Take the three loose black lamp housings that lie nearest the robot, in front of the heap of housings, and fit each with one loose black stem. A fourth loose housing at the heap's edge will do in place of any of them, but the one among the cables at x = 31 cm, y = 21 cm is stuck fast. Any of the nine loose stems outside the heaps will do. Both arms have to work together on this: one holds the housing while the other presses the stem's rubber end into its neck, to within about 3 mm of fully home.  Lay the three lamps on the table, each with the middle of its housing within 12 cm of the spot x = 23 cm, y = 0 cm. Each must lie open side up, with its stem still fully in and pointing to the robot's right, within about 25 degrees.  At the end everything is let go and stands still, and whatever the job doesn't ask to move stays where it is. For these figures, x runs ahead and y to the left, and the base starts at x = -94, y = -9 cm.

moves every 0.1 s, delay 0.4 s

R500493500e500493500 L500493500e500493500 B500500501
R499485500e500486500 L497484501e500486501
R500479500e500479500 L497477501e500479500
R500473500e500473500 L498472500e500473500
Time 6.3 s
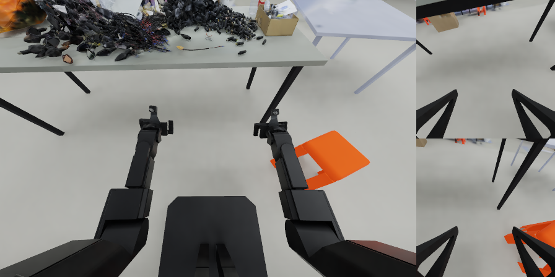C560 R573631349511554583599486496099e577605232 L437627353492552585599513501099e430605235

R500469500e500469500 L499468500e500469500
R499465500e500465500 L499465500e500465500
R499461500e499461500 L499461501e500461500
R499458500e499458499 L500457501e501458500
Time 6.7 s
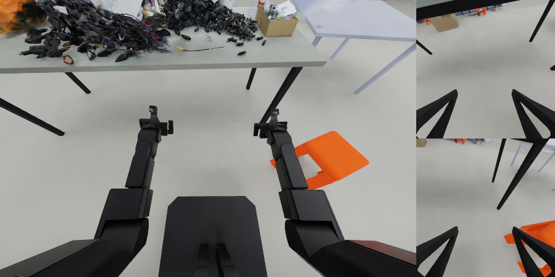C560 R573630349511554583599486496099e577605232 L437626353492552585599513501099e430605235

R499456501e499454499 L500456501e502454499
R500457501e499450499 L499455502e502450499
R501457500e498446499 L499455502e502446499
R500457500e497442498 L498454502e503442499
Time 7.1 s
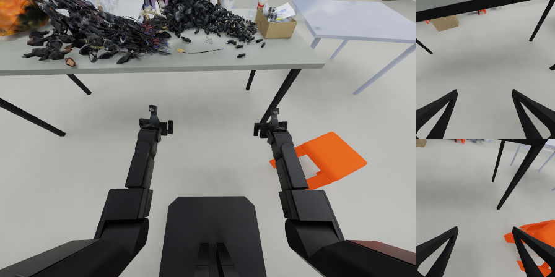C560 R575629349510555583599487497099e581606232 L439626351491553584599513502099e433606233

R500456500e495439498 L499454503e504438499
R499457501e494435498 L499453503e505435499
R500464501e493438498 L500460504e506438499
R500471500e492442497 L500466504e508441499
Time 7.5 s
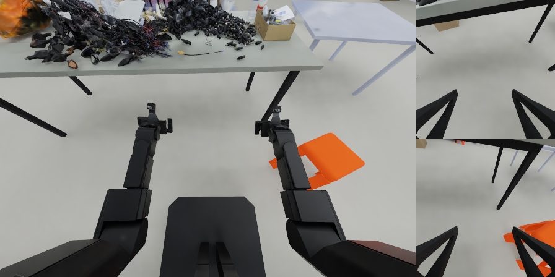C560 R576626347509555583599487497099e583605231 L439622348490553584599513504099e434605231

R500469500e492438496 L500465504e508438499
R501471500e492441497 L499469503e508441499
R500467500e492437497 L499465503e508437499
R501471499e492440497 L499468503e508440499
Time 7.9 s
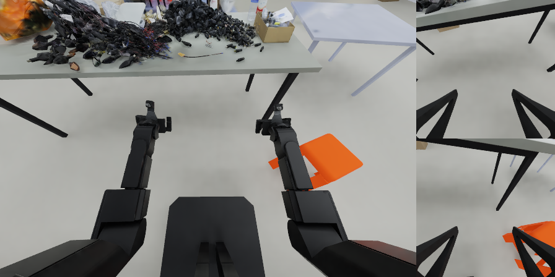C560 R573624347510555583599487497099e580606230 L437620348491552585599513503099e430606231

R500466500e492436497 L499463504e508436499
R501470500e492439497 L499467503e508439499
R500472500e492442497 L500469504e508442499
R501469500e491438497 L499465504e508438499
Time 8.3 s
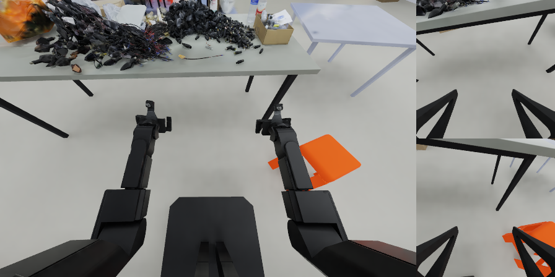C559 R576619349510555583599487497099e584600233 L440615350491553584599513503099e433601233

R501472500e492441497 L499469503e508441499
R501468500e491437497 L500464503e508437499
R501471500e491440497 L499468503e508440499
R501467501e491436497 L499463504e508436499
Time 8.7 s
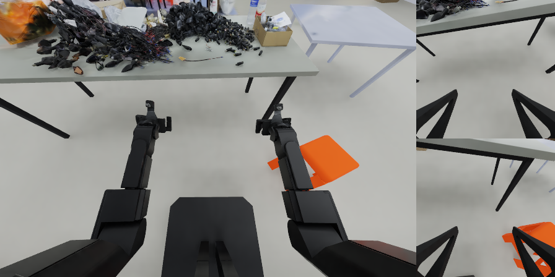C560 R578627348510555583599487497099e585608232 L442623350491553585599513503099e435609233

R501470500e491439497 L499467503e508439499
R501474500e491442497 L499469504e508442499
R501470500e491438497 L499465504e508438499
R500471500e491441497 L499469503e508441499
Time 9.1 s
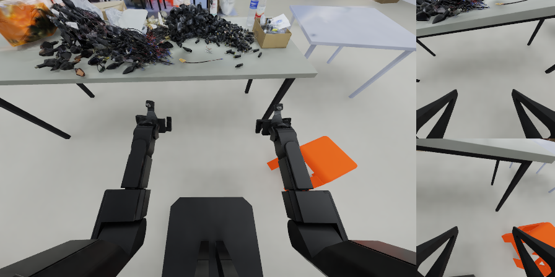C560 R578623348509555583599487497099e586605232 L442620349490553584599513503099e436605232

R500468500e491437497 L499464503e508437499
R501472500e491440497 L499468503e508440499
R501467500e491436497 L499463504e508436499
R501471499e491439497 L499467503e508439499
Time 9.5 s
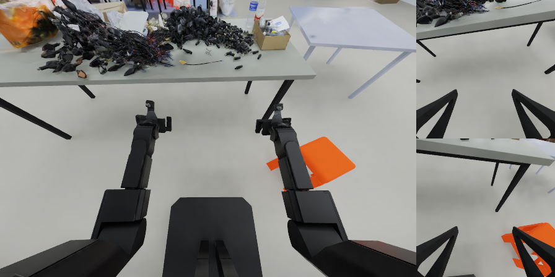C560 R575624347510555583599487496099e581605230 L438620349491553585599513502099e431605232

R500474500e491442497 L499469504e508442499
R501469500e491438497 L499465504e508438499
R501472500e492441497 L499469503e508441499
R501468500e492437497 L499464503e508437499
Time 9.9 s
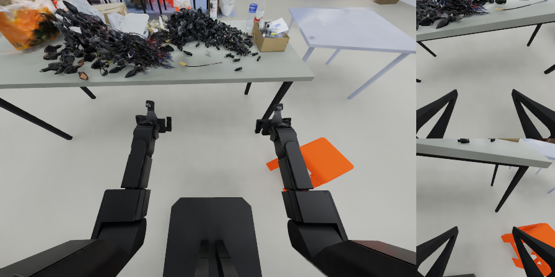C560 R577622351510555583599487497099e584603234 L440618352490553584599513503099e434603235

R501471500e492440497 L499468503e508440499
R501469501e491438497 L499465504e508438499
R501473500e491441497 L499469503e508441499
R501476500e491444497 L499471503e508444499
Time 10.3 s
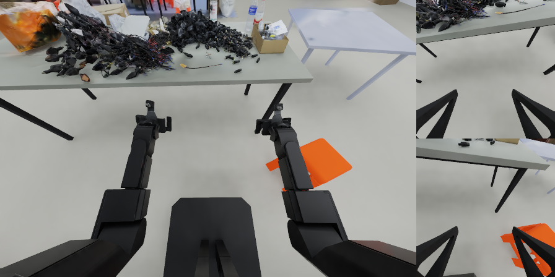C560 R574623348510555583599487496099e581605232 L438619351491553584599513502099e430605234

R500479499e491447497 L499475503e508447499
R500481500e492450497 L499478502e508450499
R501483500e492452498 L499482502e508452499
R501483500e493455498 L498483501e507455499
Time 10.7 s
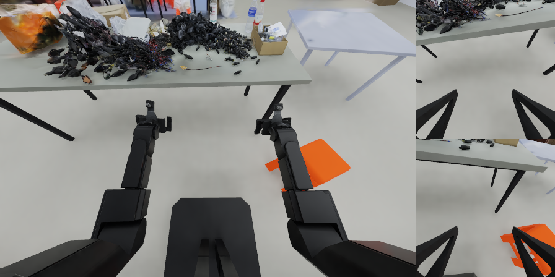C560 R579626348511555583599487496099e585608231 L442622351492552585599513502099e434608233

R501483499e493458498 L499482501e507458499
R499482500e493461498 L499481501e506461499
R498482500e493464499 L500482501e506464499
R498483500e494467499 L501482501e506467499
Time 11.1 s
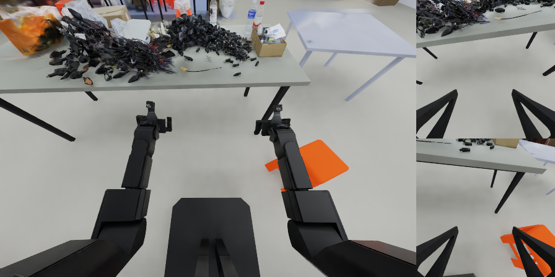C561 R577626347510555583599487497099e583606230 L440622348491552585599513502099e433606231

R500483500e496469499 L501482500e505470499
R501483500e497472499 L501482500e504472499
R500483500e498475499 L499483500e502475499
R499482500e498478499 L500484499e502478499
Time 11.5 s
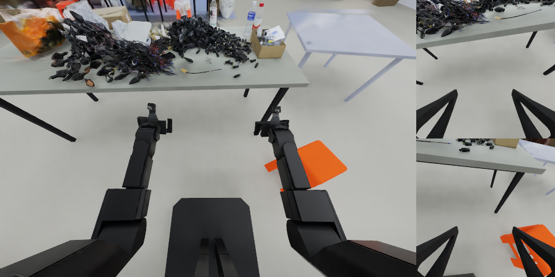C560 R578627350510555583599487497099e584604233 L441623352491552585599514502099e435604234

R499483500e499480499 L500484500e501481499
R500485500e499483500 L500485500e501483499
R499488500e499486500 L500488500e501486499
R500490500e499489500 L500491500e501489499
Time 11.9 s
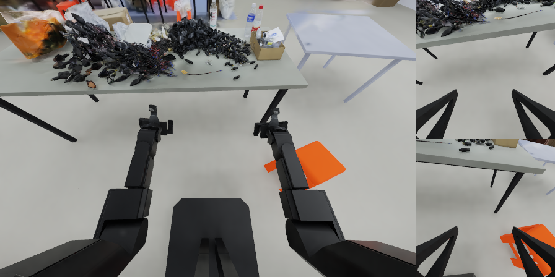C560 R575630350510555583599487497099e580605233 L438626352491552585599513502099e433605234

R500493501 L501494500
R499496501 L501496500
R500498501 L501497500
L501497500
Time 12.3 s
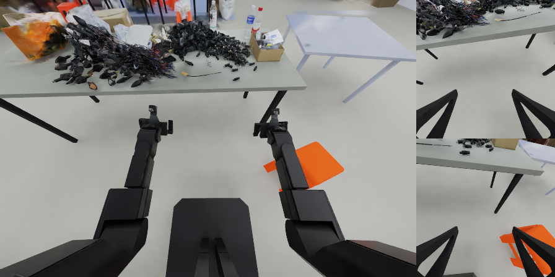C560 R572629351510555583599487497099e577604234 L435625352491552585599513503099e430604234

R500498500 L501498500
R499498500
hold
R498496495496498498500 L507497498493506510495
R496494490492495497500 L514495496486512521495
R496488489492493496490 L521484500487518524490
R499487487492493496490 L515476504489519524493
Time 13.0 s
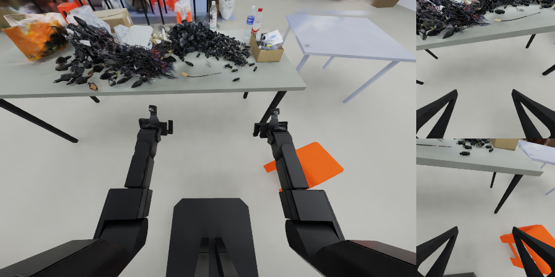C560 R580630346511555583599487496099e584605229 L443627349492552585599513501099e435605232

R499488487492493496490 L512478503488519523490
R497488487492493496500 L515481501486520522494
R496489487492492497492 L515482501486521521490
R497488487492492497494 L515481502487522519493
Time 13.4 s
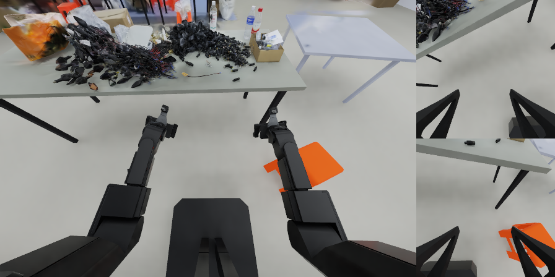C560 R578629341507566574598483506088e587604229 L450627346489570570586542471086e429602239

R498488487492492496491 L514484500485522518490
R497487488493492497495 L514485500485522518494
R496487488493492498492 L513486501484523516490
R497488488493492497495 L511491500483523515493
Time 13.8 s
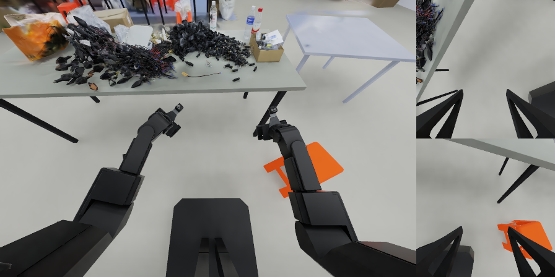C560 R576627336502576565597482518078e592603229 L457623344487582556558552437073e423595252

R498488488493491497491 L507493500483523515490
R497488489492491498494 L509494499481523514494
R499486491493492498492 L509494500481523513490
R497485491494491498495 L495492502483526519493
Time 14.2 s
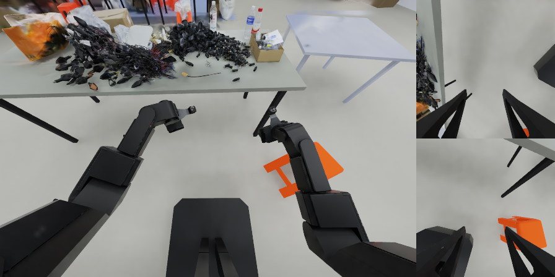C560 R574626330498583556594483529068e596601229 L465618343486589543525545414061e420586266

R497487489493491498492 L495493502483525515490
R498487489493491499494e527483510 L503497497480524511494
R498487490494490499492e531479512 L506497499480524509490e528453537
R502488489493490496495 L512493502482525507493
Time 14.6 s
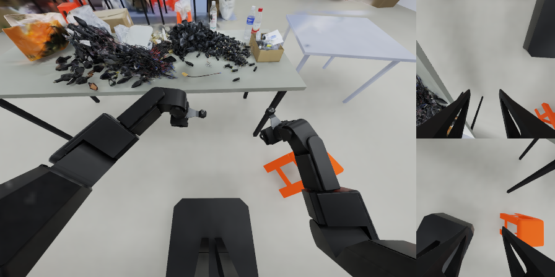C560 R572623325492589544590487542058e601598231 L472615341484596525485522404048e418567285

R499489489493491499492 L511491502482523505490
R495489489494490501494e526478512 L510494500480523504494e549449530
R498490490495491499491e531473512 L507495502484518504490e551432528
R506491492496492496495 L503485507489515504494
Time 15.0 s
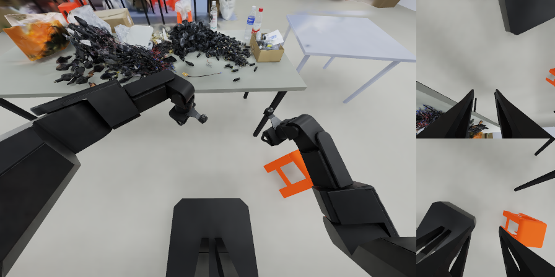C560 R572620320488594532584493554047e609593234 L476613338480598504447493415035e427546301

R500492495497495499500 L502488505493513502500
R496495495498496500500e517482509 L508495492492510500500
R498495496499497500500e520478509 L505500491495508501500
R505494498500497498500 L501498496497506501500e520475502
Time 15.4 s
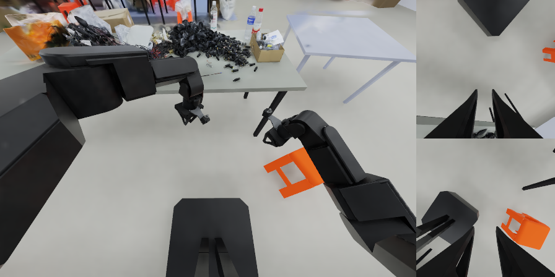C560 R571617316483596522578499563036e617587238 L480611339476596487427474437022e443530311

R502495499 L500493502499503501500e515477502
R498497499e506492503 L495492503501502504500
R498497499e505493503
R501496500 L500500497
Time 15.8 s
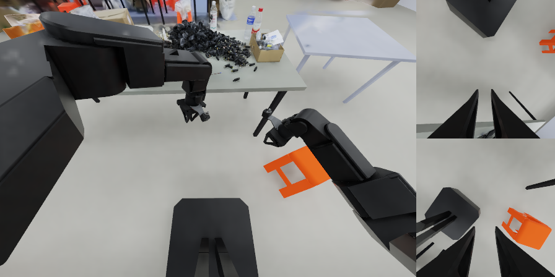C560 R570617314483597518576501566036e622582240 L482611336476595481421469447022e452520313

R501496501 L500500497
R500497500 L500500497
R500498500 L500500498
hold
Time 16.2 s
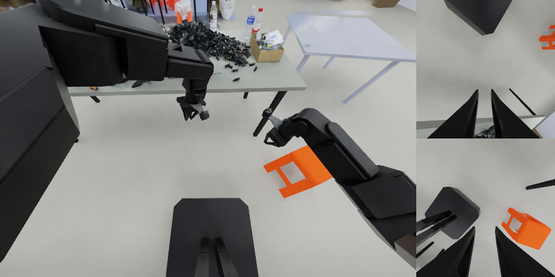C560 R569617314482597518575502566036e623580241 L482610338473595483421468448022e454517313

hold
hold
hold
hold
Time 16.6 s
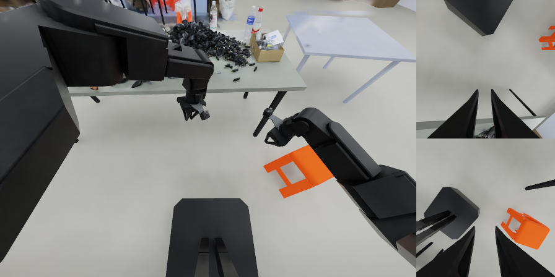C560 R569616314482597518575501567036e624580241 L482609337473595483421468448022e454517313

B505500500
B510501500
B515501500
B519501500
B520502500
B521502500
B521503500
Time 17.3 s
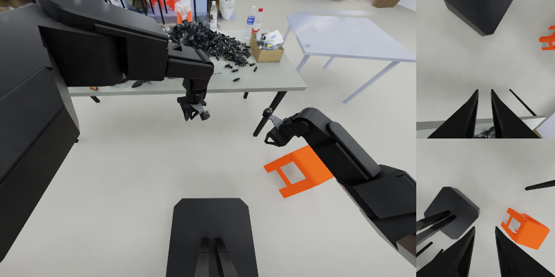C560 R569616315482597518574501567036e624580242 L482609338473595483421468448022e454517314

B521503500
B520503500
B520503500
B520503500
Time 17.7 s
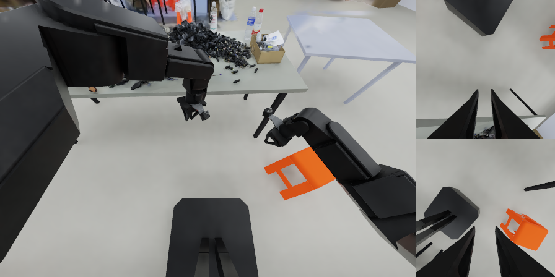C560 R566620315482597519574501567036e621584242 L479614338473595483421468448022e451521314

B520503500
B521503500
B521503500
B521503500
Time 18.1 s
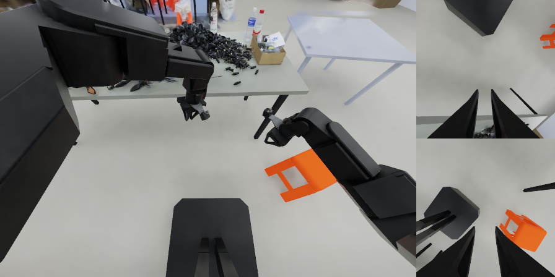C560 R562613318482597518573501568036e618577246 L475607340474595482422468447022e448514316

B521503500
B520503500
B520503500
B520503500
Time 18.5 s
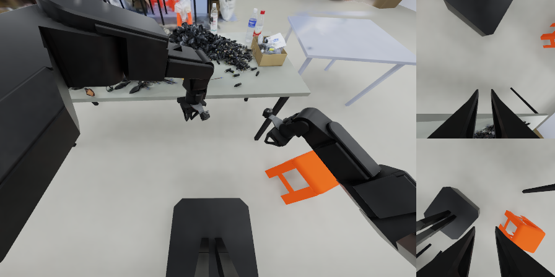C560 R567619320482597518574501567036e622582247 L479612342474595482421468447022e452520318

B520503500
B520503500
B520503500
B521503500
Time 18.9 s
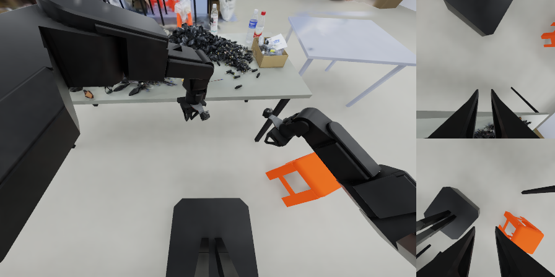C560 R564616317482597518574501567036e619580244 L477609339474595482421468447022e449517315

B521503500
B521503500
B521503500
B520503500
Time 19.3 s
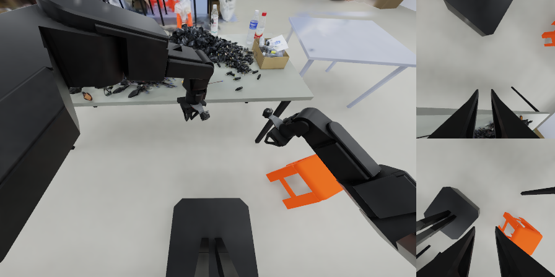C560 R564618316482597519574501567036e619582243 L477612338473595483421468448022e450519315

B520503500
B520503500
B520503500
B520503500
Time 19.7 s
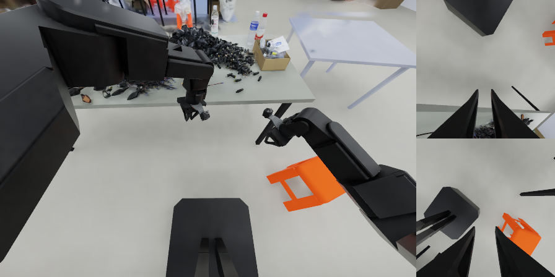C560 R565616314482597519575501567036e619580240 L478609336473595483421468448022e450517313

B521502500
B521502500
B521503500
B521503500
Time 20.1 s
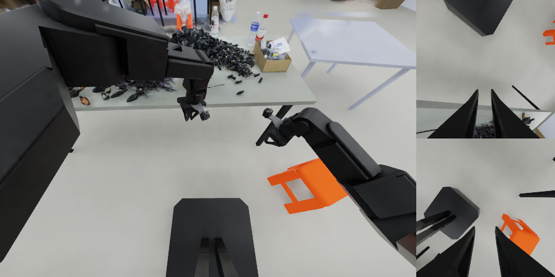C560 R564615316482597518574501568036e620579244 L477609338474595482421468447022e450516314

B520503500
B520503500
B520503500
B520503500
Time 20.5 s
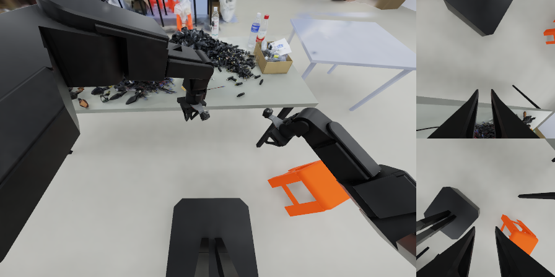C560 R565617317482597518574501567036e620581245 L478611340474595482421468447022e450518316

B520503500
B521503500
B521503500
B521503500
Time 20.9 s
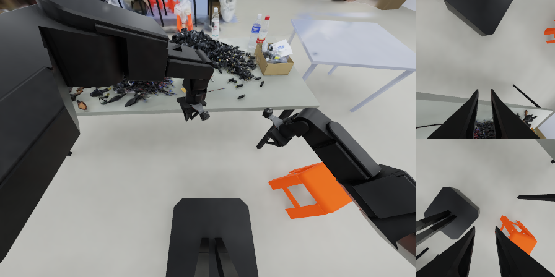C560 R565616323482597518573501568036e621579250 L478609344474595482422468447022e451517320

B521503500
B520503500
B520503500
B520503500
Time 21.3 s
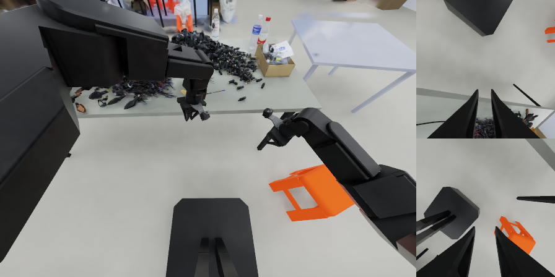C560 R566617321482597518574501567036e621581248 L479611343474595482421468447022e451518319

B520503500
B520503500
B521503500
B521503500
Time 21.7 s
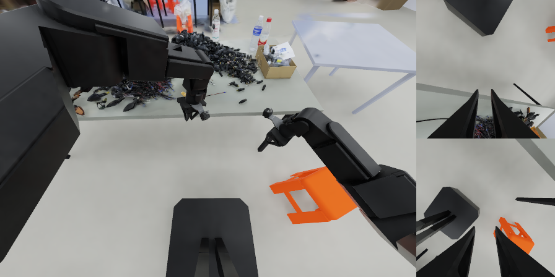C560 R566615316482597519574501567036e620579243 L479609338473595483421468448022e451516315

B521503500
B521503500
B520503500
B520503500
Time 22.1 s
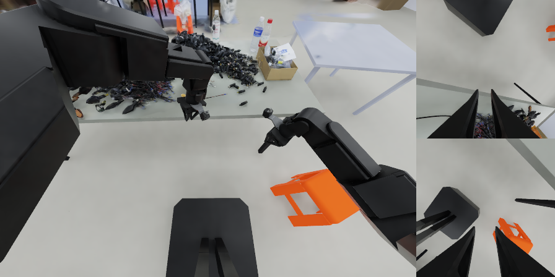C560 R565614320482597518574501567036e620578248 L478607342474595482421468447022e450515319

B520503500
B520503500
B520503500
B520503500
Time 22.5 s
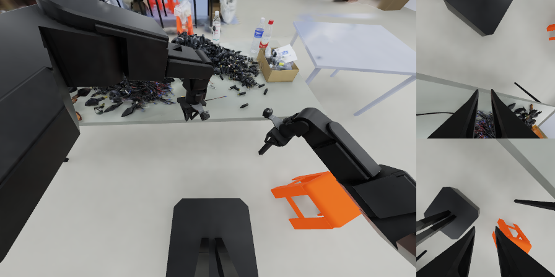C560 R564615314482597518574501568036e620579242 L477609336474595482421468447022e450516312

B521503500
B521503500
B521503500
B521503500
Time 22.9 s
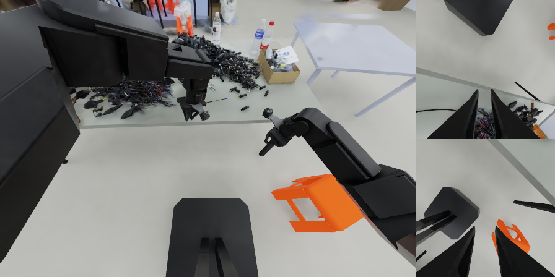C560 R563620321482597518574501567036e618584248 L476614343474595483421468448022e448521319

B520503500
B520502500
B520502500
B520503500
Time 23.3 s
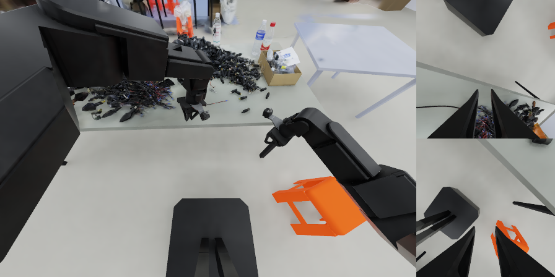C560 R565616316481597518573501569036e621580245 L477610337474595482422468446022e450517312

B520503500
B520503500
B521503500
B521503500
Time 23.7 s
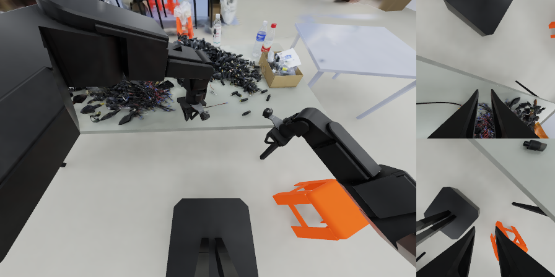C560 R569620316482597518574501567036e624584244 L482613338474595482421468447022e454521314

B521503500
B521503500
B520503500
B520503500
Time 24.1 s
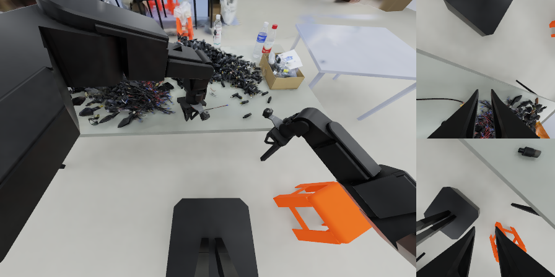C560 R566618317482597519574501567036e621581244 L479611340473595483421468448022e452519316

B520503500
B520503500
B521503500
B521503500
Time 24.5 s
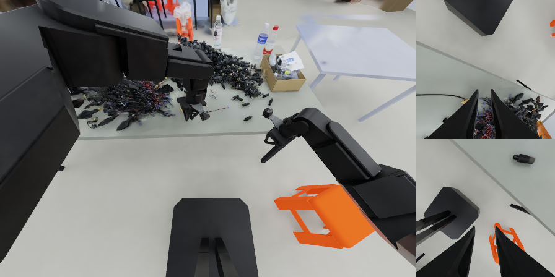C560 R564615319482597518574501567036e619579247 L477609341474595482421468447022e450516317

B521503500
B521503500
B520503500
B520503500
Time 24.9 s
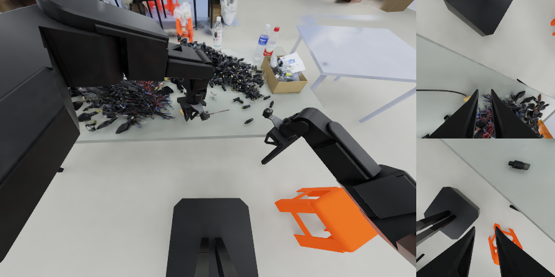C560 R566617317482597519574501567036e620581244 L479611340474595483421468448022e451518316

B520503500
B520503500
B520503500
B521503500
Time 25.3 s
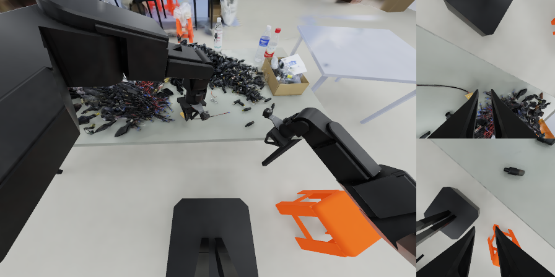C560 R565618319482597518574501568036e620581246 L478611340474595482421468447022e450519316

B521503500
B521503500
B520503500
B520503500
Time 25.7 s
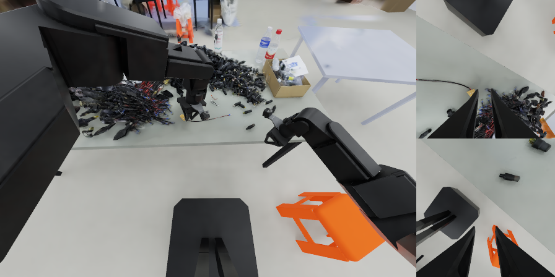C560 R565617317482597518574501567036e620580244 L478610339474595482421468447022e450518316

B520503500
B520503500
B521503500
B521503500
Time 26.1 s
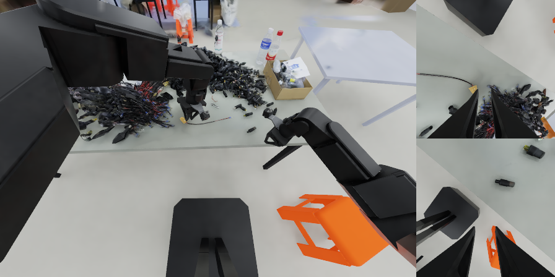C560 R564618318482597518574501567036e620582246 L477612340474595482421468447022e450519316

B521503500
B521503500
B520503500
B520503500
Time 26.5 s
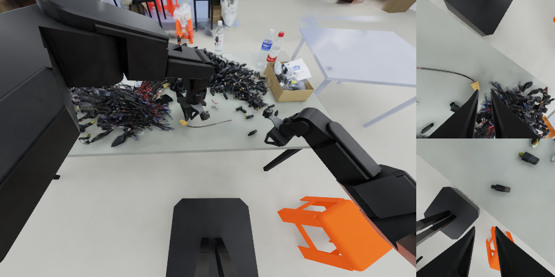C560 R564616319482597519574501567036e619579247 L477609342474595483421468448022e449517318

B520503500
B520503500
B520503500
B520502500
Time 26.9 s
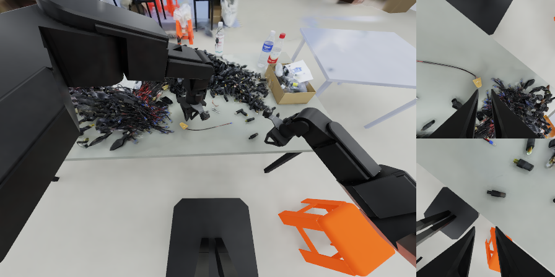C560 R565617318482597518574501568036e620581245 L477611340474595482421468447022e450518316

B520502500
B521503500
B521503500
B521503500
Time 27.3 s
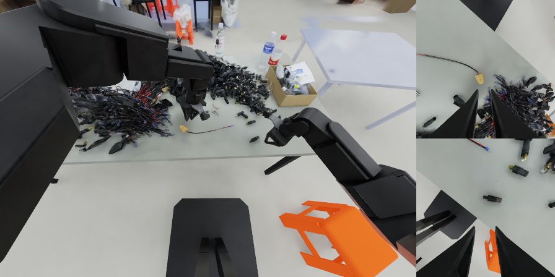C560 R568618316482597518574501567036e623582243 L481611338474595482421468447022e453519314

B521503500
B520503500
B520503500
B520503500
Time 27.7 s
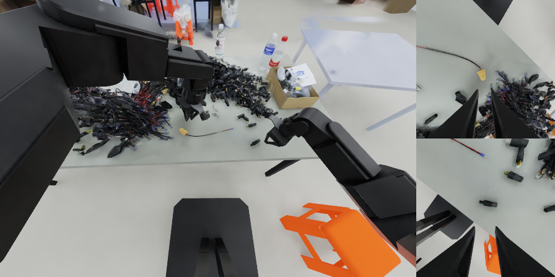C560 R564617318482597518573501568036e620581245 L477611339474595482422468447022e450518315

B520503500
B521503500
B521503500
B521503500
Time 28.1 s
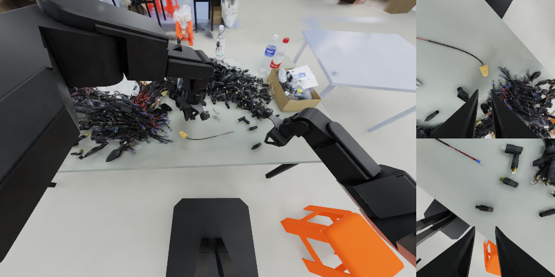C560 R565619320482597519574501567036e619583247 L478613343473595483421468448022e450520319

B521503500
B520503500
B520503500
B520503500
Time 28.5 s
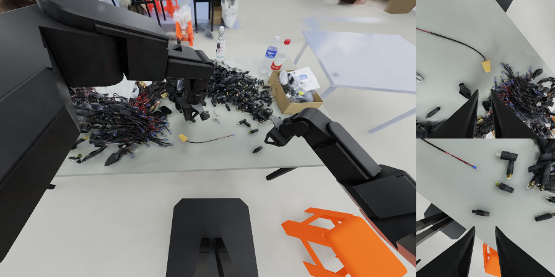C560 R564616317482597519575501566036e619580243 L478610340473595483421468448022e450517316

B520503500
B520503500
B521503500
B521503500
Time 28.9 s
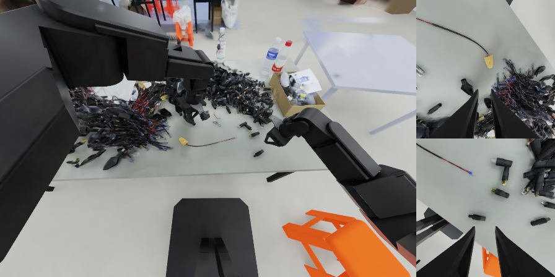C560 R562619316482597518574501567036e617582243 L474612338474595482421468447022e447520314

B521503500
B521503500
B520503500
B520503500
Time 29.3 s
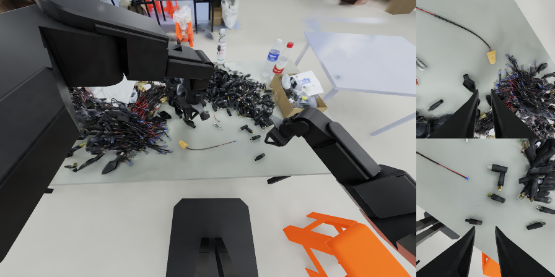C560 R565617319482597518574501567036e620581246 L478610341474595482421468447022e451518317

B520503500
B520503500
B520503500
B521503500
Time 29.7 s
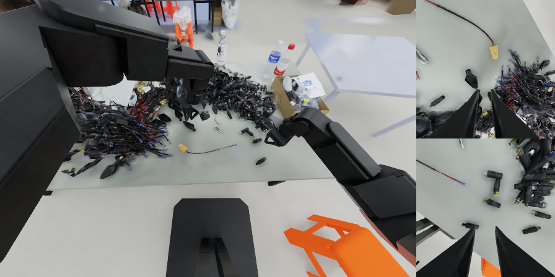C560 R565617318482597518574501568036e620580245 L478610339474595482421468447022e450518315

B521503500
B521503500
B521503500
B520503500
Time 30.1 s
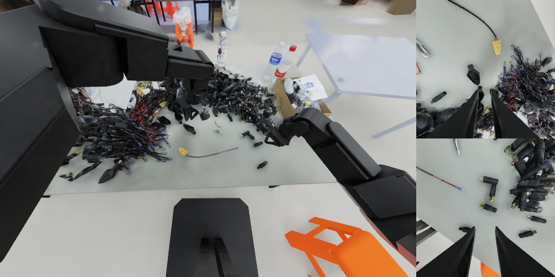C560 R562618320482597518574501567036e617582248 L475612343474595482421468447022e448519319

B520503500
B515502500
B510502500
B506501500
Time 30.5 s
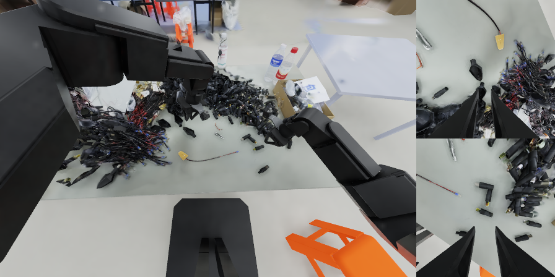C561 R570621318482597518574501567036e625585245 L483615340474595482421468447022e455522316

hold
hold
hold
hold
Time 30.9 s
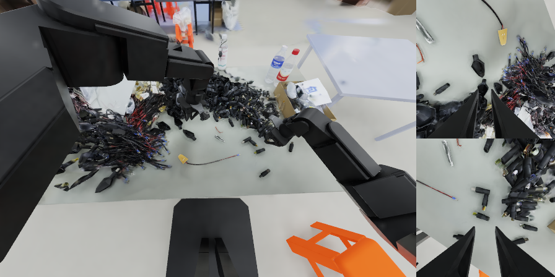C561 R566618313482597518574501567036e622582241 L479612335474595482421468447022e452520311

R496512503500505500500 L497510497
R493522505500509500500 L496520495
R487526503498508501500e493504506 L496524492
R488520497497504501500e501496508 L495514495e505501500
R496516498498502498500 L493508501e505496500
R502510505500505499500 L489506505501500503500
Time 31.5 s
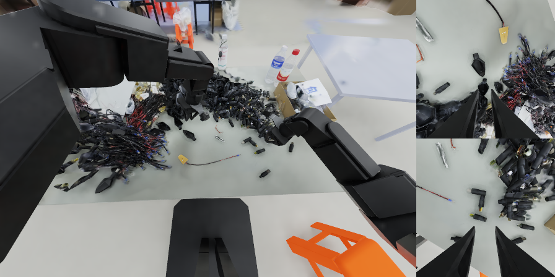C561 R566622316484596522579499561036e621583241 L480617333474595482420468448022e452522311

R499512505500505500500 L494504507
R495512503500504500500e500496508 L495504505
R493511501499503501500e502494510 L496504503
R496509500499501499500 L495506502
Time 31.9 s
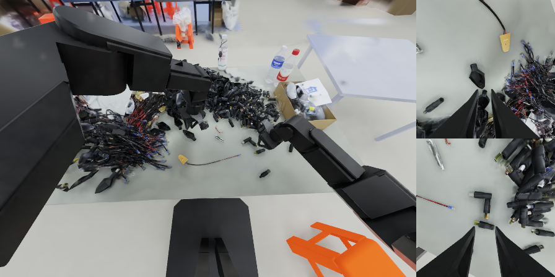C561 R564628315485597520582501557036e619584243 L479622331475595480421468448022e453525311

R504507504500503499500 L495507500
R501507504500503499500 L495507501
R499507503500503499500e501496507 L496506501
R497505501e502495507 L495504502
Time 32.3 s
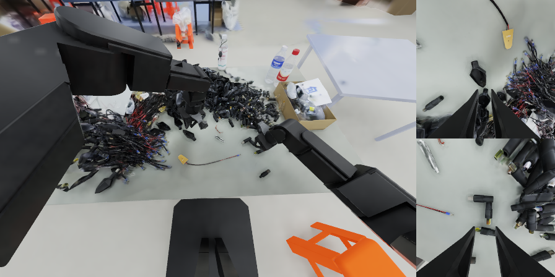C561 R561632315485597521585502553036e619584244 L478624332475595481421469448022e453525311

R498502500 L496501502
R503500501 L496500503
R504499502 L496500503
R504499502 L497500503
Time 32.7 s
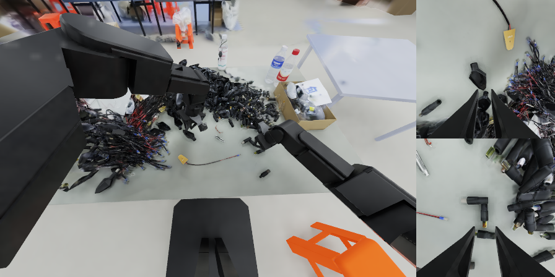C561 R560634316486597521586501551036e619584245 L478626331475595481421469448022e453527311

R504499502 L496500503
R503499502 L497499502
L499499501
hold
hold
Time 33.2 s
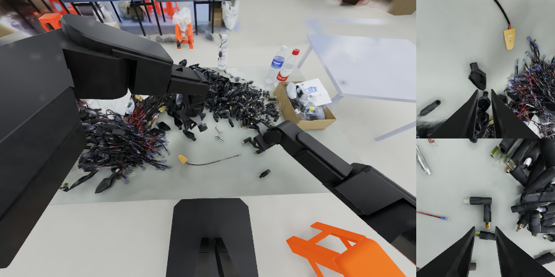C561 R561634316487597522586500551036e619583246 L477626331475595481421469448022e453527311

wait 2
R500507501 L496509499
R499513501 L493517498
R499516500 L491520496
R497514498 L494516495
R495511498 L495510498e494511498
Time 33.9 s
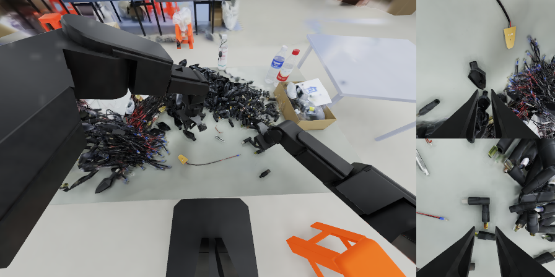C561 R561635317487596523587500550036e619583246 L477627332475595482421469447022e453528311

R493509498e498499505 L497508499e494510498
R493507498e499498506 L502508496499498498500
R495507499 L499505499
R497506501 L498504500
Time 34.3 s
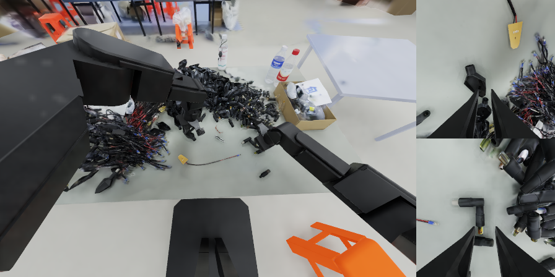C561 R563639318488597522587500549036e619583247 L473634332472595483421467449022e453532310

R496508500 L497505500
R496505500 L497504499
R495504500 L497502500
R495506500 L497502500
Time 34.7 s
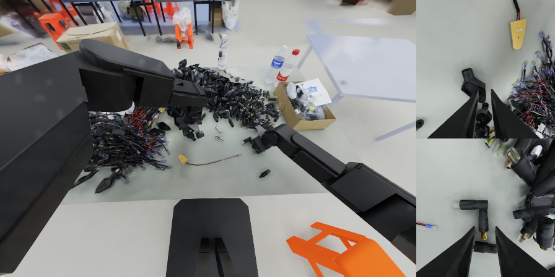C561 R562642318488597522587500550036e618583248 L474637330473595482421468448022e453535310

R494506498 L497502500
R494506498 L498501499
R494506497498500501464 L498499500500499500478
R494506497498500501464 L498499501500499499478
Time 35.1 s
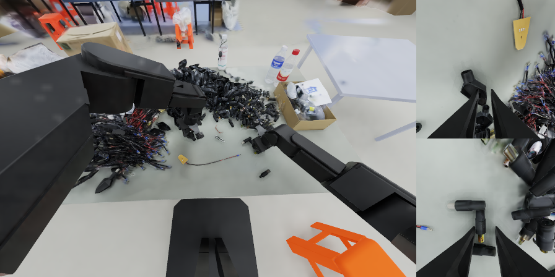C561 R562642318488597522587500550036e618583248 L474638330474595482421468448022e453536310

R495504497499500500478 L498499501500499499490
R496504496499500500483 L498499501
R495504496499500500483
R495504497499500500483
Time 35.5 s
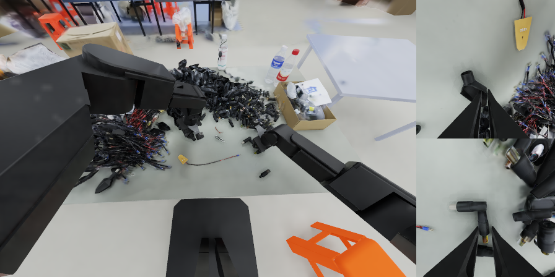C561 R562642318487597523587500550018e618583248 L474638330473595482421468448004e452537310

R495503497
R495504496
R495504496
R495503497
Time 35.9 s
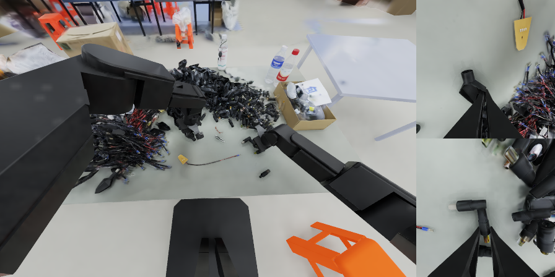C561 R562642318487597523587500550018e618583248 L473638330474595482421469447003e452536310

R495503497
R495503497
R495503497
R495503497
R497486493 L505484501
R498469490 L509468504
R487459482498499506490 L518461500503502492497
R479458477497500511490 L523457500507505485497
R471473474495500514490 L519471489506506482497
R466488469493500515490e502501492 L517484484505506484497e467486494
R475496476494501511490e502498496 L516491483502505489497e482490496
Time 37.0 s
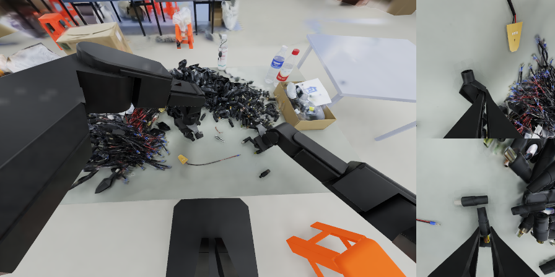C561 R560633315483597519588506547018e620582247 L476631330478596484420473447003e445534309

R474496476495499510490 L513491487504506490497
R471495474494501513490 L513492488506505487497
R474496477495500511490 L507494488505504490497
R470495477494500513490e496505494 L512496485504505489498
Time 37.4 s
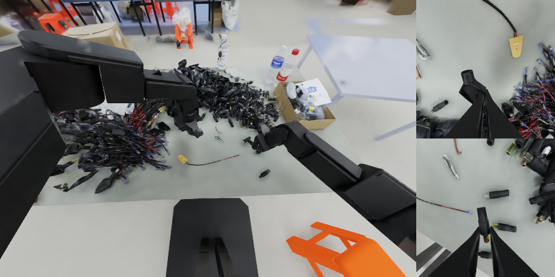C561 R551629307469594512587523544018e621582244 L480627325496599490415491449003e433530307

R466492475493501515490e495506493 L518501481505506487497
R474495477495499510490 L513501479503505490498
R471495474494500512490 L510502480503505490498
R465494473492501515490 L515500483506506487498
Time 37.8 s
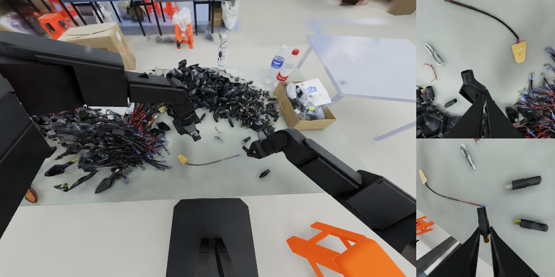C561 R544628299454589505583541537018e620584241 L483626324510600499413508452003e425530304

R470493477494500512490 L511500481503504489498
R471493478494500512490e491510491 L511502479503504490498
R469492476492501514490e490510488 L516500483506505487498
R473495477493500511490 L513500481504505489498
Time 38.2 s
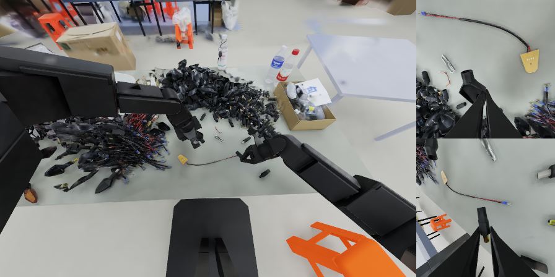C561 R534628290440580496576558530018e618586237 L487627318527596507413527458003e418534300

R469494479493500512490 L510501480503504491498
R469492484494501512490 L513500484505504490498
R471494486494501511490 L512501482504504490498
R481496489495500507490 L506501485501503494498
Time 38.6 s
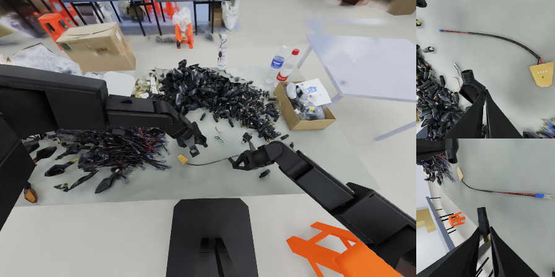C561 R526627283431571490568570523018e615590234 L490629313540591511416541464003e412538297

R488499501498501503490 L506500488501502496498
R490499508 L508498492503502495498
R487498510 L508500488502503495498
R489497509 L505500489501503496498
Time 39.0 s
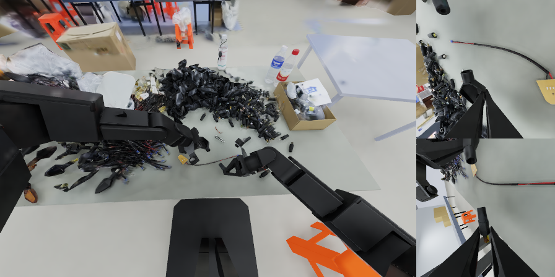C561 R517625278422561485559579517018e610594231 L493630310550585516421553469003e409543293

R491497507 L506498491501502496498
R491498505 L505499491501502497498
R490498504 L505500490501502497498
R490498504 L506499491502502497498
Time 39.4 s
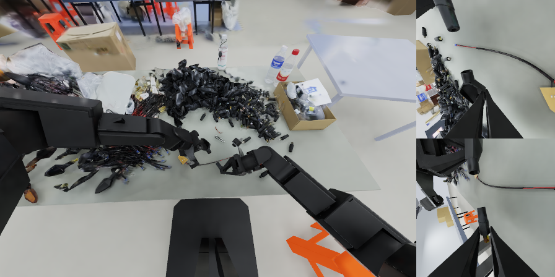C561 R515625281421560486558580515018e608596233 L495629309556581519424559472003e407545292

R491498503 L505500491501502497498
R493498500 L504499491
R494498498 L502499494
R495499496 L503498495
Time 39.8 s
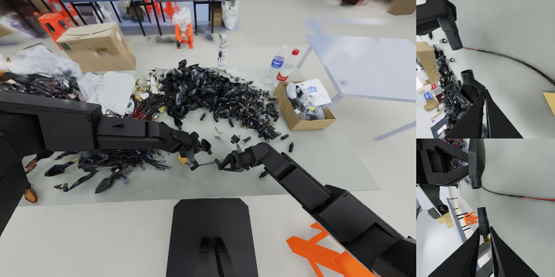C561 R513625284421560487558580515018e606596235 L496630308559578521426563475003e406546290

R495499496 L504498495
R495499496 L504498495
R495499496 L503498495
R496499497 L503499497
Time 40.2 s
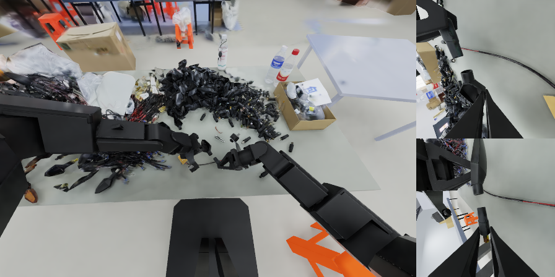C561 R513625285421560487558580515018e605597236 L496630307560577521427564475003e406547290

R498499498 L502499499
hold
hold
R496500501502504502490
R494501502505509503490
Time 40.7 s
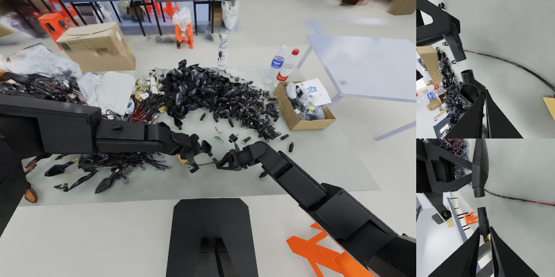C561 R511625284421559486558580515018e604597235 L497630306561577520427564475003e406547290

R494501501504509502490
R496499500501504502490
R495493507
R497494508
R499494508
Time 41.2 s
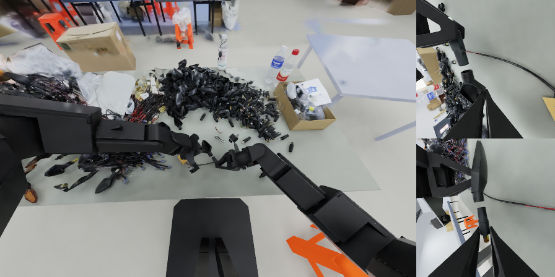C561 R510628284420559494558580513017e603598234 L497630306561577520427564475003e406547290

R501496507
R501497505
R501497505
R501497505
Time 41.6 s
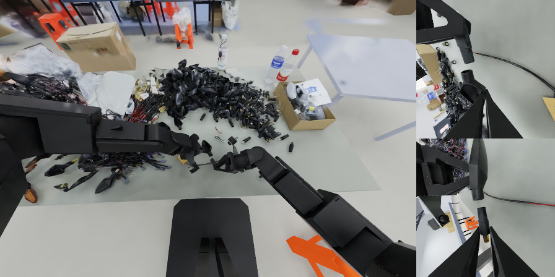C561 R509627284419558494557581513017e602599232 L497630306561577520427564475003e406547290

R501497505
R501497504
R501498503
R500498501
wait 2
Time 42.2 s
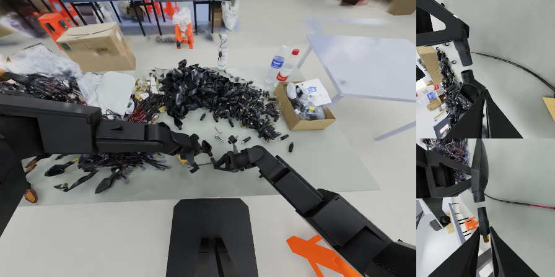C561 R509627285419558495557581513017e602599232 L497630306561577520427564475003e406547290

hold
R499499502501502500490
R497498504502504501490
R494498507502502502490
R491499510
R491501514
R489498517502500500490
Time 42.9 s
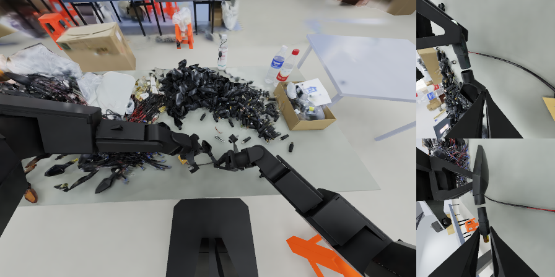C561 R509626287418557499557581513017e602599233 L497630306561577520427564475003e406547290

R490499516
R489498517502499501490 L501498498
R489497519 L501498497
R489496520502500501490 L504497495
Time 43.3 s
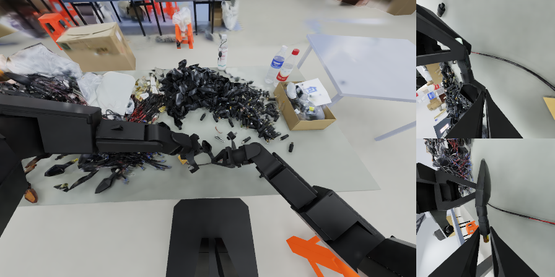C561 R506626291418557500556582513017e599600235 L497630306560577521427564475002e406547290

R492494517503501501490 L507496492499502499499
R495493513503501501490 L511495489498503498499
R497493510503501501490 L512495486497504497499
R499493506502501501490 L512495486497504497499
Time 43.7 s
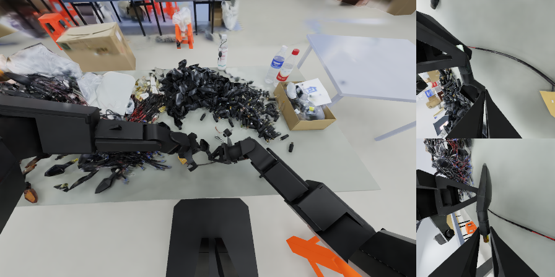C561 R502628295418557498556582514017e596601239 L493631309558578524426563474001e405547289

R501493502501501500490 L513495486498504497499
R503493500 L513495486498504497499
R504493498 L513495486498504497499
R506494496501501500490 L512495486498504497499
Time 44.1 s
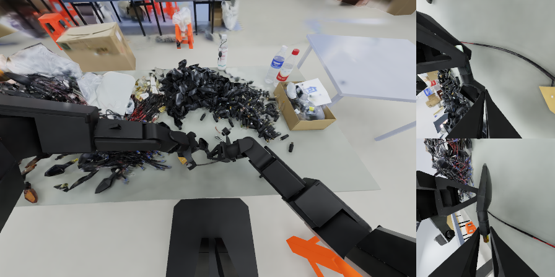C561 R502628296417556498556582514017e595601240 L493631310557578524426562474001e405546289

R506495494 L512496487498503498499
R506495493500500499490 L510496488498503498499
R505496496 L509497491499502498499
R502495498 L507497493
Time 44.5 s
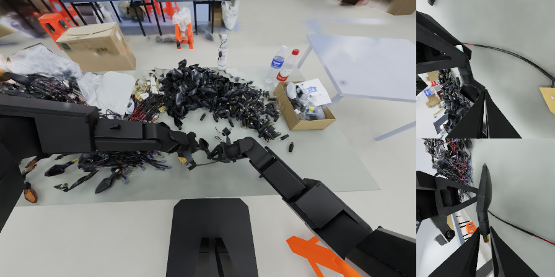C561 R502627295418557499556582513017e595601240 L494630309558578523426563474001e405546289

R502497499 L506498494
R502497499 L506498494
R502497499 L506498494
R502497499 L506498494
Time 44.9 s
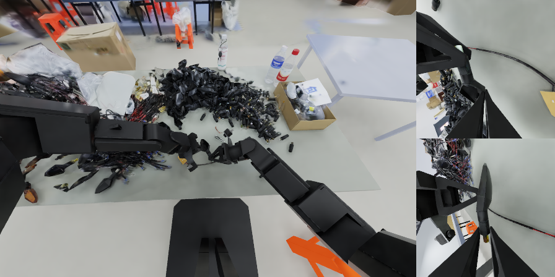C561 R503627294418557499556582512017e596601238 L495630308559578522426563475001e405546289

R502497499 L505498494
R502497499 L505498494
R502497499 L505498494
R502497499501500500520 L505498494
R502498499501500500520 L505498494
R502498499501500500517 L505499494
R501498498 L498501504
R501498498 L494501507
R502499499 L494501507
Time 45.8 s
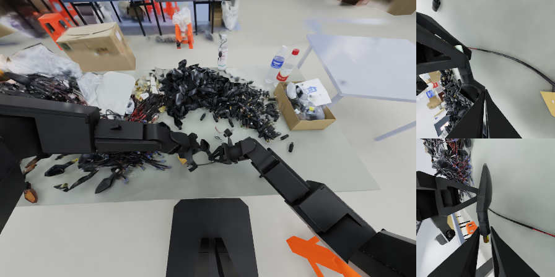C561 R504626294418557499556582512033e596601238 L497629305561577520427564476001e405547289

R502500499 L495500506
R510494500 L497500505
R517488500 L497500505
R529488503505495497500 L498500504
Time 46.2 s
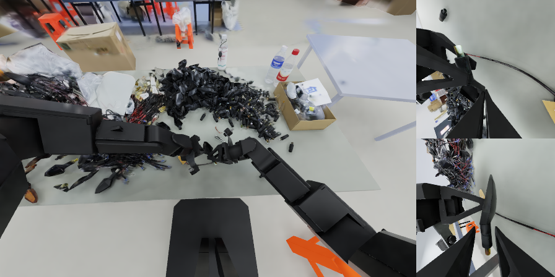C561 R503625294417556499556582513035e597601238 L498629304562576519427564476001e406547290

R535491504510490495500 L499499503
R525497503507494496500 L499499502
R525495507507494495500 L495498503494496503500
R526493505509490496500 L491497504488492506500
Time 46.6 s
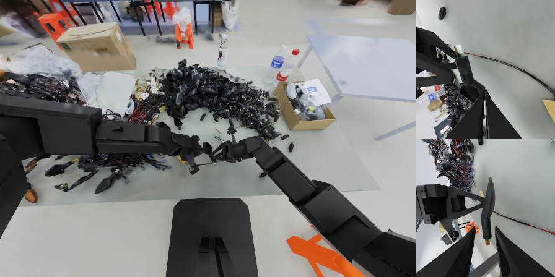C561 R509622295418557500556581517035e601598238 L497630305561577520427564476001e406547290

R524496506507493495500 L495494508495495503500
R528501506506494494500 L496489517496494503500
R526499505509490495500 L492492512491492506500
R532502509510489493500 L492491515490490507500
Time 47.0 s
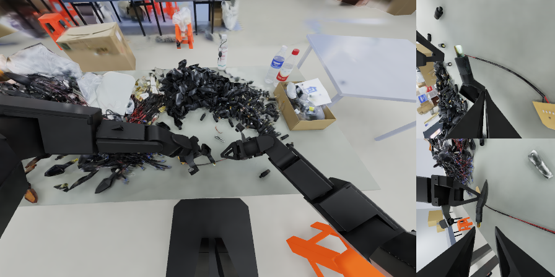C561 R521620297421562498557574536035e611592239 L494632302555582513426556463001e406546290

R536508511509489491500 L495489516490489506500
R531509510509489492500 L495490515491490507500
R529509510509489493500 L493491515491489508500
R530509508508488493500 L493491515491489508500
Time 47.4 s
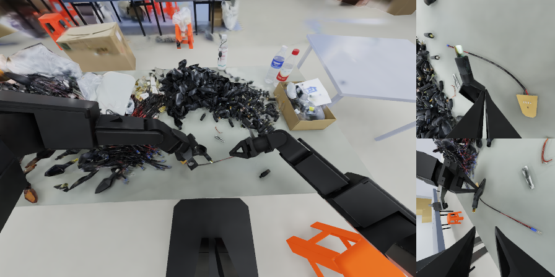C561 R529618298424565497555566552035e617586241 L490631303547588506427543447001e406544291

R531509509507488492500 L493491516492489509500
R532509510507488492500 L492492516492488509500
R531509510508488492500 L493491516493488509500
R532509509507488492500 L491492515493488510500
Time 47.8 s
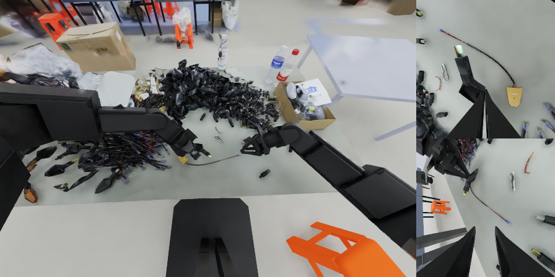C561 R539618301430571495547552571035e623579244 L486630305536593497433523430001e408542293

R531507509507488493500 L491493515493489510500
R532508510507488493500 L491495514493489511500
R532507510506488494500 L489497512493488512500e512493508
R531507511506488494500 L488498512494489513500e512494508
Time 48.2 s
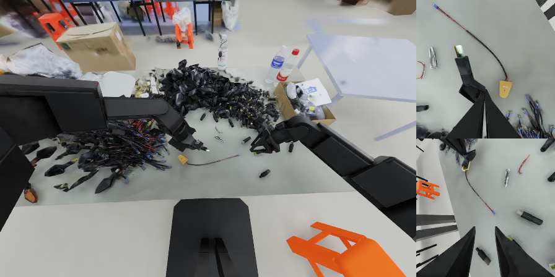C561 R549619304436577492534538586035e627574248 L482627308525596488445503416001e411539296

R531506512507488494500 L489499511494488512500
R530506511506488495500 L491503511495488513500
R530505510505488495500 L490507512495489514500
R529504511505489496500 L494512509496492511500
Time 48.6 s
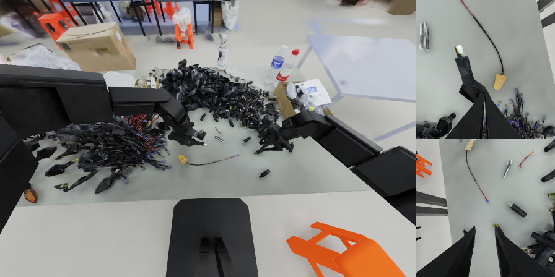C561 R560621306445583489517524596035e628569252 L478626310512597479462485409001e416537299

R523503510504491497500 L497514508499495507500
R517502510503494498500e499494509 L499513504499496504500
R506502507e500493508 L500509501499498503500
R506501505501497499500 L501510497
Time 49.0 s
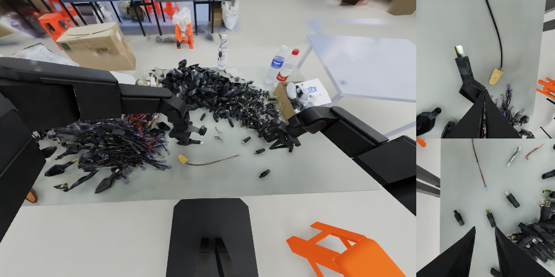C561 R571622308453587486496514599035e629566255 L474630313500596471480471406001e421537301

R509504502500496498500 L502510495498499502500
R508502504501497500500 L501511496
R506501506501497500500 L502511496
R503499506501496500500 L501510496499500502500
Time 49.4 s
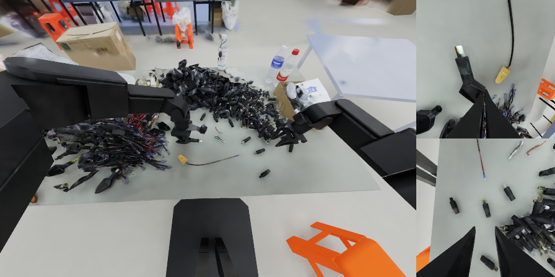C561 R576623310457589486487509599035e629565258 L474633315497596471486470406001e424538303

R507500505501495498500 L501510497
R508500501501497498500 L502509496499500501500
R504498500 L501506497
Re501495502 L501504496
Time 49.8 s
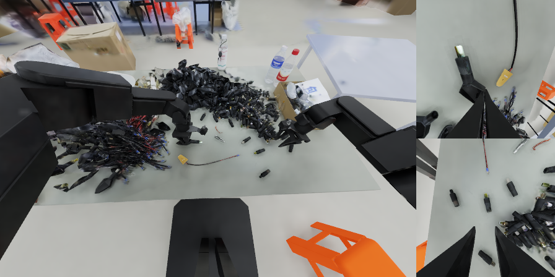C561 R578623312457589486483507598035e629563259 L474635315496595469488469406001e425540303

L502503497
L502503496
L502503496
L501502497
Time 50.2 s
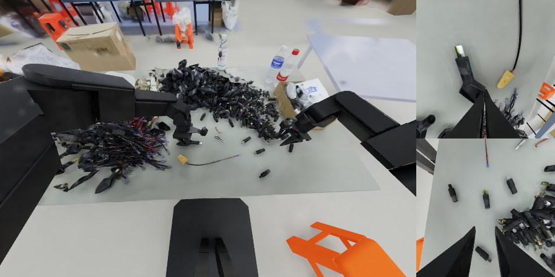C561 R580623312458589485480507598035e630560261 L474637315495595469489469406001e426541303

hold
hold
hold
hold
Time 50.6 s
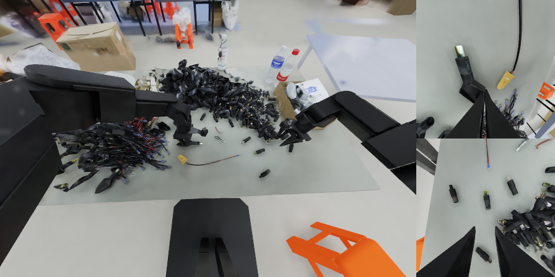C561 R580623312458590485480507598035e630560261 L474637314495595468489468406001e427541303

L500500500500500500520
L500500500500500500520
L500500500500500500515
hold
hold
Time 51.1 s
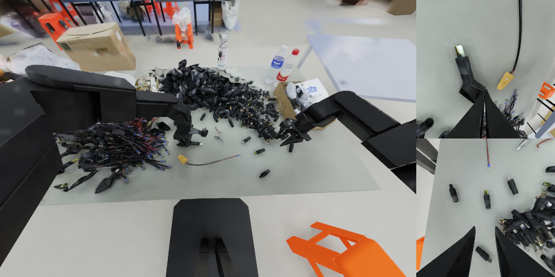C561 R580623312459590485480507598035e630560261 L474637314495595469488468406004e427542303

hold
hold
R506500501501495500500 L501484505
R512501503503491499500 L502469510
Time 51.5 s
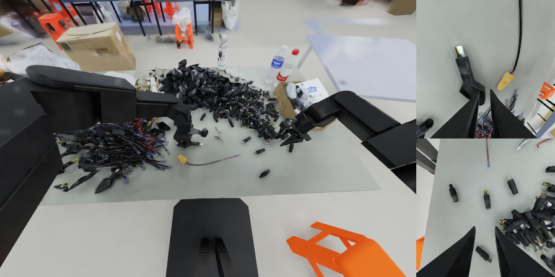C561 R580623312459590485480507598035e630558262 L474638314495595469488468406019e427541303

R510495504503489499500 L497463517504488502500
R510496503504488498500 L491461525509478504500
R511499501503487498500e506461517 L482472517509473504500
R515501499501488497500e504463515 L479483512508470503500
R518502499501488495500 L484486510508469501500e466496483
R514502501501489498500 L486486511508470500500e469499483
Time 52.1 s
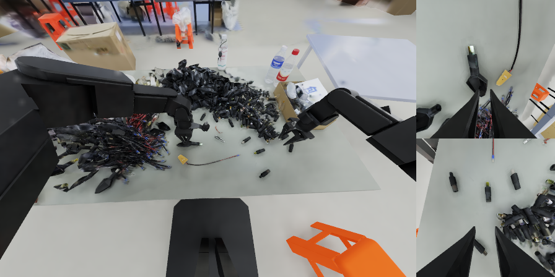C561 R585624315462591485467502594035e631552265 L474629319495596472506472404019e424537303

R513501500501489498500 L486488508506469499500
R515501501502489497500 L485493503505469499500
R515501502502489498500 L485493505505469498500
R514501501501489498500 L486491506505469497500
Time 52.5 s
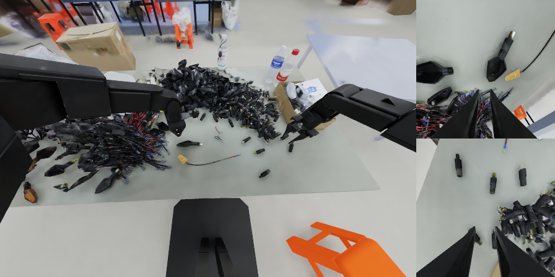C561 R591624316468593482451500587035e632541270 L465625327499599484550487415019e413534298

R515501502500489498500 L485492508505468497500
R516501503500490498500 L485492507504469496500e481512482
R518502504501491498500 L484492507504469495500e482514481
R520502504501491498500 L485492508504468494500
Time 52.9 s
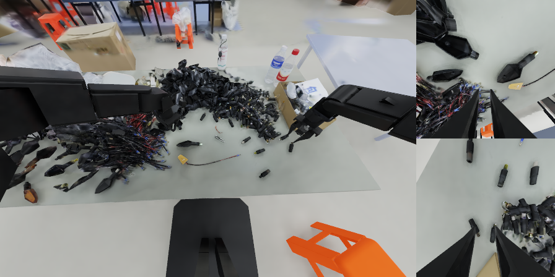C561 R596625317474595481436498577035e632536272 L457624332503600494585494447019e405536292

R521503503501491497500 L483491509504468494500
R520503504501491497500 L485490511504468493500
R518506503500491498500 L483492510503468492500
R517508503500492498500 L482492511503468491500
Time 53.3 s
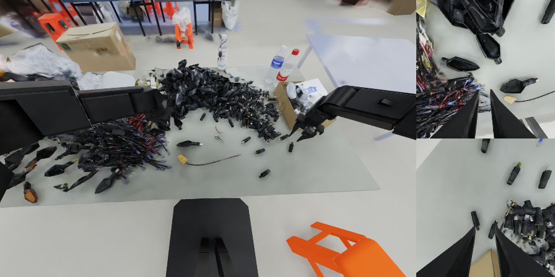C561 R601625318479595479423497564035e631532274 L450624336507600503599493491019e399540287

R513511501500494498500 L481494513503467491500e492527480
R507513500500496498500 L479497515503466490500e496532479
R502513498499497499500 L489506512501472490500
R500512499 L499512509500480492500
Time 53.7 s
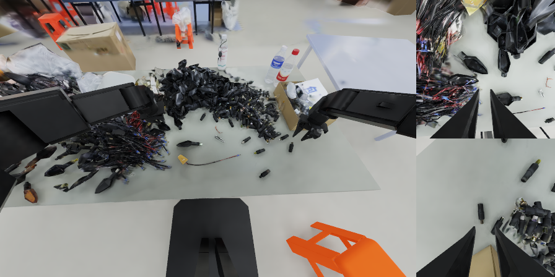C561 R607627319484596477414498551035e631531275 L446622340514598513592483535019e396547281

R498511499 L507510507500486493500
R498510499499499499500 L504508504500490494500
R499507499 L500503503500493496500
R499506500 L500501503500494497500
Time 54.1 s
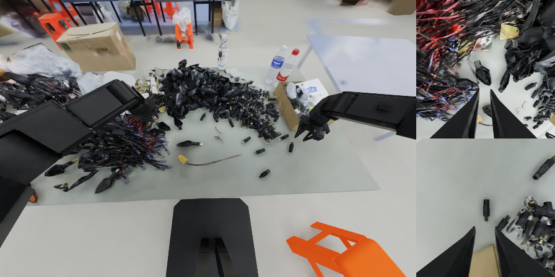C561 R609629320486597478412498547035e630532275 L438624345515596522570474567019e395557275

R499506500 L502499502500497498500
R498506500 L503498501
R499505500 L501497500
R499505501 L501497500
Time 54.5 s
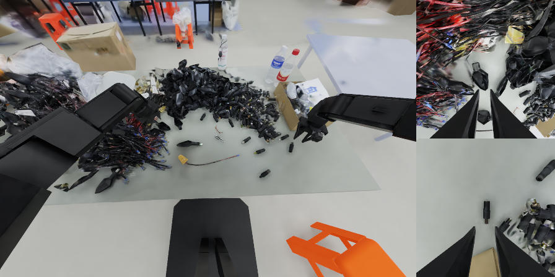C561 R609630319487596477411499546035e630533276 L439627346517596524561471574019e398563274

R499503501 L501497501
L501497501
L501497501
L500497501
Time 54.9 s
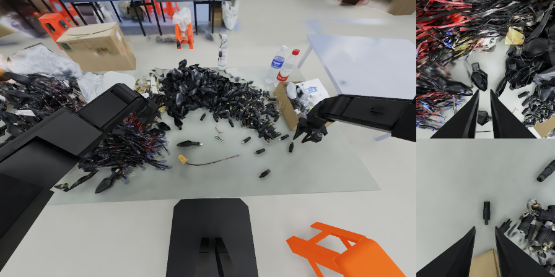C561 R609631319487596477411499546035e630533276 L439627346517596524560471574019e399564274

L500497501
L500498501
L500498501
L500498501
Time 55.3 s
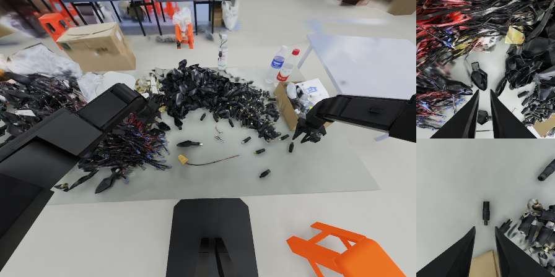C561 R609632319487596477411499546035e629534276 L439627346518596524560470574019e399564274

L500498501
L500498501
L500498501
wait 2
R498507498 L503502501501501499500
R495515496500502500500 L507505502
R495515495 L507512502
R496510497 L507518502
R500502502 L503516499
R500502501 L500517497
R498503501 L500516499
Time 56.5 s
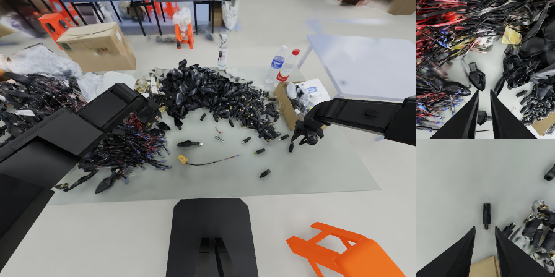C561 R607637317488596476412500547035e628536277 L441627348520595525560468573019e399564274

R497503500 L502516499
R498502500 L502514497
R498502500 L500514497
R498504500 L500514497
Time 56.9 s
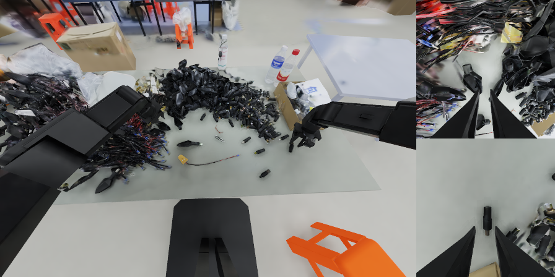C561 R608639317488596476412501547035e628538277 L442631350521594526559467574019e401566275

R497506500 L501514497
R498504500 L502513496
R499502500 L501512495
R499500502 L500510495
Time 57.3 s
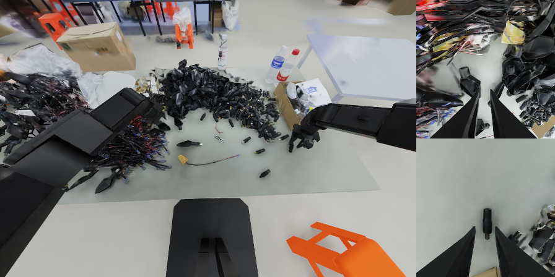C561 R608641316488596476412501547035e627539277 L443634350521594526559467574019e403567276

L499508495
R499500501501500500465 L500507496499501501481
R499499501501500500465 L501507496500501501481
R500499499500500501479 L500507495499500502492
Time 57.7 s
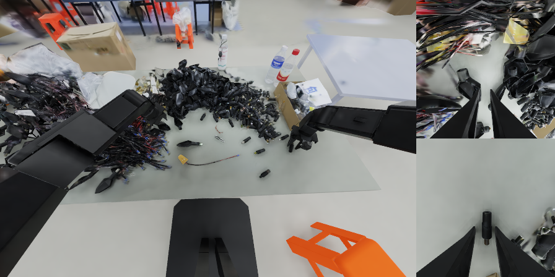C561 R607642316488596476412501547035e627540277 L443636351521594526559467574019e404568276

R500499499500500500485 L500506494
R500499499499500500485 L501501499
R500499499499500500485 L500498502
hold
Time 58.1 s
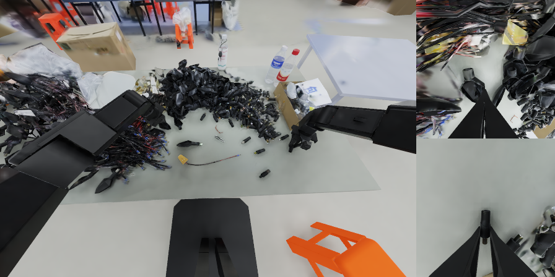C561 R607642317488597477412500547016e627540277 L443637350520595525559468574000e404568276

hold
hold
hold
hold
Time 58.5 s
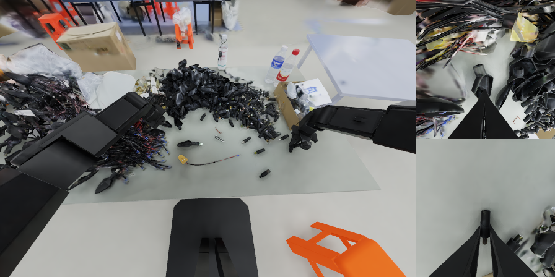C561 R607642317488597477412500547016e627540277 L443638349520595525559468574000e404569276

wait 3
L499488498498500503514
L498477496494500506506
L502471502493501508507
L505468511493501510500
L509477510491501512507
L508485507489500513506
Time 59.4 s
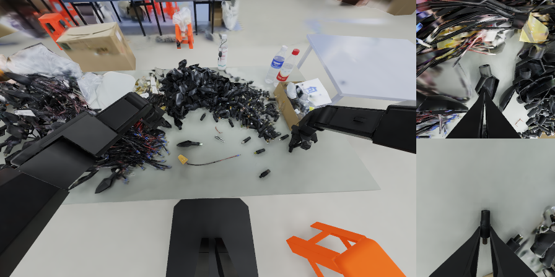C561 R607642317488597477412500547016e627540277 L442638345515598517559478578007e406566278

L503487505489499513508
L499486507490498514506
L498486507489498514508
L500485507489498514506
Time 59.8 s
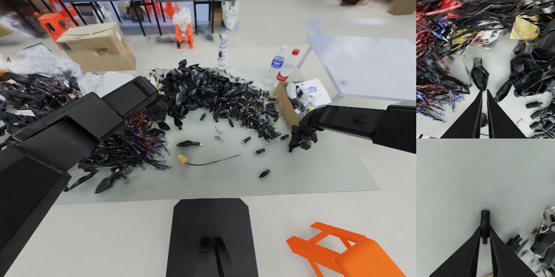C561 R607642317488597477412500547016e627540277 L445629347500600503562498579010e413557289

L497486507492498512506
L497489505494498509500
L495497502497498505500
L495501502
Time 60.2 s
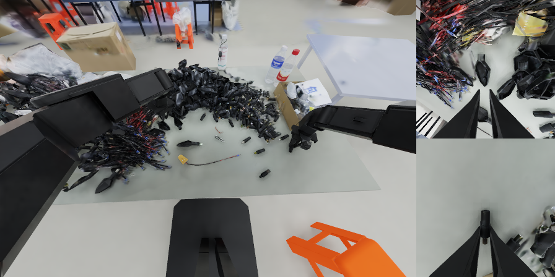C561 R607642317488597477412500547016e627540277 L446626348482597486559522578019e425548300

L496504499
L497507498
L498508497
L498509495
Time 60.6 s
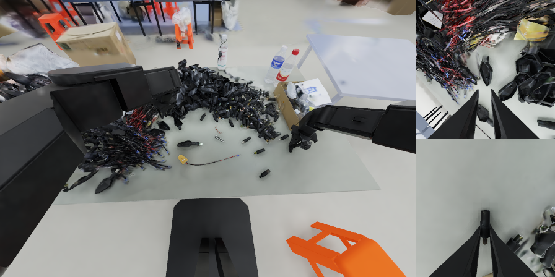C561 R607642317488597477412500547016e627540278 L445624349473594481555532577021e435542305

L500507495
L500504496
L501502497
L501503497
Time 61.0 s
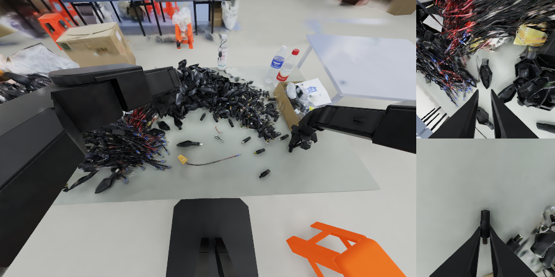C561 R607642317488597477412500547016e627540278 L444625349473595481555531577021e435543305

L501503497
L500503497
L500501498
hold
hold
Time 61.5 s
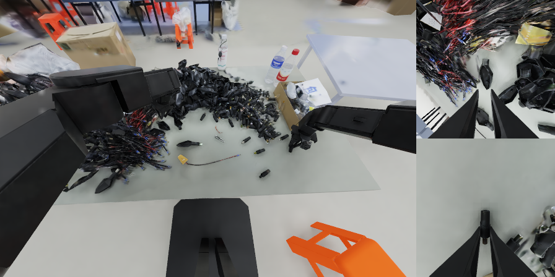C561 R607642317488597477412500547016e627540278 L444626349474595481555531577021e434544305

hold
L498499500504502494500
L497499499508504489500
L496500495509505485500
L494500495509505486500
L500498496510506486500
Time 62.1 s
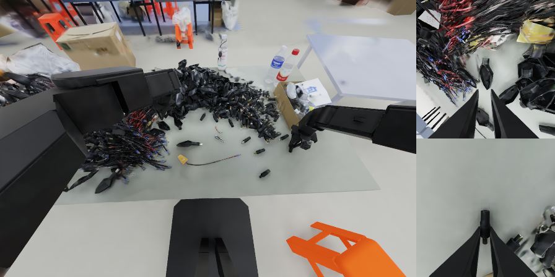C561 R607642317488597477412500547016e627540278 L445626349475595483557528577021e431545303

L502496498511506486500
L500497496511506486500
L499498496511506487500
L499500496511505487500
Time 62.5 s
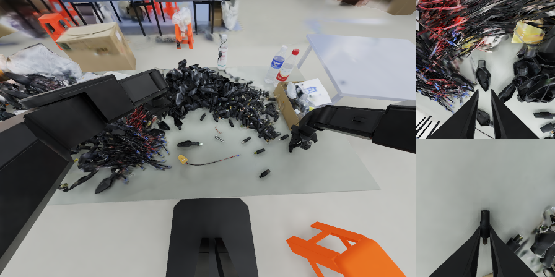C561 R607642317488597477412500547016e627540278 L442627349493600497565507576021e416550294

L499501497511505488500
L500503497507503492500
L500504497503501496500
L504503501502502497500
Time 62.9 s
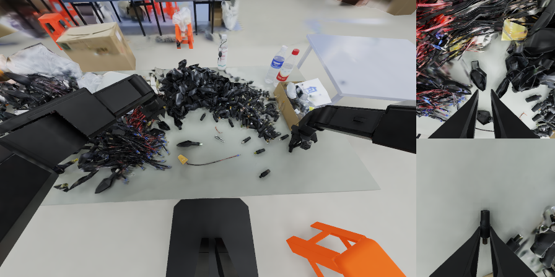C561 R607642317488597477412500547016e627540278 L442628349514598515569479569021e404556284

L504504501502501498500
L501507500501500499500
L502508499500501498500
L499505500
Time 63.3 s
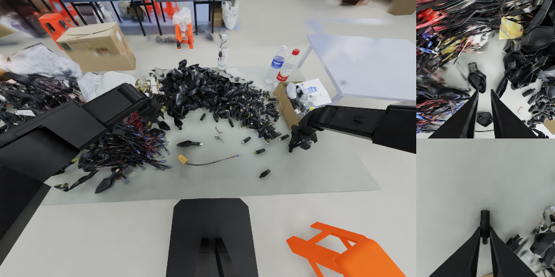C561 R607642317488597477412500547016e627540278 L442630349521596520570471566021e400559279

L497502500
L498501499
L498501499
hold
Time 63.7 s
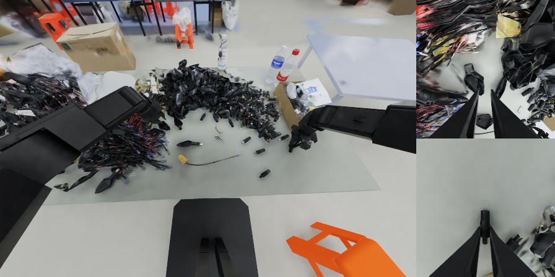C561 R607642317488597477412500547016e627540278 L443632349522595522570469565021e400560278

L499506500
L500509501
L500512500
L503510499500499500500
L505508500
L505508500
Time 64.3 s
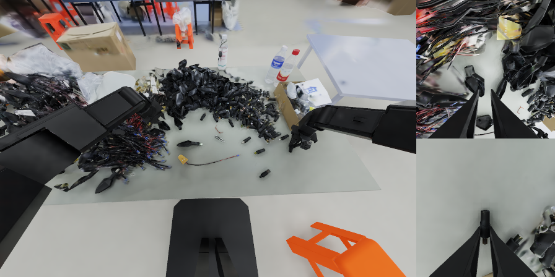C561 R607642317488597477412500547016e627540278 L441633350522595522569469565021e400561278

L505507502
L504506502
L503505501
L502503500
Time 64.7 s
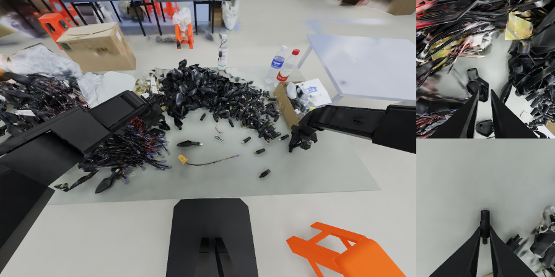C561 R607642317488597477412500547016e627540278 L442637349522595522569469566021e401562278

L503502500
L503501500500501500479
L503501500500501500479
L502500500500500501490
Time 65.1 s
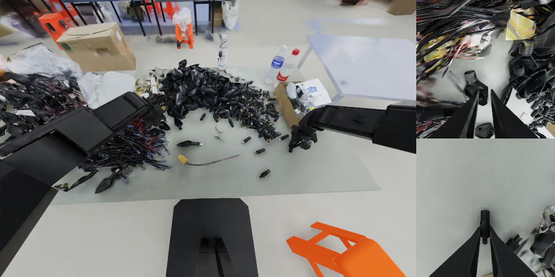C561 R607642317488597477412500547016e627540278 L442638350522595522568469566021e402563278

hold
L504500500
L503500500
L503500500
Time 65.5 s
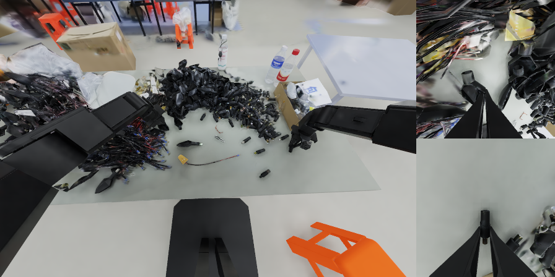C561 R607642317488597477412500547016e627540278 L442638350522595522568469566002e402563278

hold
hold
hold
hold
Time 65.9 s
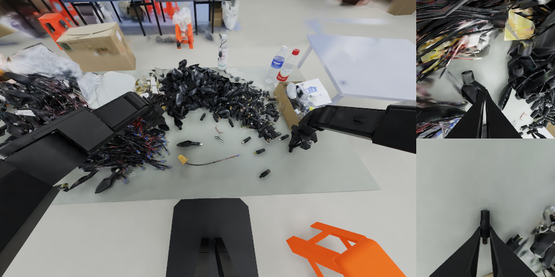C561 R607642317488597477412500547016e627540278 L443638350522595522568468566002e403563278

hold
R501494501 L500499506
R501489503 L500498513
R501486503 L499497518
R502483504 L497498519
R504475503 L492481509501502502499
R503469502500501500490 L488465500501505502499
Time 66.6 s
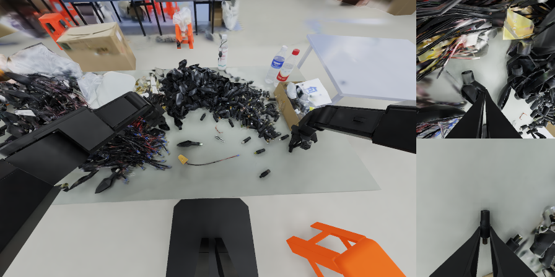C561 R606642316487596476412500547016e627539278 L444638352523595522568468566002e404563280

R489471497500509502490 L499460493506519502499
R475478491499517503490 L505459495513530504499
R462487488499520504490 L515471487512534504499
R457495484498521505490 L521480482511535503499e484487490
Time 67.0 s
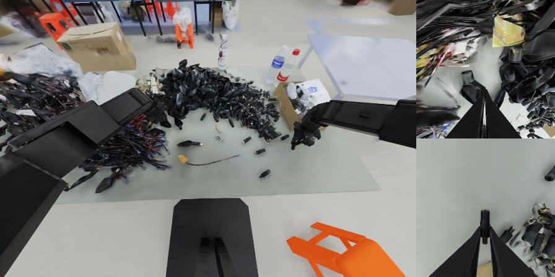C561 R607634318487596476413500549016e628536276 L445636352524595518570470564001e405560282

R458499481496522505490 L519483483511534503499e486490491
R459498483495522506490 L518487481511532502499
R460496487496522506490 L515493480511532504499
R458497487495522506490 L515494479511532504499
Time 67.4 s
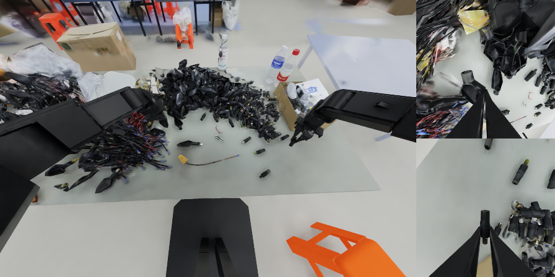C561 R596628314477595479432500573016e631536272 L449628348527594521592468522001e398554279

R456498487494522506490 L516494481512532504499
R460500489493523506490e499514490 L515493483513532503499
R470503488491524504490e504494498 L515491485514531503499
R479504479488520499490 L514491486514531503499e495494498
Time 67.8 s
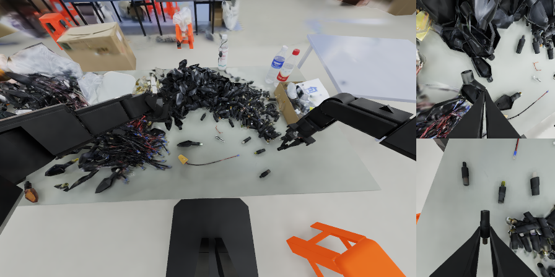C561 R581627306465591480461505592016e633548265 L458626341535592521592471473001e395552277

R473500480489520502490 L515492485514531503499e496495498
R464499477489518504490 L516494485514529502499
R462502470486517505490 L517495482514530502500
R462499473486517505490 L518497480515531503500
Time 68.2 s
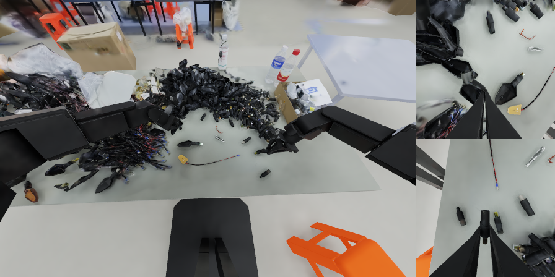C561 R565626303451586485495515599016e632556260 L466627333540590520569485429001e394551277

R462497476486517505490 L519492485516531503500
R460497474486517506490 L521490485516530502500
R456496473485516507490 L522491485517530502500e503497505
R454494473484515508490 L526491482516531501500
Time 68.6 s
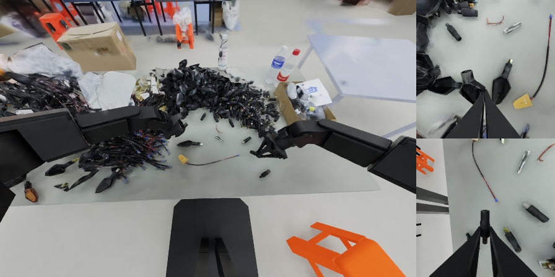C561 R552626297441580488525532591016e632558257 L472629326545587520532505406001e394550278

R455493476484515508490 L527492481516530500500
R456493477485515509490e485530487 L525494479517530502500
R456493477484514509490e483532485 L524493479517530502500
R454492478483515510490 L525490481518531501500
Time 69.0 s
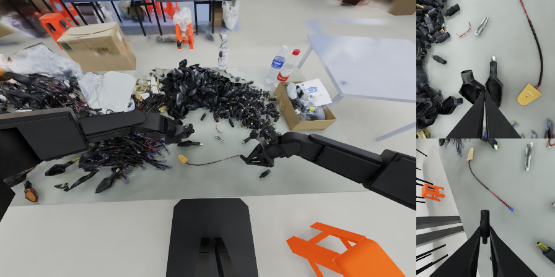C561 R536627288432572489547556568016e630566252 L479629320550584521485532407001e396550280

R458490492487512508490 L525491481519530501500
R462491502490508507490 L524492480519529501500
R473493513495504504490 L521492482515524501500
R483496516 L517491486512519501500e506498506
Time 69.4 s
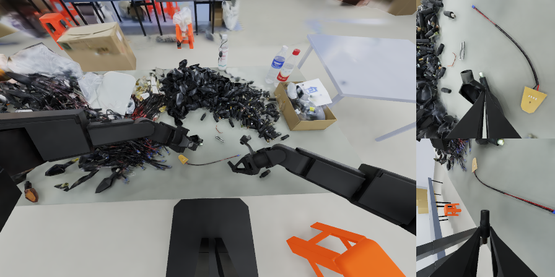C561 R521627281423563489555573541016e623576250 L487631313555581520447552433001e400550283

R493500517 L512490493511515500500e503498503
R496500514 L510492492506510499500
R496500508 L507494494505507500500
R497499507 L506495494503505500500
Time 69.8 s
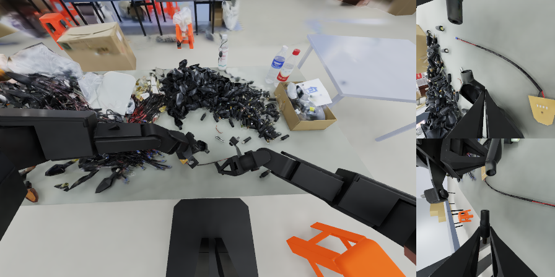C561 R512625282419558489552579533016e618583250 L493632307558579520430561463001e402551286

R498499505 L504493497502503499500
R498499504 L502492499
R499499502 L501493499
R499499502 L501493499
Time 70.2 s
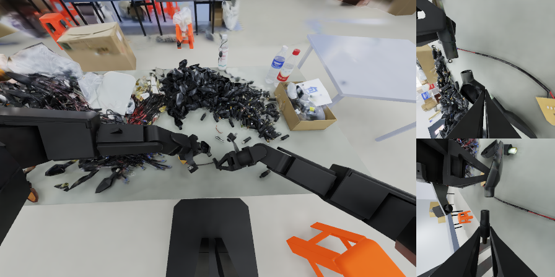C561 R511625285420559489553578533016e616583252 L496632305559578519426562473001e404551286

R499499502 L501493500
R499499502 L500494501
R499499502 L499495503
R500499502 L499496502
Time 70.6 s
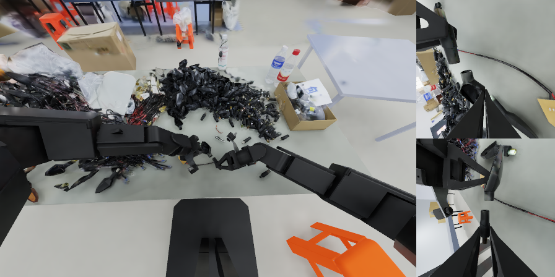C561 R510625286420559489553578533016e615583253 L496631304560578518427563474001e404551287

L499498501
hold
hold
hold
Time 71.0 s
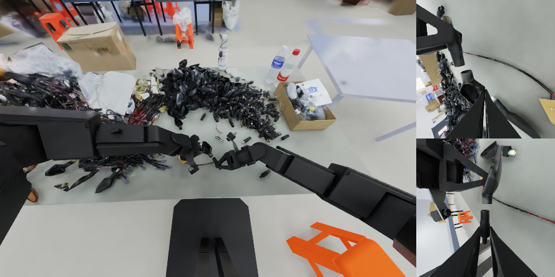C561 R510625286420559489553578533016e615583253 L497630305561577519427563475001e404551287

R498499503499498499490
R497500505497496498490
R493500511
R491501514
R490501515501501500490
R489500516
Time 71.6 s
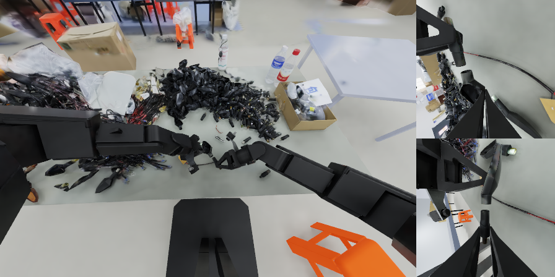C561 R510625288421559486553579532016e614584255 L497630305561577519427563475001e404550287

R490500515502500501490
R489499518
R489498520 L502500497
R489497521503501501490 L504499496
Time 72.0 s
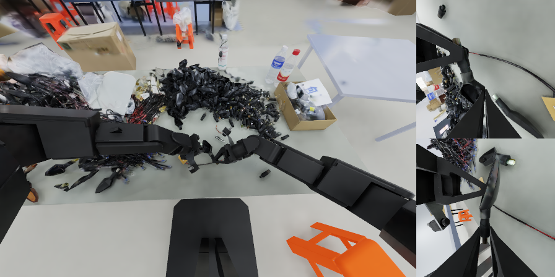C561 R506626292421560485553578532016e609585259 L496630306560577520427563475001e404550287

R492497516503501501490 L506498494
R495497511 L509498491498502498500
R496495508 L511497488498503498500
R499495504 L511497488498503498500
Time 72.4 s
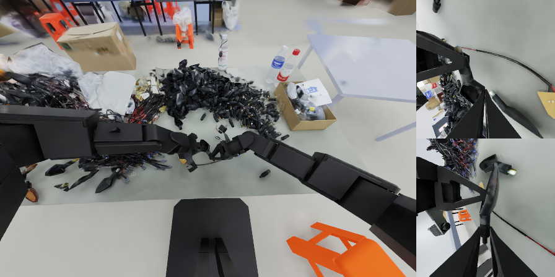C561 R503627296421559484552579533016e607585262 L494630308558578522426562475001e403550286

R501495501501501500490 L511497488498503498500
R502495498 L511497488498503498500
R505497497500501500490 L512497488498503498500
R505497494 L512497489498503498500
R506497493500501500490 L511497490498503498500
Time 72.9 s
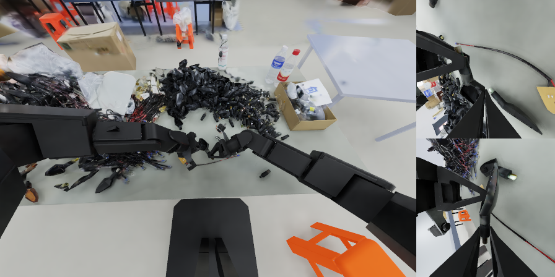C561 R503627297421559484552579533016e606585263 L493630309558578522426562474001e403549287

R505497493 L509497491499502498500
R504496495 L507498493
R503496498 L506499494
R501497499 L504500495
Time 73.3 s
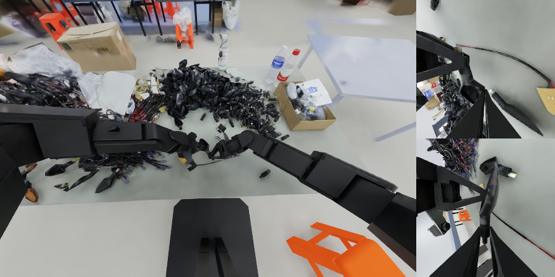C561 R504626296421560484553578532016e607585262 L494630307559578521426562475001e403549287

R500498499 L503500495
R501498499 L503500495
R501498499 L503500495
R500497500 L503500496
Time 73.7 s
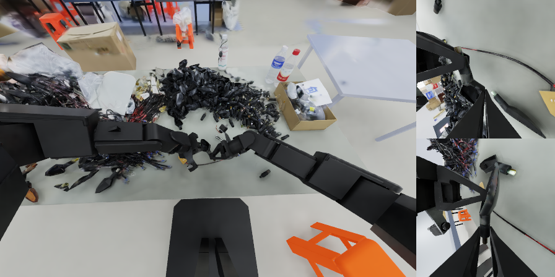C561 R505626295421560484553578533016e608585262 L495629307559578521426563476001e403549287

R500497500 L503500496
R500497500 L502500496
R500498500 L502500496
R500498500 L502500496
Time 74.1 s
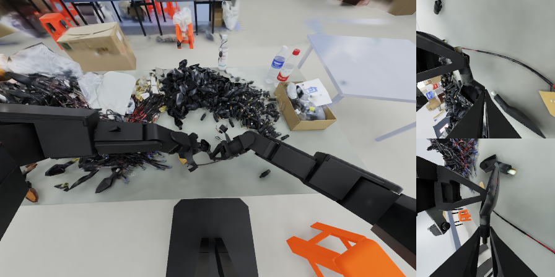C561 R505626295421560484553578532016e608585261 L495629307559578521426563476001e403549287

R500498500500500500521 L502500496
R500498501500501500521 L502500496
R500498500500500500518 L501500497
R500499498 L492503507
R499499498 L490503511501497502500
R500500497 L492502509501498502500
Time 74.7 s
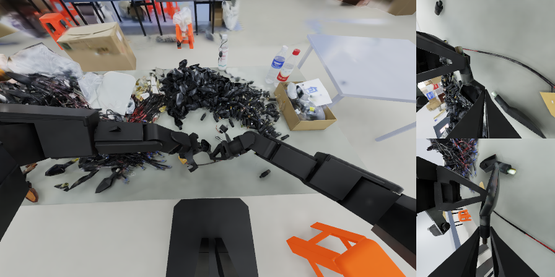C561 R505626295421560485553578532033e608585261 L498628304562577518427564477001e404550287

R499499498 L493501508
R508493500 L496500507
R516487503 L497499505
R521490502507496498500 L497500504
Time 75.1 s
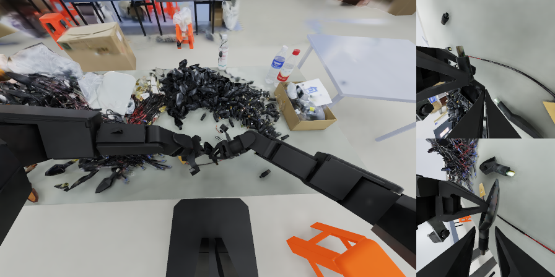C561 R505626295421560485553578532035e609584261 L499629303562577517427564477001e405550287

R520495502514492497500 L498499502
R515496499516488497500 L498499502499498500500
R514496498516488497500 L498498503498498501500
R516498499515488497500 L496498505494496503500
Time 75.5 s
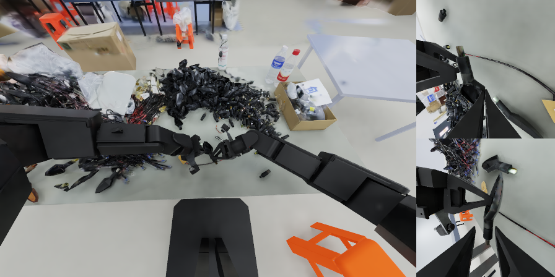C561 R510623295422560485552577538035e611582261 L498629304561577518427564476001e405550287

R517498499515488497500 L497497509492493503500
R516498501515488496500 L500492516494493503500
R516497499515488496500 L500491518494493503500
R515496499515487497500 L503491516494493503500
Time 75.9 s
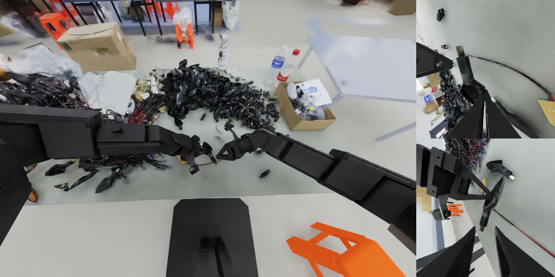C561 R514621294425565486544564563035e616577261 L495631303557581513425558468001e405550288

R516497499514487497500 L505491515494493503500
R513499501514488497500e507491500 L504491514494494503500
R511500500514488497500e505493500 L503491516495494504500
R508500499514487498500 L503492516495493504500
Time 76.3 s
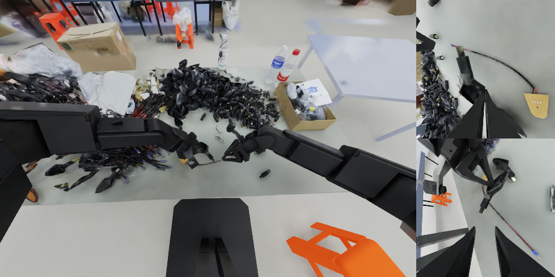C561 R519620293430570487533549580035e619573262 L493631306551585510426549454001e405548289

R509499500514487497500 L504492515495493503500
R510499502514487497500 L503492514494493504500
R509500499513486497500 L503492515494492504500
R510501499513486496500 L505491517496492504500
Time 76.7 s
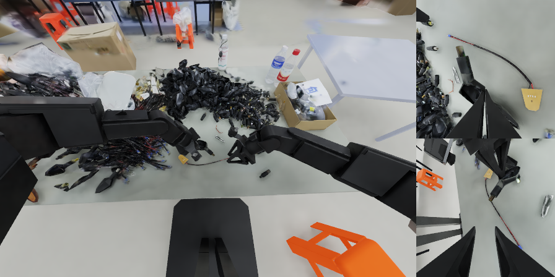C561 R522620292434574488517531594035e621570263 L491630309544590505428539442001e408547291

R509500499513486497500 L503492516495493504500
R508500499512486497500 L503492514495493504500
R509500499512486497500 L502492516496492505500
R509499499512485497500 L503492515495492505500
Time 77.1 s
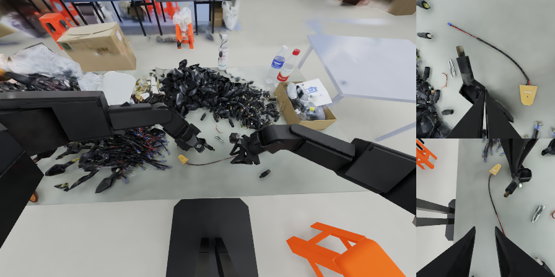C561 R526621291440580490496509600035e622568265 L490629312536593499434525429001e411546294

R509499498511485496500 L503493515495492505500
R508500499511485496500 L503492516496492505500
R507499498511484497500 L502493515496492505500
R507499498511484497500 L502493514496493506500
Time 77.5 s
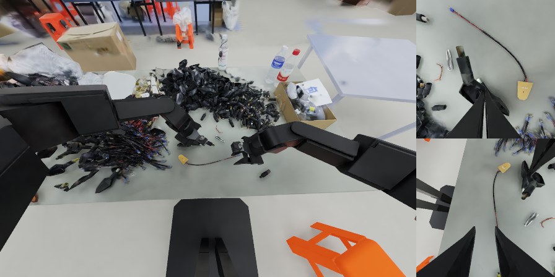C561 R528621290444583492477494597035e623566266 L489629315530595495441514421001e414545296

R507498498511484497500 L501494513496493506500
R507499498510484497500 L501495513496493506500e513496507
R507499497510484497500e500498501 L500496511496492507500
R507499497510484496500e500497502 L502496511496491506500
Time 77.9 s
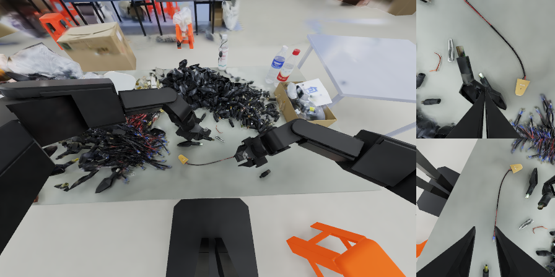C561 R531622290450586493455481587035e623564268 L488627319523597490451503413001e417544298

R505497496509484497500 L502496512496493506500
R505497497509482497500 L500497513496493507500
R506497497509482497500 L500498513497492508500
R507498495508483496500 L501499511497492508500
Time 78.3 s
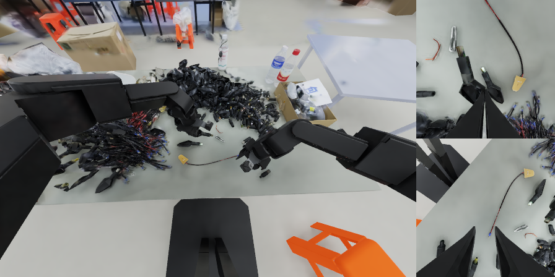C561 R534623288456590495435472570035e623562269 L487626322516598485461492408001e422542301

R508499494508482495500 L501500510497492507500
R508500495508482495500 L501503511498493507500
R508499495508482496500 L501506510497493508500
R510500495507482496500 L502509508498494506500
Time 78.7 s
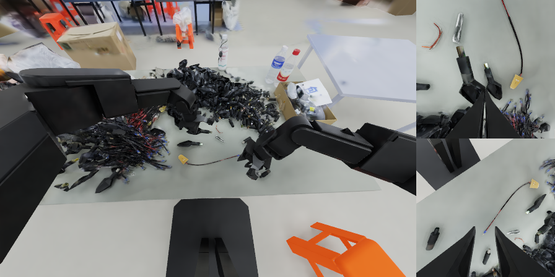C561 R536622288461592497419467548035e622559272 L485626325508598479474482405001e427541303

R511500494506482495500 L504512506499496505500
R507500496504490496500 L503508501499498503500
R506499496503491497500 L505509499499498501500
R505500497504489497500 L505511496498499501500
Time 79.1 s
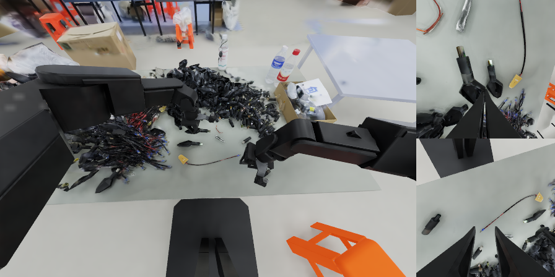C561 R539623287467594499408468521035e622553277 L484629328501597476486476404001e432541305

R507500498504488496500 L505513495
R504499498502493498500 L506510494
R503499499502494498500 L505509494499500501500
R503499499503492498500 L504509495
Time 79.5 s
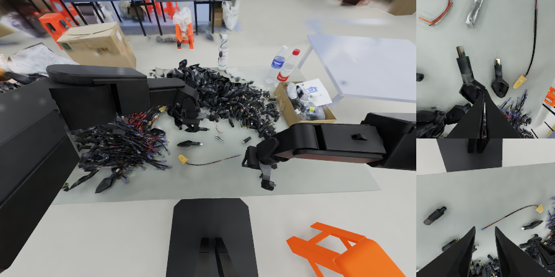C561 R541623286471596500404471504035e621548281 L484631331499597476491476403001e435542306

R504499499503490497500 L505512494498500501500
R504499498503490497500 L505512494498500502500
R502500499502494498500 L505509495
R499499499 L505505495
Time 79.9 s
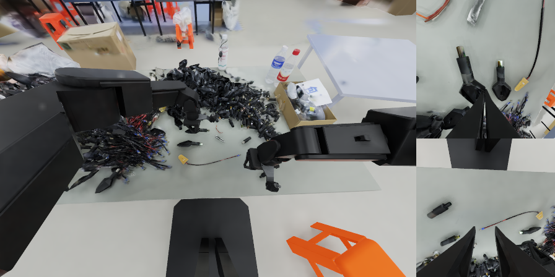C561 R543623285475597501404475491035e620543284 L484634331498597475493475403001e437544306

R497499499 L505503495
R498499500 L505503495
R497499500 L505503495
R498499500 L505503495
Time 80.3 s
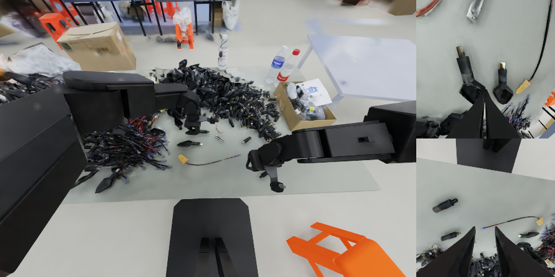C561 R544624285477597501404477485035e619541285 L484636330497597475494475404001e438545306

R498499501 L503501497
hold
hold
hold
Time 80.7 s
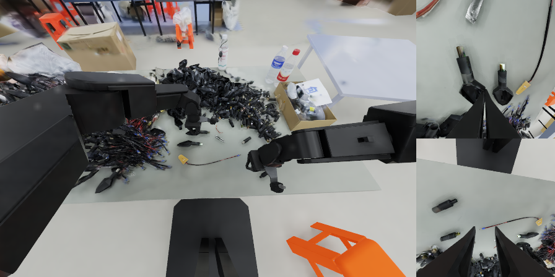C561 R544624284477597501404477484035e619541285 L485637329497597474493474404001e439545306

hold
L500499500500500500520
L501499500500500500520
L500499500500500500515
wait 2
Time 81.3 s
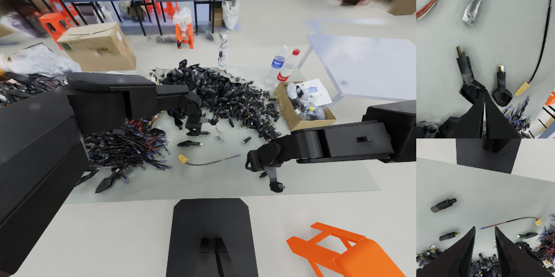C561 R544623285477597501404477484035e619541286 L485637329497596474493474404011e439546306

hold
hold
R505500498504486496500 L501486504
R510501496507472493500 L501473507
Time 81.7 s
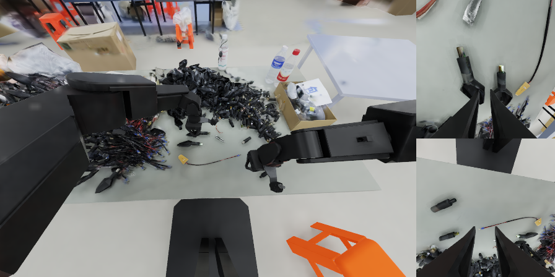C561 R544623285477597501404477484035e617539287 L485637329497596474493474404019e439545306

R512500490506467490500 L497465515502507499500
R513501488506466490500 L493459523504515498500
R511501487504465490500e481483516 L485470527505522498500
R514501488503466488500e500501500 L479482526504525499500
R513502488502469490500 L480487525502524499500
R515505484500471490500 L487486525502524498500
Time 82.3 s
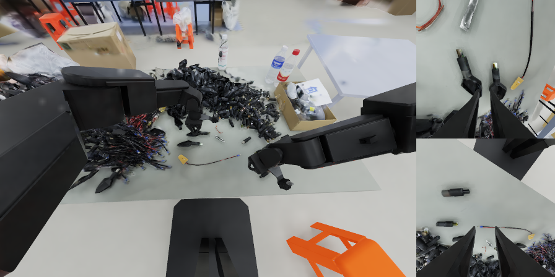C561 R547624285486599506419492442035e612532293 L485628331494596473482472406019e440542307

R518505489500470489500 L493487519499523496500
R517505492500470489500e512506490 L494493511496526496500e521459510
R518506497501471488500e508504493 L486489513499535502500e528446511
R517490497498473488500 L477477523502536506500
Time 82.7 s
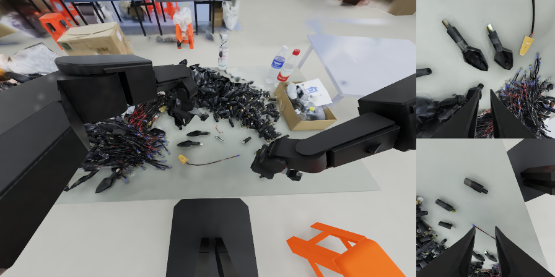C561 R551623283498600509460508409035e610530295 L472623342481597484446476419019e442536308

R510487501499485493500 L483484512501520505500
R503490507502497499500 L493494500500506503500
R499498498 L503499495e491508499
R499502495 L503498497e490509499
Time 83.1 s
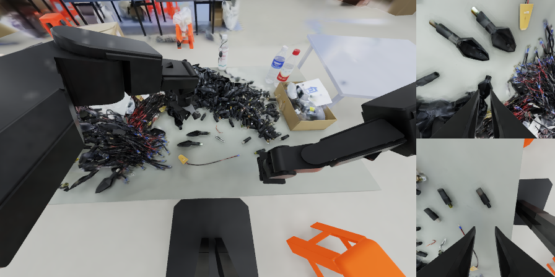C561 R557623279511599509510507401035e612529294 L467621349478597489418476448019e448527311

R499505495e504511497 L507503494498499497500
R499508495e504514497 L499502495
R498520494e501522499 L496503503e493507499
R505512496498487495500e500512501 L489508512500511501500e498505500
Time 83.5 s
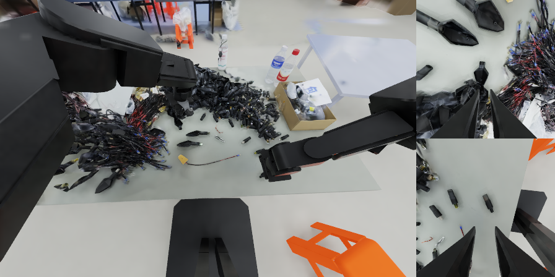C561 R558621281512599511511509401035e612526294 L468619348476597489417474451019e449522311

R506511496498487495500e501511500 L488514510500512501500e496513499
R500511504502496500500e502512499 L489514504501503502500e492518499
R499517499e504520497 L498512502e490521499
R499521496e503524498 L501511504e491521499
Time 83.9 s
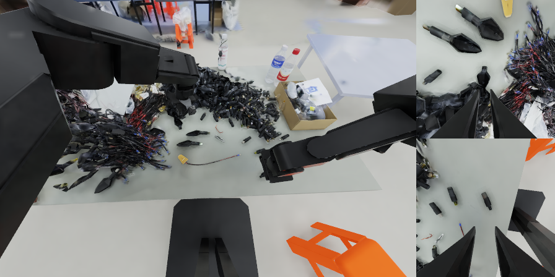C560 R555616276515599508519505402035e609522292 L465613347477597488413474458019e445518310

R500523498e503525498 L501510506e492521499
R500526497e503527498 L499511506e492521499
R501526498e503527498 L499511506e492520499
R500529498e501528499 L499512504e494520499
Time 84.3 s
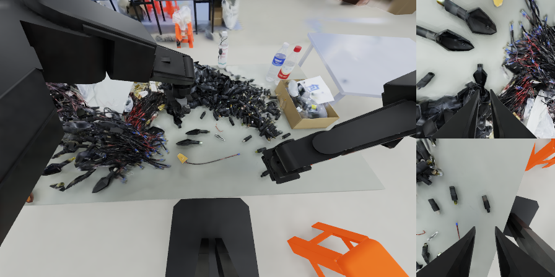C560 R555612282515598511524507403035e609519297 L462612351474596488412471462019e444516315

R505512497498488496500e500512500 L492515508499512501500e497515499
R505509496498487496500e501510499 L492517507499513502500e496517499
R500511502501496500500e502512499 L490516500499503503500e494519499
R499518498e502520498 L497515497e492521499
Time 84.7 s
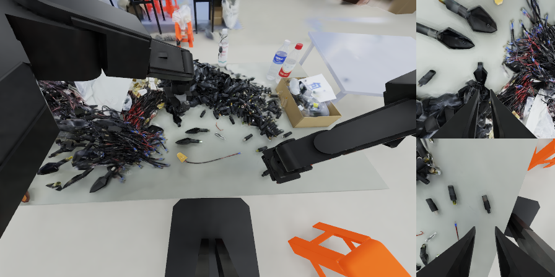C559 R561610281516598511528506404035e614516296 L468606353475596490410473464019e447512313

R499519497e502522499 L500515497e493521499
R499520496e502522499 L501514497e494520499
R499523497e499523501 L500515497e495518499
R502512498499494498500e499513500 L496520499499504501500e495520499
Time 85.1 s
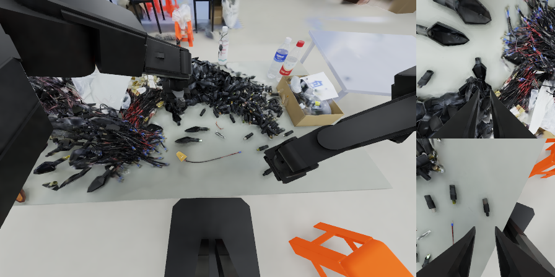C560 R558610283518598512536505407035e609516298 L460606354472596492409471470019e441514313

R502513497498494498500e500514500 L496517502500504501500e495520499
R499514500e501515499 L497515499e494519499
R498516499 L498511497
R498517500 L500511496
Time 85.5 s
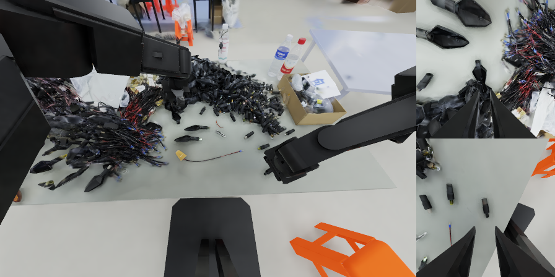C560 R565612280519597511539503408035e616519296 L467607353472596492408471473019e446516311

R501508500499493498500 L497516498499504500500e495516499
R501508500499493498500e499508501 L496515499499504501500e494517499
R500509503 L496510496
R500512503 L499509497
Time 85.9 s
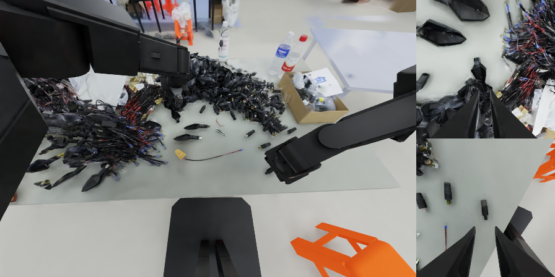C560 R557604279519597512541503409035e608511294 L459599351471595492408470474019e437509310

R499517501e503519498 L500509498e495514499
R501511501500498500500e503513498 L498510500500502500500e494515499
R501511500e503513498 L498509501e493514498
R501513501 L498507500
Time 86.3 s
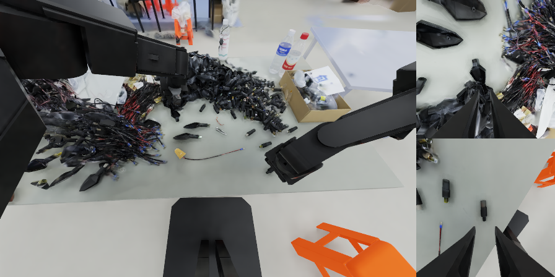C560 R558604279521597512547501412035e607510295 L458599351470595492407469478019e435510310

R502509500500497499500 L499508500500502501500
R502509499e505514496 L499505502e496511499
R500510500e512522492 L499503502e496510499
R498511498499500501500 L499505500
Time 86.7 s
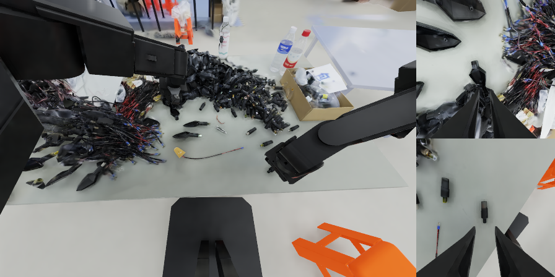C560 R560608282521597512549500413035e610514298 L460603354470595492407469480019e437514313

R501512496498500501500 L498505501500501500500
R502507499e525537479 L498502500
R502504502500503501500e523529480 L497501500
R502505500499505502500 L498501500
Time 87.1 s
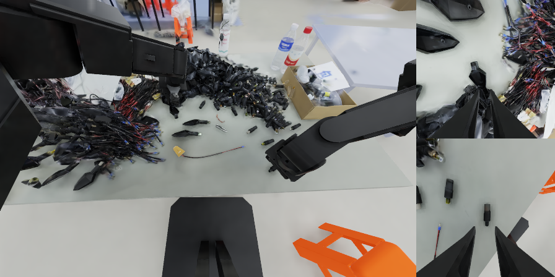C560 R560606283522597514554501416035e613516296 L459601354470595492407469481019e436513312

R502501503
R501501503
R501501503
R501501502
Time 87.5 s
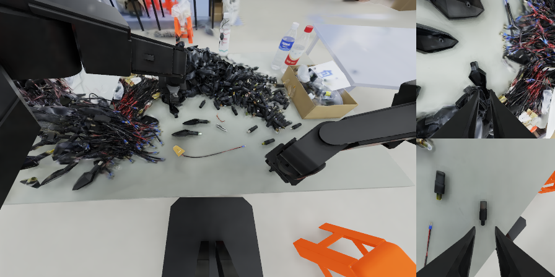C560 R561607281522597512555498417035e618524292 L459600354470595493407469482019e436513312

hold
hold
hold
hold
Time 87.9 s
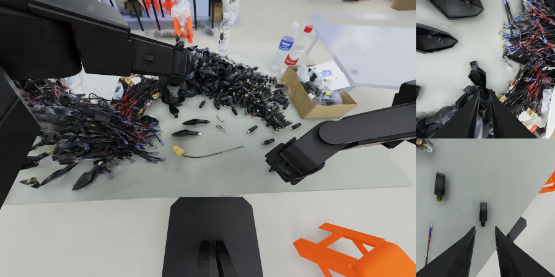C560 R561607282522597513555499416035e618524292 L459600354469595493407469482019e436512312

hold
R500508503500502500500 L497506500
R500515505500503500500 L494512499500501498500
R502516504e522558467 L493519497
R504517498499503501500e522560462 L492524495
R502510499500504501500 L496519495
R501507502 L497515498
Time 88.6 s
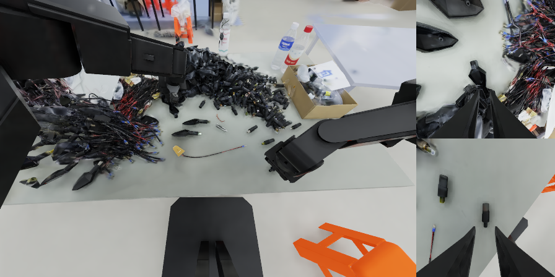C560 R560608285522596514555500416035e621531288 L458601355471595494406470482019e435514311

R501502503 L496512501
R501506500 L496512499
R501506500 L495512498e495516499
R500505499e501508498 L496512499e495516498
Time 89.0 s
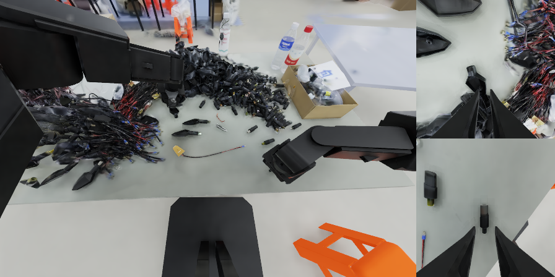C560 R561612284522597512551499414035e625542281 L457606354471596494406471483019e433517311

R500506499 L499514495
R501506499 L498512496
R501508497 L497509499
R501508498 L497510498
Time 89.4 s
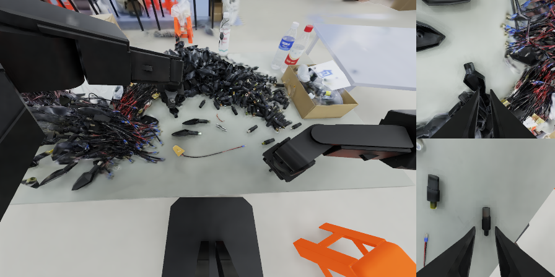C560 R561612285522597512552499414035e625542281 L456607355471596495406471483019e432519311

R501508498 L497509499
R502508499 L497510498
R502508498 L498508499
R502506498 L498507498
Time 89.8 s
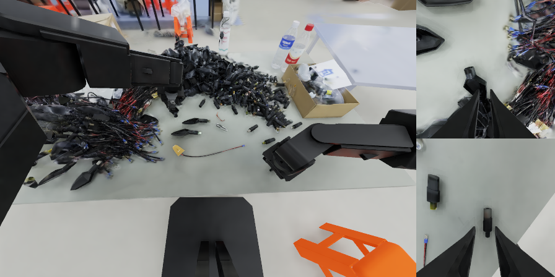C560 R561612285522597512550499414035e625542280 L456608355471596494406470485019e431520312

R503507497 L498507499
R502505497 L498507498
R502505498 L498505498
R503505498 L499505498
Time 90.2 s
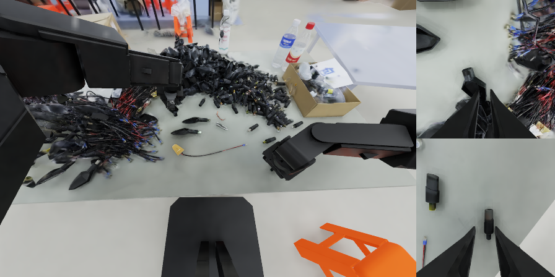C560 R561612285522597513551500414035e625542279 L456608355471596494406470484019e431520312

R503505497 L499505499e498508499
R502504497500500500465 L499505498500499500481
R501503498500500500465 L500505498500499500481
R501503497500500500478 L500508495498500500492
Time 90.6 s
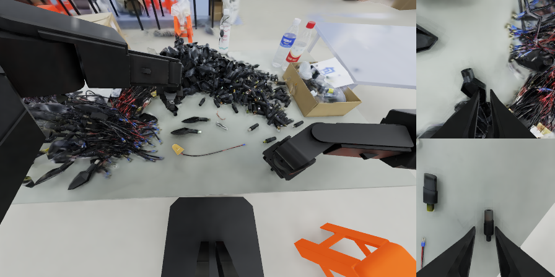C560 R563612285522597513551500414035e627542280 L457609355471595494406470484019e432520311

R502503497500500499481 L501508495
R502503497500500499481 L501507495
R501502498500499500481 L501507496
R501502498 L501507496
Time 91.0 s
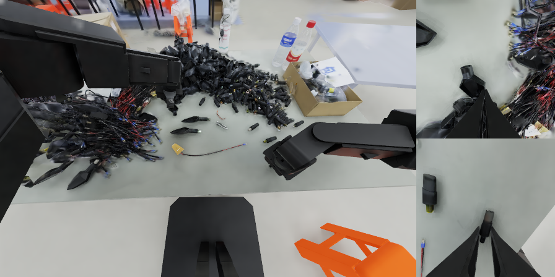C560 R563612286522597513551500414020e627542279 L456607356471595495406470482001e432520311

R501503497 L501506496
R501502498 L502506496
R501502498 L501506496
R501502498 L501506497
R500502499 L502506497
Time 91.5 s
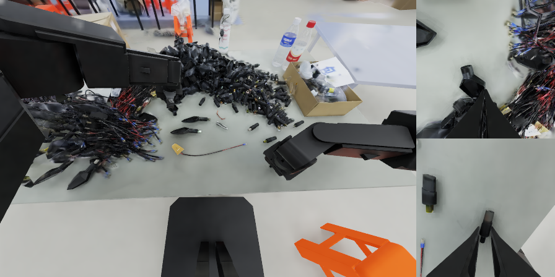C560 R563612286522597513551500414020e627543279 L456607356471596495406470482001e432520311

R500502499 L502506497
R500502499 L501506497
R499500500 L500503498
R499499500 L500501500
L501500501
R500500500499499500514e496488510 L500500501500500500523
R499500500499499500512e496489509 L499500501500500500523
R500500500500499499511 L500500501500500500517
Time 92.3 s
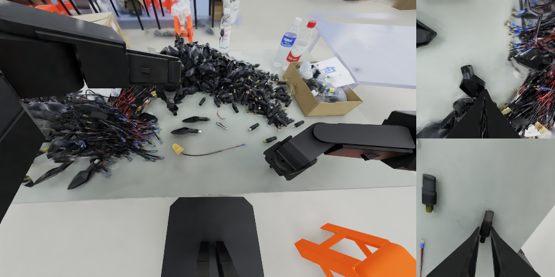C560 R563612285522597513551500414020e627542279 L457607355471596495406471482001e432521311

R496498503
R497500501 L500499501
R498500500 L500498502
L500499502
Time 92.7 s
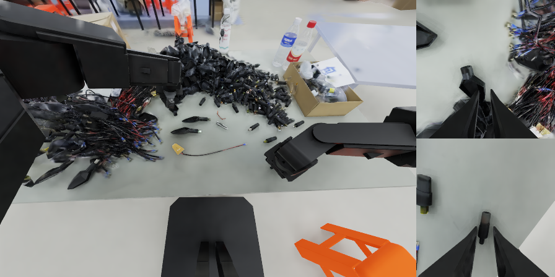C560 R564612285523597512551499414030e627540281 L457607355472596494406471483022e432521311

R499501500500506501500 L500500500
R499502499499513501500 L500501499
R500502499499516500500e498493505 L501503498500501499500
R501502501500516499500e497491507 L502504497
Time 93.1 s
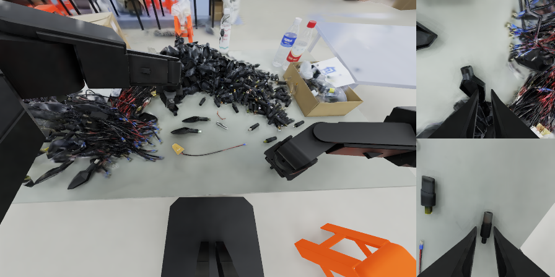C560 R564611286523597512549499413030e627540280 L457607355472596494406471483022e432521311

R503501500500508499500 L501504497
L501504496
L500503497
L500503497
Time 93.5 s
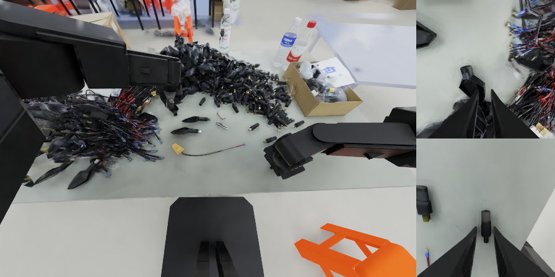C560 R565612285526596506530498404030e627539281 L457608355472596495406471483022e432521311

L500502497
L500503497
L500503498
L500502498
hold
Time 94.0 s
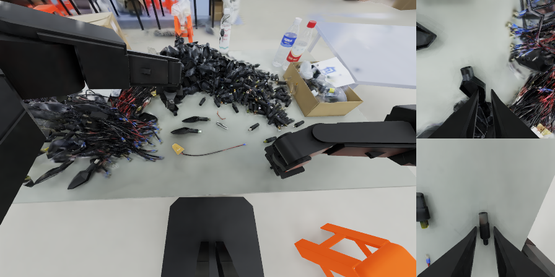C560 R564612285525597506529499404030e626538282 L457608355472596495406471483022e432521311

hold
hold
hold
hold
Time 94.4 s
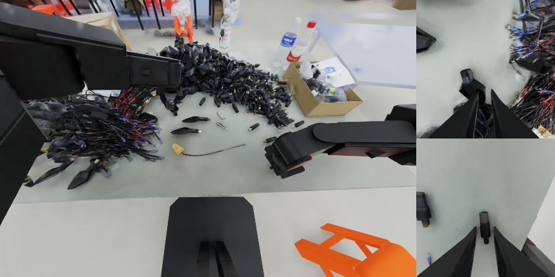C560 R564612285525597506529499404030e626538282 L457608354472596494406471484022e431521311

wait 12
R500503499500496500500 L501501501
R499504499500493500500 L501502501
R500503500500496499500e495494508 L501502501
R499502501e495494507 L501502501
R499501501500498500470 L501502501500501500478
R498502500500499501470 L501502501500501500478
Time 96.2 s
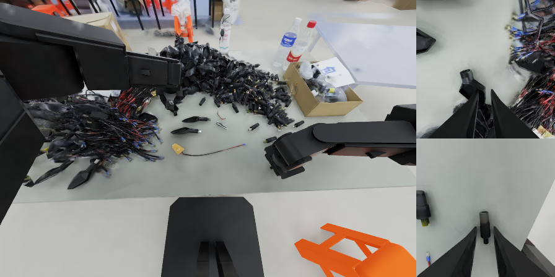C560 R564612285524597507533499406030e626537282 L457608354472596494406471484022e431521311

R499502500500500500484 L501501501500500500490
R500502500500500500485
R500502499500500500485
R500502500500500500485
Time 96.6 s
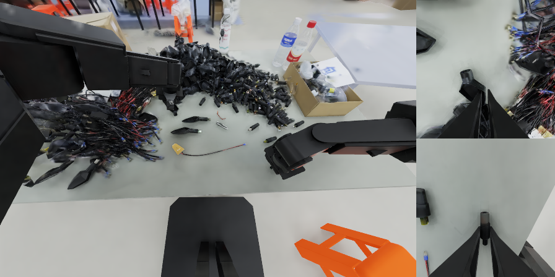C560 R564612285524597508534499406016e625536283 L457608354472596494406471484003e431521311

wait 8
R498496500 L502501496
R497491499 L503500492
R495487497e494483511 L504500489
R495484499e492477514 L503499488
R493475498501503502490 L504495492
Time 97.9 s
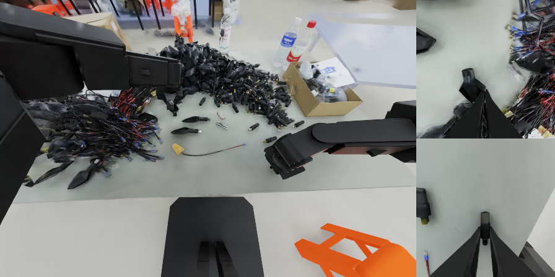C560 R564612285524597508534499406016e625534284 L457608354472596494406471483003e431521311

R490468494501510505490 L505490497
R489474495503520510490 L506487500
R490482499504528513490e512487488 L506483502
R493492495501532514490e512490488 L506481504
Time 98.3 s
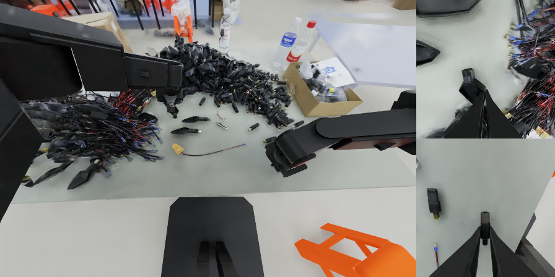C560 R561605284523597506529499404016e625529286 L458608350471596493406470484003e430521311

R494494495500531512490 L507482503
R492496494498532513490 L509483500502501498498
R491497495497532513490 L510483498502501497498
R491498492495531513490e506509491 L512483496502501495498
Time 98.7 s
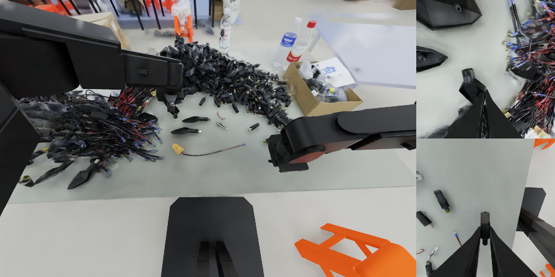C560 R556599285510599505493506400016e627527283 L459605349472596493406471484003e430519311

R490497494494532513490e505509492 L509483496503500495498
R492497495493531511490 L509484494504499493498
R490498495492531512490 L511486491503500492498
R490498496491531511490 L512490488503500491498
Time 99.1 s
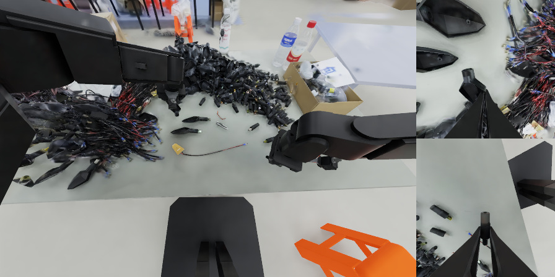C560 R552597285491600501442495419016e630529279 L463600347475597493405474483003e428516310

R489497497490531511490 L512494486502500491498
R487497498489531511490 L514499484501500490498
R485497498489530511490 L513503483501500491498
R483497499488530510490 L513503482501500490498
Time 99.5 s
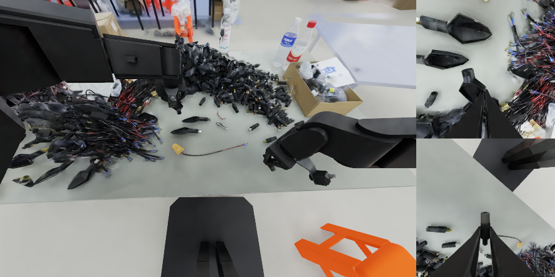C560 R549596284477597497416479451016e631536276 L466595346483599498403483480003e423517308

R483497499486530510490 L513502483501499490498
R481496500485530511490 L513503483501499490498e486517491
R484498501484531510490 L514503484502500491498e488517492
R494496514483537505490 L511501486503500492498
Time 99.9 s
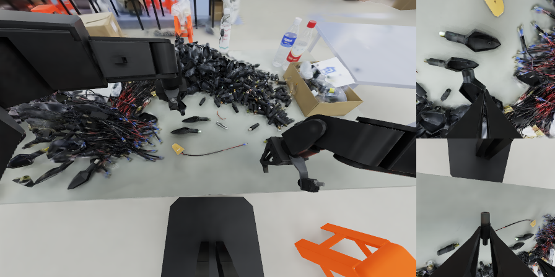C560 R544596283463593494407463505016e629552270 L471594340497600501402498478003e416522305

R494495514476542505490 L512503485502499491498
R494497514472545505490e518473496 L511505484502499490498
R502507512470543499490e518473495 L512504484501500490498
R506512509474532496490 L511503483501500491498e490522488
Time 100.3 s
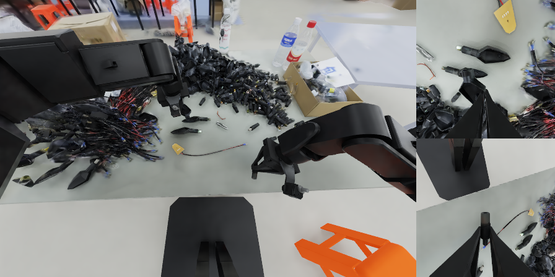C560 R537595279451587491416456533016e628560266 L476594335508600503403509477003e412529302

R494507501476527502490 L512503485502499491498
R493507500477527501490 L512502486502499491498
R493507497475527501490 L511504484501499490498
R494508497474525500490 L511504483501499490498
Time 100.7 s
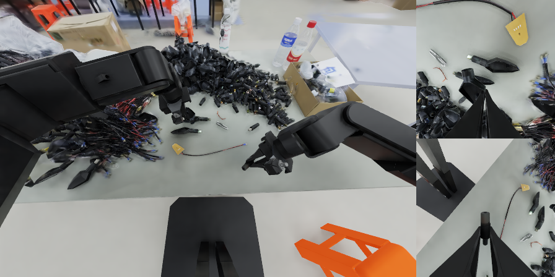C560 R532593282439579490453475585016e632555265 L480596329520598506405521476002e408539298

R493506495474524500490 L510503484502499491498e492521485
R491506496475524500490 L512503484502500491498e493518486
R488504492474523501490 L510501488503499491498
R485501491474522502490 L510503486501499491498
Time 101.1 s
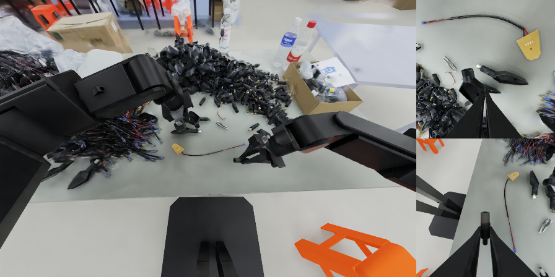C560 R527593283432573489491506599016e632557263 L485597325532594509409533474002e406548293

R483499492474521502490 L511504483500500491498
R484498494474520502490 L511502485502499491498
R484497495474520502490 L511502485502499490498
R482497499474521502490e483529495 L512503483501500490498e493514484
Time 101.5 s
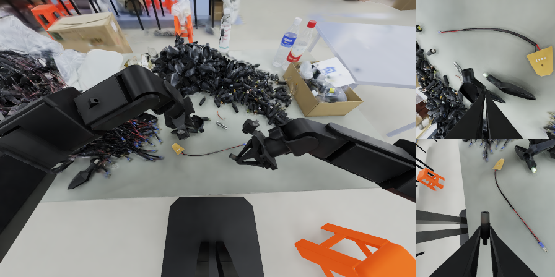C560 R524596284429569489527542586016e631561260 L489598319543590511414544474002e404557287

R479497502474520503490e478532497 L511503484501499491498e493510486
R478495509483512504490 L504503490502499494498
R483497518494505502490 L506504487500500494498
R490500519498503500490 L504502491500500496498
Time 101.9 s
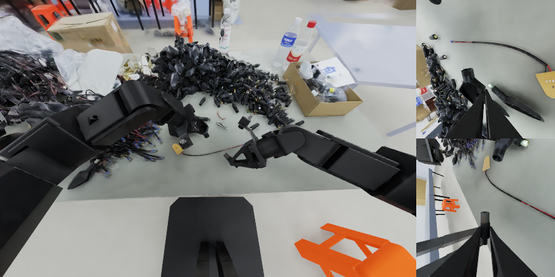C560 R519597284425565487551570550016e626569260 L495599313555582513422556473002e403564281

R494502519498503500490 L503500494501500497498
R496502512 L502500497
R497502509 L501501496500500498498
R499501507 L500501498
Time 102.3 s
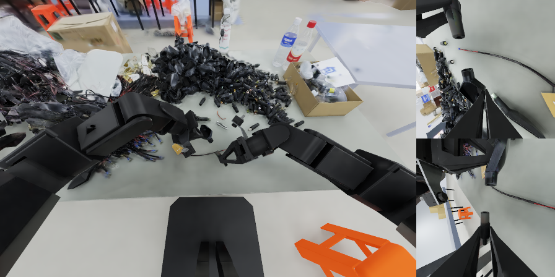C560 R511595287421560485553578532016e619576261 L497600310561578515426562473002e402567277

R500501505 L499501498
R501501504
R501501503
R500501503
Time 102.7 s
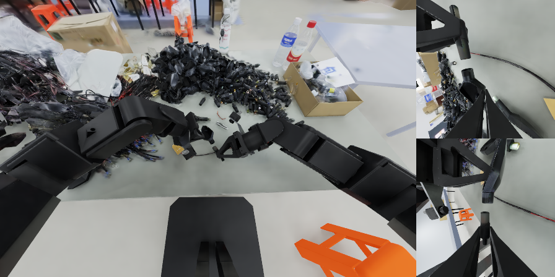C560 R510595289421559485553579531016e617577263 L498600309562577515428564474002e401568276

R500501503
R500501503
hold
hold
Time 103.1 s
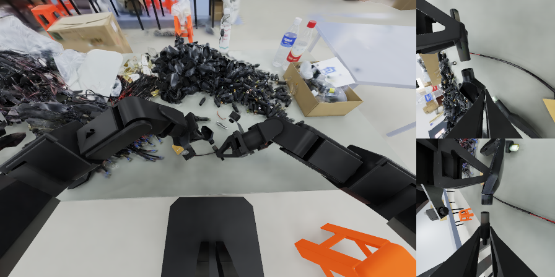C560 R510596290421559485553579531016e617577264 L498600309562577515428564473002e401569276

hold
hold
R499501501
R499501503
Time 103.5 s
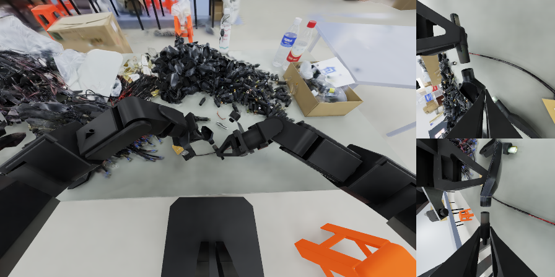C560 R510596290421559485553579531016e616577264 L498600309563576515428564474002e401569275

R498501504500501500490
R498501505
R495501509
R492501514502501501490
R491501516
R491502516
R490501517
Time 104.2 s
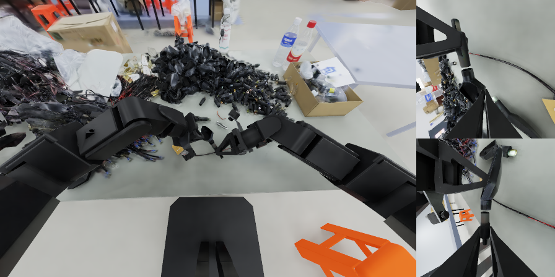C560 R509595292421559486553579530016e615577266 L498600309563576515428564474002e401569275

R490502518502500500490 L503501498
R490502519 L503502498
R490502520503502501490 L505501497
R492501516503502501490 L505501496
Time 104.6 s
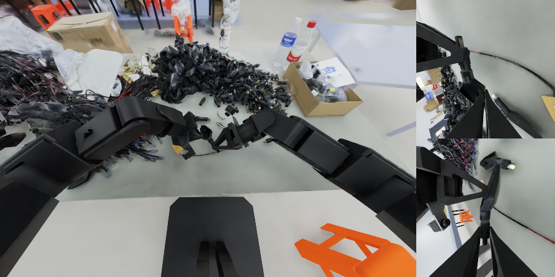C560 R505595298420559485553579530016e611578269 L496599311562577518428564473001e400568275

R495500512503502501490 L508500493
R497499511503502500490 L510499492499503498499
R500499506502503500490 L511499492499503498499
R502499503 L511499491499503498499
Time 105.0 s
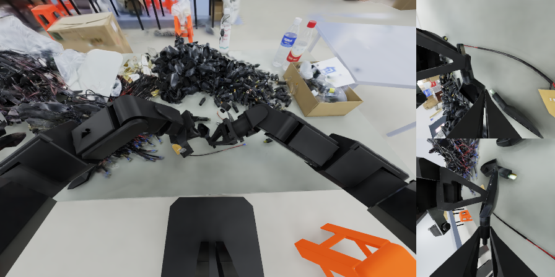C560 R503596301420558484552580531016e609578272 L494600312560577520428563472001e400568275

R503499499501502500490 L511499491499504498499
R505499497 L511499491499504498500
R506499496 L511499491499503498499
R506499495501502500490 L510499492499503498500
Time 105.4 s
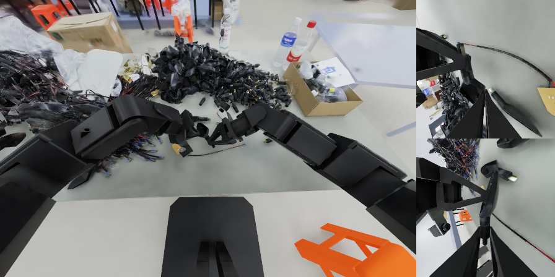C560 R503596301420559484552579531016e609578272 L494600313560578520428563472001e399568274

R506499495500502500490 L509500493499503498500
R504499497 L506501494
R503500499 L504501496
R502500500 L503500497
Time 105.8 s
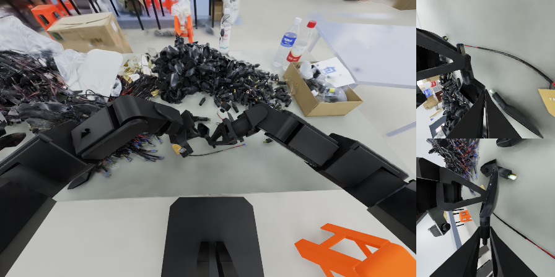C560 R504596300421559485553579531016e609578272 L495599312561577519428564472001e400568275

L503500498
L503501498
L503500498
L503500498
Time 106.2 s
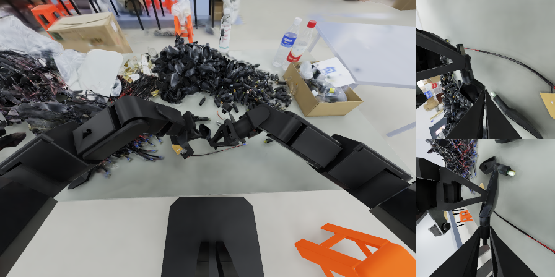C560 R505596299421559484554579529016e610578271 L496599311562577518428564473001e400568275

R502500501 L503500498
L503500498
R502500501502501500521 L503500498
R502500501502501500521 L503500498
R502500500501501500519 L503500498
R502501498 L495502506
R501501499 L493503507501497502500
L494503506
R500501499 L496503504
R509496500 L497503503
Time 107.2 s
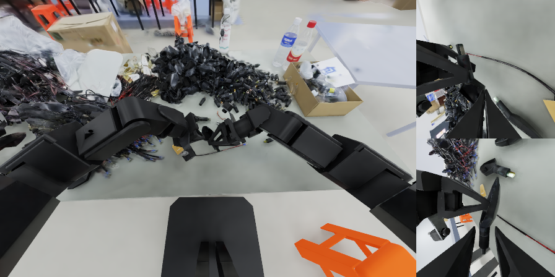C560 R505595300421559486554579530035e610578271 L498599308564576515429565474001e401569275

R516490502 L498502502
R527484505 L499502502
R531482504 L499502502
R525486503 L499502501
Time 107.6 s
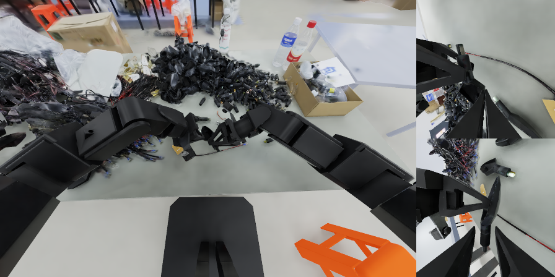C560 R506595299421559486553579530035e612577270 L498599308563576515428565474001e401569275

R527490503 L499502501496497502500
R530492499 L500501501492495503500
R539495501 L507496502491494501500e516509509
R526498501 L508495503495496499500e510502509
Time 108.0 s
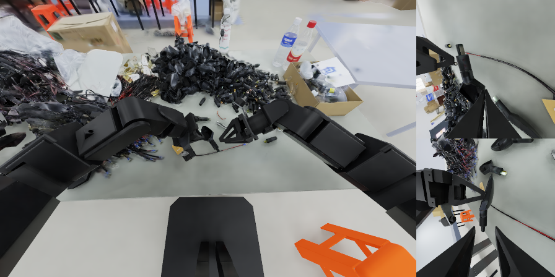C560 R517590301421560487555579529035e620572266 L498599309563576516428565474001e402569275

R524500499e513495483 L502496506496496502500
R528497498e515492480 L501495507494494504500
R539498501 L509490507494493501500
R530501503 L510494503495496499500e506497510
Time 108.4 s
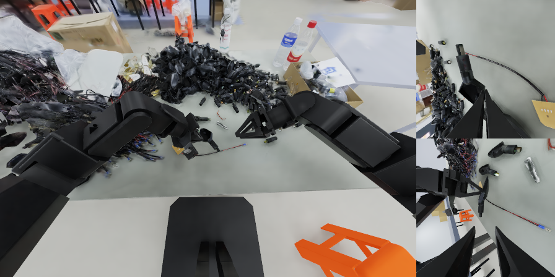C560 R529585301421560488554578531035e629565259 L497601307556582510426555461001e407573277

R529503505498502499500 L498501510496494504500e500488512
R531501502 L497497509494493505500
R542501504498502498500 L497496513494491506500
R532502505498503497500 L499498509495495503500e491467521
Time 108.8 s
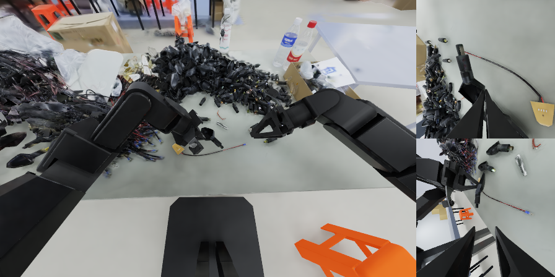C560 R540583301421560488554578532035e634560253 L500599307555583507428551452001e411574279

R529502504498502499500 L494499509497495506500e489460522
R532500501 L493497506495493507500
R543501504498503498500e514473483 L497498506495494508500
R533502506498503498500e510478489 L497498506496495505500
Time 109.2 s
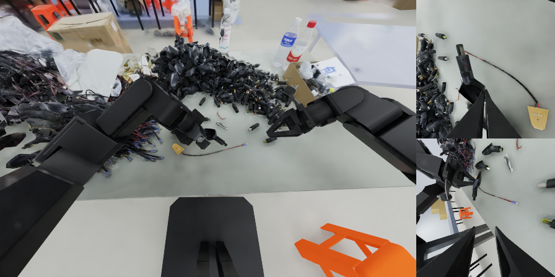C560 R551581301421560488554578532035e640554247 L501598308551586503431543441001e411568284

R516505504498502498500 L497497508495493506500
R502505502 L498495505491489507500e503469518
R499505501 L497496509492488511500e506465521
R500504501 L496495508491489511500
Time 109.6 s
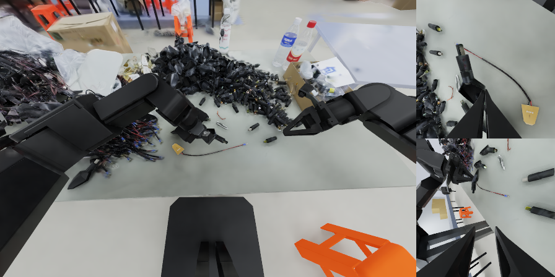C560 R563579301421560488554578532035e643547242 L500598308543590498434530431001e410556292

R499505501 L499497507492488511500
R500504501 L500497507492488511500
R500503500 L504495504493489510500
R501502500 L505496505493489510500
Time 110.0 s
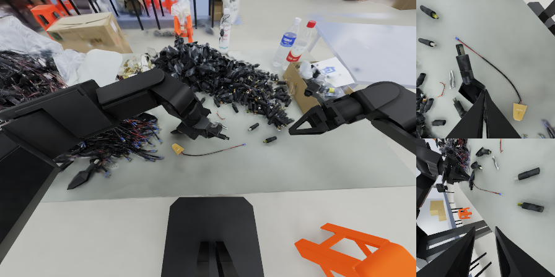C560 R563579301421560488554578531035e644545241 L499597308533594491443513419001e411548297

Re501495502 L504497504493489510500e517467517
Re502495502 L504499506494488511500e519463518
L499499507495489513500
R503498503 L502504504494489512500
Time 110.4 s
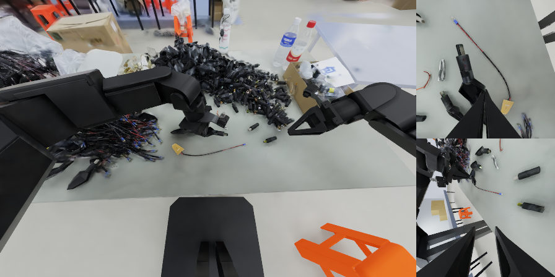C560 R563580301421559487554579531035e644545241 L499597309521596483459493409001e415541301

R502499503 L503510503496491509500e520484511
R501499502 L504512504498495506500e519481511
L499508506500497506500
L501504505500497503500
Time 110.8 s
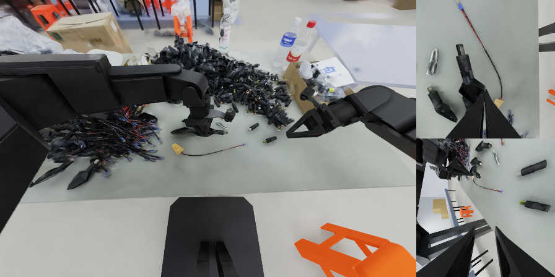C560 R563581300421559485553579530035e644545242 L499600309508596474481476405001e422533307

L503503503e511486506
L503504502499499501500e513484506
L499503505501500504500
L501503506
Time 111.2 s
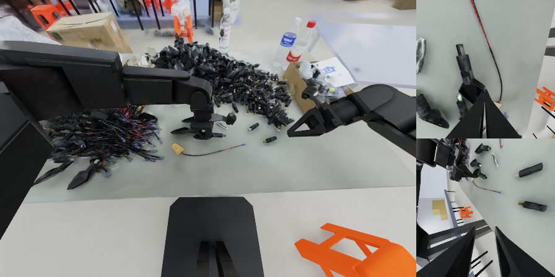C560 R563581300421559486554579530035e644544242 L499604310504596474487474404001e426530309

L502503504501499501500
L503504503e510492504
L503503503e510491504
L500500504
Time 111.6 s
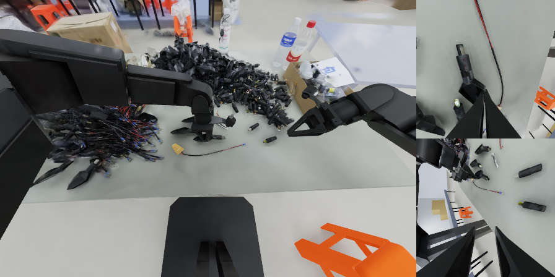C560 R563581301421559486554579530035e644544242 L499607309502596472489472405001e429528310

L500500503
L499499503
L499500503
L500499503
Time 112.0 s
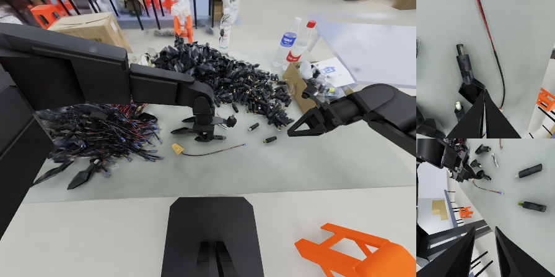C560 R563581301421559486554579530035e644544242 L500608309503596472489472405001e430526311

L500500503
L500500503
L500500502
hold
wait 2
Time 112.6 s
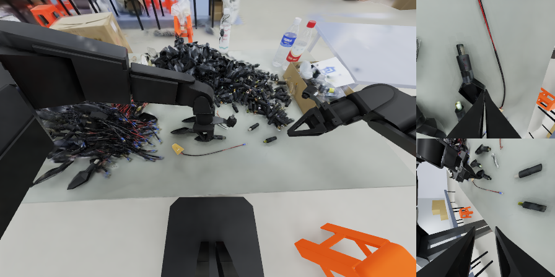C560 R563581301421559486553579530035e644544242 L500608310502596472489473404001e431526311

hold
hold
hold
L501500500500499500520
L501500500499499500520
L501500499499500500515
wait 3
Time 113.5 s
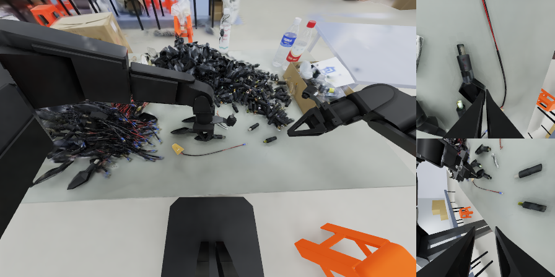C560 R563581301421559486553579530035e644544242 L500608310502596472490472404018e431526311

hold
L500485505
L500470509
L500461514
L500460513
L499462511e500464498
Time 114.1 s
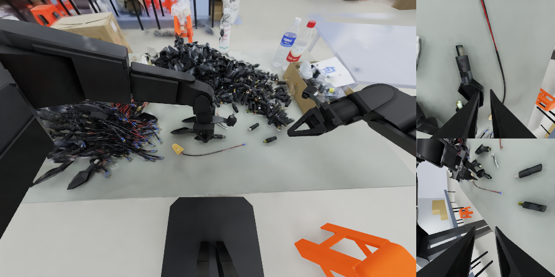C560 R563581301421559486553579530035e644544242 L500607310501595470491471405019e431523311

L499462511e503461497
L495478510
L498497503
L498507497
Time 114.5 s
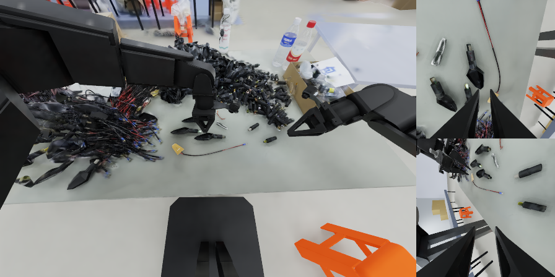C560 R563581301421559486553579530035e644544242 L501589315503596471490471405019e431513311

L498507497
L498507497
L498507497
L499506497
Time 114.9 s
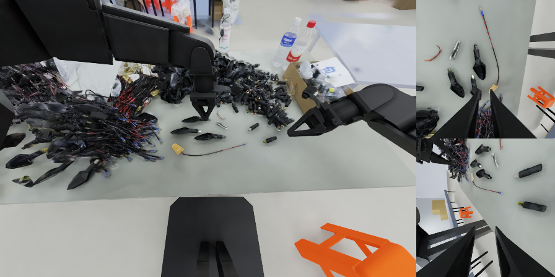C560 R563581301421559486553579530035e644544242 L500583318502596473490474404019e431506310

L499505497
L499503499
L499502499
L499502500
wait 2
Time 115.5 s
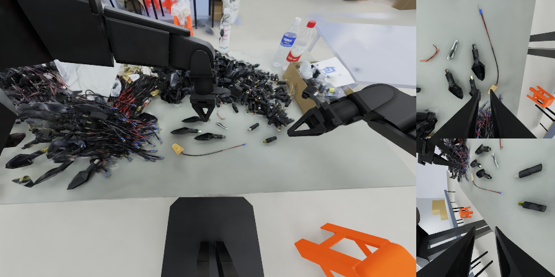C560 R563581301421559486553579530035e644544242 L500584317502596473490473404019e431506310

hold
hold
hold
hold
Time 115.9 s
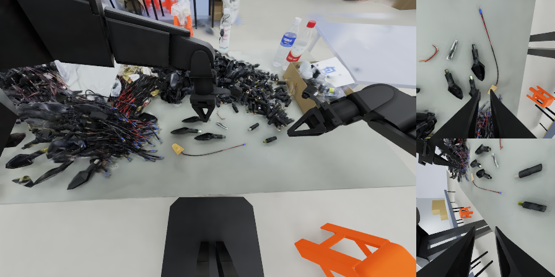C560 R563581301421559486553579530035e644544242 L500585317502596472490473404019e431506310

hold
hold
hold
hold
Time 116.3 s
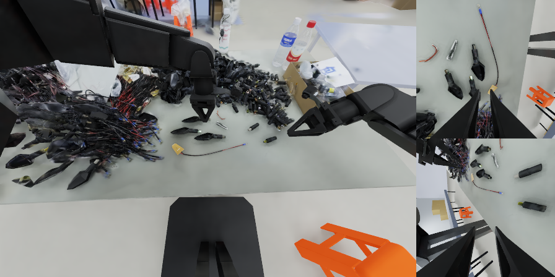C560 R563581301421559486554579530035e644544242 L500585317502596472490473404019e431506310

hold
hold
hold
hold
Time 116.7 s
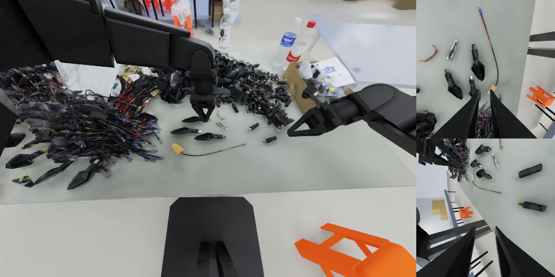C560 R563581301421559486554579530035e644544242 L500585317502596472490473404019e431506310

done
